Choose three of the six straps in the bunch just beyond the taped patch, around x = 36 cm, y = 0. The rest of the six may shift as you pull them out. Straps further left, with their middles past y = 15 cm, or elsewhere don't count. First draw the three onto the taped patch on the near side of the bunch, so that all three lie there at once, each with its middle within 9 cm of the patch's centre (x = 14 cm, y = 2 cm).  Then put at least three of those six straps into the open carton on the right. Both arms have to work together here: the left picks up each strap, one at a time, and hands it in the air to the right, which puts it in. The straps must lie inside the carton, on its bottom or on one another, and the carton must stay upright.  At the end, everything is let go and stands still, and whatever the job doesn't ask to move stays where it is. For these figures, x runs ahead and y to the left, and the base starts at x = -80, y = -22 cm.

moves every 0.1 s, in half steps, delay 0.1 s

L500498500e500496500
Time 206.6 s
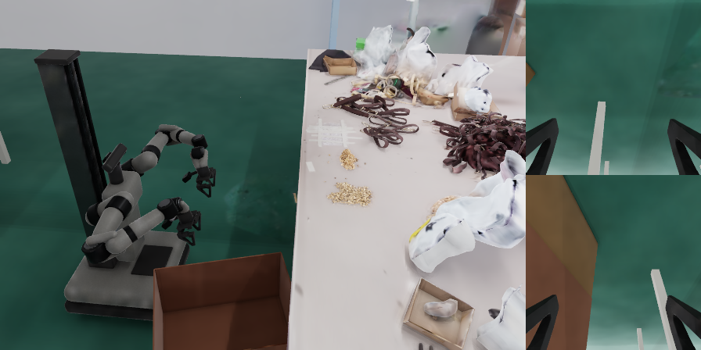C534 R430818610532595497513499599090e350783557 L437821695527596494511503599089e373784766

L504488502500496500500e498484496
L506478503500490502500e493468495
L513462509500484500500e489452491
L513456513502482498500e481444488
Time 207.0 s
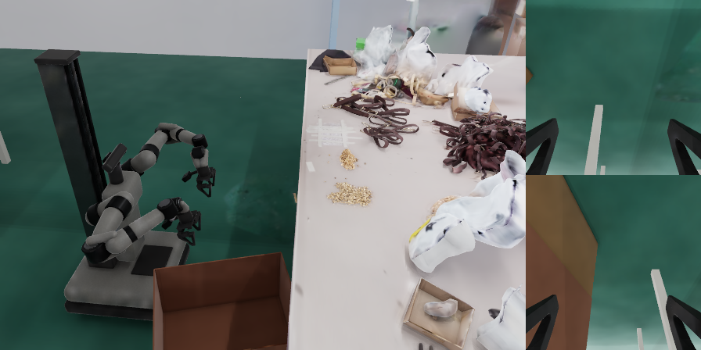C534 R430818610532595497513499599090e350783557 L437820696524597497505502600089e372779765

L512452517502480498500e474440487
L509450523502476498500e466438486
L507450527502474496500e460440486
L505454530501474494500e456448487
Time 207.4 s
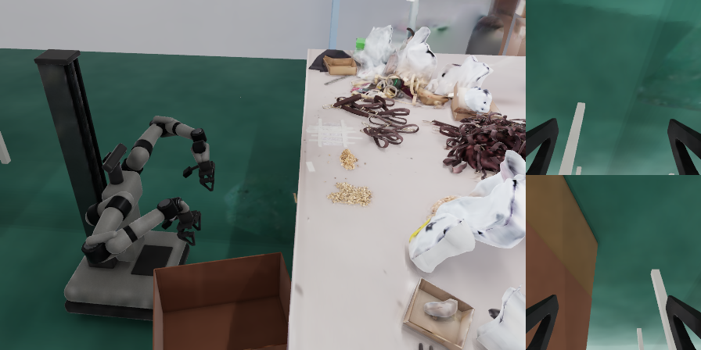C534 R430818610532595497513499599090e350783557 L437813700522598503489499599089e367769762

L504460532499476494500e456456487
L504466532499478494500e458464488
L503472526499484494500e467474492
L504476514499490494500e479484494
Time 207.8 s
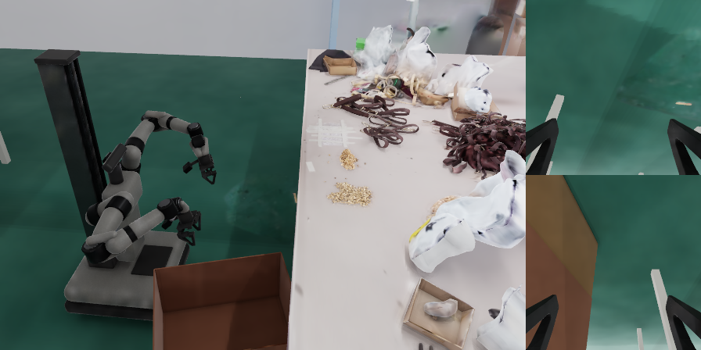C534 R430818610532595497513499599090e350783557 L437809707522597507475499597089e360762760

L504484504500496496500e492494497
L506492499
L504496500
L504496500
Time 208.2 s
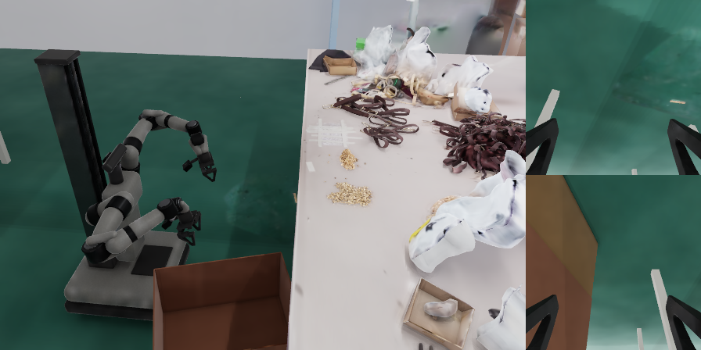C534 R430818610532595497513499599090e350783557 L437807708523597508473499596089e358760760

L504494498
L504494498
L504496500
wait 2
R500486500e500486500 L500484498e498486500
R500472500e500472500 L500470498e498472500
R502460500e500462498 L500462498e500462502
R500454500e500456498 L498460498e502454504
R498456500e500454498 L496458498e498452502
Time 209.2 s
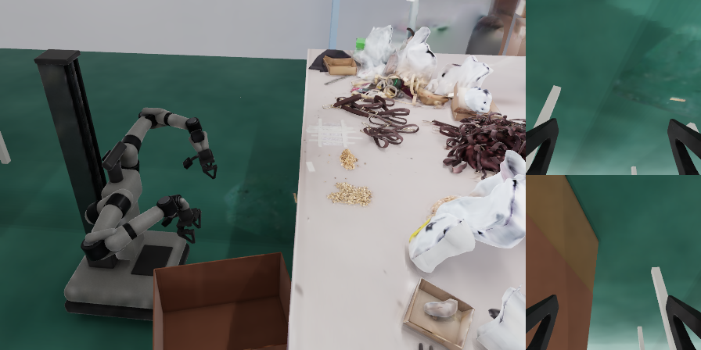C534 R430813610532595496513499599090e350778557 L438802707524597507473499596089e358756759

R500456500e500458498 L500456500e500454504
R500456500e502454498 L498458498e503452506
R498456500e500454498 L496458498e498452504
R498456502e500454500 L498458504e496452502
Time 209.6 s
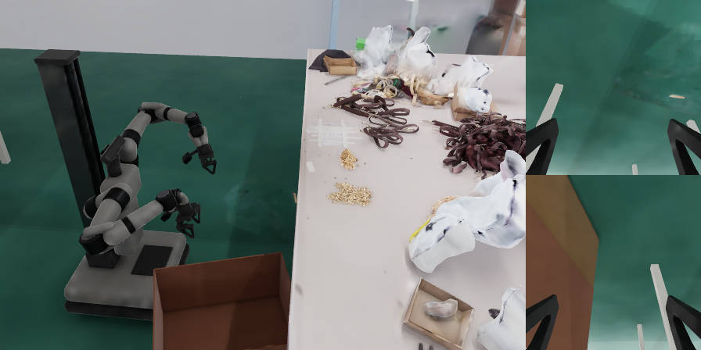C534 R430806610532595497513499599090e350771557 L437795707524597507473499596089e358749759

R500456500e500456498 L500456502e498454504
R500456500e500454498 L498458498e501452506
R498456500e500454498 L496458498e498452504
R500456500e500458498 L498458502e500454504
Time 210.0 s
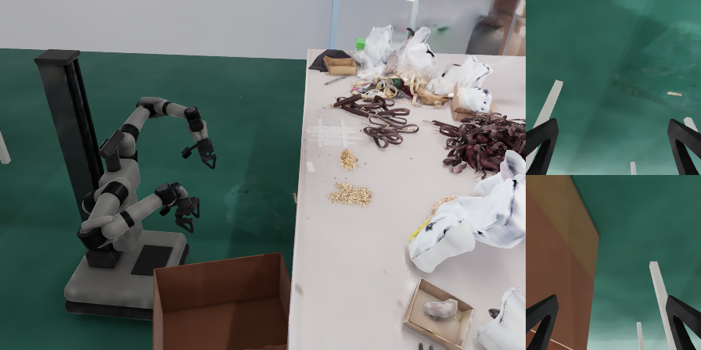C534 R430799610532595496513499599090e350764557 L438788708524597508472499596089e358742759

R500456500e502456498 L496458500e501450506
R498456500e500454498 L496456500e498450504
R498454500e500454500 L500456500e498452502
R500456500e500456498 L500458500e500456504
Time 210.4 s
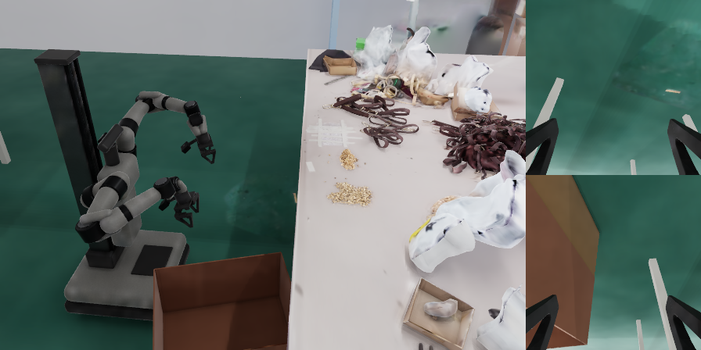C534 R430792610532595496513499599090e350757557 L438781708524597508472499596089e358735759

R500456500e502454498 L498458498e503452506
R498456502e500454498 L496458500e498452502
R500456500e500456498 L500456502e498454504
R500454500e502454498 L498458500e501452506
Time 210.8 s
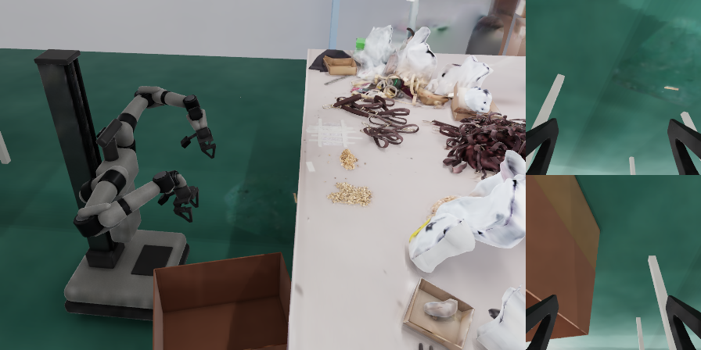C534 R430785610532595496513499599090e350751557 L438774707524597507473500596089e358728759

R498456500e500454498 L496456502e498450504
R500456500e502456498 L498458502e499452506
R500454500e502454498 L496458498e503450506
R498456500e502454498 L496458500e500450504
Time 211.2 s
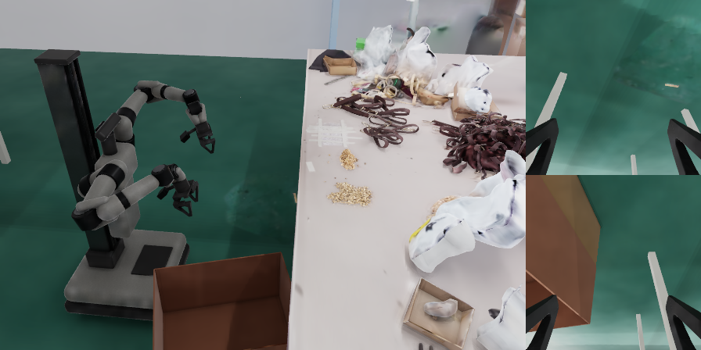C534 R430778610532595497513499599090e350744557 L437767707524597507474500596089e358721759

R498456502e500454498 L498456502e498452502
R500458502e500456498 L500456500e500454504
R500456500e502454498 L498458498e503452506
R500456500e500454498 L496458500e498452504
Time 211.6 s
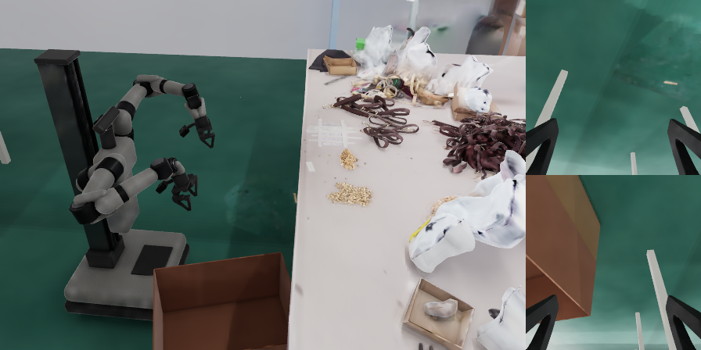C534 R430771610531595497513499599090e350736557 L437760707524597507474500596089e358714759

R500456500e500456500 L498458504e496454502
R500456498e500458498 L500456502e498454502
R502454498e500456498 L498458498e500452504
R498458502e500454500 L496456498e498452502
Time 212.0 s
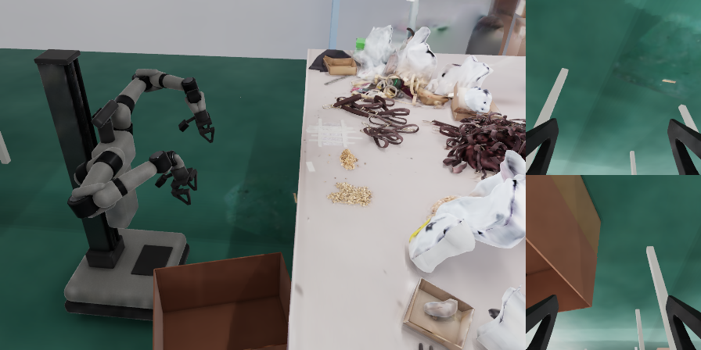C534 R430764610532595497513499599090e350729557 L438753707524597507473499596089e358707759

R500456500e500456498 L500456500e500454504
R502452500e500454498 L498458500e501452506
R498456500e500454498 L496458500e498452504
R500458500e500458498 L498458500e499454506
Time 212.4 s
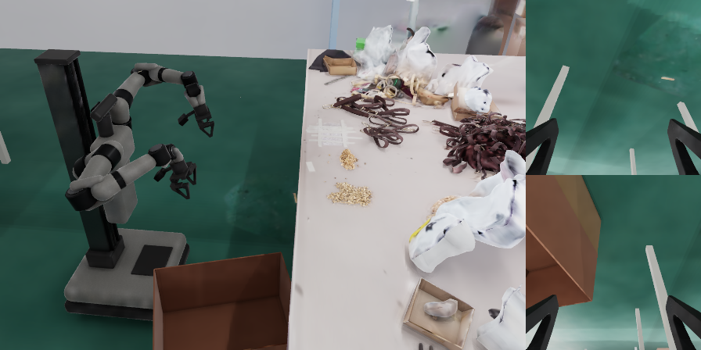C534 R430757610532595496513499599090e350722557 L438746708524597507472500596089e358700759

R500456500e502456498 L496460498e501450506
R498458502e502454498 L496458502e498450504
R500454500e500454500 L498456504e498452502
R502454498e500456498 L500456502e498454504
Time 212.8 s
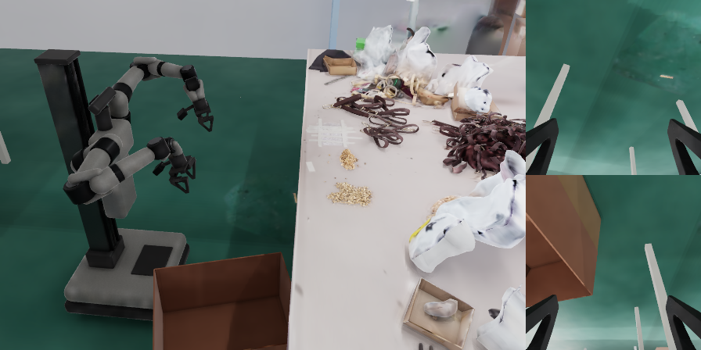C534 R430750610531595496513499599090e350715557 L438739708524597508472499596089e358693759

R500454498e500456498 L498458498e503452506
R498456500e500454498 L496456498e498452504
R498458502e502456498 L498458500e500454504
R500456500e502454498 L498460500e501450506
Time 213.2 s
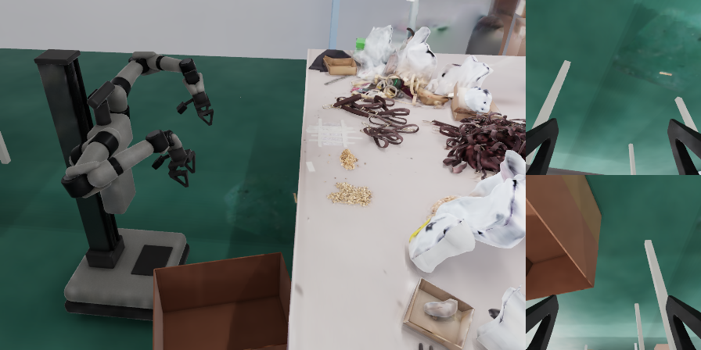C534 R430743610532595496513499599090e350709557 L438732707524597507473500596089e358686759

R500456500e502454498 L496456502e498450504
R500456500e500454500 L498454502e496452502
R500456500e500458498 L500458502e498456504
R500454500e500456498 L498460498e503452506
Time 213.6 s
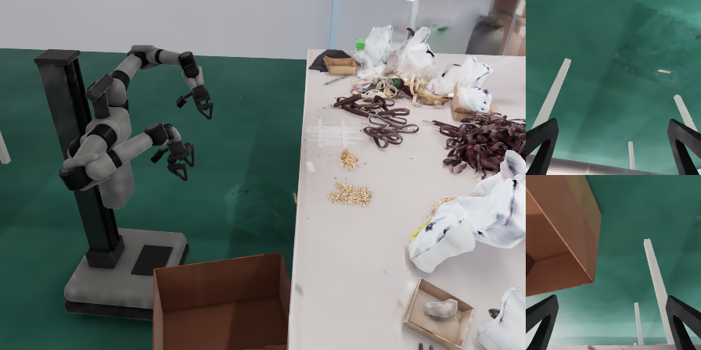C534 R430736610532595497513499599090e350701557 L438725707524597507473500596089e358679759

R498456500e500454498 L496458500e498452504
R500458500e500456498 L498456500e498454504
R500454500e502454498 L496458500e501452506
R498456500e502454498 L496458502e498450504
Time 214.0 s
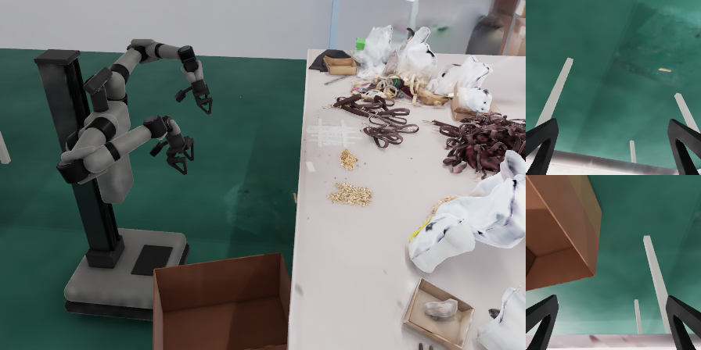C534 R430729610532595497513499599090e350695557 L438718707524597507473500596089e358672759

R500456500e502456498 L500458502e500452504
R500456500e502454498 L498458498e503450506
R500456500e502454498 L498456498e500450504
R500454500e500454500 L498456502e498452502
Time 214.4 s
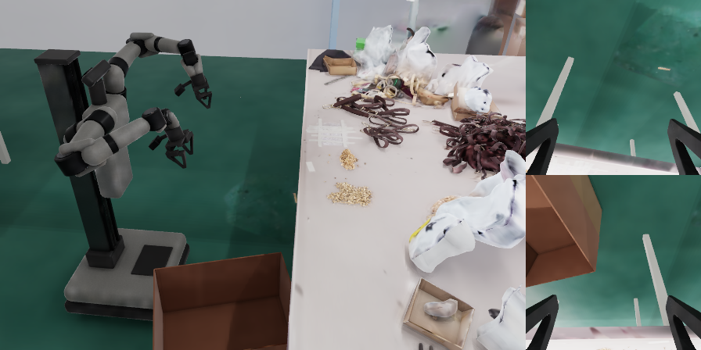C534 R430721610531595497513499599090e350687557 L438710707524597507472499596089e358665759

R500468500e500468498 L500468502e498466504
R500482500e500480498 L496484498e501478506
R500494500e502492498 L496496498e501490506
Re502496498 Le501492506
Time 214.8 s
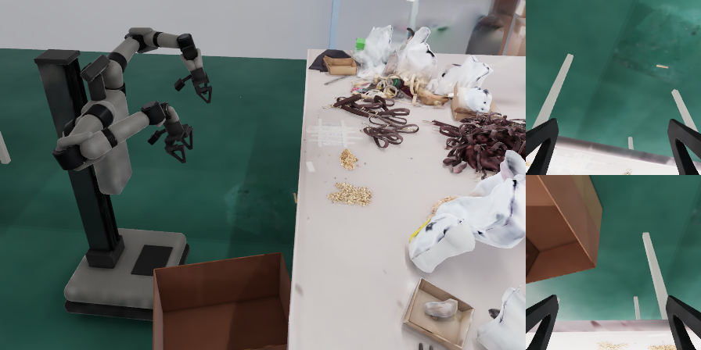C534 R430718610532595496513499599090e350684557 L438707707524597507473500596089e358661759

Re502498498 Le501492506
Re502496498 Le501492506
hold
hold
hold
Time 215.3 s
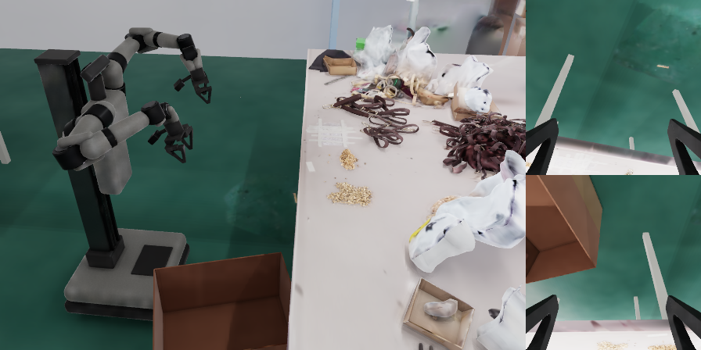C534 R430718610532595496513499599090e350684557 L438707707524597507473499596089e358661759

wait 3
B505501499
B510501499
B515501500
B518502500
B519502500
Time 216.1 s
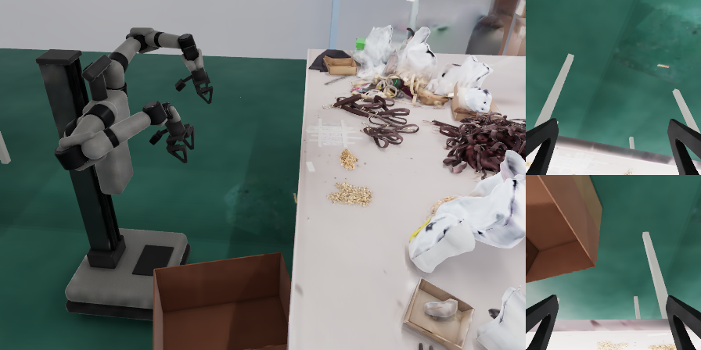C534 R432718610532595497513499599090e352684557 L440707707524597507473499596089e360661759

B519503500
B519503500
B519503500
B519502500
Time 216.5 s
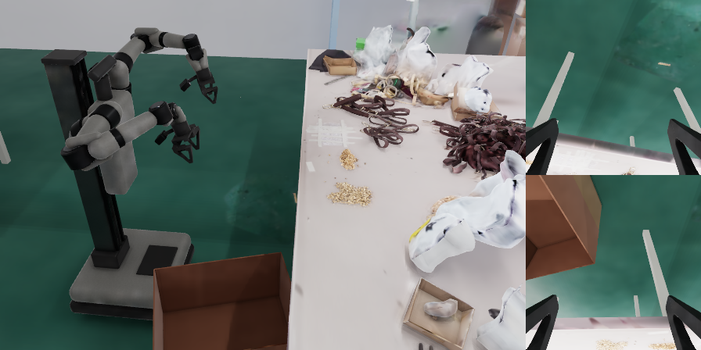C534 R437718610532595497513499599090e357684557 L445707707524597507473499596089e365661759

B519502500
B519502500
B519502500
B519503500
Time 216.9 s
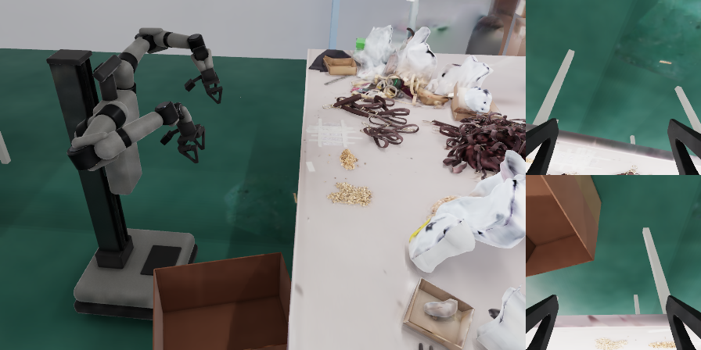C534 R442718610532595497513499599090e362684557 L450707707524597507473499596089e370661759

B519503500
B519503500
B519502500
B519502500
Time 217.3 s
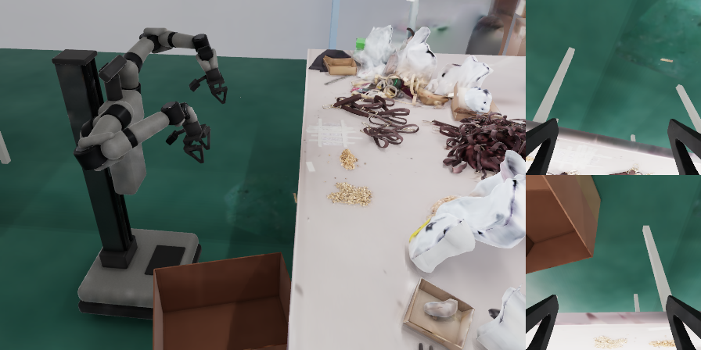C534 R447718610532595497513499599090e367684557 L455707707524597507473499596089e375661759

B519502500
B519503500
B519503500
B519503500
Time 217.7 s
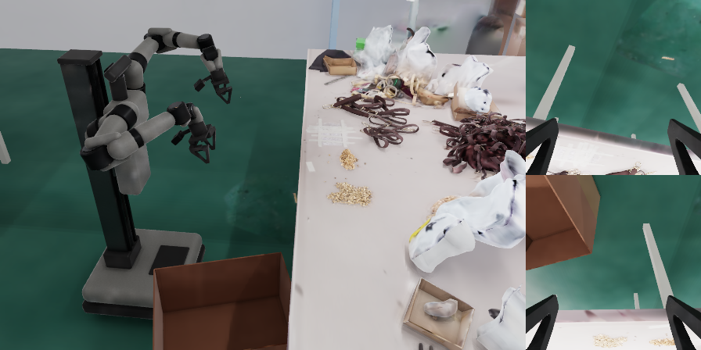C534 R452718610532595497513499599090e372684556 L460707707524597507473499596089e380661759

B519502500
B519502500
B519502500
B519503500
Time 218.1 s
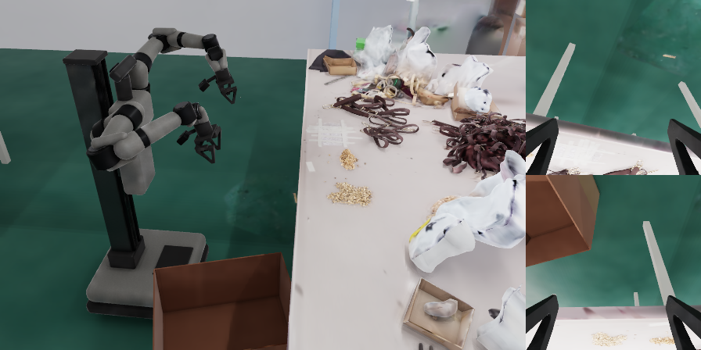C534 R457718610532595497513499599090e377684556 L465707706524597507473499596089e385661759

B519503500
B519503500
B520502500
B520502500
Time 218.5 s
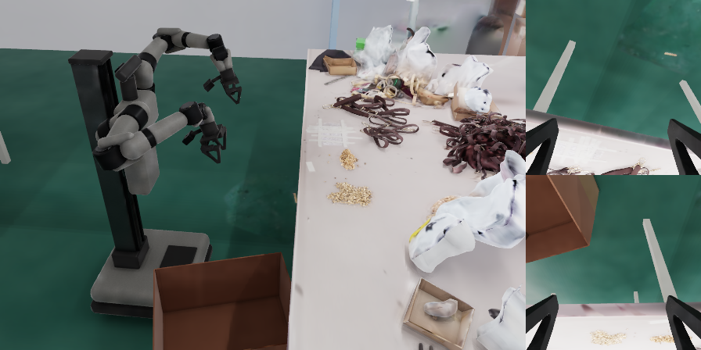C534 R462718610532595497513499599090e382684556 L470707707524597507473499596089e390661758

B520502500
B519502500
B519503500
B519503500
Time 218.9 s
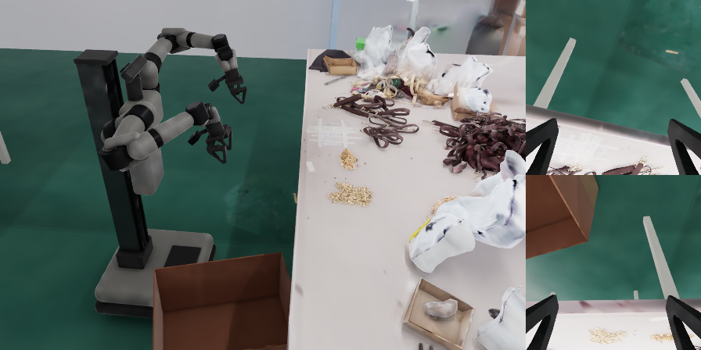C534 R467718609532595497513499599090e387684556 L475707706524597507473499596089e395661758

B519503500
B519503500
B519502500
B519502500
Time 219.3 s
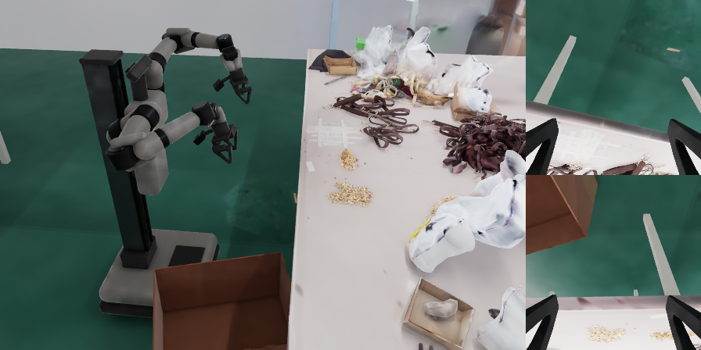C534 R472718610532595497513499599090e392684556 L480707706524597507473499596089e400661758

B519502500
B519502500
B519503500
B519503500
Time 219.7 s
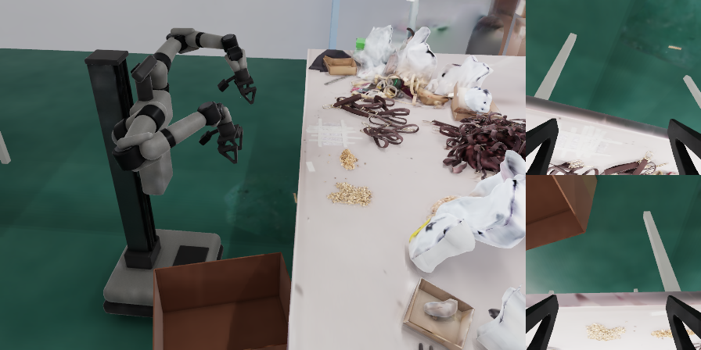C534 R477718609532595497513499599090e397684556 L484707706524597507473499596089e405661758

B519503500
B519502500
B519502500
B519502500
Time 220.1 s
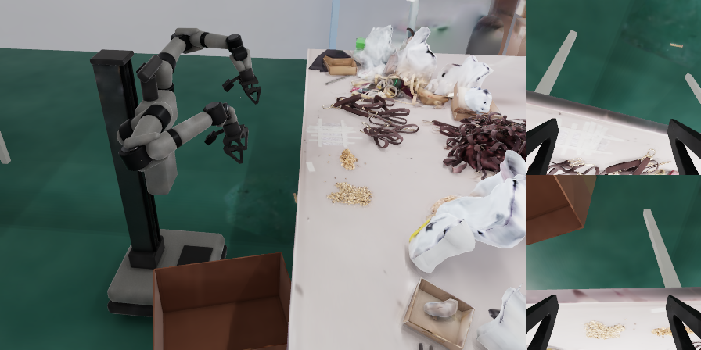C534 R482718609532595497513499599090e402684556 L489707706524597507473499596089e410661758

B519502500
B519503500
B519503500
B519503500
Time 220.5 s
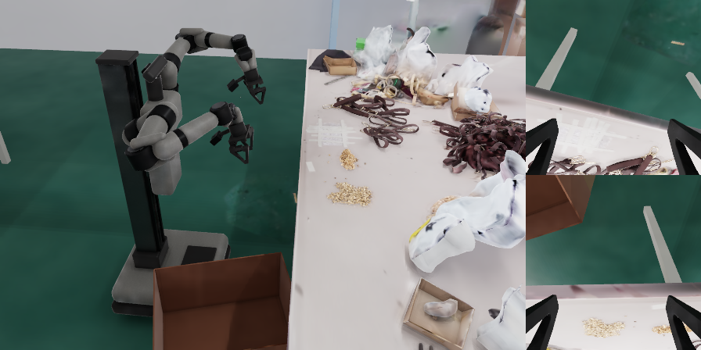C534 R487718609532595497513499599090e406684556 L494707706524597507473499596089e415661758

B519503500
B519502500
B519502500
B519502500
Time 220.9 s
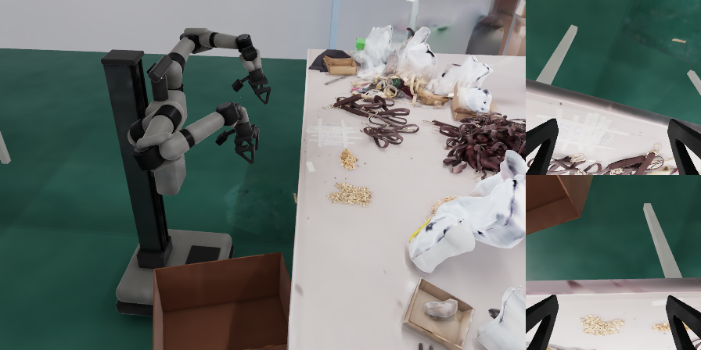C534 R491718609532595497513499599090e411684556 L499707706524597507473499596089e420661758

B519502500
B519503500
B519503500
B519503500
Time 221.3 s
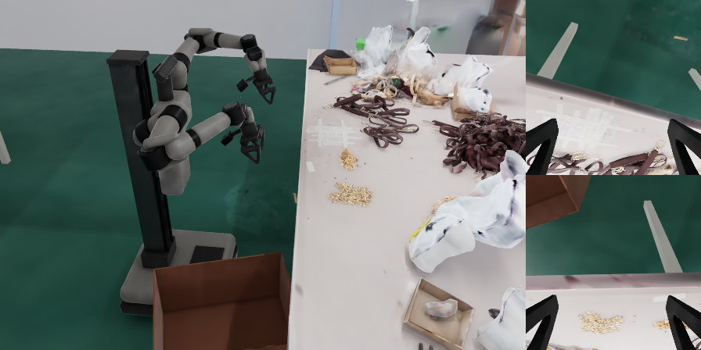C534 R496718609532595497513499599090e416684556 L504707706524597507473499596089e424661758

B519502500
B519502500
B519502500
B519503500
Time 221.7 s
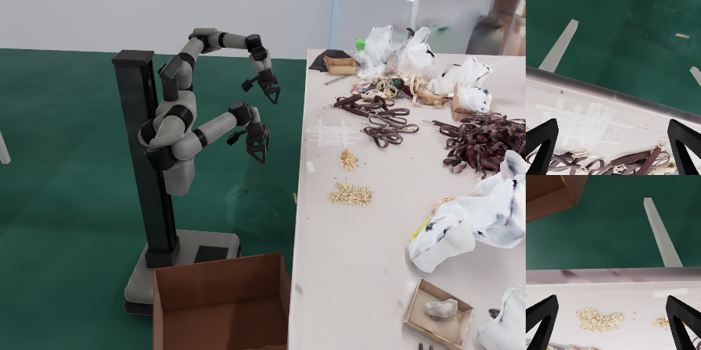C534 R501718609532595497513499599090e421684556 L509707706524597507473499596089e429661758

B519503500
B519503500
B519502500
B520502500
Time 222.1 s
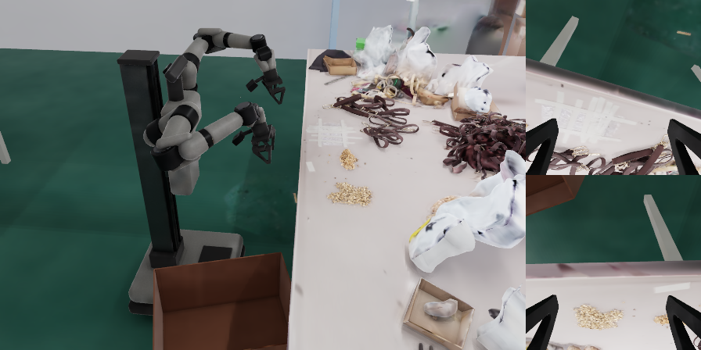C534 R506718609532595497513499599090e426684556 L514707706524597507473499596089e434661758

B520502500
B520503500
B519503500
B519503500
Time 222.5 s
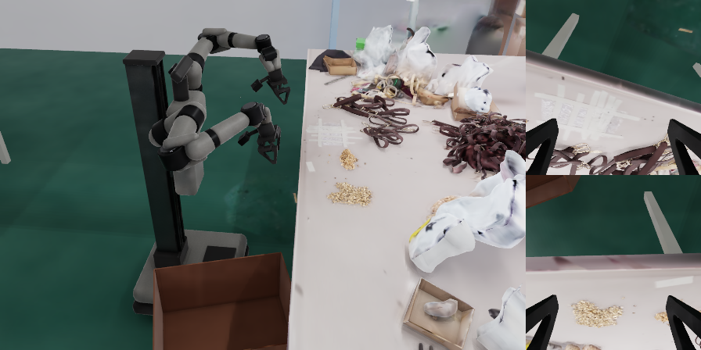C534 R512718609532595497513499599090e432684555 L520707706524597507473499596089e440661758

B519502500
B519502500
B519502500
B519502500
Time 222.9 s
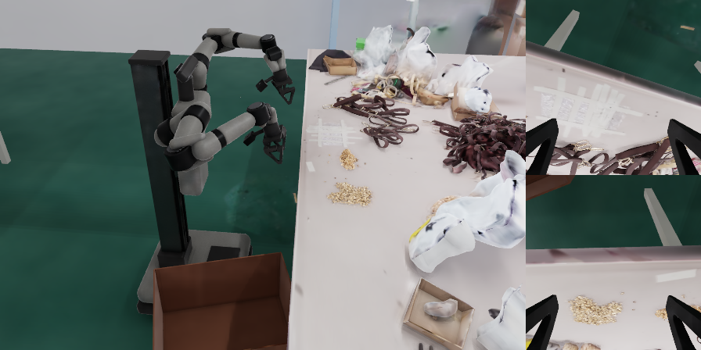C534 R516718609532595497513499599090e436684555 L524707706524597507473499596089e444661758

B519503500
B519503500
B519503500
B519503500
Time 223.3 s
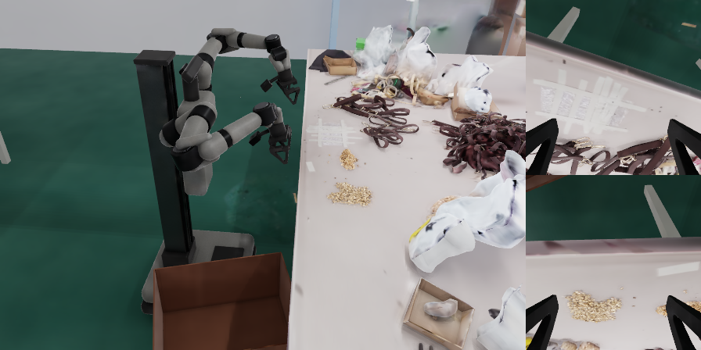C534 R521718609532595497513499599090e441684555 L529707706524597507473499596089e449661758

B519502500
B519502500
B519502500
B519502500
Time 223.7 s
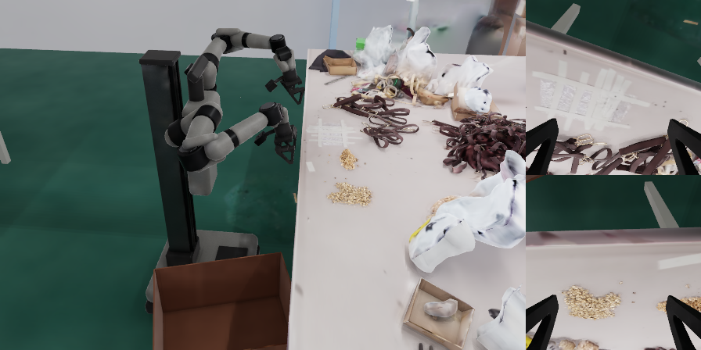C534 R526718609532595497513499599090e446684555 L534707705524597507473499596089e454661757

B519503500
B519503500
B519503500
B519502500
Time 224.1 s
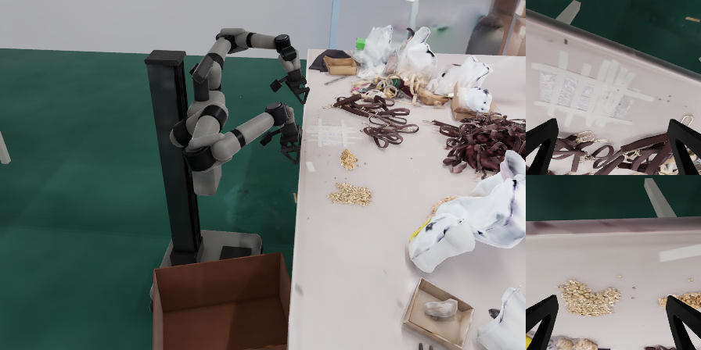C534 R531718609532595497513499599090e451684555 L539707705524597507473499596089e459661757

B519502500
B519502500
B519503500
B519503500
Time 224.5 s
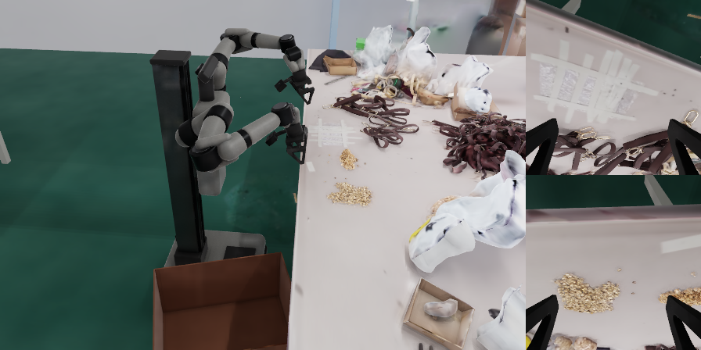C534 R536718608532595497513499599090e456684555 L544707705524597507473499596089e464661757

B519503500
B519502500
B519502500
B519502500
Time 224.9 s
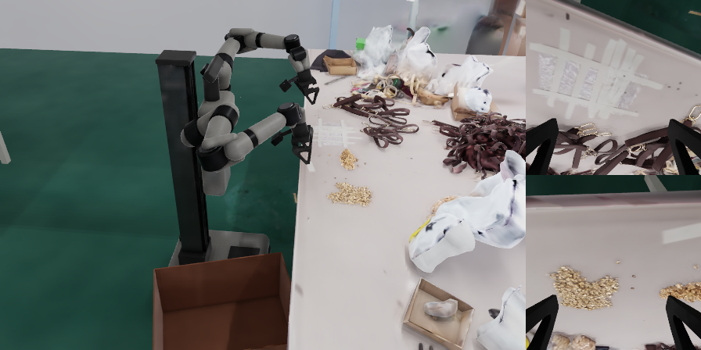C534 R541718608532595497513499599090e461684555 L549707705524597507473499596089e469661757

B519502500
B519503500
B519503500
B519503500
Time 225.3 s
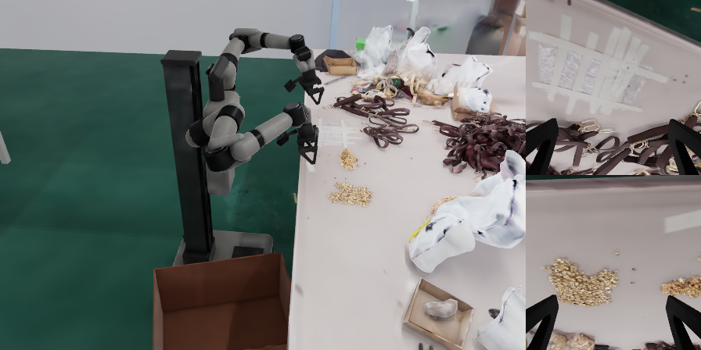C534 R546718608532595497513499599090e466684555 L553707705524597507473499596089e474661757

B519503500
B519502500
B519502500
B520502500
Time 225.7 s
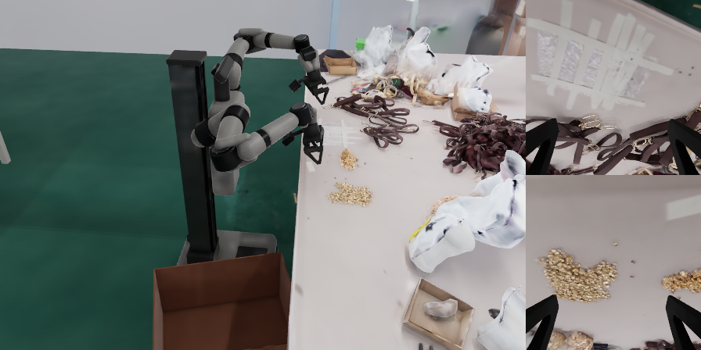C534 R551718608532595497513499599090e471684555 L558707705524597507473499596089e479661757

B520502500
B520503500
B519503500
B519503500
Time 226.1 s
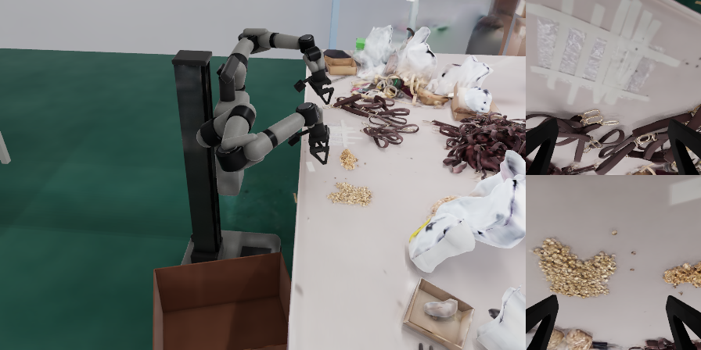C534 R556718608532595497513499599090e476684555 L564707705524597507473499596089e484661757

B519502500
B519502500
B519502500
B519502500
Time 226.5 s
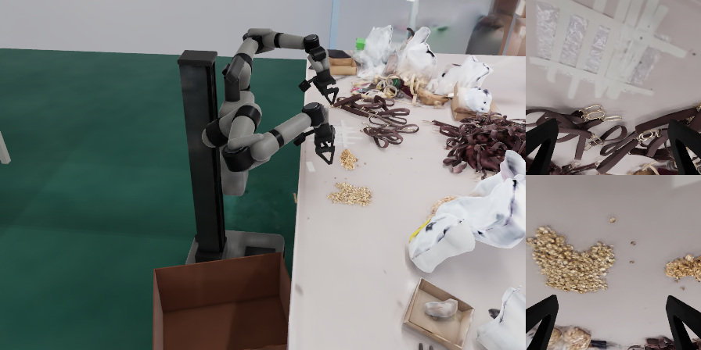C534 R561718608532595497513499599090e480684555 L568707705524597507473499596089e489661757

B519503500
B519503500
B519503500
B519502500
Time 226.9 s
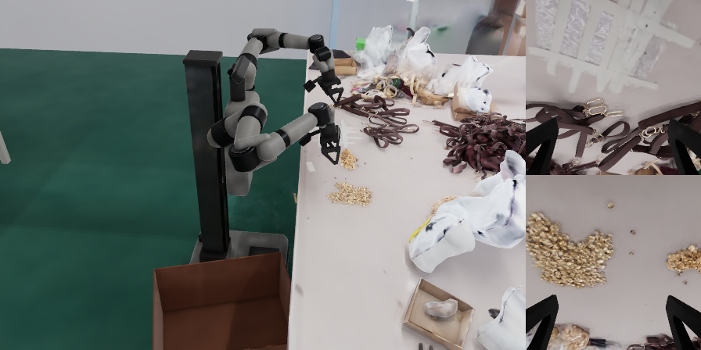C534 R566718608532595497513499599090e485684555 L573707705524597507473499596089e494661757

B519502500
B519502500
B519503500
B519503500
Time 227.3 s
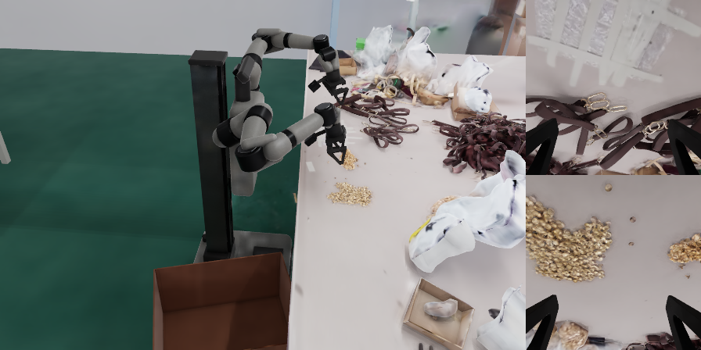C534 R570718608532595497513499599090e490684555 L578707705524597507473499596089e498661757

B519503500
B519502500
B519502500
B519502500
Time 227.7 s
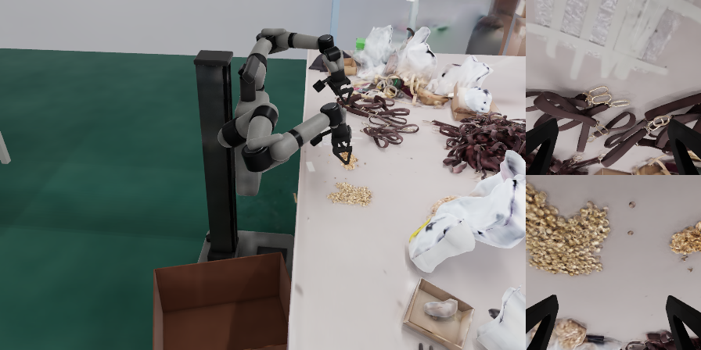C534 R575718608532595497513499599090e495684555 L583707705524597507473499596089e503661757

B519503500
B519503500
B514502500
B509501500
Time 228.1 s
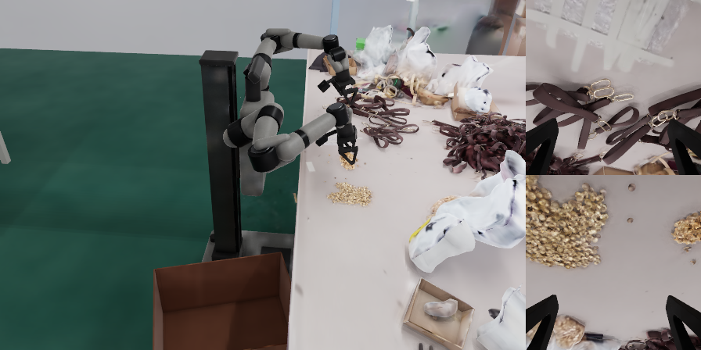C534 R580718608532595497513499599090e499684555 L588707705524597507473499596089e508661757

hold
hold
hold
hold
L511502495496492504465
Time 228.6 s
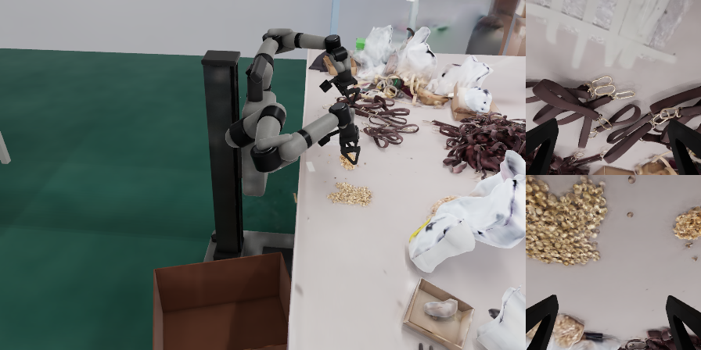C534 R581718608532595497513499599090e501684554 L589707705524597507473499596089e511662756

L521506488493486509465
L541518473486474522479
L556526462481466530500
L571532450478458535500
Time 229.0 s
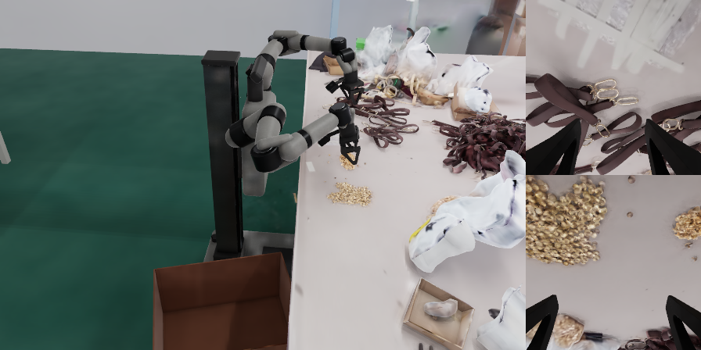C534 R581718608532595497513499599090e501684554 L596710701511599502456503590054e520665754

L574534441476456539500e601526451
L570532444478460537500e590520442
L562528447481464532500
L543514455486474522500
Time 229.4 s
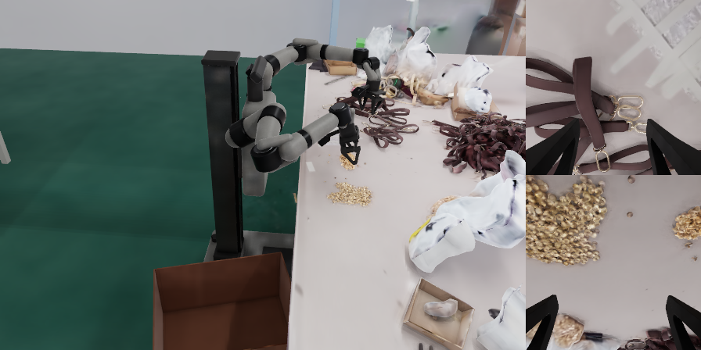C534 R581718608532595497513499599090e501684554 L611717692488598486430502571054e537670746

L529512471490482517500
L513506487495492509500e516494478
L506498495e503486488
L502490496
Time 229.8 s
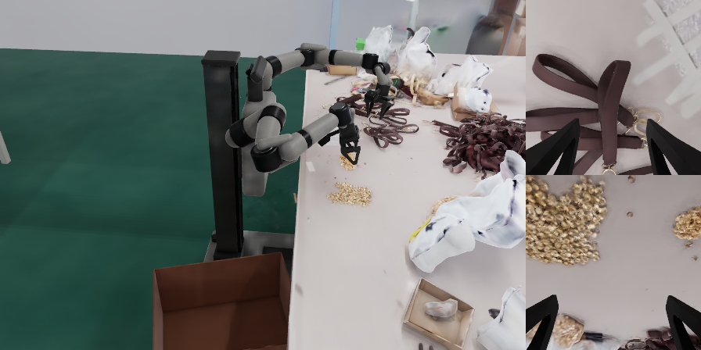C534 R581718608532595497513499599090e501684554 L614721689481596482424498565054e543673741

L503488494
L504492496
L504492496
L502494498
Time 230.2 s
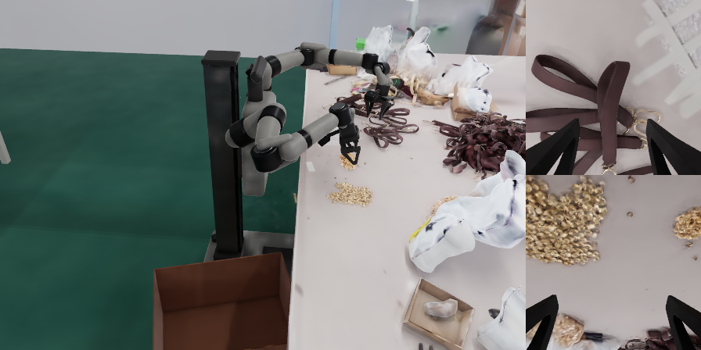C534 R581718608532595497513499599090e501684554 L615720688482597481424499566054e543672741

L502494498
L502496498
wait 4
L498520496
L495544491
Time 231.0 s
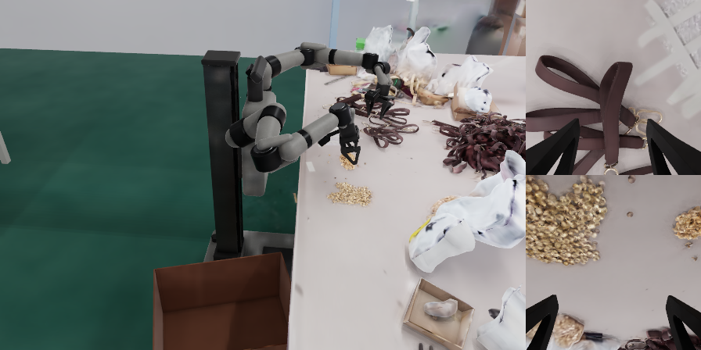C534 R581718608532595497513499599090e501684554 L615719687483597480424501565054e543672741

L489568487
L483586490
L485574492e503502494
L487558493e501496492
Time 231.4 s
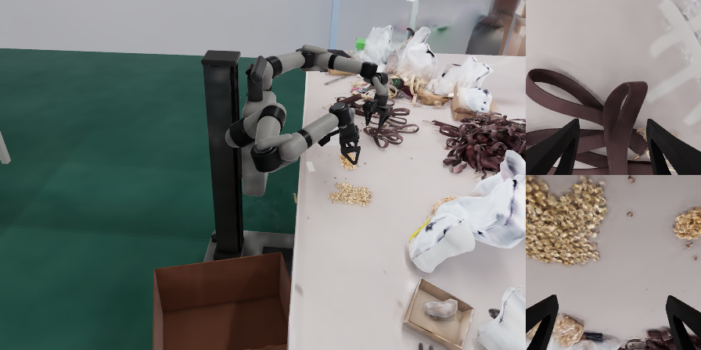C534 R581718608532595497513499599090e501684554 L613734685482596480425500566054e544674741

L496522496
L499498494
hold
hold
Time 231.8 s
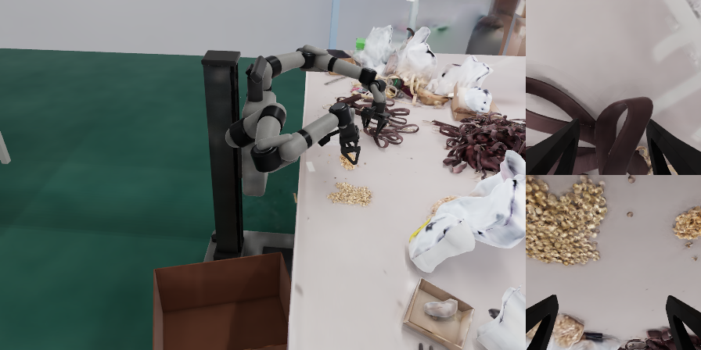C534 R581718608532595497513499599090e501684554 L612737684482596480424499565054e544674740

hold
L498500500500502502460
L498500500500502502460
L498500500500502502460
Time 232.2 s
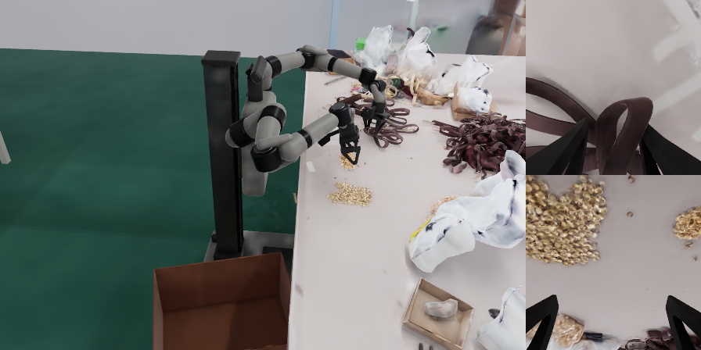C534 R581718608532595497513499599090e501684554 L612737684482596480425500566021e544674740

L498498502500500500480
L498500502500500500484
L500500502500500502484
L500498502500500502485
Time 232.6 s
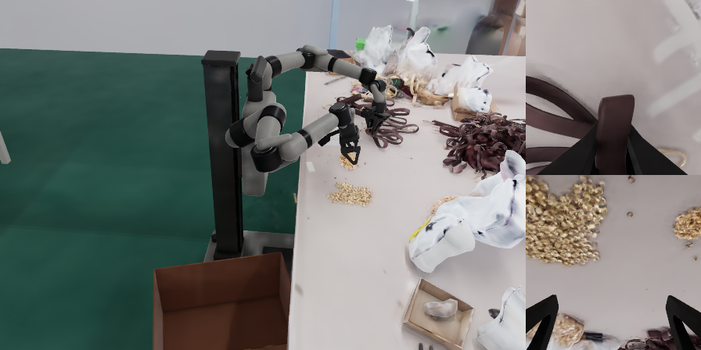C534 R581718608532595497513499599090e501684554 L612737684482596480425500566016e544674740

L498478502
L498458502
L472426503500498498490
L445402508502494498490
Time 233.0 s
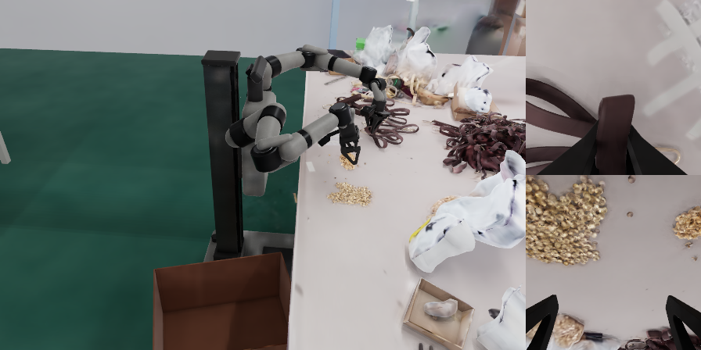C534 R581718608532595497513499599090e501684554 L610731683481596480425499566016e540671742

L401428517502492498490
L374470524502488498490e382436543
L362498526500486500490e370450541
L368488525500484496490
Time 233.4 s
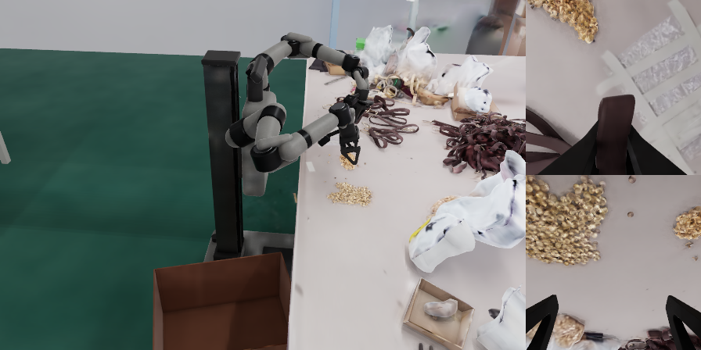C534 R581718608532595497513499599090e501684554 L585725687480596480421496562016e521661748

L371480519499486494490
L368488521500486496490
L385514519498486496490
L403536515498488496490
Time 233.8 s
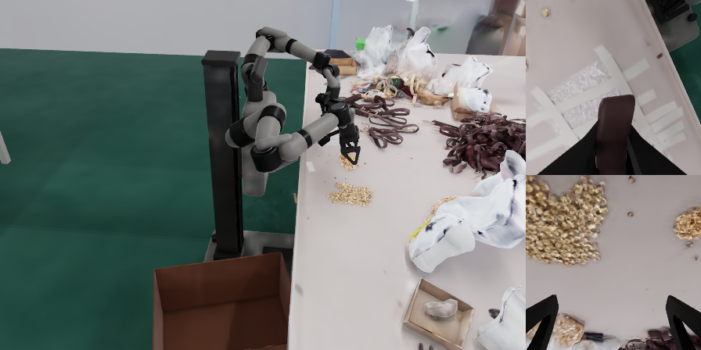C534 R581718608532595497513499599090e501684554 L558724689483596478417498555016e498659754

L449558510500492496490
L482568504
L500562502
L496554498
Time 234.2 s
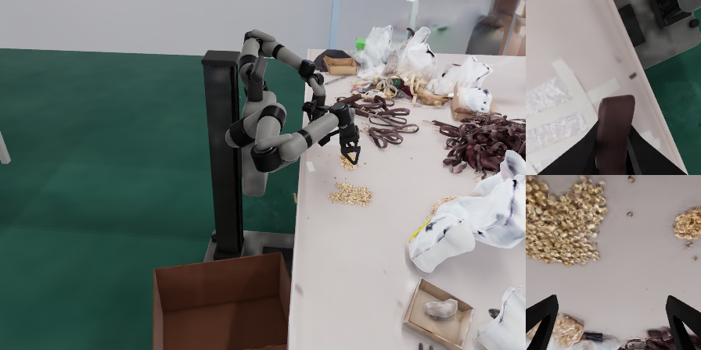C534 R581718608532595497513499599090e501684554 L551737692485596478414499552016e488662755

L500528496
L498508496
hold
hold
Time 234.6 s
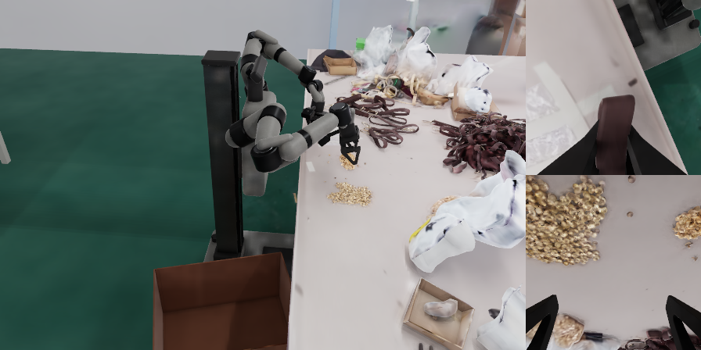C534 R581718608532595497513499599090e501684554 L551741691485596477415499552016e490662756

hold
hold
hold
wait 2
L500498500500500500540
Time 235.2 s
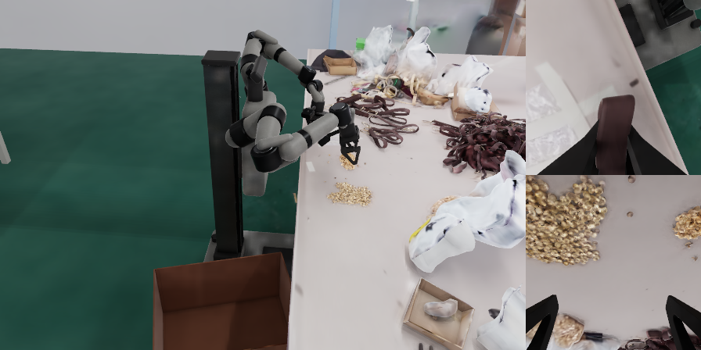C534 R581718608532595497513499599090e501684554 L551741691485596477415499552015e490662756

L500500500500500500540
L500500500500500500536
L500498500500500500516
hold
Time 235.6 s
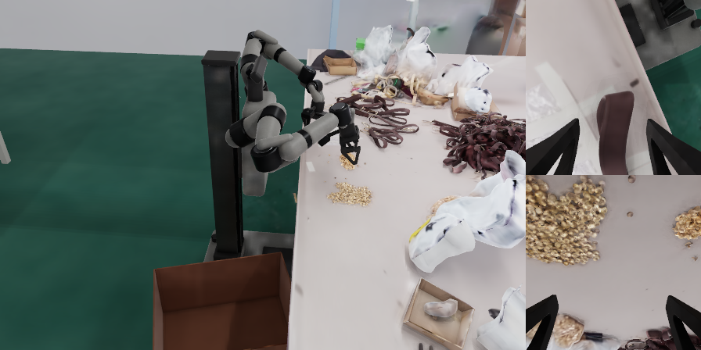C534 R581718608532595497513499599090e501684554 L551741691485596477415499552057e490662756

hold
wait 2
L502480504
L505462508
L520426516500496502500
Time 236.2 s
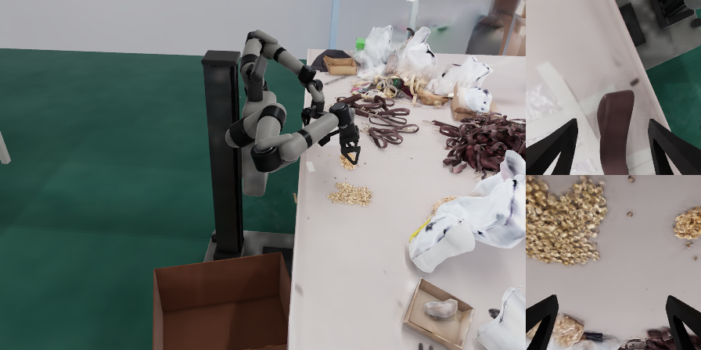C534 R581718608532595497513499599090e501684554 L551738691486596478415499552057e490662755

L530400521500494502500
L577424505500478498500
L607462482500466500500
L625494464500462502500
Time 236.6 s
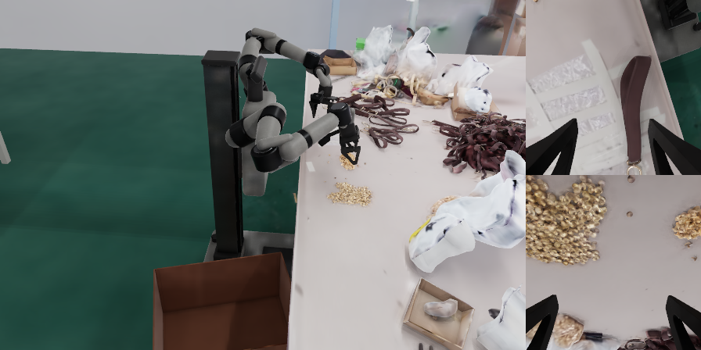C534 R581718608532595497513499599090e501684554 L565723693490597476408500538057e496659753

L624504456500462502500
L626508456498460502500e626490454
L626508454498460502500e621500447
L626506452500462500500
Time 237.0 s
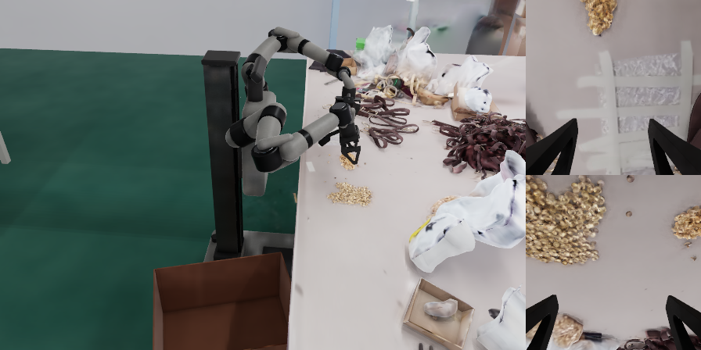C534 R581718608532595497513499599090e501684555 L592724686497597474400499509057e520658746

L625506450498462502500
L616510455498464502500
L610510458498464502500
L581508463498474502500
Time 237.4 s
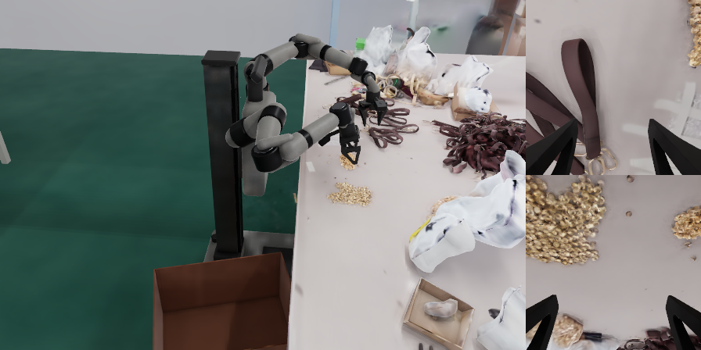C534 R581718608532595497513499599090e501684555 L616725678504597475402500481057e539661734

L553506472500484502500
L525502487500494500500
L510498499
hold
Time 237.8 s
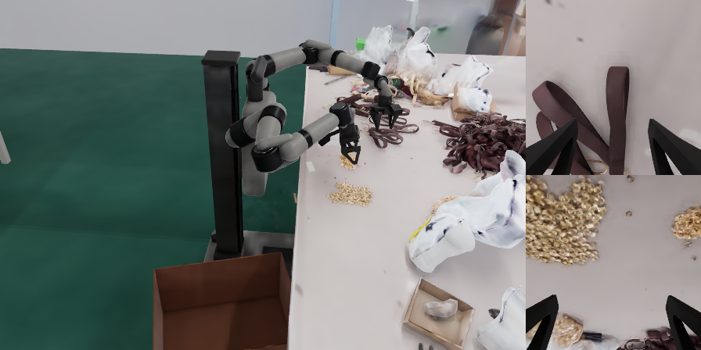C534 R581718608532595497513499599090e501684555 L623726674506597475403499475057e546664727

hold
hold
hold
hold
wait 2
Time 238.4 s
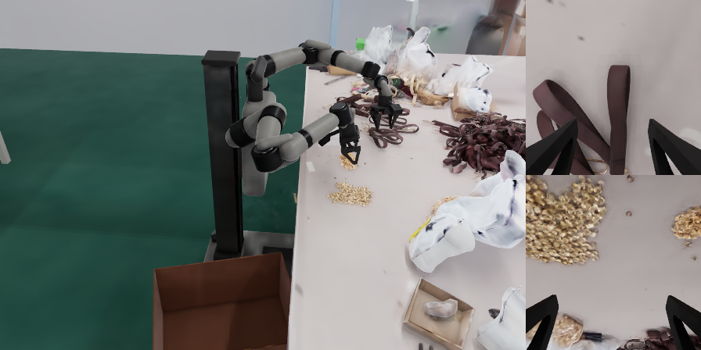C534 R581718608532595497513499599090e501684555 L623726674506597475403499475057e546664727

hold
L500512496
L497526492
L495550489
L492564485
L494566485
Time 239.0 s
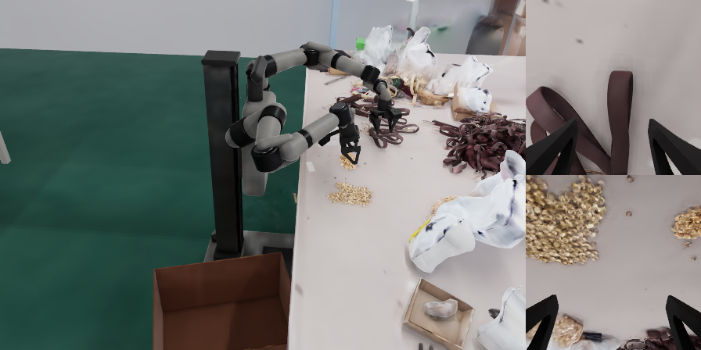C534 R581718608532595497513499599090e501684555 L624734673508596475403501475057e548668728

L494562483
L496550482
L497540486
L497522490
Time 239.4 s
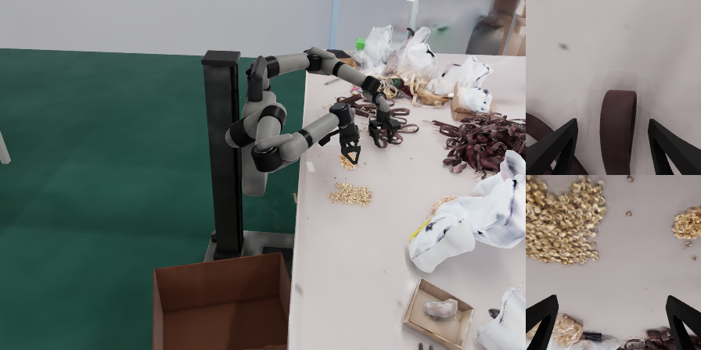C534 R581718608532595497513499599090e501684555 L623744670507596474403500475057e550672727

L498510496
hold
hold
L500502500500500502460
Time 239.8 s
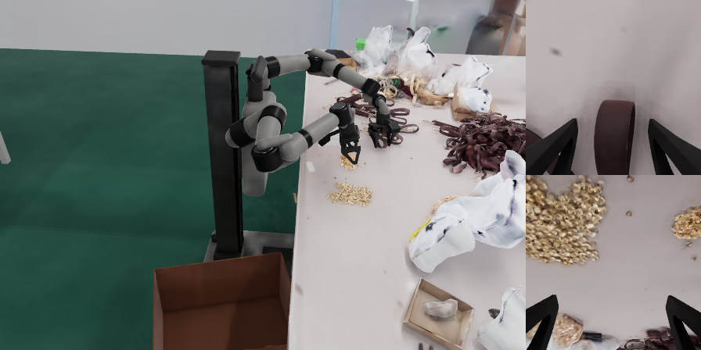C534 R581718608532595497513499599090e501684555 L623745670506596474403500475057e551673727

L500502500500498502460
L500500500500498502460
L498500500500500500476
L498498502500500500483
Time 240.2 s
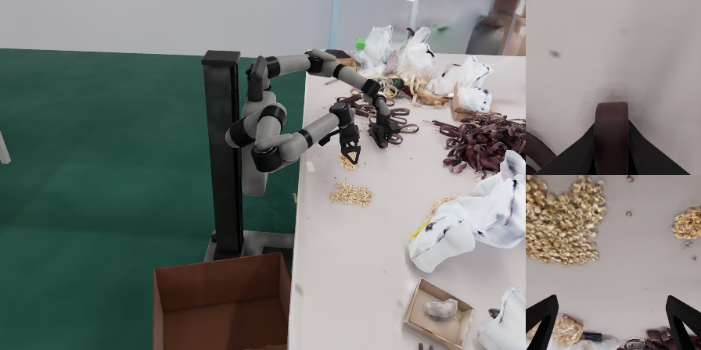C534 R581718608532595497513499599090e501684555 L623745669506596474403500475017e551673727

L500498502500500500483
L500500500500500500483
L498478500
L498456502
L485412508500506500490
L473380515500512500490
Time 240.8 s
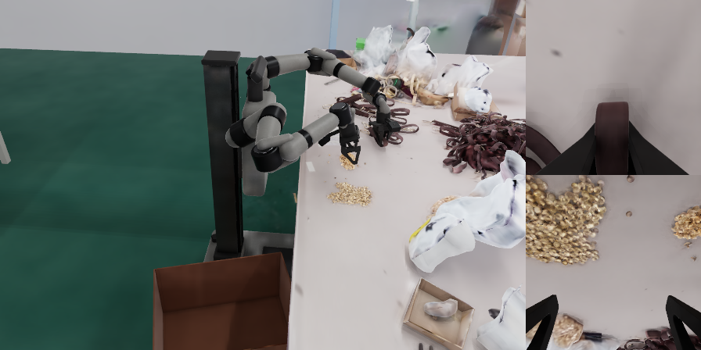C534 R581718608532595497513499599090e501684554 L621739670504597474403498476017e548669729

L431402536500530498490
L395442554500546496490
L371484574502550500490
L376488582502550500490
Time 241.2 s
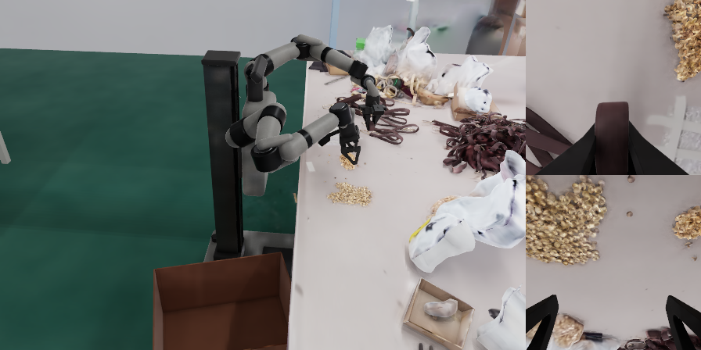C534 R581718608532595497513499599090e501684554 L602727677497596474400498506017e532660739

L375484572500552498490
L373486570500552498490
L386510565500546498490
L404530557500538498490
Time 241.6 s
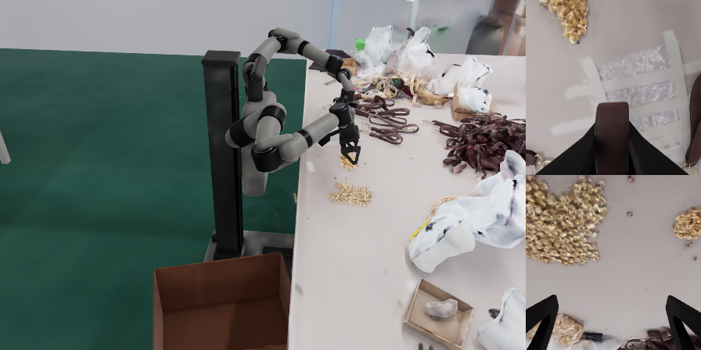C534 R581718608532595497513499599090e501684554 L577727690488596476409500542017e511658751

L443556534500522500490
L474570517502508500490
L496564504
L496552496
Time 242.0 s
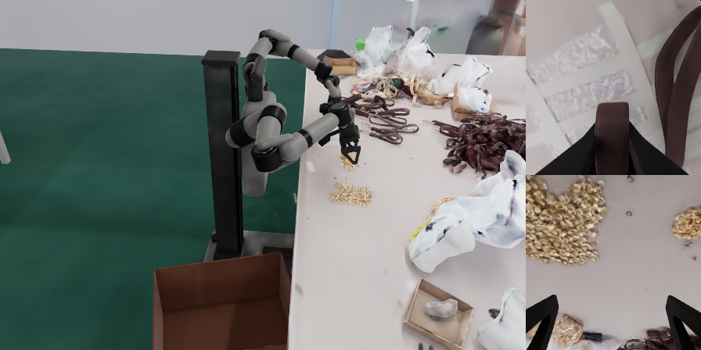C534 R581718608532595497513499599090e501684554 L568741696485596478413498550017e504661754

L501524494
L502506496
L502496498
L504496500
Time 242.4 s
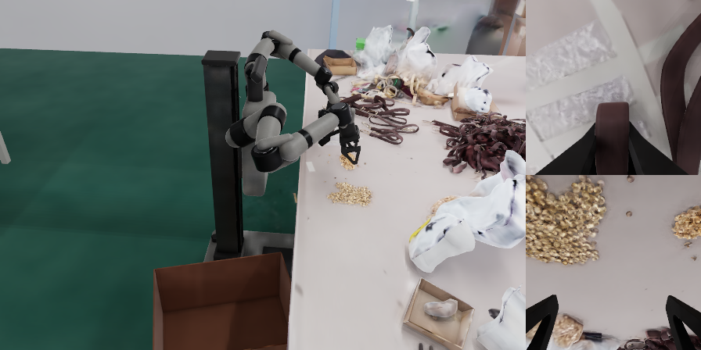C534 R581718608532595497513499599090e501684554 L568744695485596477414498550017e506662754

L502496500
L502496498
hold
L500498500500500500532
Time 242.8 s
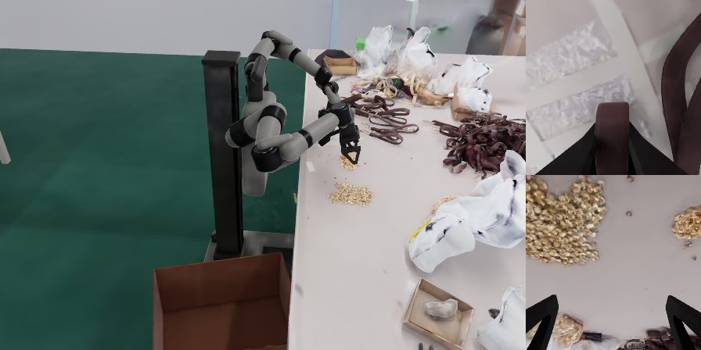C534 R581718608532595497513499599090e501684554 L568744695485596478414499551017e506662754

L500498500500500500532
L500498500500500500526
L500498500500500500507
hold
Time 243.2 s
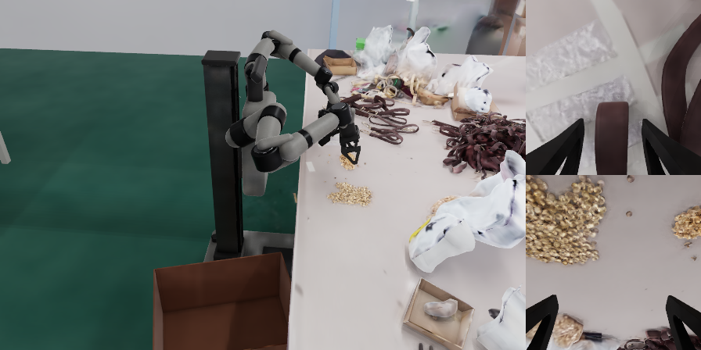C534 R581718608532595497513499599090e501684554 L568744695485596478414499551047e506662754

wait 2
L502480504
L505460508
L520422516500496500500
L533398523500488502500
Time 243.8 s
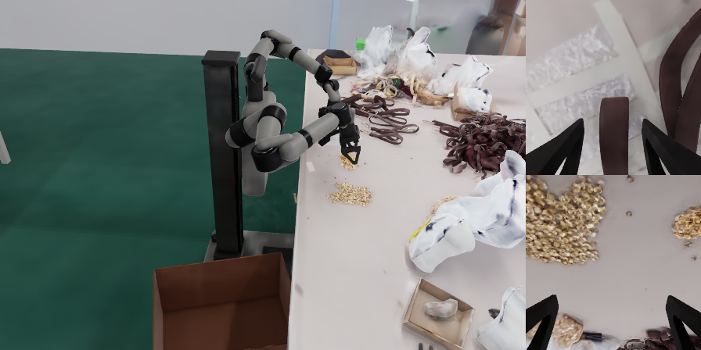C534 R581718608532595497513499599090e501684554 L570738695485596477414499551047e506660753

L577418506500462500500
L607454482500440500500
L617486461500434502500
L614496454500434504500
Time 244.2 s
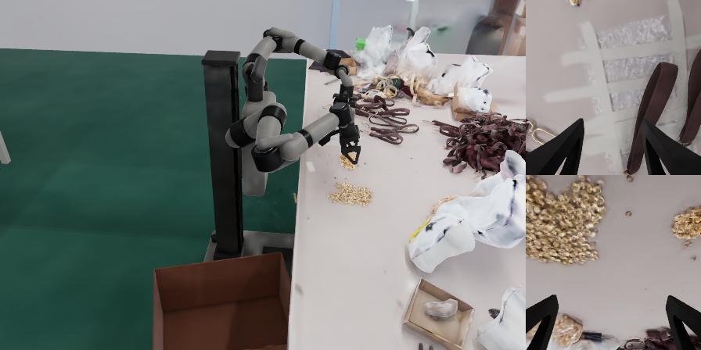C534 R581718608532595497513499599090e502684555 L589725695496597474401500516047e514658749

L614498454500432502500
L612498454500432502500
L614500454498432502500
L613502452498432502500
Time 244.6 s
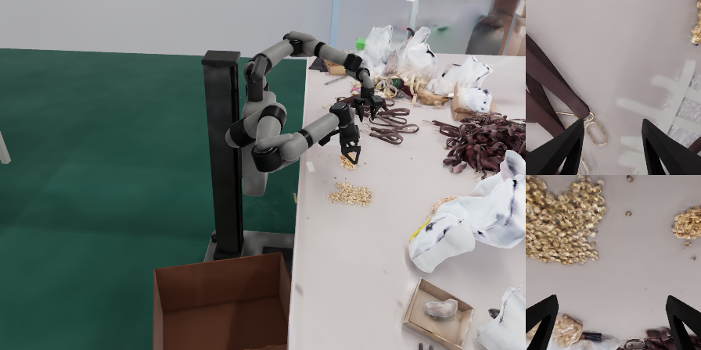C534 R581718608532595497513499599090e502684555 L614724688510597476406501465047e535661737

L606506452498436504500
L599508451498440504500
L572508460498456504500
L545508465498472504500
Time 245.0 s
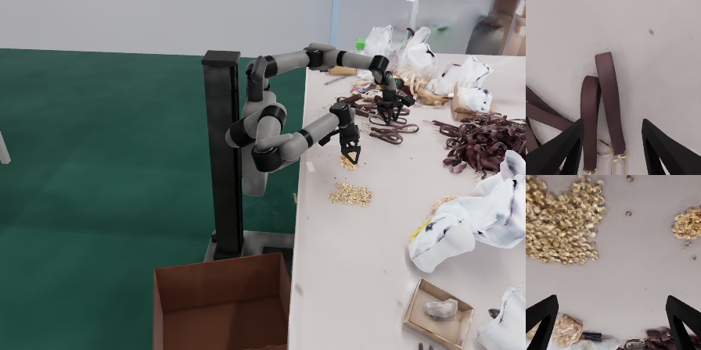C534 R581718608532595497513499599090e501684555 L635723680519596481429500430047e551667720

L520504482500488504500
L507500493
L498500496
hold
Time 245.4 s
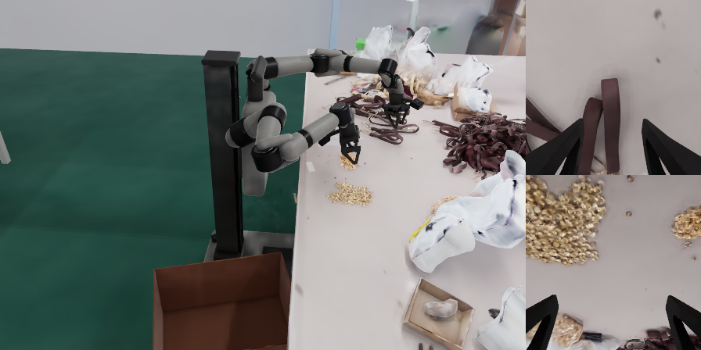C534 R581718608532595497513499599090e501684555 L638724678519597483433500426047e555669712

L496500500
L496500500
hold
hold
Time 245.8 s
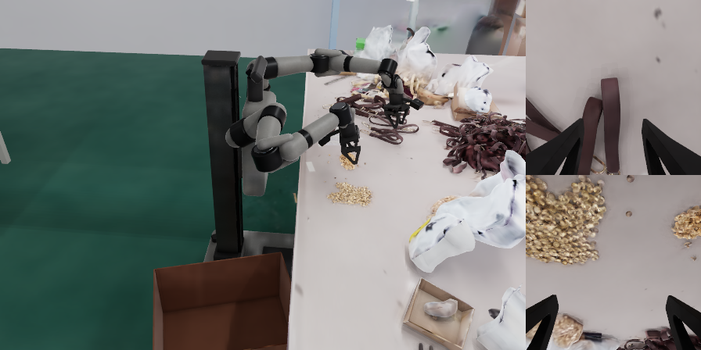C534 R581718608532595497513499599090e501684555 L638724678518597483433500426047e555669712

hold
hold
L504512498498498500500
L508528497
L513550495500496498500
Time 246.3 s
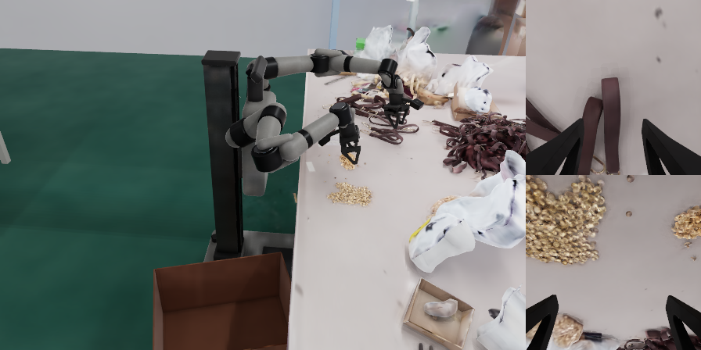C534 R581718608532595497513499599090e501684555 L639726678518597483433499425047e556671712

L517564490
L515564486e512522481
L513558487e510516477
L511540491
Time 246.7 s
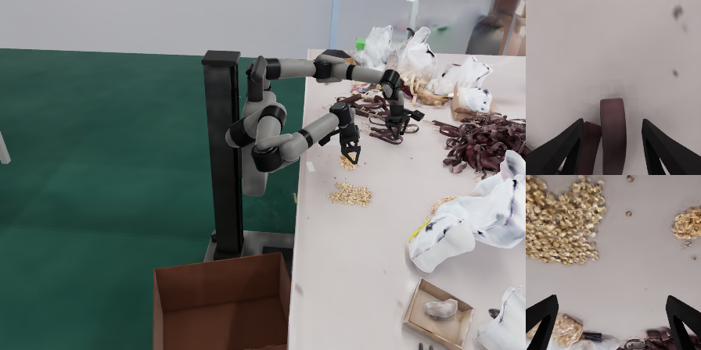C534 R581718608532595497513499599090e501684555 L641740676518597482434498425047e558676711

L511532491
L508522495
L504508502
L502502504
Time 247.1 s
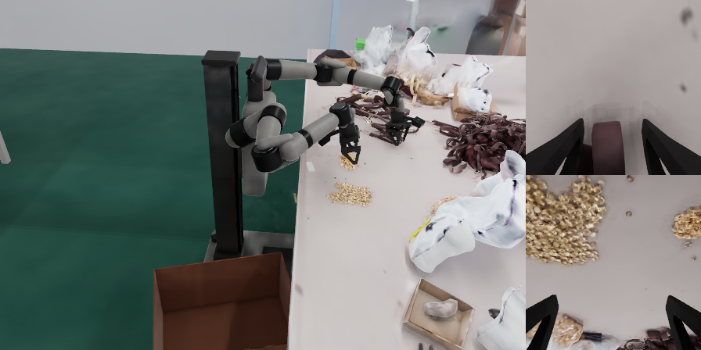C534 R581718608532595497513499599090e501684555 L642743675519597482434499425047e559678709

L503500506
L502500504
hold
hold
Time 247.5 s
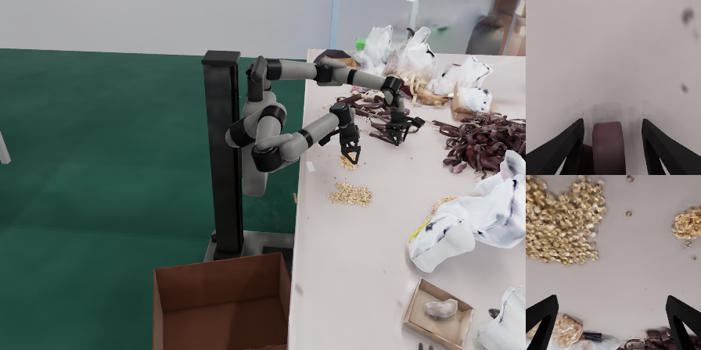C534 R581718608532595497513499599090e501684555 L642743675519597482434499425047e559678709

hold
hold
hold
L500498500500500500460
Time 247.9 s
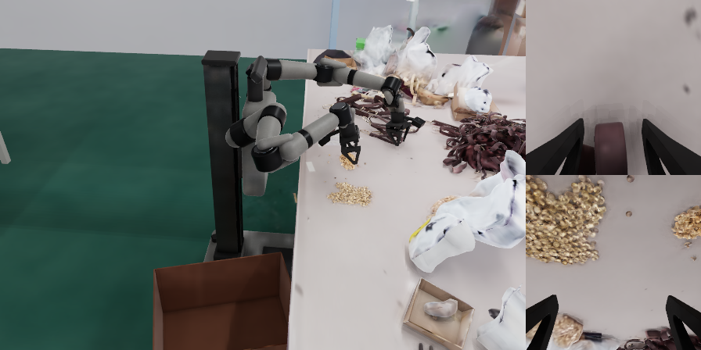C534 R581718608532595497513499599090e501684555 L642743675519597482434499425047e559678709

L500498502500500500460
L500498500500500500466
L500498500500500500482
L500498500500500500483
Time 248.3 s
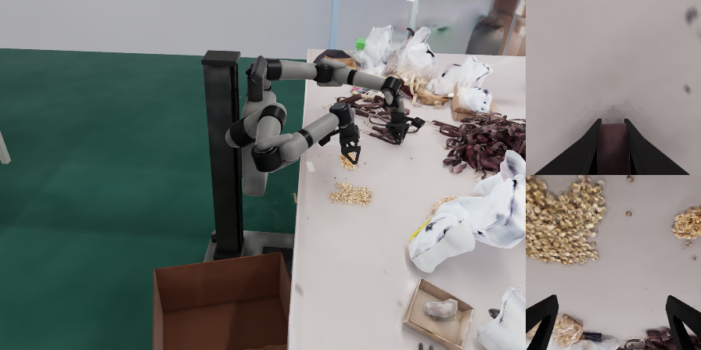C534 R581718608532595497513499599090e501684555 L642744675519597482434499425017e559678709

L500498500500500500483
hold
L500476502
L500454500
L484412500500508500490
L470380497500516500490
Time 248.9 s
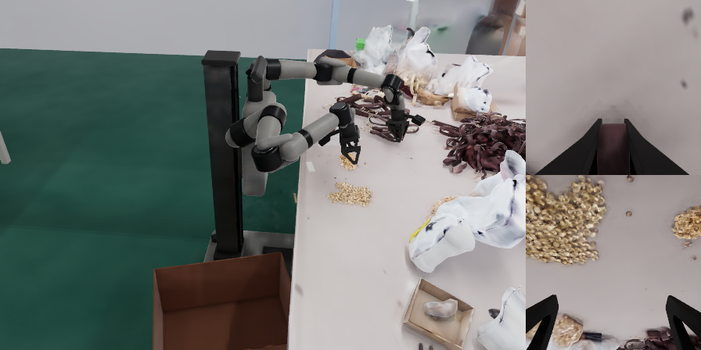C534 R581718608532595497513499599090e501684555 L641737675518597482433498426017e557673711

L423404496500542498490
L383442501500564498490
L360482507498574502490
L369488518500572500490
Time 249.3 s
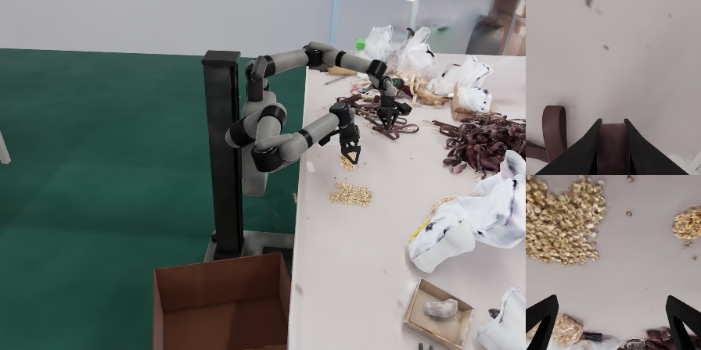C534 R581718608532595497513499599090e501684554 L620726673509597475409498460017e545662724

L370484510500572498490
L370486506500574498490
L366490507500574500490
L364492509500574500490
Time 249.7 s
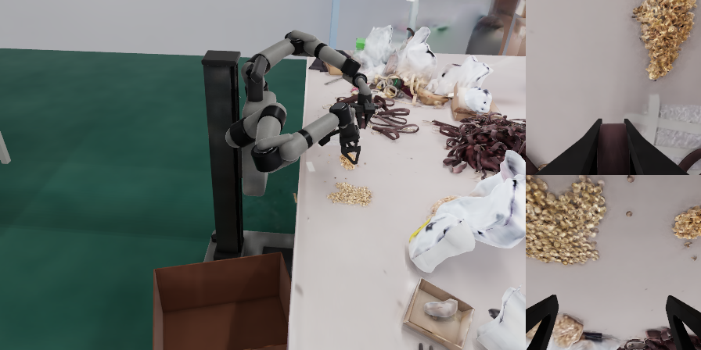C534 R581718608532595497513499599090e501684554 L593725673495596473401499513017e528656739

L378512505500566500490
L390534506502556500490
L430560506502534500490
L468572503500514502490
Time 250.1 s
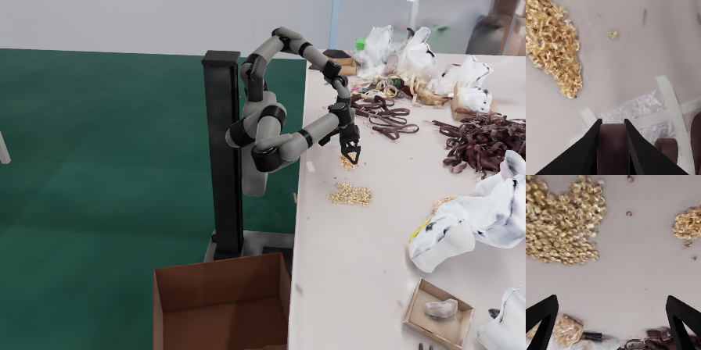C534 R581718608532595497513499599090e501684554 L571731673485596477414499551017e518656745

L496566500
L494558499
L500528496
L500508498
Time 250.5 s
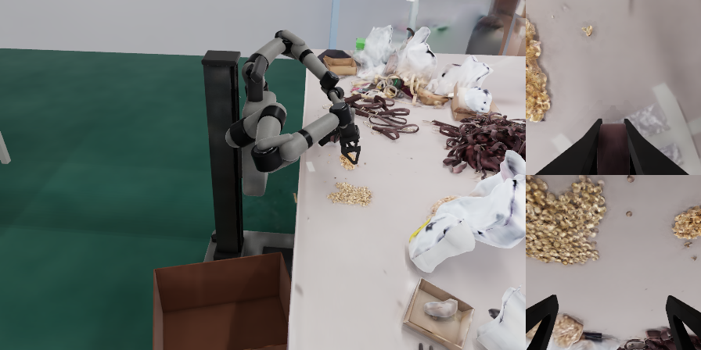C534 R581718608532595497513499599090e501684554 L571742674485596477414499551017e521659746

hold
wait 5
L500498500502500500531
L500498500502500500531
L500496500500500500526
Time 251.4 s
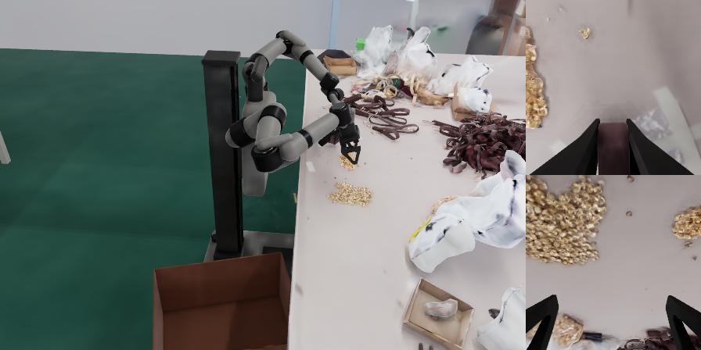C534 R581718608532595497513499599090e501684554 L570743673485596477414499552040e521659746

L500498502500498500506
hold
hold
hold
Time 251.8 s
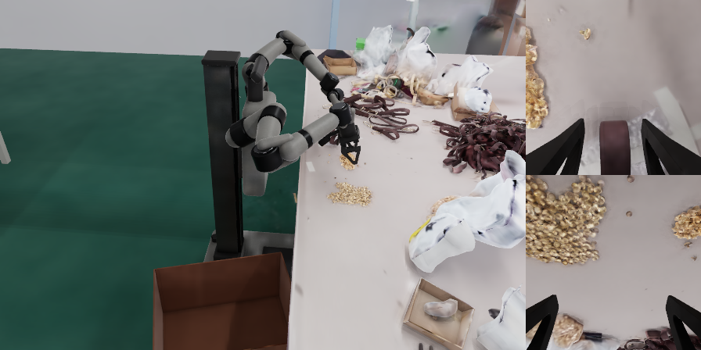C534 R581718608532595497513499599090e501684554 L571743673485596477414499552046e521659746

L502482504
L505466508
L504434520
L507406525
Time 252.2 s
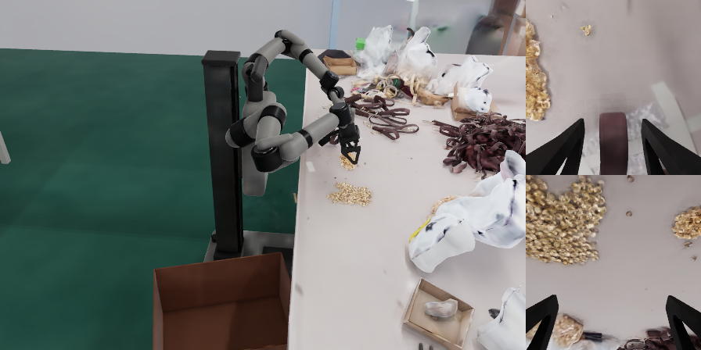C534 R581718608532595497513499599090e501684554 L571737675485596478414498551046e516658747

L477418551506500495500
L441442571511500493500
L416476574513502494500
L421488567511500491500
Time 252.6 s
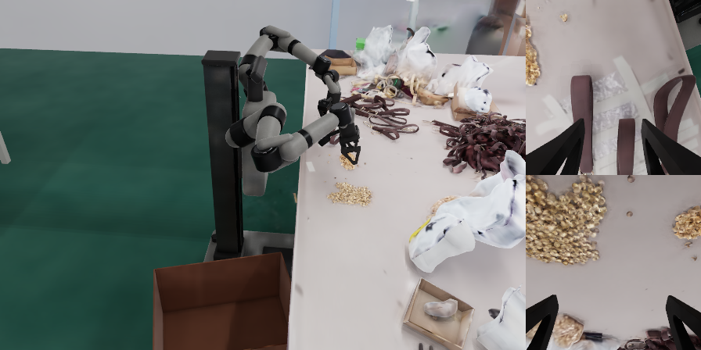C534 R581718608532595497513499599090e501684554 L562725686489598483414499551046e500656751

L439496549508500495500
L457494533506500495500
L480494516
L487496505
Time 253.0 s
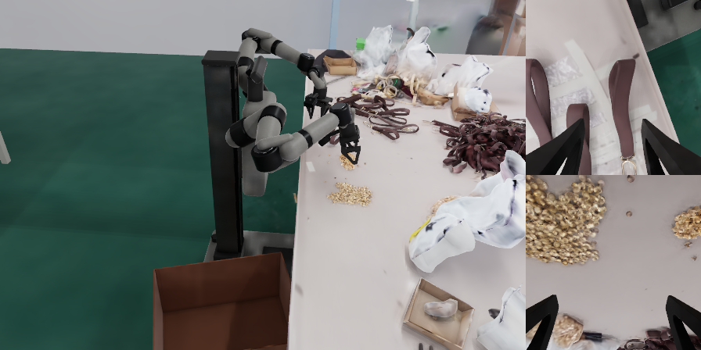C534 R581718608532595497513499599090e501684554 L553725694493599487414500550046e485660753

L496496500
L496498500
L496498500
L496498500
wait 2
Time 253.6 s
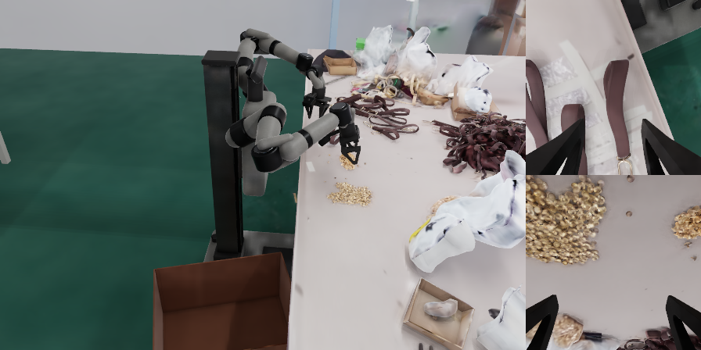C534 R581718608532595497513499599090e501684554 L553725694492599487414500551046e484660754

hold
L498514500500498502500
L498528500500494502500
L498550498500490500500
L500564496498490498500
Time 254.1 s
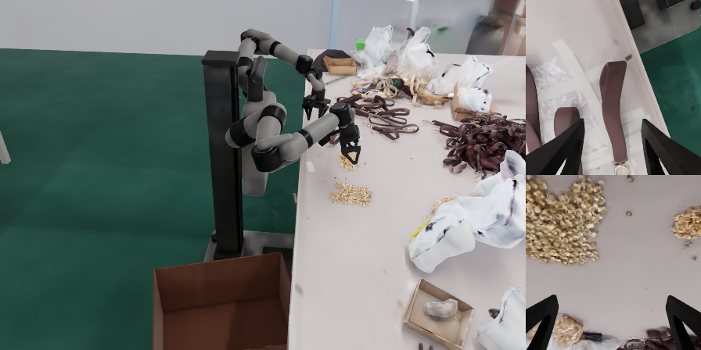C534 R581718608532595497513499599090e501684554 L553730694492599488412499548046e485660754

L497564494498494500500
L497556494
L499544492e525486489
L497538492e523484487
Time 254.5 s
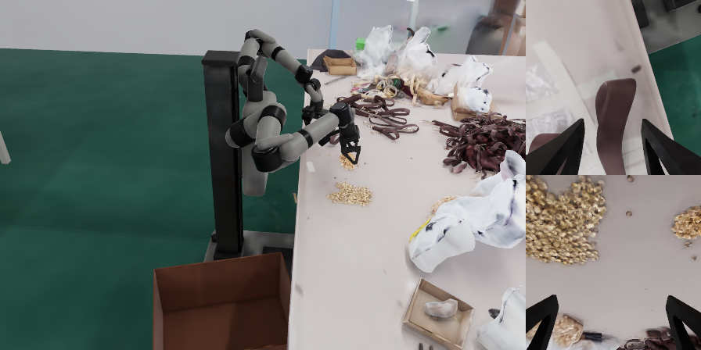C534 R581718608532595497513499599090e501684554 L550743693491599487411498546046e489660754

L510512497
L512498499
L508496503
L508496503
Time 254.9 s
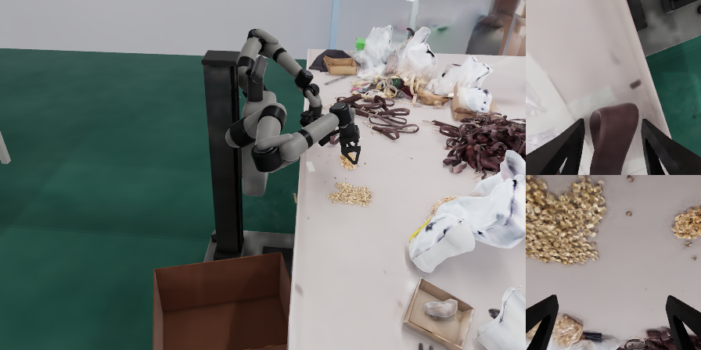C534 R581718608532595497513499599090e501684554 L551745692492599488412498547046e491659752

L508498503
L508498503
L506498501
hold
hold
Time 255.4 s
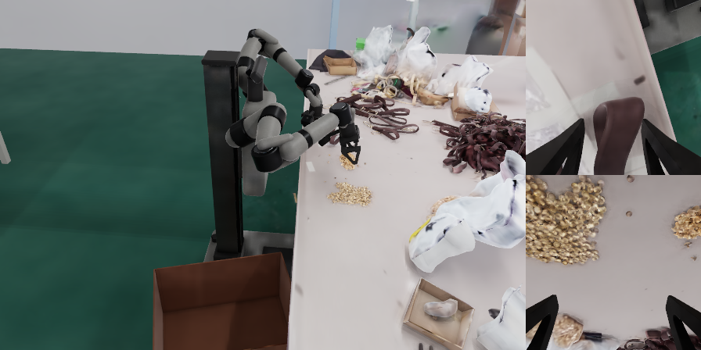C534 R581718608532595497513499599090e501684554 L551745693492599487411499546046e491659752

R500498500500500500471 L502498500500498500460
R500498500500500500471 L500498500500498500460
R500498500500500500484 L500498500500500500468
L500498500500500500483
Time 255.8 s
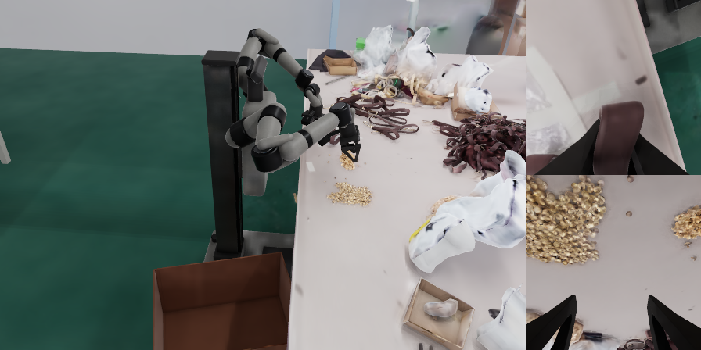C534 R581718608532595497513499599059e501684554 L552745693493599487411499546017e491659752

L500498500500500500483
L500498500500500500483
R504494502504500500500 L500476500
R506492503508500501500 L500454500
R511486509518498502500 L508414483496510496490
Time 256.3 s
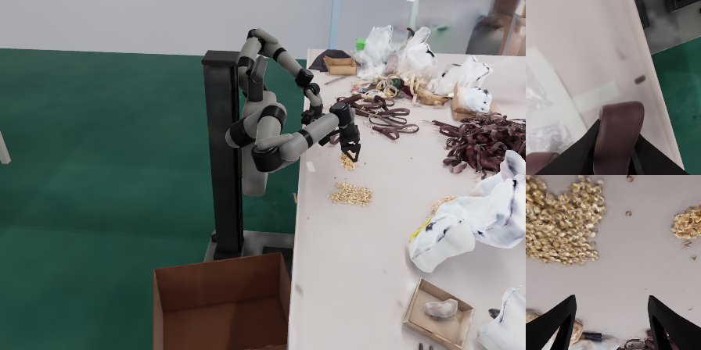C534 R582718608532595498513498599060e501683555 L552742693493599487411499545017e490659752

R514482517526498501500e498482504 L514388466489520493490
R522476520534498502500e502486504 L529406436478540486490
R526470517536498502500 L539442415468556483490
R530464521542498501500 L542474401464564482490
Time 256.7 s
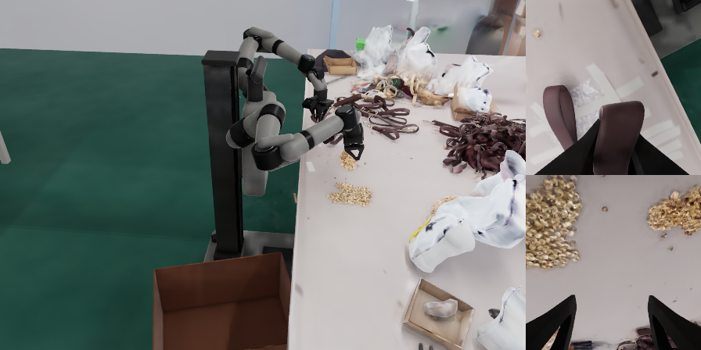C534 R586715611530594519513476596060e503684555 L558723681497596474427516566017e492657751

R526470531544494501500 L540486401466564482490
R529476529544496501500 L540490403466564482490
R528482531543496503500 L538490405466564482490
R526486535541496504500 L538492403466564482490
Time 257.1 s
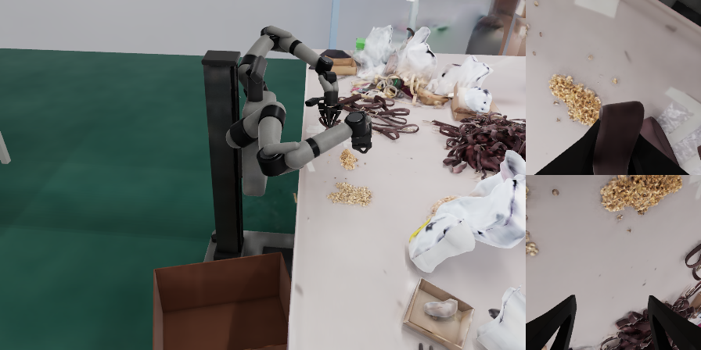C534 R591710616528584546511450586060e507690555 L567719661494587451467545583017e512657747

R527488541539496504500 L535494400466564484490
R527500545535496504500 L536494402466562484490
R525510550530496503500 L534494404468560483490
R521522548522498502500 L522496425477546488490
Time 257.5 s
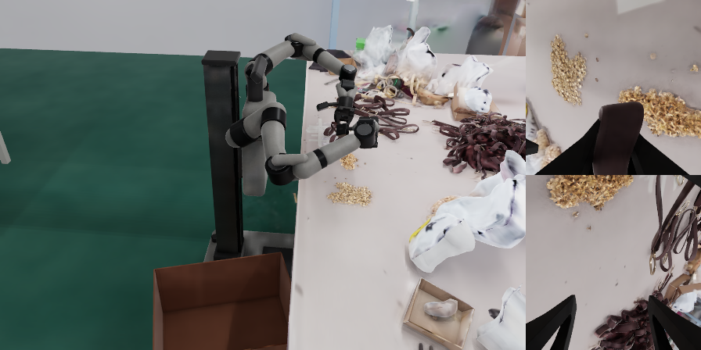C534 R596709625525571565509431572060e513699557 L576717642482575437511566575017e535663740

R520528540512500503500 L510498445483532496490
R516530536506500501500 L503500474492516499490
R512526535 L503498490
R509522525
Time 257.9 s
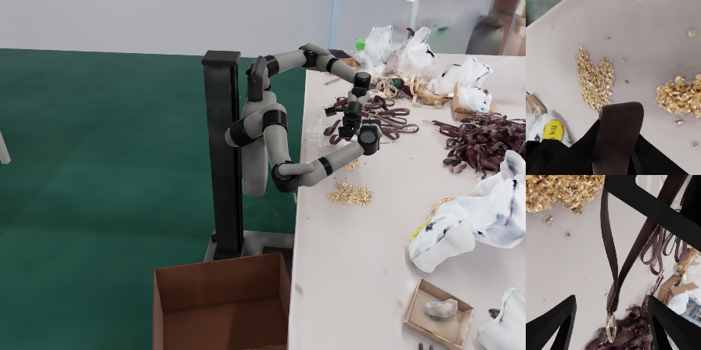C534 R600714631525568568510428568060e517706559 L578717635474571434522571567017e546670734

R505516524
R503508512
R501504508
R500500504
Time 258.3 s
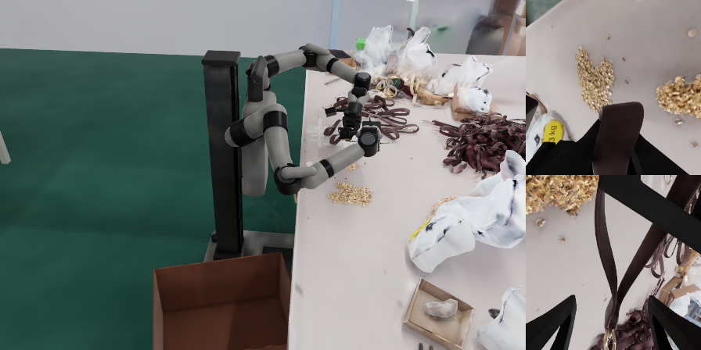C534 R601717633525568569510427568060e519709560 L578717635475571434522571567017e546670734

hold
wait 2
R500498504500500502460
R500496504500500500460
R500496502500500500460
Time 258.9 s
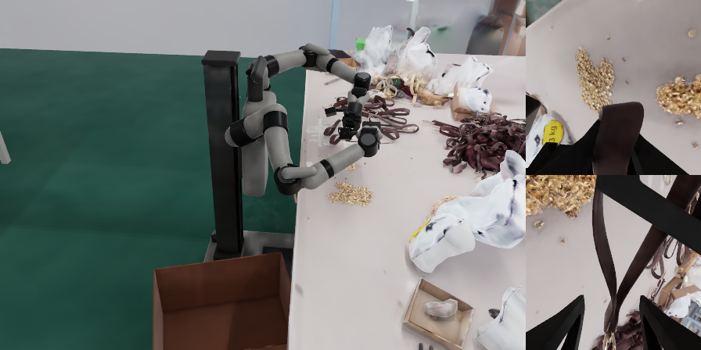C534 R601717634524568569511427568025e519709560 L578717635474571434522571567017e546670734

R500496500500500500476
R502496498500500500491
R502496498500500500491
R500496500500500500491
hold
L500498500500500500538
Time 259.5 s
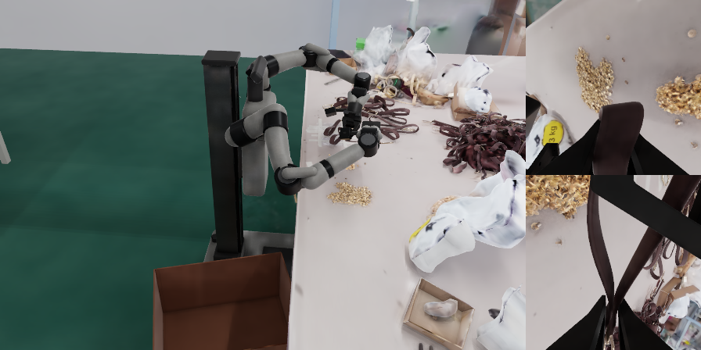C534 R601717634524567570511427567010e519710560 L578717635475571434522570567017e546670734

L500498500500500500538
R500498498498500500493 L502498500500500500532
R500498500500500500494 L502498500500500500512
R500496500500500500494
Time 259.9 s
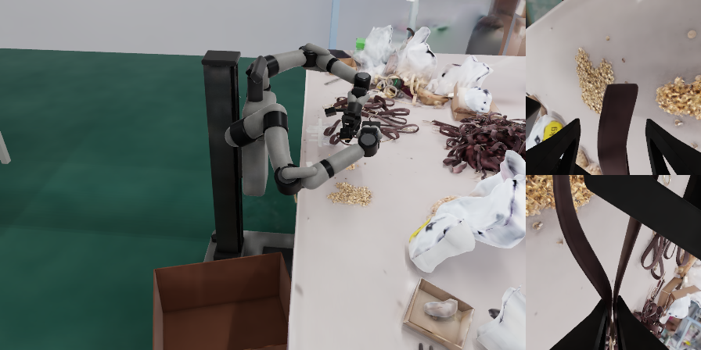C534 R601717634524568569511427568008e519710560 L578717635474571434522570567054e546670734

R500498500500500500494
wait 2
L505484511
L511472525
R488500483494500505494 L518462558510484503500
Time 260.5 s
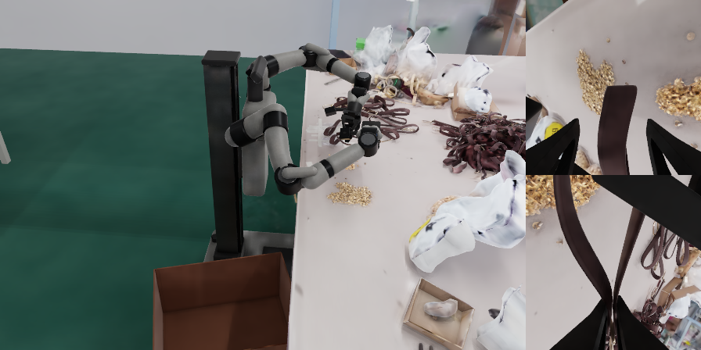C534 R601717634524568569511427568008e518708560 L578715637473570434523571566054e543668735

R476504464489498509494 L521460584521468506500
R452510429478498518494 L514482591529454511500
R435514402471500525494 L507504582534444514500
R423514384467504528494 L492522571538444516500
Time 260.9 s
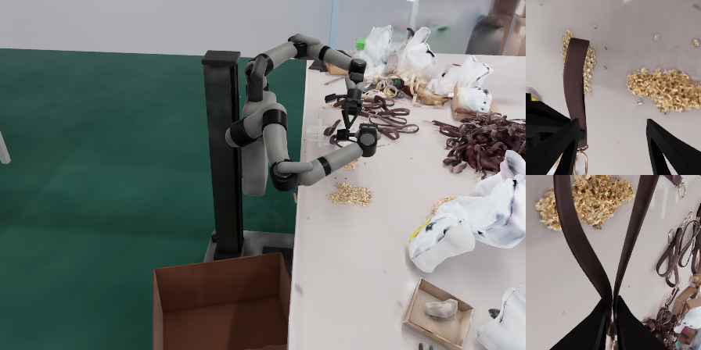C534 R592719623514578560517438576008e512699557 L580712653485579441494559581054e531659739

R419512380469506527494 L491522563538444516500
R413512381471510525494 L488522560536444516500
R411510381472514523494 L488524560536442518500
R405508383476518523494 L486526560536444518500
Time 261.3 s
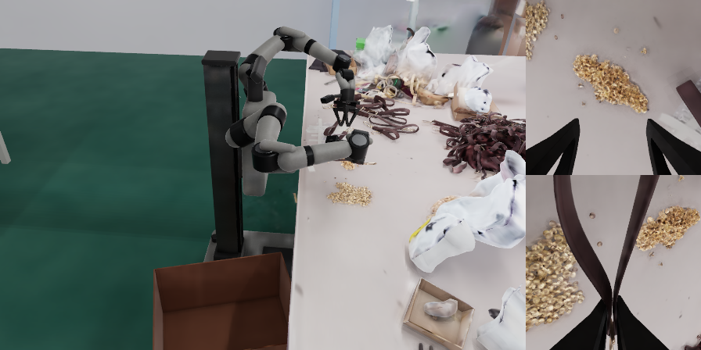C534 R576721599503591542531459586008e497679556 L579718665495591459453534582054e518653742

R400508390482522522494 L486524560536444518500
R398504392484528518494 L482526558534446518500
R400500392483530514494 L482526558534448518500e483490496
R400490390485534508494 L485522544526462515500e494494497
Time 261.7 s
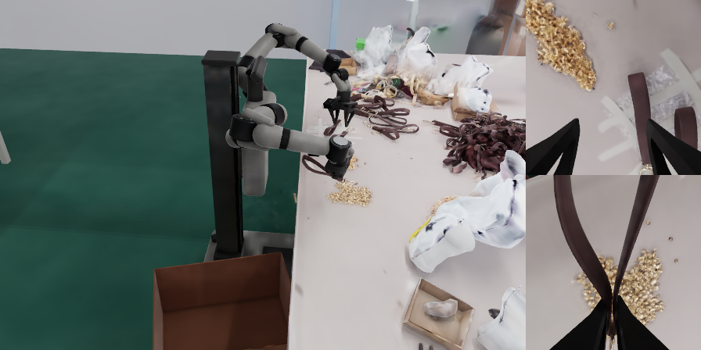C534 R555724578497594533551473582008e481660564 L577723677495598481421508561054e511650742

R400488394488538505494 L487516530517474510500
R397486398492544501494 L489508513509486507500
R397484402494548499494 L488506503505496506500
R391484405495552494494 L492502499
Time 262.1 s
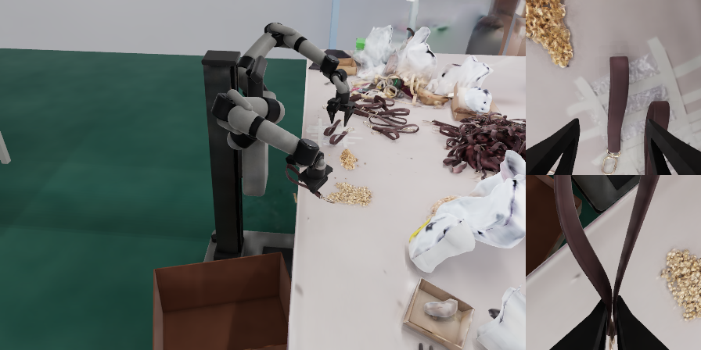C534 R534723557504596528574478564008e469651575 L576725681493599487414501551054e510649741

R393486407497554492494 L492502501
R392502411497556494494 L492502503
R394514413498558496494 L492502503
R395538419496560498494 L494502501
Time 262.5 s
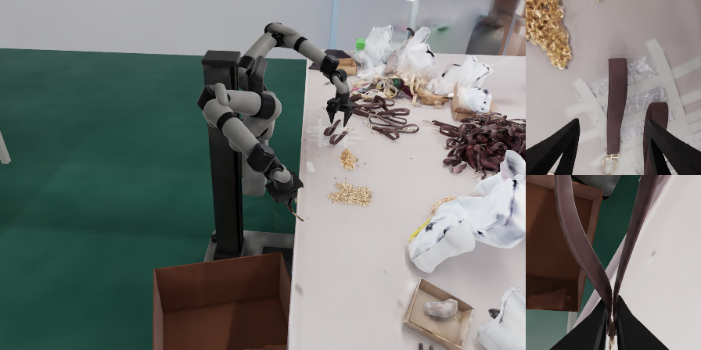C534 R512724539517596523592476530007e459650582 L576725681493599487414500551054e510649741

R399550420494562501494
R409576437496560502494
R420592444496558504494
R434612463499554508494
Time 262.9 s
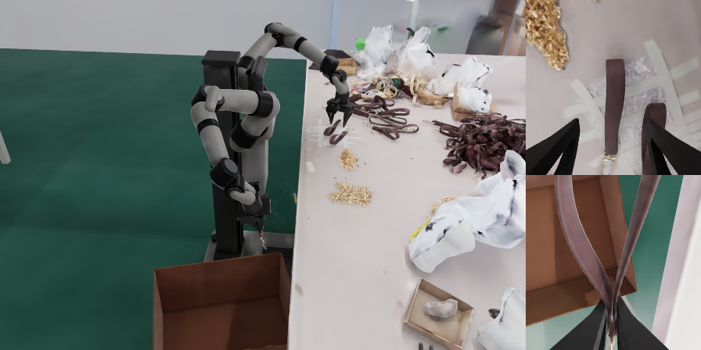C534 R492740525524597511597478487007e456652583 L575725681492599488414500551054e510649741

R451620471497548510494
R465630490501544512494
R474636499501540512494
R480640504501538512494
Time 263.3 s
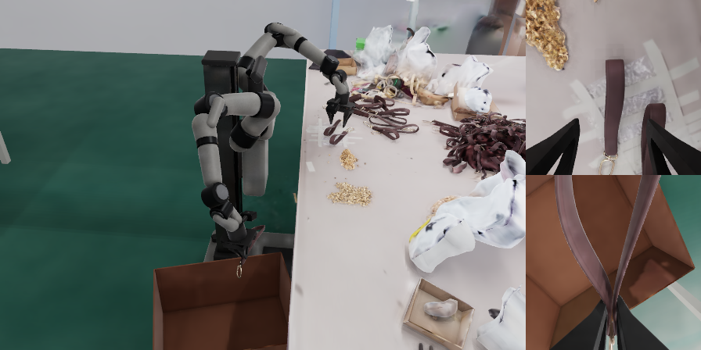C534 R483765521518598502588484456007e461658576 L575725681492599488414499551054e511649741

R483642510502534514494
R485642514501530512494
R484644520503528512494
R480646524503526512494
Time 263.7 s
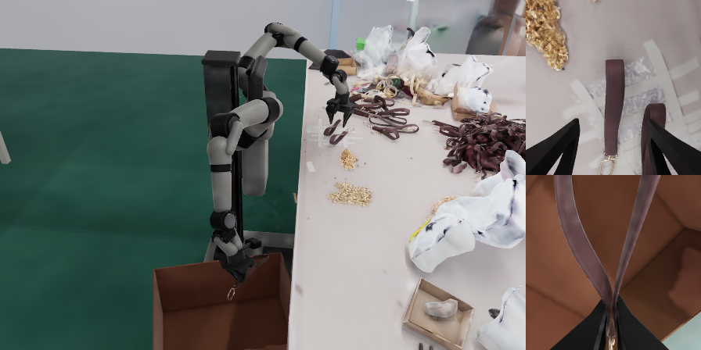C534 R480793522512599498576490436007e474672565 L575725681492599488414499551054e511649741

R479648528503522512494
R476648537505520511494
R472648539503518510494
R478646539503514508494
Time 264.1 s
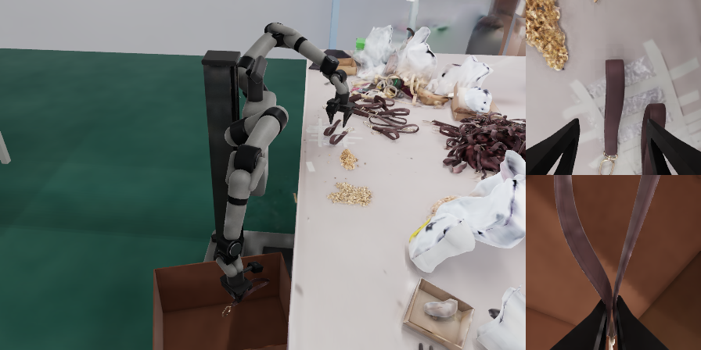C534 R477822525506600497565494425007e488696558 L575725681492599488414499551054e511649741

R473648547505512510494
R473640547503512508494
R473634549503510506494
R473606545502506504494
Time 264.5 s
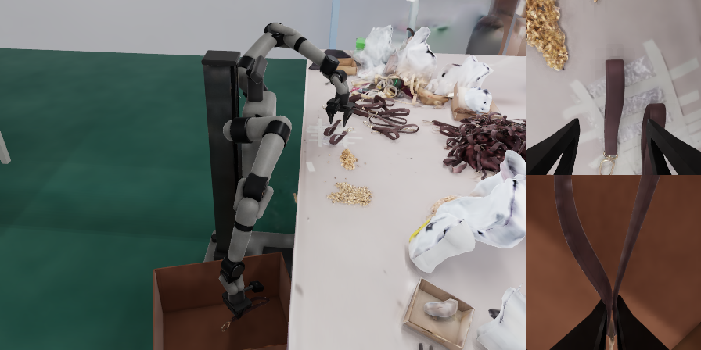C534 R475849531503600497560496420007e492721560 L575725681492599488414499551054e511649741

R476582541502504504494
R480566534
R485560528
R485550530
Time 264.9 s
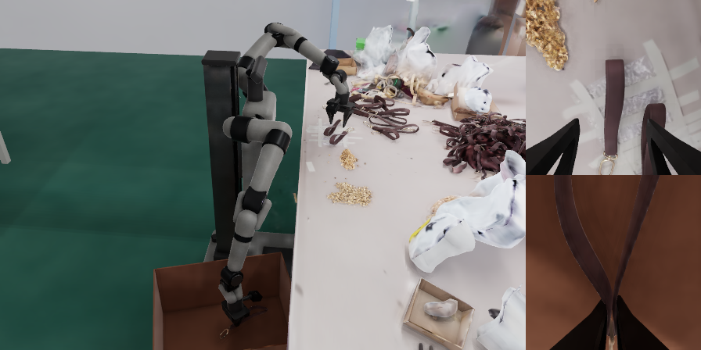C534 R473863535502600496558495418007e491736566 L575725681492599488414499551054e511649741

R485542532
R490522521
R491508513
R491504513
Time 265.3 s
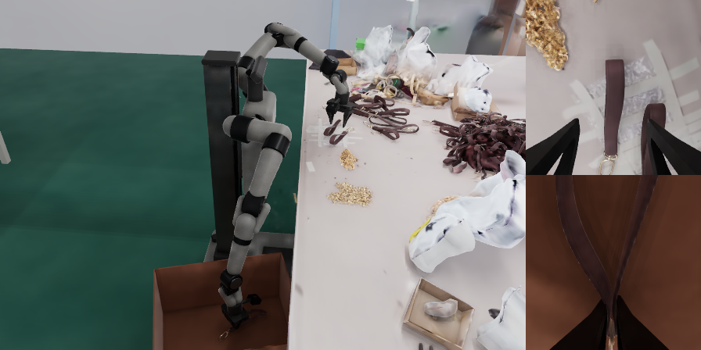C534 R473868537502600497558496418007e490743570 L575725681492599488414499551054e511649741

R491504513
R491502513
R491502513
R491502511
R493502509
R493502509
R495502511
R495502511504500502529 L500498500500500500489
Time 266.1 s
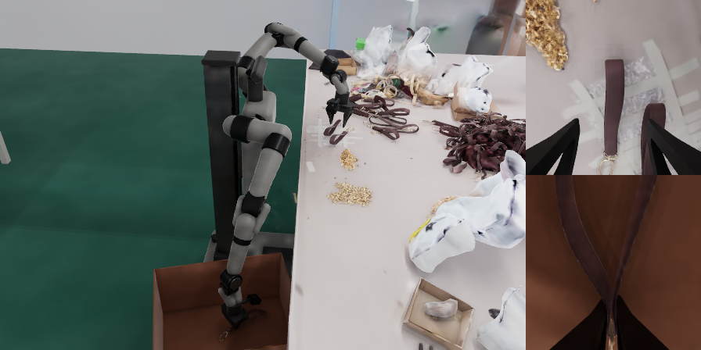C534 R472868537502600497558496419007e490743571 L575725681492599488414499551054e510649741

R495502511504500502529 L500498500500500500489
R499500506500500500522 L500498500500500500493
R505494491
R507494489
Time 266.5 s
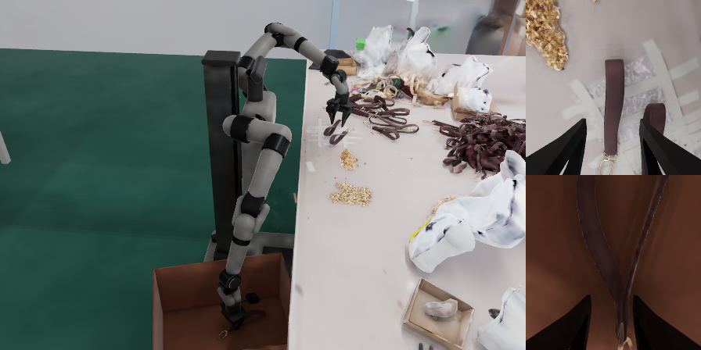C534 R471869540501600499558499418035e490744571 L575725681492599488414499551043e510649741

R505494491
R503494492
R503482488 L498512500500502500500
R503470488 L498528500500506500500
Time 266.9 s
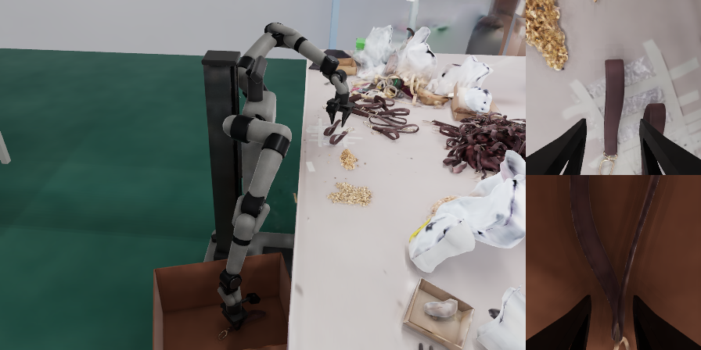C534 R471868540501600499559499419035e490741569 L575726681492599488414499551043e511649741

R506444477 L496550496500508498500
R509424467 L497564492498508498500
R512412459498500498500 L495564490
R513412456496498498500 L499556492
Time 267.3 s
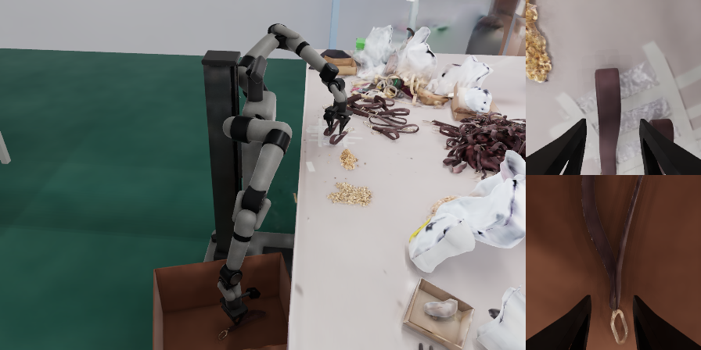C534 R472856537501600500559500419035e491730563 L574737681491599488416498555043e515651741

R511432469 L499544492
R508452481498498498500 L499538494
R503476494 L502520496
R502492502 L504506498
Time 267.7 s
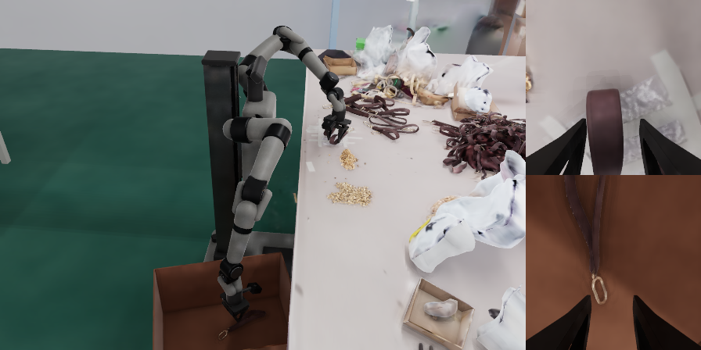C534 R473846532502600499560498420035e491720559 L573745680490599488417498555043e518652740

L506498497
L506498497
L508498497
L506498497
L504498498
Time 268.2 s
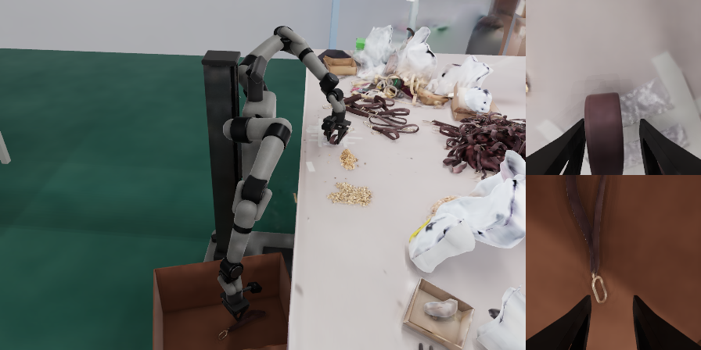C534 R473846532502600499560498420035e491719559 L573745680491599488417499555043e519653740

L504498500
hold
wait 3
R500498500500500500526 L500496500500500500460
R500498500500500500526 L500498500500500500460
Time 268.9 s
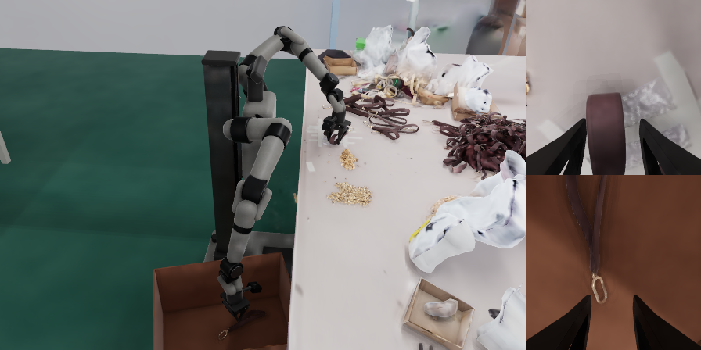C534 R473846533502600499560498420046e491719559 L573745680491599488417499555028e519653740

R500498500500500500514 L500498500500500500472
L500496500500500500483
L500498500500500500484
L500498500500500500485
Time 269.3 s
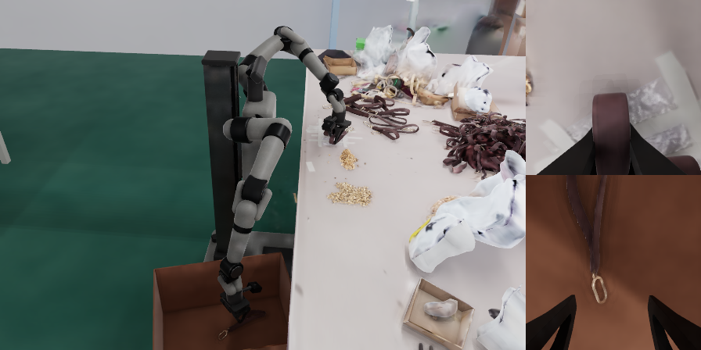C534 R473846533502600499560498420060e491717558 L573745679491599488417499555016e519652740

L500498500500500500485
R502478502504498500500 L500490500
R506456503506494497500 L500480500
R512412499512488497500 L498464500
R516380496516484496500 L500448500
R521358492517482492500 L501432492496506498490
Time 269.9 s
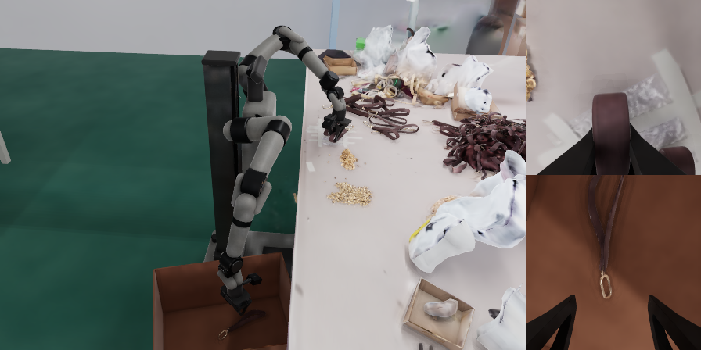C534 R475832536503600509567504426060e489704557 L574740679492599488417499555016e517652740

R523352491515480490500 L500424484492512497490
R522350498515480490500 L503428470485522492490
R522350496513480491500 L506438461481530490490
R519350494511478487500 L506458459479534490490
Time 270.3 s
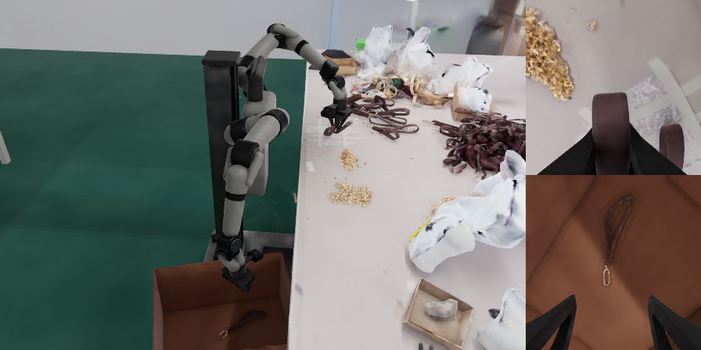C534 R480803537507597522578509438060e482679560 L573727672494598480427509568016e513650741

R520350496508476485500 L510470461479534488490
R523350493506476479500 L510482461477534488490
R521350494504476477500 L510484459475534489490
R515352492497474472500 L507488457477534488490
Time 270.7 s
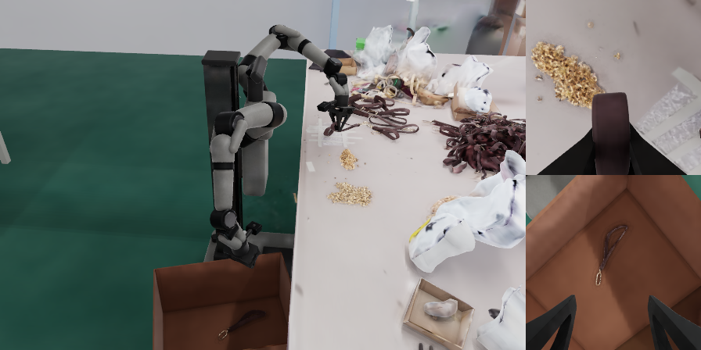C534 R484774537515594530588501453060e471662570 L575722664495594466448527581016e517652742

R519352492492472467500 L507490457477534490490
R523354491485470455500 L507490453477536490490
R533354486478468446500 L507492455477534488490
R551366505478464446500 L505492453477536488490
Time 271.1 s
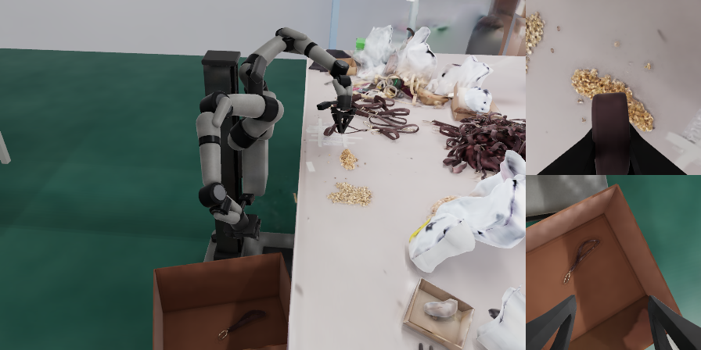C534 R489746537536589529593471476060e459654580 L576720655492588452472544586016e524656741

R575374522478460448500 L505488453477536490490
R596394548485458455500 L505490453477536490490
R601408559488458461500 L503492453477536490490e557538490
R604426569491458471500 L503492453477534490490e557540488
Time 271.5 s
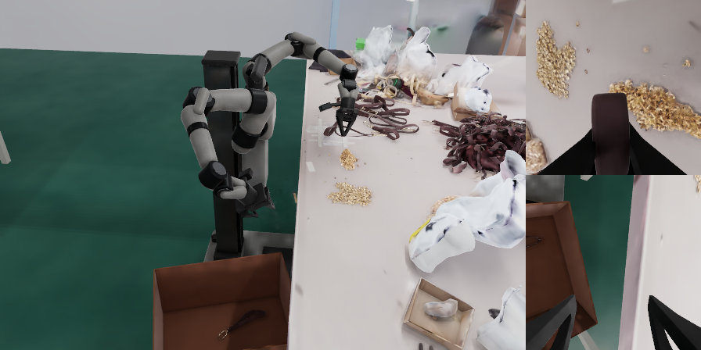C534 R506724545554578533581442506060e447655587 L577718645485580442500559581016e534661738

R605434573491460475500 L503494455479532492490
R609444577494460481500 L502496464483528494490
R613450580494460483500 L502490466483524494490
R616456582494460485500 L501494476488516497490
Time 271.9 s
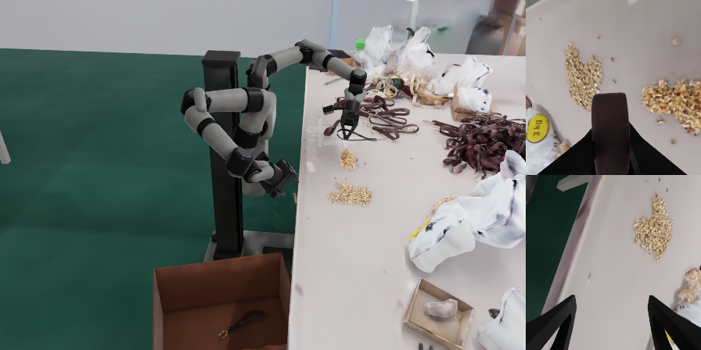C534 R530712563553571546564431533060e448656584 L577717637477573435520569570016e543668735

R614462584496460486500 L502496484494510499490
R614466586497462488500 L501496492496506498490
R615468590497462490500 L502494496
R613476592497462492500
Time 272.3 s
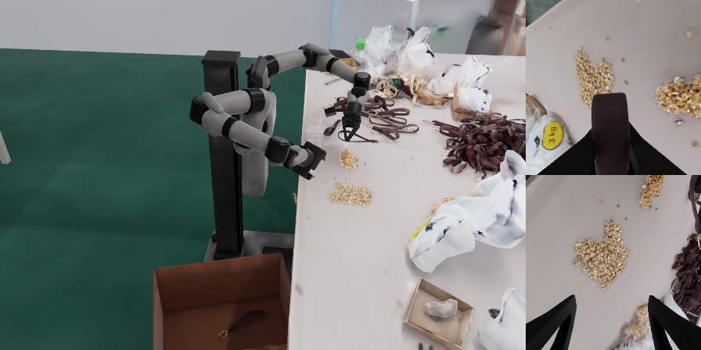C534 R550705578547569555548428549060e457657576 L578717635475571435523570568016e546670734

R613484592497464492500 L500496500
R609492599497464494500 L500496500
R608494603499464494500 L500494500
R606502607499468494500 L502496500
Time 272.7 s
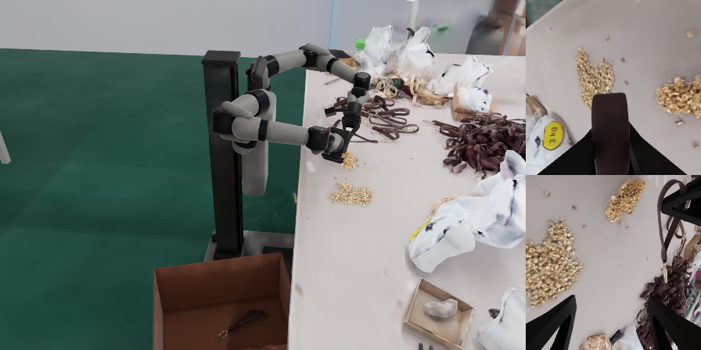C534 R572702597536569563529427562060e476662566 L577717635475571435523570567016e546670734

R604510605499472494500
R590522605502474496500
R584530601502478496500
R561538580498484498500
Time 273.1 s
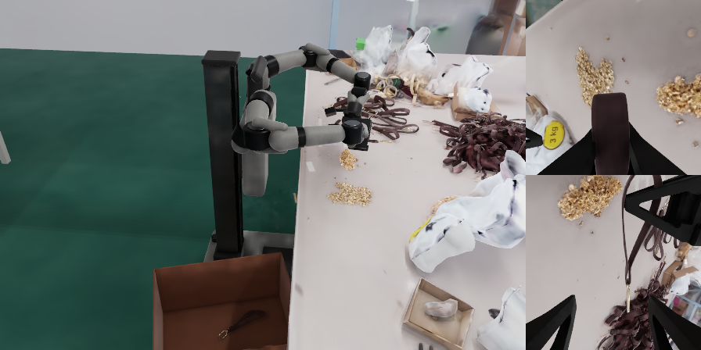C534 R590705617528568568514427567060e498671561 L578717635475571434523570567016e546670734

R545530563500490500500
R533530547
R533532543500498500500
R522534540e534540500
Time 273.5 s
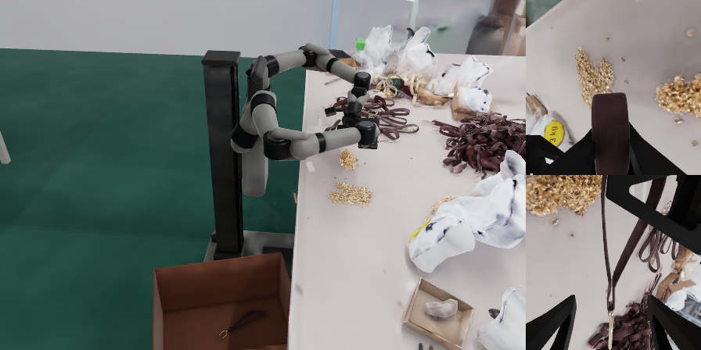C534 R598711628524568569511427568060e511678561 L578717635475571434523570567015e546670734

R516530538e528536501
R508522521
R503510508
hold
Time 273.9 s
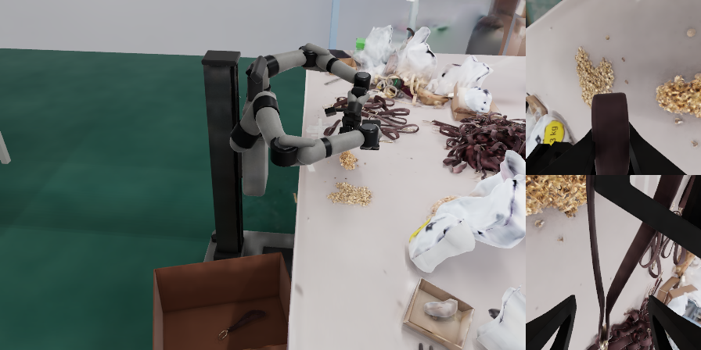C534 R600715633524568570510427567060e515683561 L578717635475571434523570567015e546670734

hold
hold
R502506496500500500460
R501508494500500500460
R499506494500500500460
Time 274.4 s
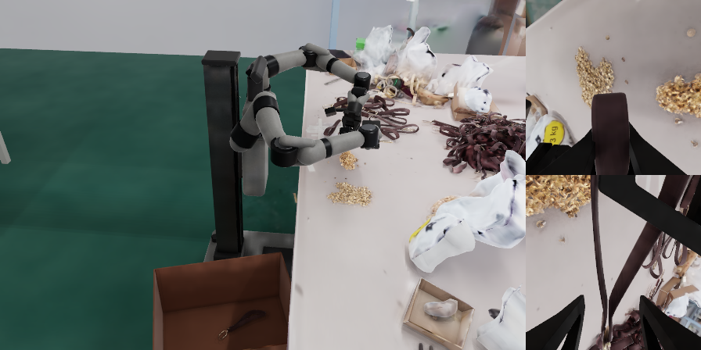C534 R600717633524568569510427568025e515683561 L578717635475571434523570567015e546670734

R500498498500500500476
R500498496500500500492
R500498496500500500493
R500498496500500500493
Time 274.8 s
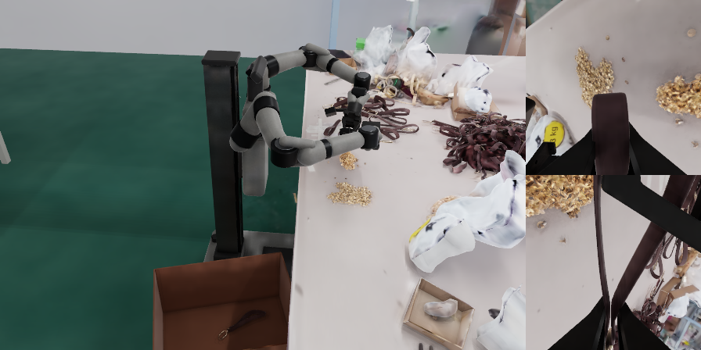C534 R600716633524567570510427567009e515684561 L578717635475571434523570567015e546670734

R500498496500500500493
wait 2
L500498500500500500540
L498498500500500500540
L500498502500500500533
L500498502502500500513
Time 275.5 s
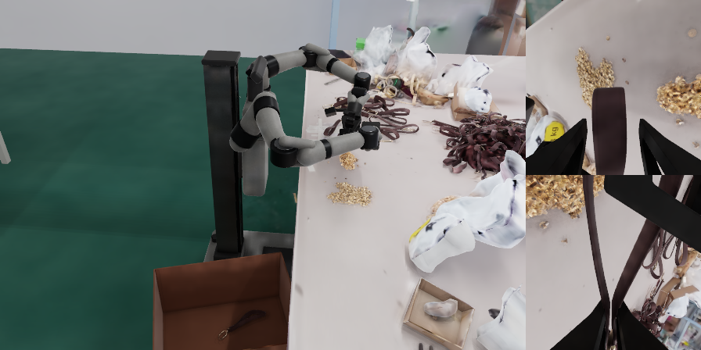C534 R600716632524567570510427567007e515684561 L578717635475571434523570567053e546670734

hold
hold
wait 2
L503486514
L509472525
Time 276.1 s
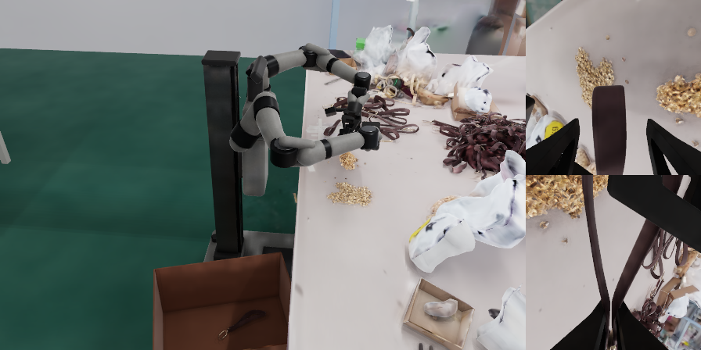C534 R600716632524568570510427567007e514683561 L577716636474571435524570567054e544669735

R486500483498502500494 L517462561506486503500
R472502467494504501494 L517456587513476507500
R444504432490508503494 L508480608525458511500
R422508408489512505494 L497504607534446514500
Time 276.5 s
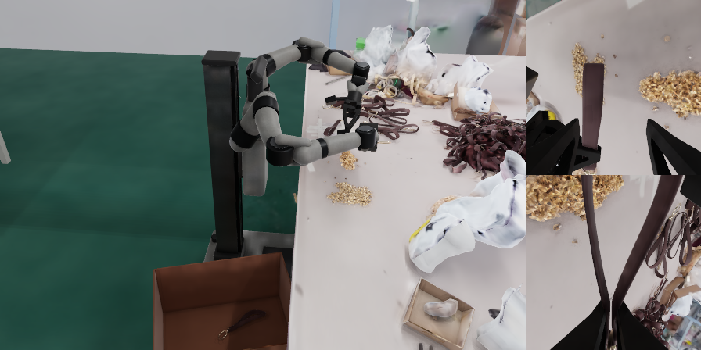C534 R595717626525570567512429570007e506679560 L580710651480576438508565576054e534662739

R407508387487514507494 L487520600536442516500
R403508382487516507494 L486518590534442514500
R401508384489520507494 L481522589536440516500
R399504386489520507494 L481522589536440518500
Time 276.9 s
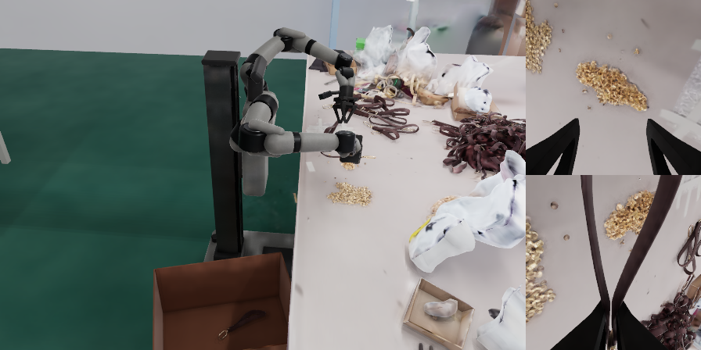C534 R576720604528577558524436573007e486667561 L577716670492588454465541584054e516655745

R399502388489522507494 L481522587536442516500
R399500388491524507494 L481524587536442516500
R396498393493526509494 L477526587534444518500
R396496393495528511494 L477524585532446519500e457504513
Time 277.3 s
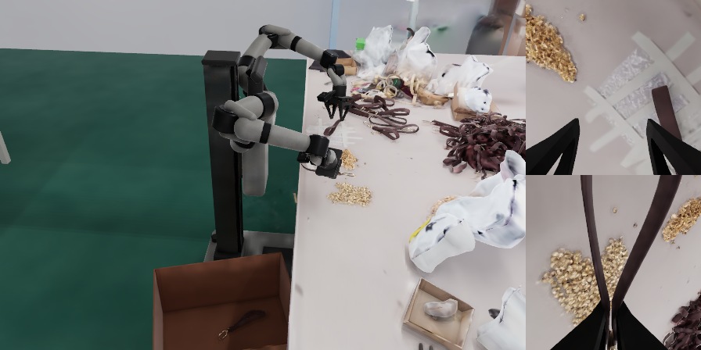C534 R555722582530582548539443572007e468657570 L574722689495597476429513569054e502653748

R398494390497532510494 L481520566524458514500e473506511
R396496395497534510494 L485516548517472508500
R395494399499540512494e467474544 L492508523511486505500
R393492401503544514495e480474538 L495502507504496504500
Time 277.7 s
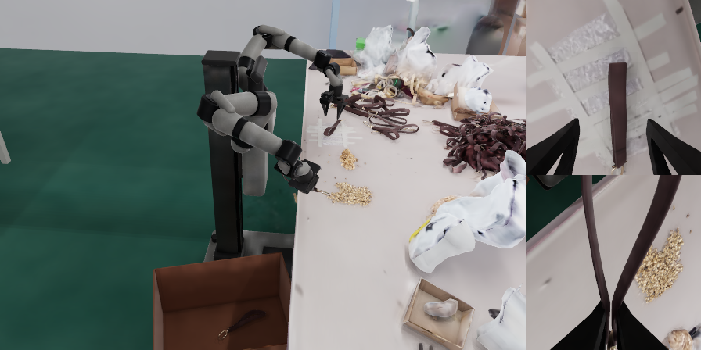C534 R534723561534586539560448561007e459653578 L571725699492599487414500551054e498654749

R387498400506550517494
R383502402508554519495
R386514410510558517494
R392524411510562517495
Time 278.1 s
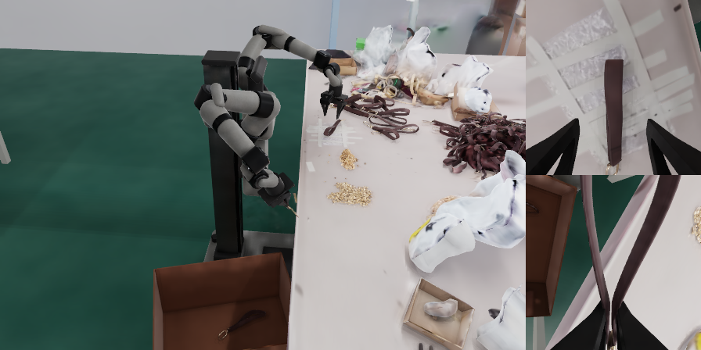C534 R511724540536589529583456533007e459650582 L571725699492599487414500551054e497654749

R397554421508566519494
R407574424506566519494
R421604442504564520494
R438618450502560520495
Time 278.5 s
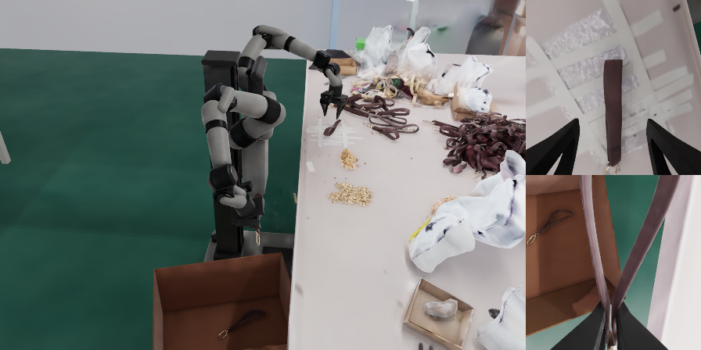C534 R491738524534593515594467488007e468650578 L571725699492599488414499551054e497654749

R459636476502554518494
R468644481500550518494e531544456
R482646500500544516495
R495650507500540514495
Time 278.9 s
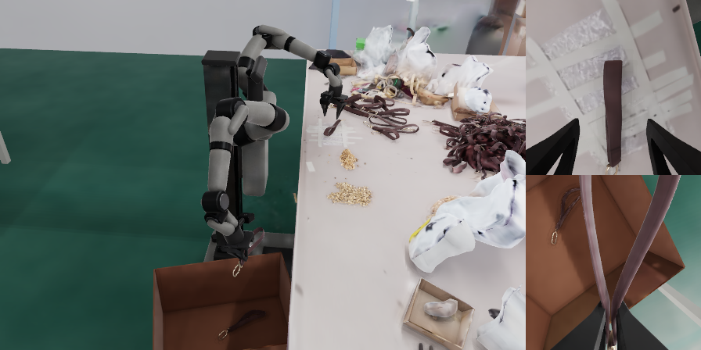C534 R483766518526597503587478455007e476659570 L571725699492599488414499551054e497654749

R502650514499536512494
R496652517499534512494
R498650520499530510494
R498652520501528510495
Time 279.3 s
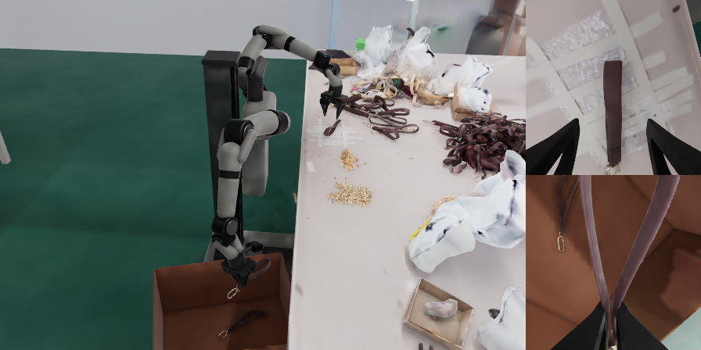C534 R484796520518598495575484436007e482675561 L571725699492599488414499551054e497654749

R494650521499524508494
R494650523499522508494
R501650526501518506495
R499652528500516504495
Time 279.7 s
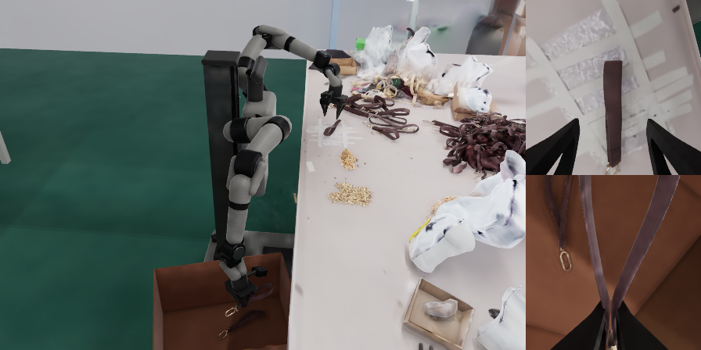C534 R483826523511599492565487425007e488699556 L571725699492599488414499551054e497654749

R494648533498514504495
R490646539500510504494
R494618535502508502495
R491592529502506502495
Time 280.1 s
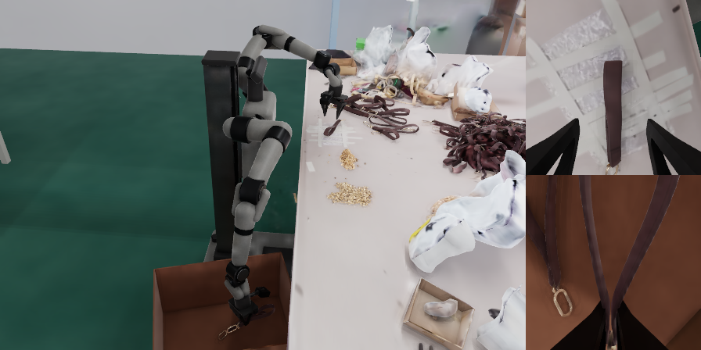C534 R483853527509599490559487420007e490724560 L571725699492599488414499551054e497654749

R491574525
R494566519
R496554523e489552527
R499544524e490542523
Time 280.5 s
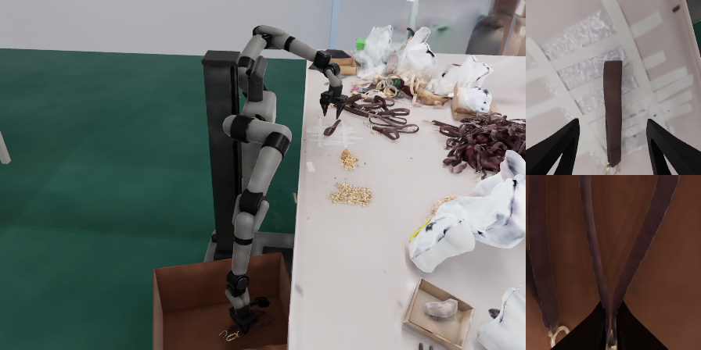C534 R483866529508599490558487420007e489738566 L571725699492599488414499551054e497654749

R490522515
R489506509
hold
hold
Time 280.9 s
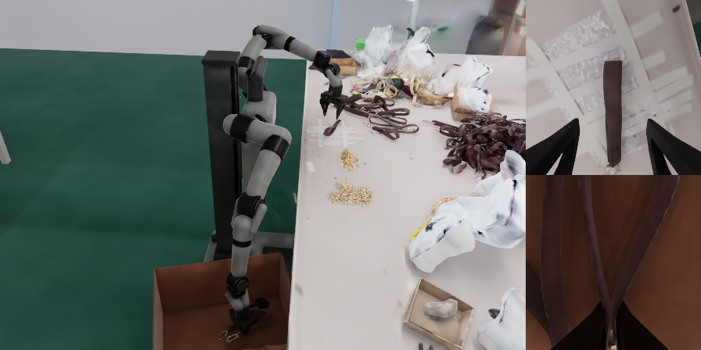C534 R482869532507599491558488419007e488742568 L571725699492599488414499551054e497654749

hold
R500496496
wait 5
R500498500500500500530 L500498500500500500488
R502498500500500500530 L500498500500500500488
R500498500500500500522 L500498500500500500494
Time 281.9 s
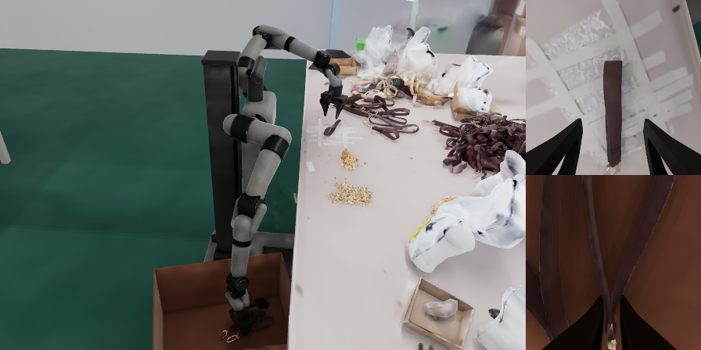C534 R481869532507599491558488419032e488742568 L571725699492599488414499551042e497654749

hold
hold
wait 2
R500486498 L500514500
R501472494 L500530500500498500500
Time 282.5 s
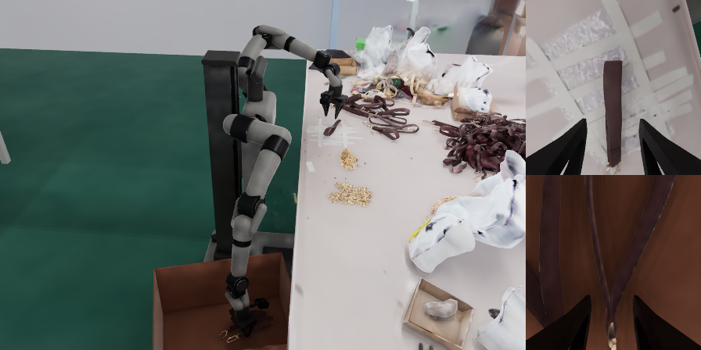C534 R480869532507599492559489420035e488740566 L571725699491599488414499552042e498654749

R506444483 L500552498
R513422472 L500566496500496498500
R510412465 L497564494
R510412465496498498500 L497558492
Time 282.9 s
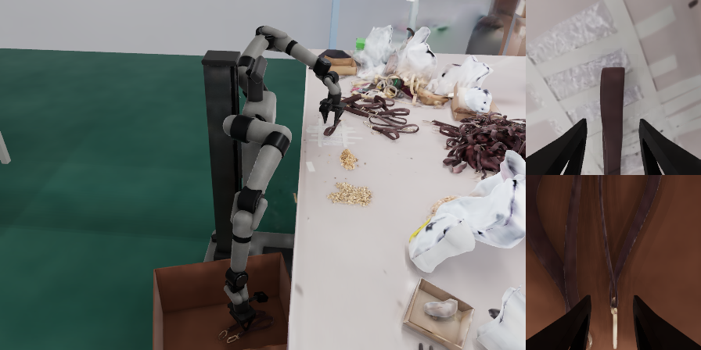C534 R481857531507600493559490420035e488729561 L570737699492599488413498549042e501655749

R509434475 L501544492
R508452483 L499538494
R507476491 L500520496
R506492499 L502508498
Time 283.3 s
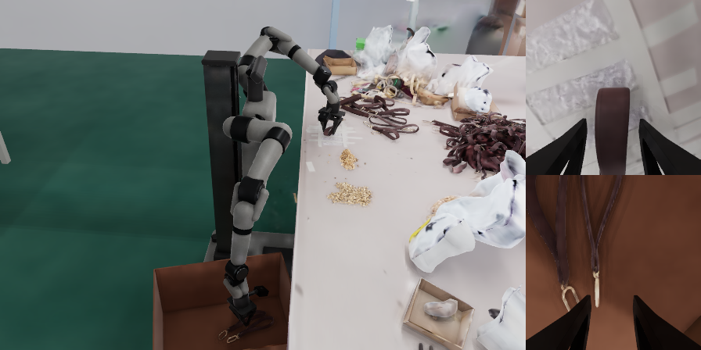C534 R481847528507599492560489421035e489719557 L569745698491599488413498550042e505656749

R504498498
R504498498 L504498500
R504498500 L504498500
R504498500 L504498500
R504498500
R504498500
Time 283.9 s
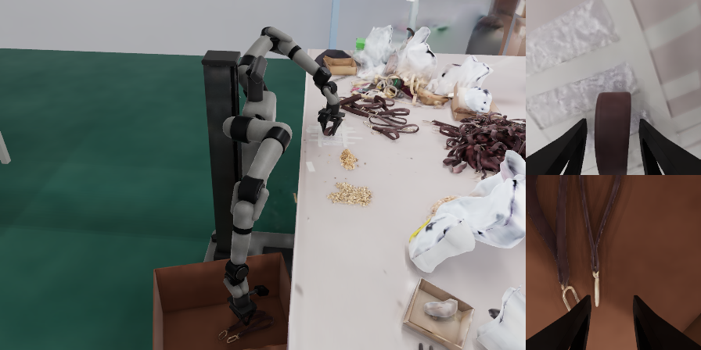C534 R481847527507599492560489420035e489718557 L570745697492599488413499550042e505656749

hold
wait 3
R500498500500500498526 L500498500498500500460
R500498500500500498526 L500498500500500500460
R498498500500500500514 L500498500500500500472
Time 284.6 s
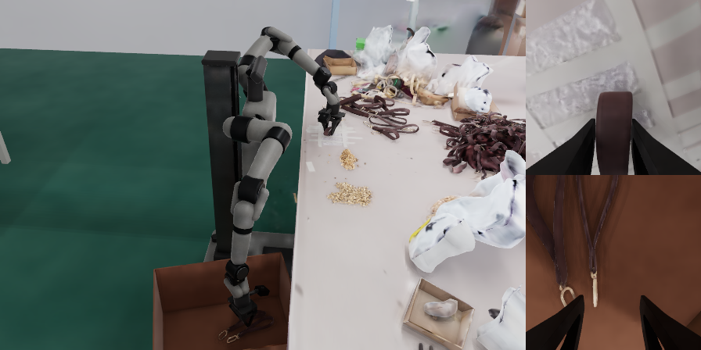C534 R482847527508599491559488420059e489718557 L570745697492599488413499550017e505656749

L500498500500500500483
L500498500500500500484
L500498500500500500484
hold
R500478504504496500500 L500490500
R501456506508494501500 L500480500
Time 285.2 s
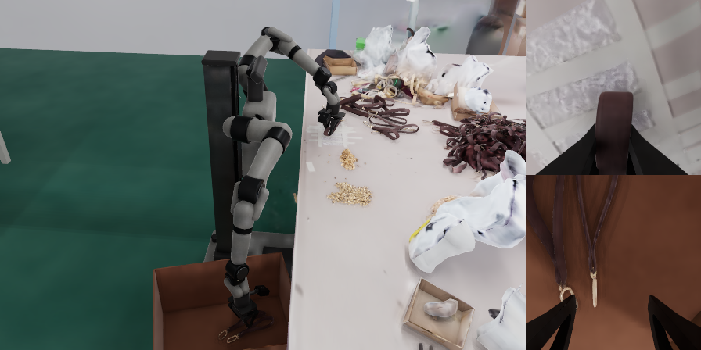C534 R482846528508599492560489420060e489714557 L570745697492599488413499550017e505656749

R496412504514486502500 L500462500
R502378502520480502500 L498446500
R502354498520478500500 L502426486496508498490
R502348498520478498500 L503418475492512497490
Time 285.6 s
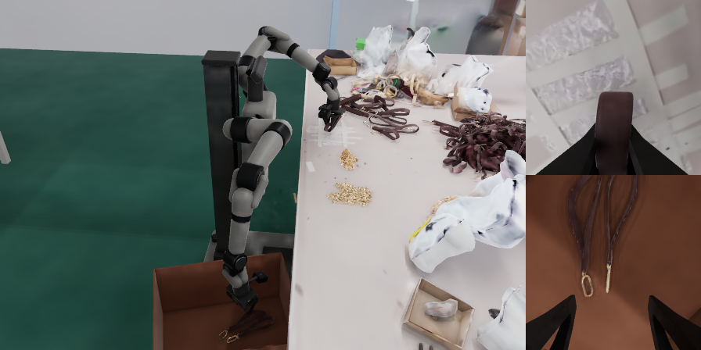C534 R482825531507599507568500427060e488698556 L570736697492599487414500551017e502655749

R500348502520478496500 L507426457485522492490
R500348502518478496500 L511438449481530488490
R500348504515476492500 L509458439479536488490
R502350504513476489500 L513474436477536488490
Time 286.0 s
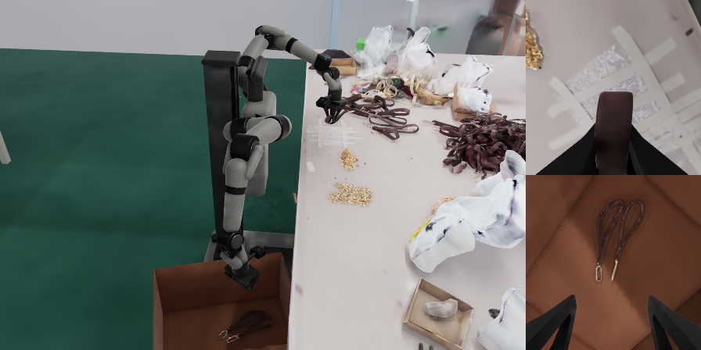C534 R483796533510597523579506439060e483675560 L571724686496597476427513567016e502654748

R502352504508474485500 L511486434479536488490
R508352501504474481500 L511488432479538488490
R518352498499474474500 L513488434478538486490
R522352496494474466500e469440548 L513490436476538486490
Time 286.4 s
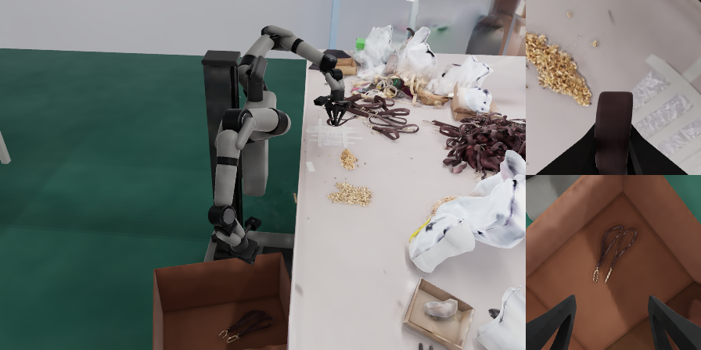C534 R485767535518593531589498455060e476659569 L573722673496592462449531580016e509655747

R527356491485474453500 L511490436477538488490
R534358484478474442500 L511488434479538488490
R555368504477470438500 L511490434479538488490
R573376520479466440500 L509490433477540488490e569524487
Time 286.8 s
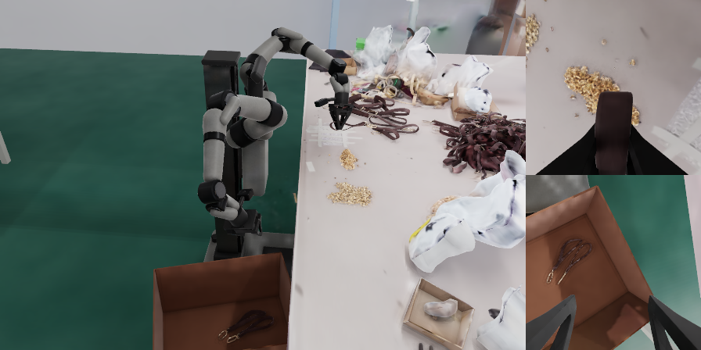C534 R493739534546585527588460475060e464652579 L575720660492586449475548584016e520657745

R593392544482462448500 L509490433477538488490e573530484
R603404555483460456500 L507492433477538490490
R606422569486458465500 L507492433479538490490
R603432573487460473500 L509490433479536490490
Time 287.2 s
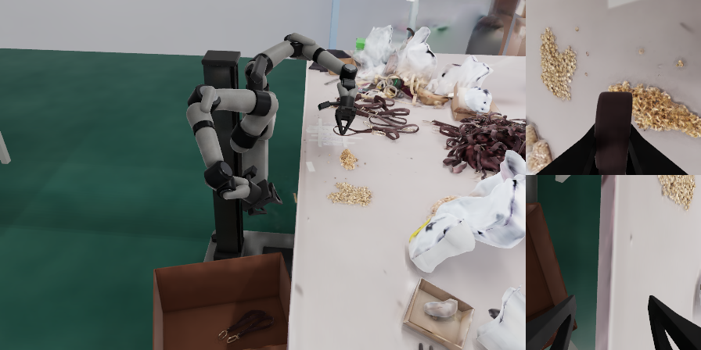C534 R513720545563570534573432503060e451652586 L576718647484578440503562579016e534663741

R605446579488458479500 L505490439481532492490
R603454579488460483500 L504494449483526494490
R608462585489460487500 L504494463487518495490
R610466588491458489500 L503494473492512497490
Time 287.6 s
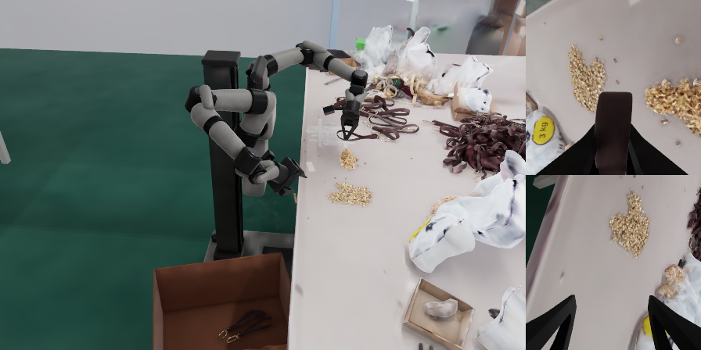C534 R534709562560565547559424528060e451653584 L577717637476572435520569569016e543668736

R609472591491458491500 L503492488496506498490
R609478591491460493500 L503492494
R607486595493460495500 L504492498
R607490597493462495500 L504492498
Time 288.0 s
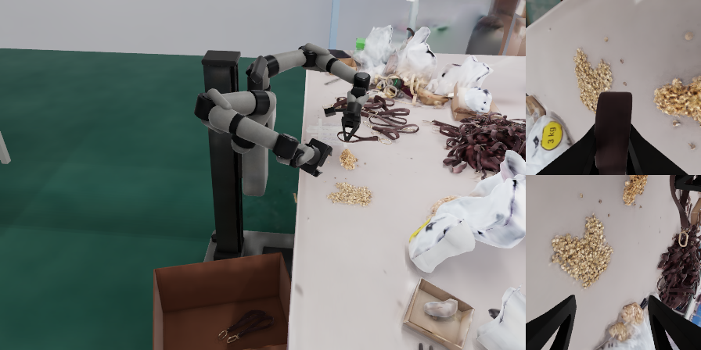C534 R556702580550564558543423548060e462655575 L577717636475571435522570568016e546670734

R606496601494462497500 L502494498
R604500605494462497500 L502494498
R602510607496466496500 L502494498
R600516608496468496500 L502494498
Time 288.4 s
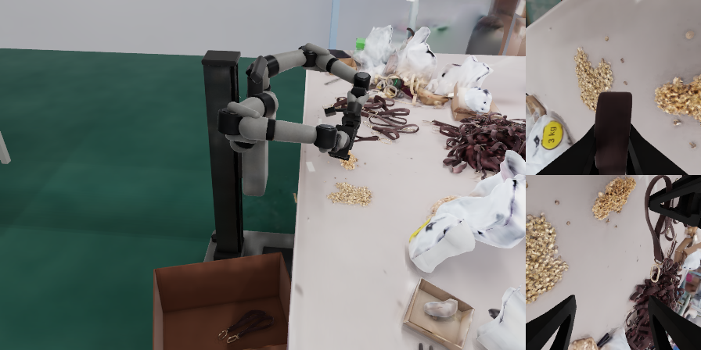C534 R577701600536567565526426562060e481663564 L578717635475571435523570568016e546670734

R594526608496472496500
R589532613498476496500
R565536593498482498500
R550534573498488496500
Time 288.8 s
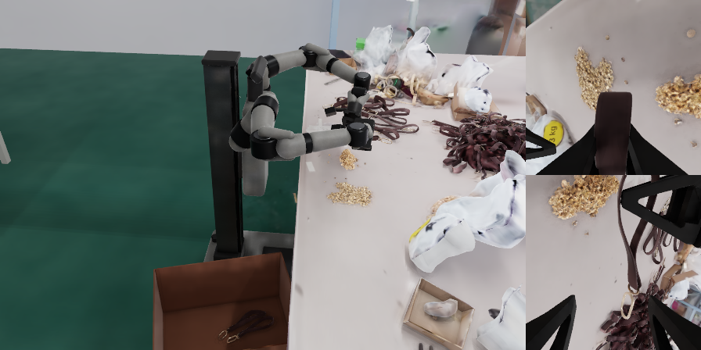C534 R593707621526567569513426566060e503677558 L578717635475571434523570568016e546670734

R538534554498494496500
R531536547
R522536540
R518534534498498500500
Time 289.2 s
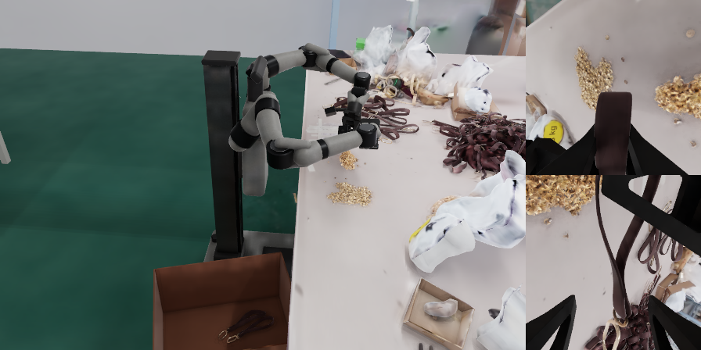C534 R599713630526567569511427567060e513685559 L578717636475571434523570568016e546670734

R508522521
R505512508
R506506497
R506506495
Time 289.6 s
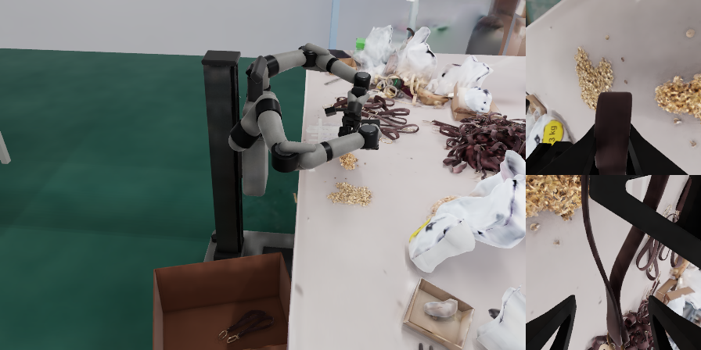C534 R600715634524567571509426567060e516687560 L578717636475571434523570568016e546670734

R505506493
R505506493
R504504496
hold
hold
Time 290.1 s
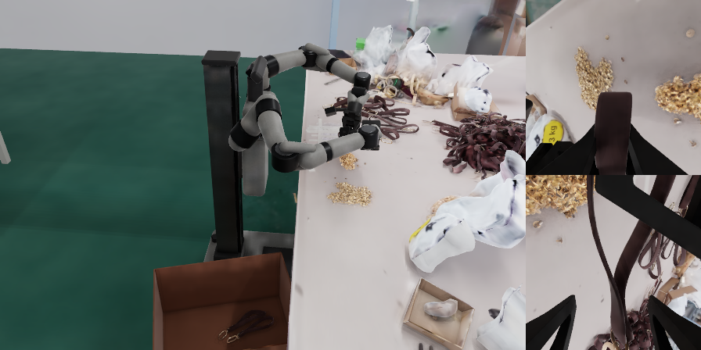C534 R600716634524568569510427568060e516687560 L578717636475571434523570568016e546670734

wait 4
R500496504500500500460
R501492506500500500460
R499490508500500500460
R498494504500500500476
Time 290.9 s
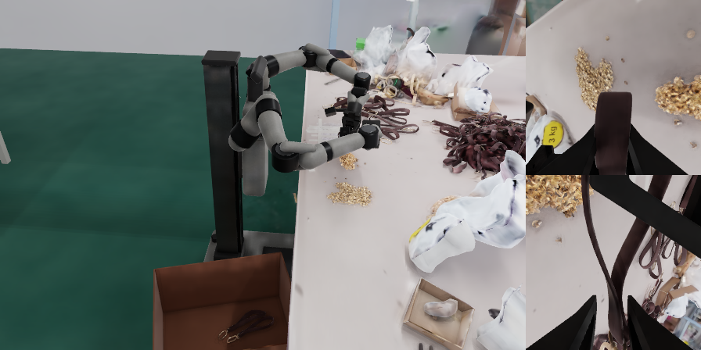C534 R600715635524567570509427568014e516687560 L577717635474571434522570567016e546670734

R498498500500500500487
R498498500500500502487
R500498500500500500487
hold
L500498502500500498539
L500498502500500498539
L500498500500500500532
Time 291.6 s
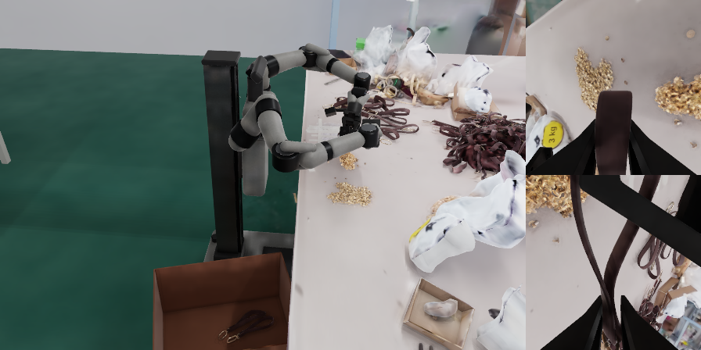C534 R600715635524568569510427568014e516687560 L578716636475571434523570568043e546670734

R500494500 L498500498500500502512
R500494500
R500496500
R500496500
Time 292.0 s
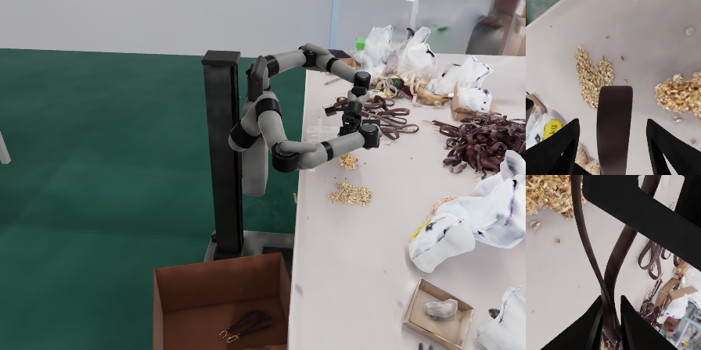C534 R600715635524568569510427568014e516687560 L578716636475571434523570568054e545669734

hold
L503486512
L507474523
R488498481498502500490 L518460558510494497500
R474500465494504501490 L527452586518486496500
R446502431490506501490 L526462606533472492500
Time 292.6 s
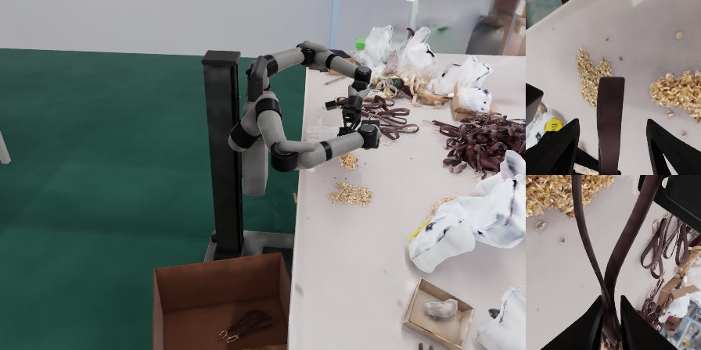C534 R599716631526569567511429569014e511684559 L580710645477574437521567571054e540665736

R426506407488508503490 L518484615545464489500
R413510387484510504490 L510496612551460488500
R409512381484512504490 L505498604551460488500
R405512382485514508490 L500500578539470492500
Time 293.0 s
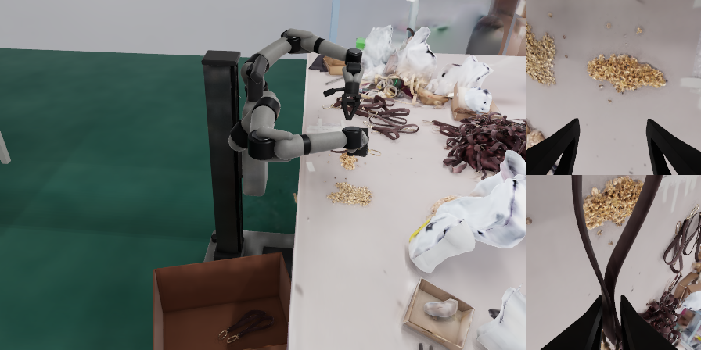C534 R583717611529575559516435574014e493671559 L582710667495593463501537593054e525655740

R405512382485518508490 L500496556527478493500
R403508384487518507490 L499498526514490497500
R401502386487518507490 L497502512506496499500e497502508
R403498388487522509490
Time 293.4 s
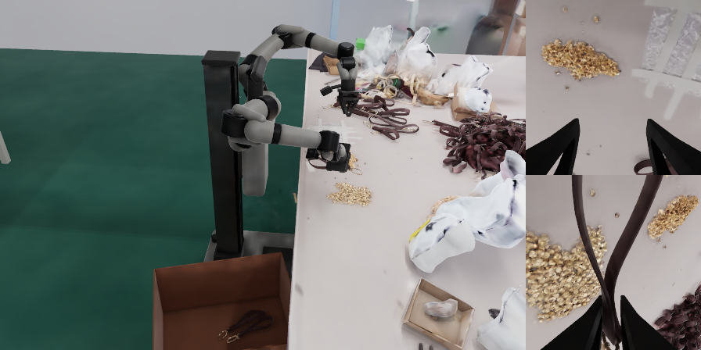C534 R564720588530582549529444577014e475659567 L582709673501596474494526596054e519651741

R403500386489524511490 L500500504
R403500388491526511490 L500500504
R402500392493530513490
R398498396496534515490
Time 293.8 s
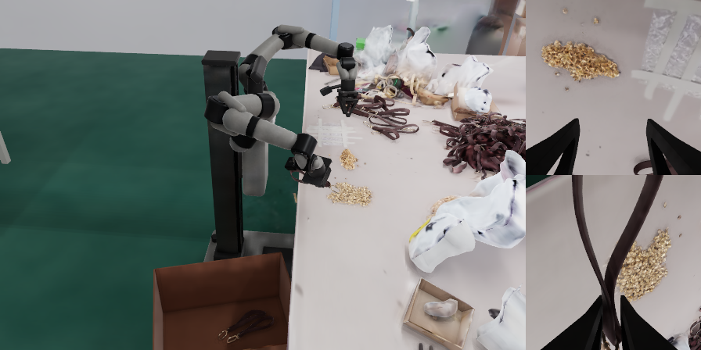C534 R544722565530588537548452574014e464653574 L582710673501597474493526596054e519652742

R398500394496536517490
R394502397500542520490
R393502401502548522490
R387508408509556527490
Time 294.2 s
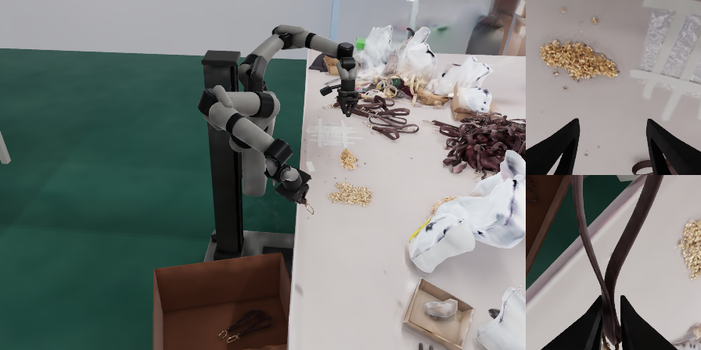C534 R523723543528592527573461556014e462650579 L582710674501597474493526596054e519652742

R386508412511560529490
R384524414509566531490
R386538416509568529490
R391566423509570527490
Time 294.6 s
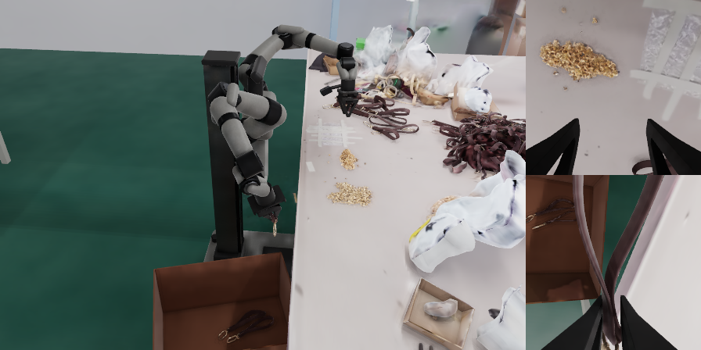C534 R501727524522595521596475514014e473649577 L582710674501597474493526596054e519652742

R404584430507568525490
R426614450504562520490
R439632458500560516490
R455642479497552512490
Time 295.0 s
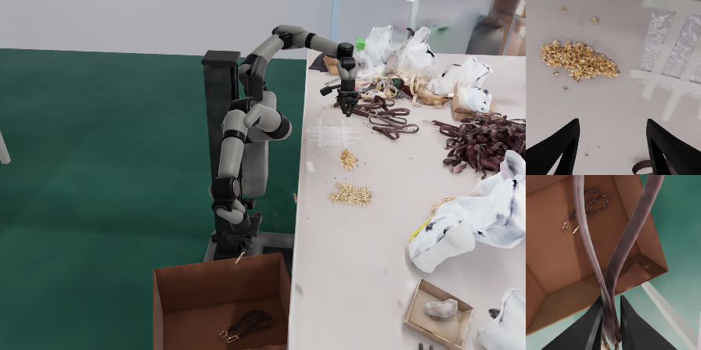C534 R485747511518597513594487468014e486657568 L582710674501597474493526596054e519652742

R469646489493546509490
R485650508494542505490
R494652515494538503490
R502652518494532501490
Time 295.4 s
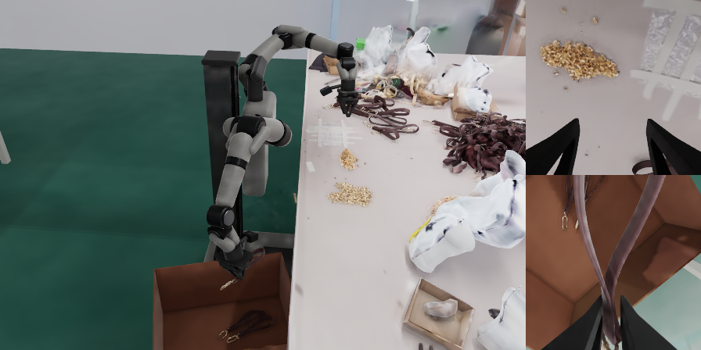C534 R481776508515599500581488443014e489669562 L582710674501597474493526596054e519652742

R502652520492530501490
R505652524494528499490
R509652527496524498490
R515652525496522498490
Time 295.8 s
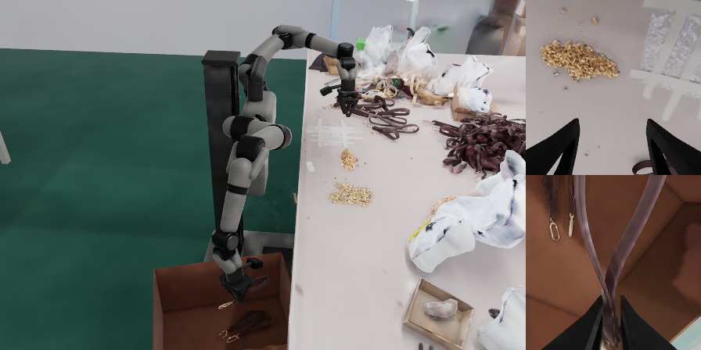C534 R481805511513599491569484429014e489686557 L582710674501597474493526596054e519652742

R511652523496520498490
R511650527496516498490
R509652531498514500490
R510648535500512498490
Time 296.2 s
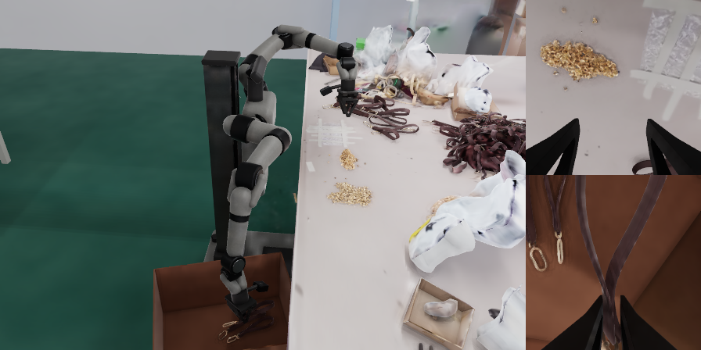C534 R483834513512598485561481423014e487709555 L582710674501597474493526596054e519652742

R508642537500510498490
R500618538502506502490
R500594536504504502490
R505574528
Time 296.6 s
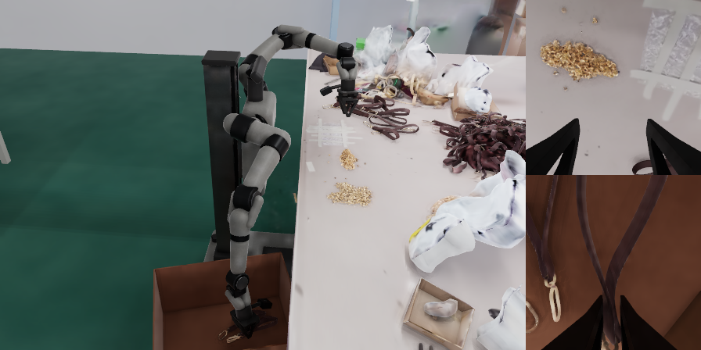C534 R486857518512598483556479420013e485731561 L582710674501597474493526596054e519652742

R504566522
R502552522
R499542528
R500524520
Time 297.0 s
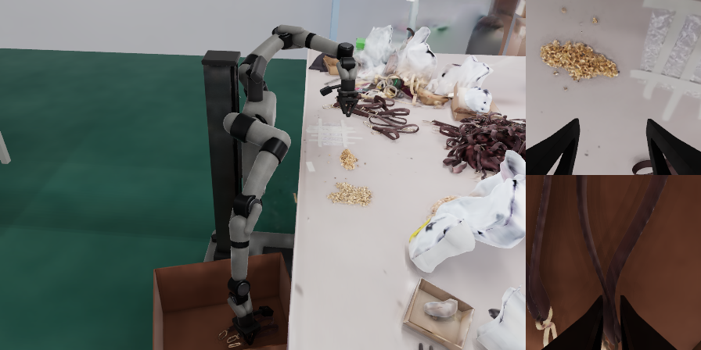C534 R486867519511598483556479420013e485742566 L582710674501597474493526596054e519652742

R501510512
R501502508e492496499
R501500506e492496497
R499502508
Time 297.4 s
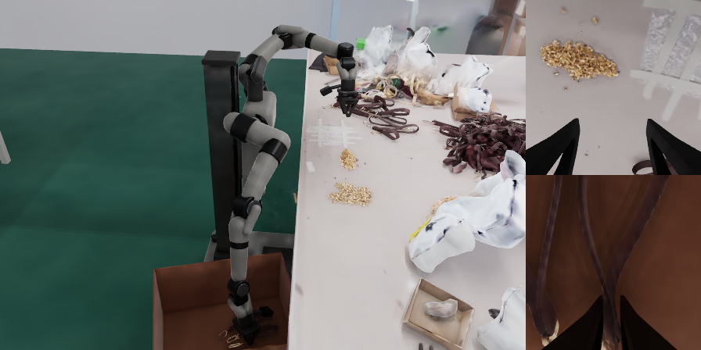C534 R486869521512598484556480419013e485744568 L582710674501597474493526596054e519652742

hold
hold
hold
R504498504
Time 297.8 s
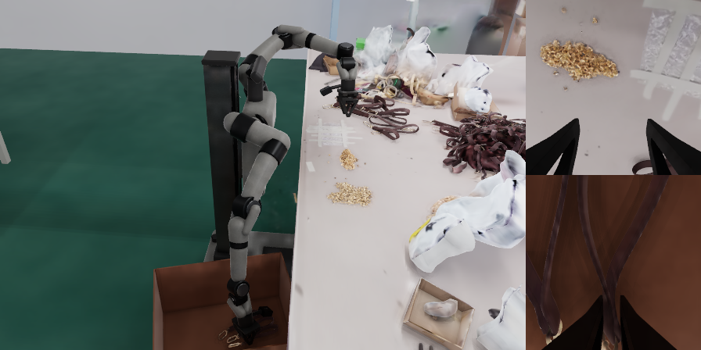C534 R486869521512598484556480420013e484744568 L582710674501597474493526596054e519652742

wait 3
R498498498
R498498498
hold
R500498502500502500533
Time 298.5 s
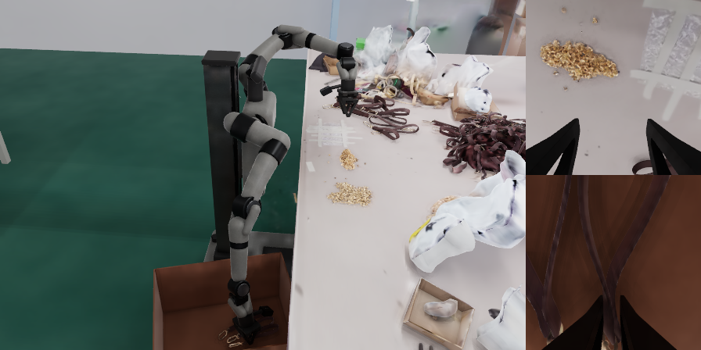C534 R486869521512598484556480420013e484744568 L582710674501597474493526596054e519652742

R500498500500502500533
R500498500500500500527
R502498498500500500507
hold
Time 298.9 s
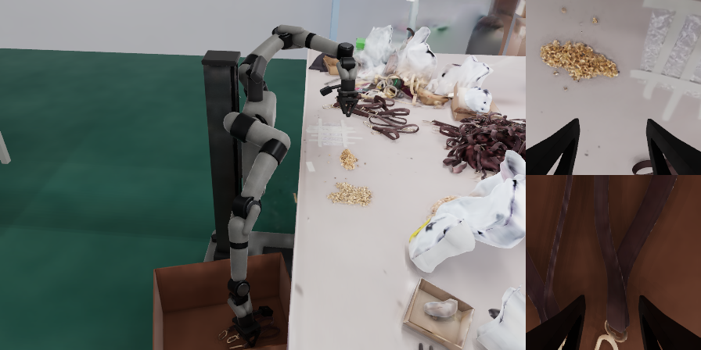C534 R486869521511598484556480419045e484744568 L582710674501597474493526596054e519652742

hold
hold
R498484498
R498470496
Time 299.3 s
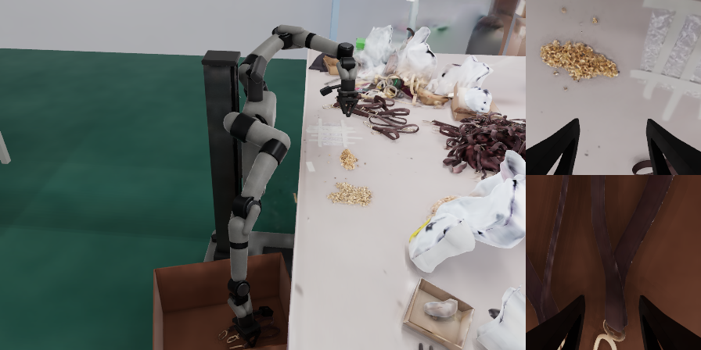C534 R485868522511598485556481419045e484741566 L582710674501597474493526596054e519652742

R494424481
R500384464496498498500
R495354450496494498500
R496346446496494498500
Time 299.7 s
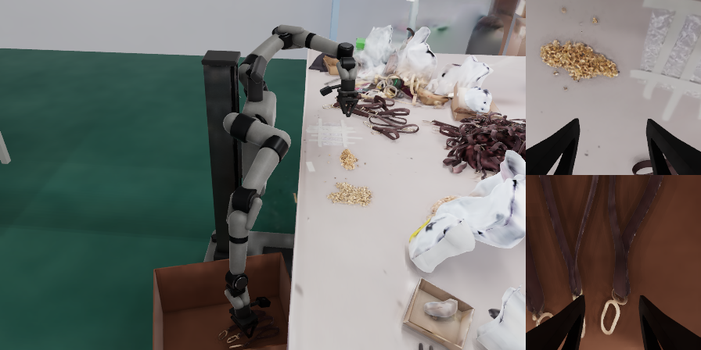C534 R483851520510599487558483420045e485724559 L582710674501597474493526596054e519652742

R497346458500492496500
R500348466500490496500
R499356470500488498500
R501362472502486498500
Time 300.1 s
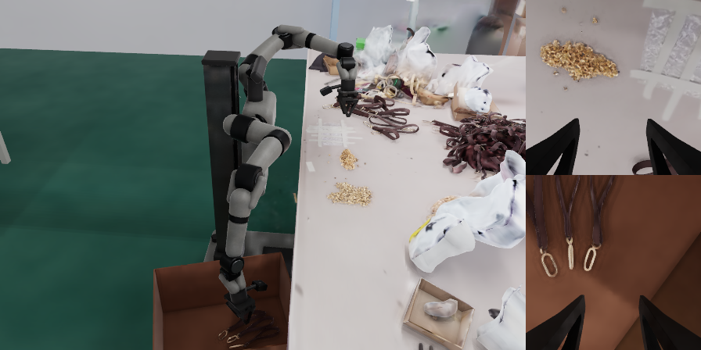C534 R481822515512599489563483424045e487700554 L582710674501597474493526596054e519652742

R500396482502488498500
R497428490502490500500
R500468502504494500500
R503490508
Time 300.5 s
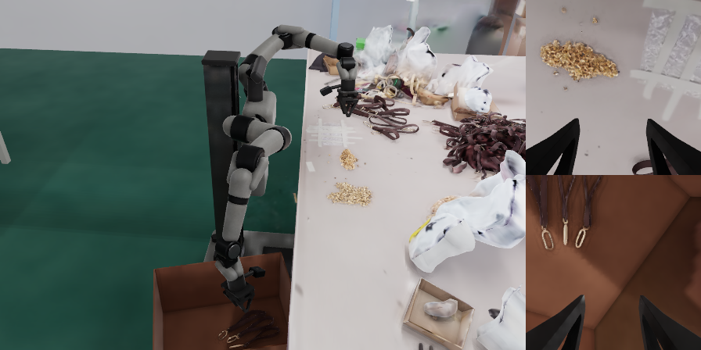C534 R481807511514599491567483428045e489687555 L582710674501597474493526596054e519652742

R501498506
R501498506
R501498506
R501498506
R501500506
hold
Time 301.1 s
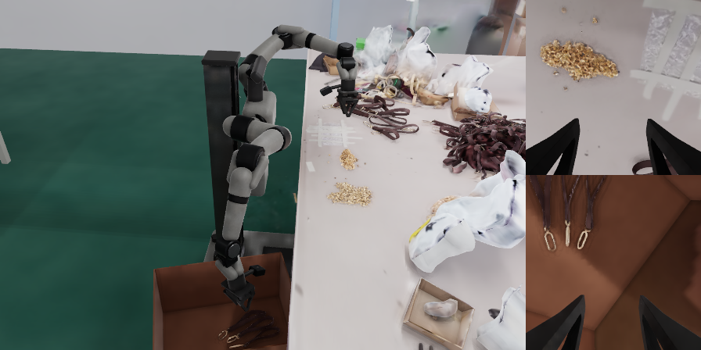C534 R481807512514599491568484428045e489687556 L582710674501597474493526596054e519652742

hold
hold
hold
hold
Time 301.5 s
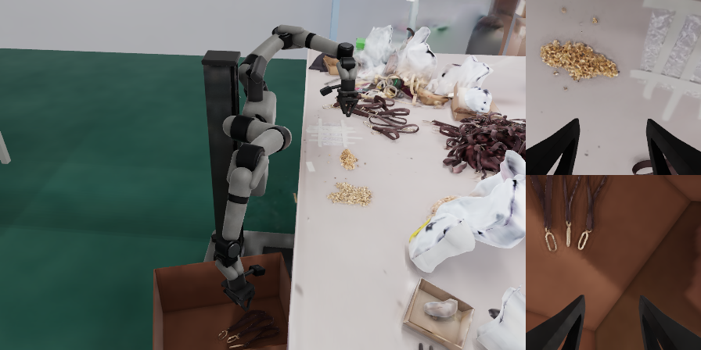C534 R481807512514599491568484428045e489687556 L582710674501597474493526596054e519652742

hold
hold
hold
hold
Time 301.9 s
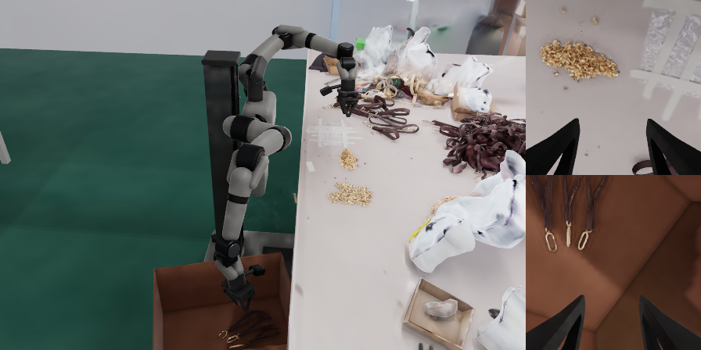C534 R481807512514599491568484428045e489686556 L582710674501597474493526596054e519652742

hold
hold
hold
hold
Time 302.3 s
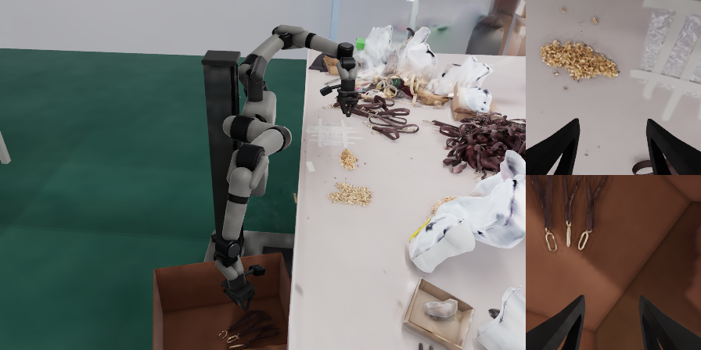C534 R481807512514599491568484428045e489686556 L582710674501597474493526596054e519652742

done
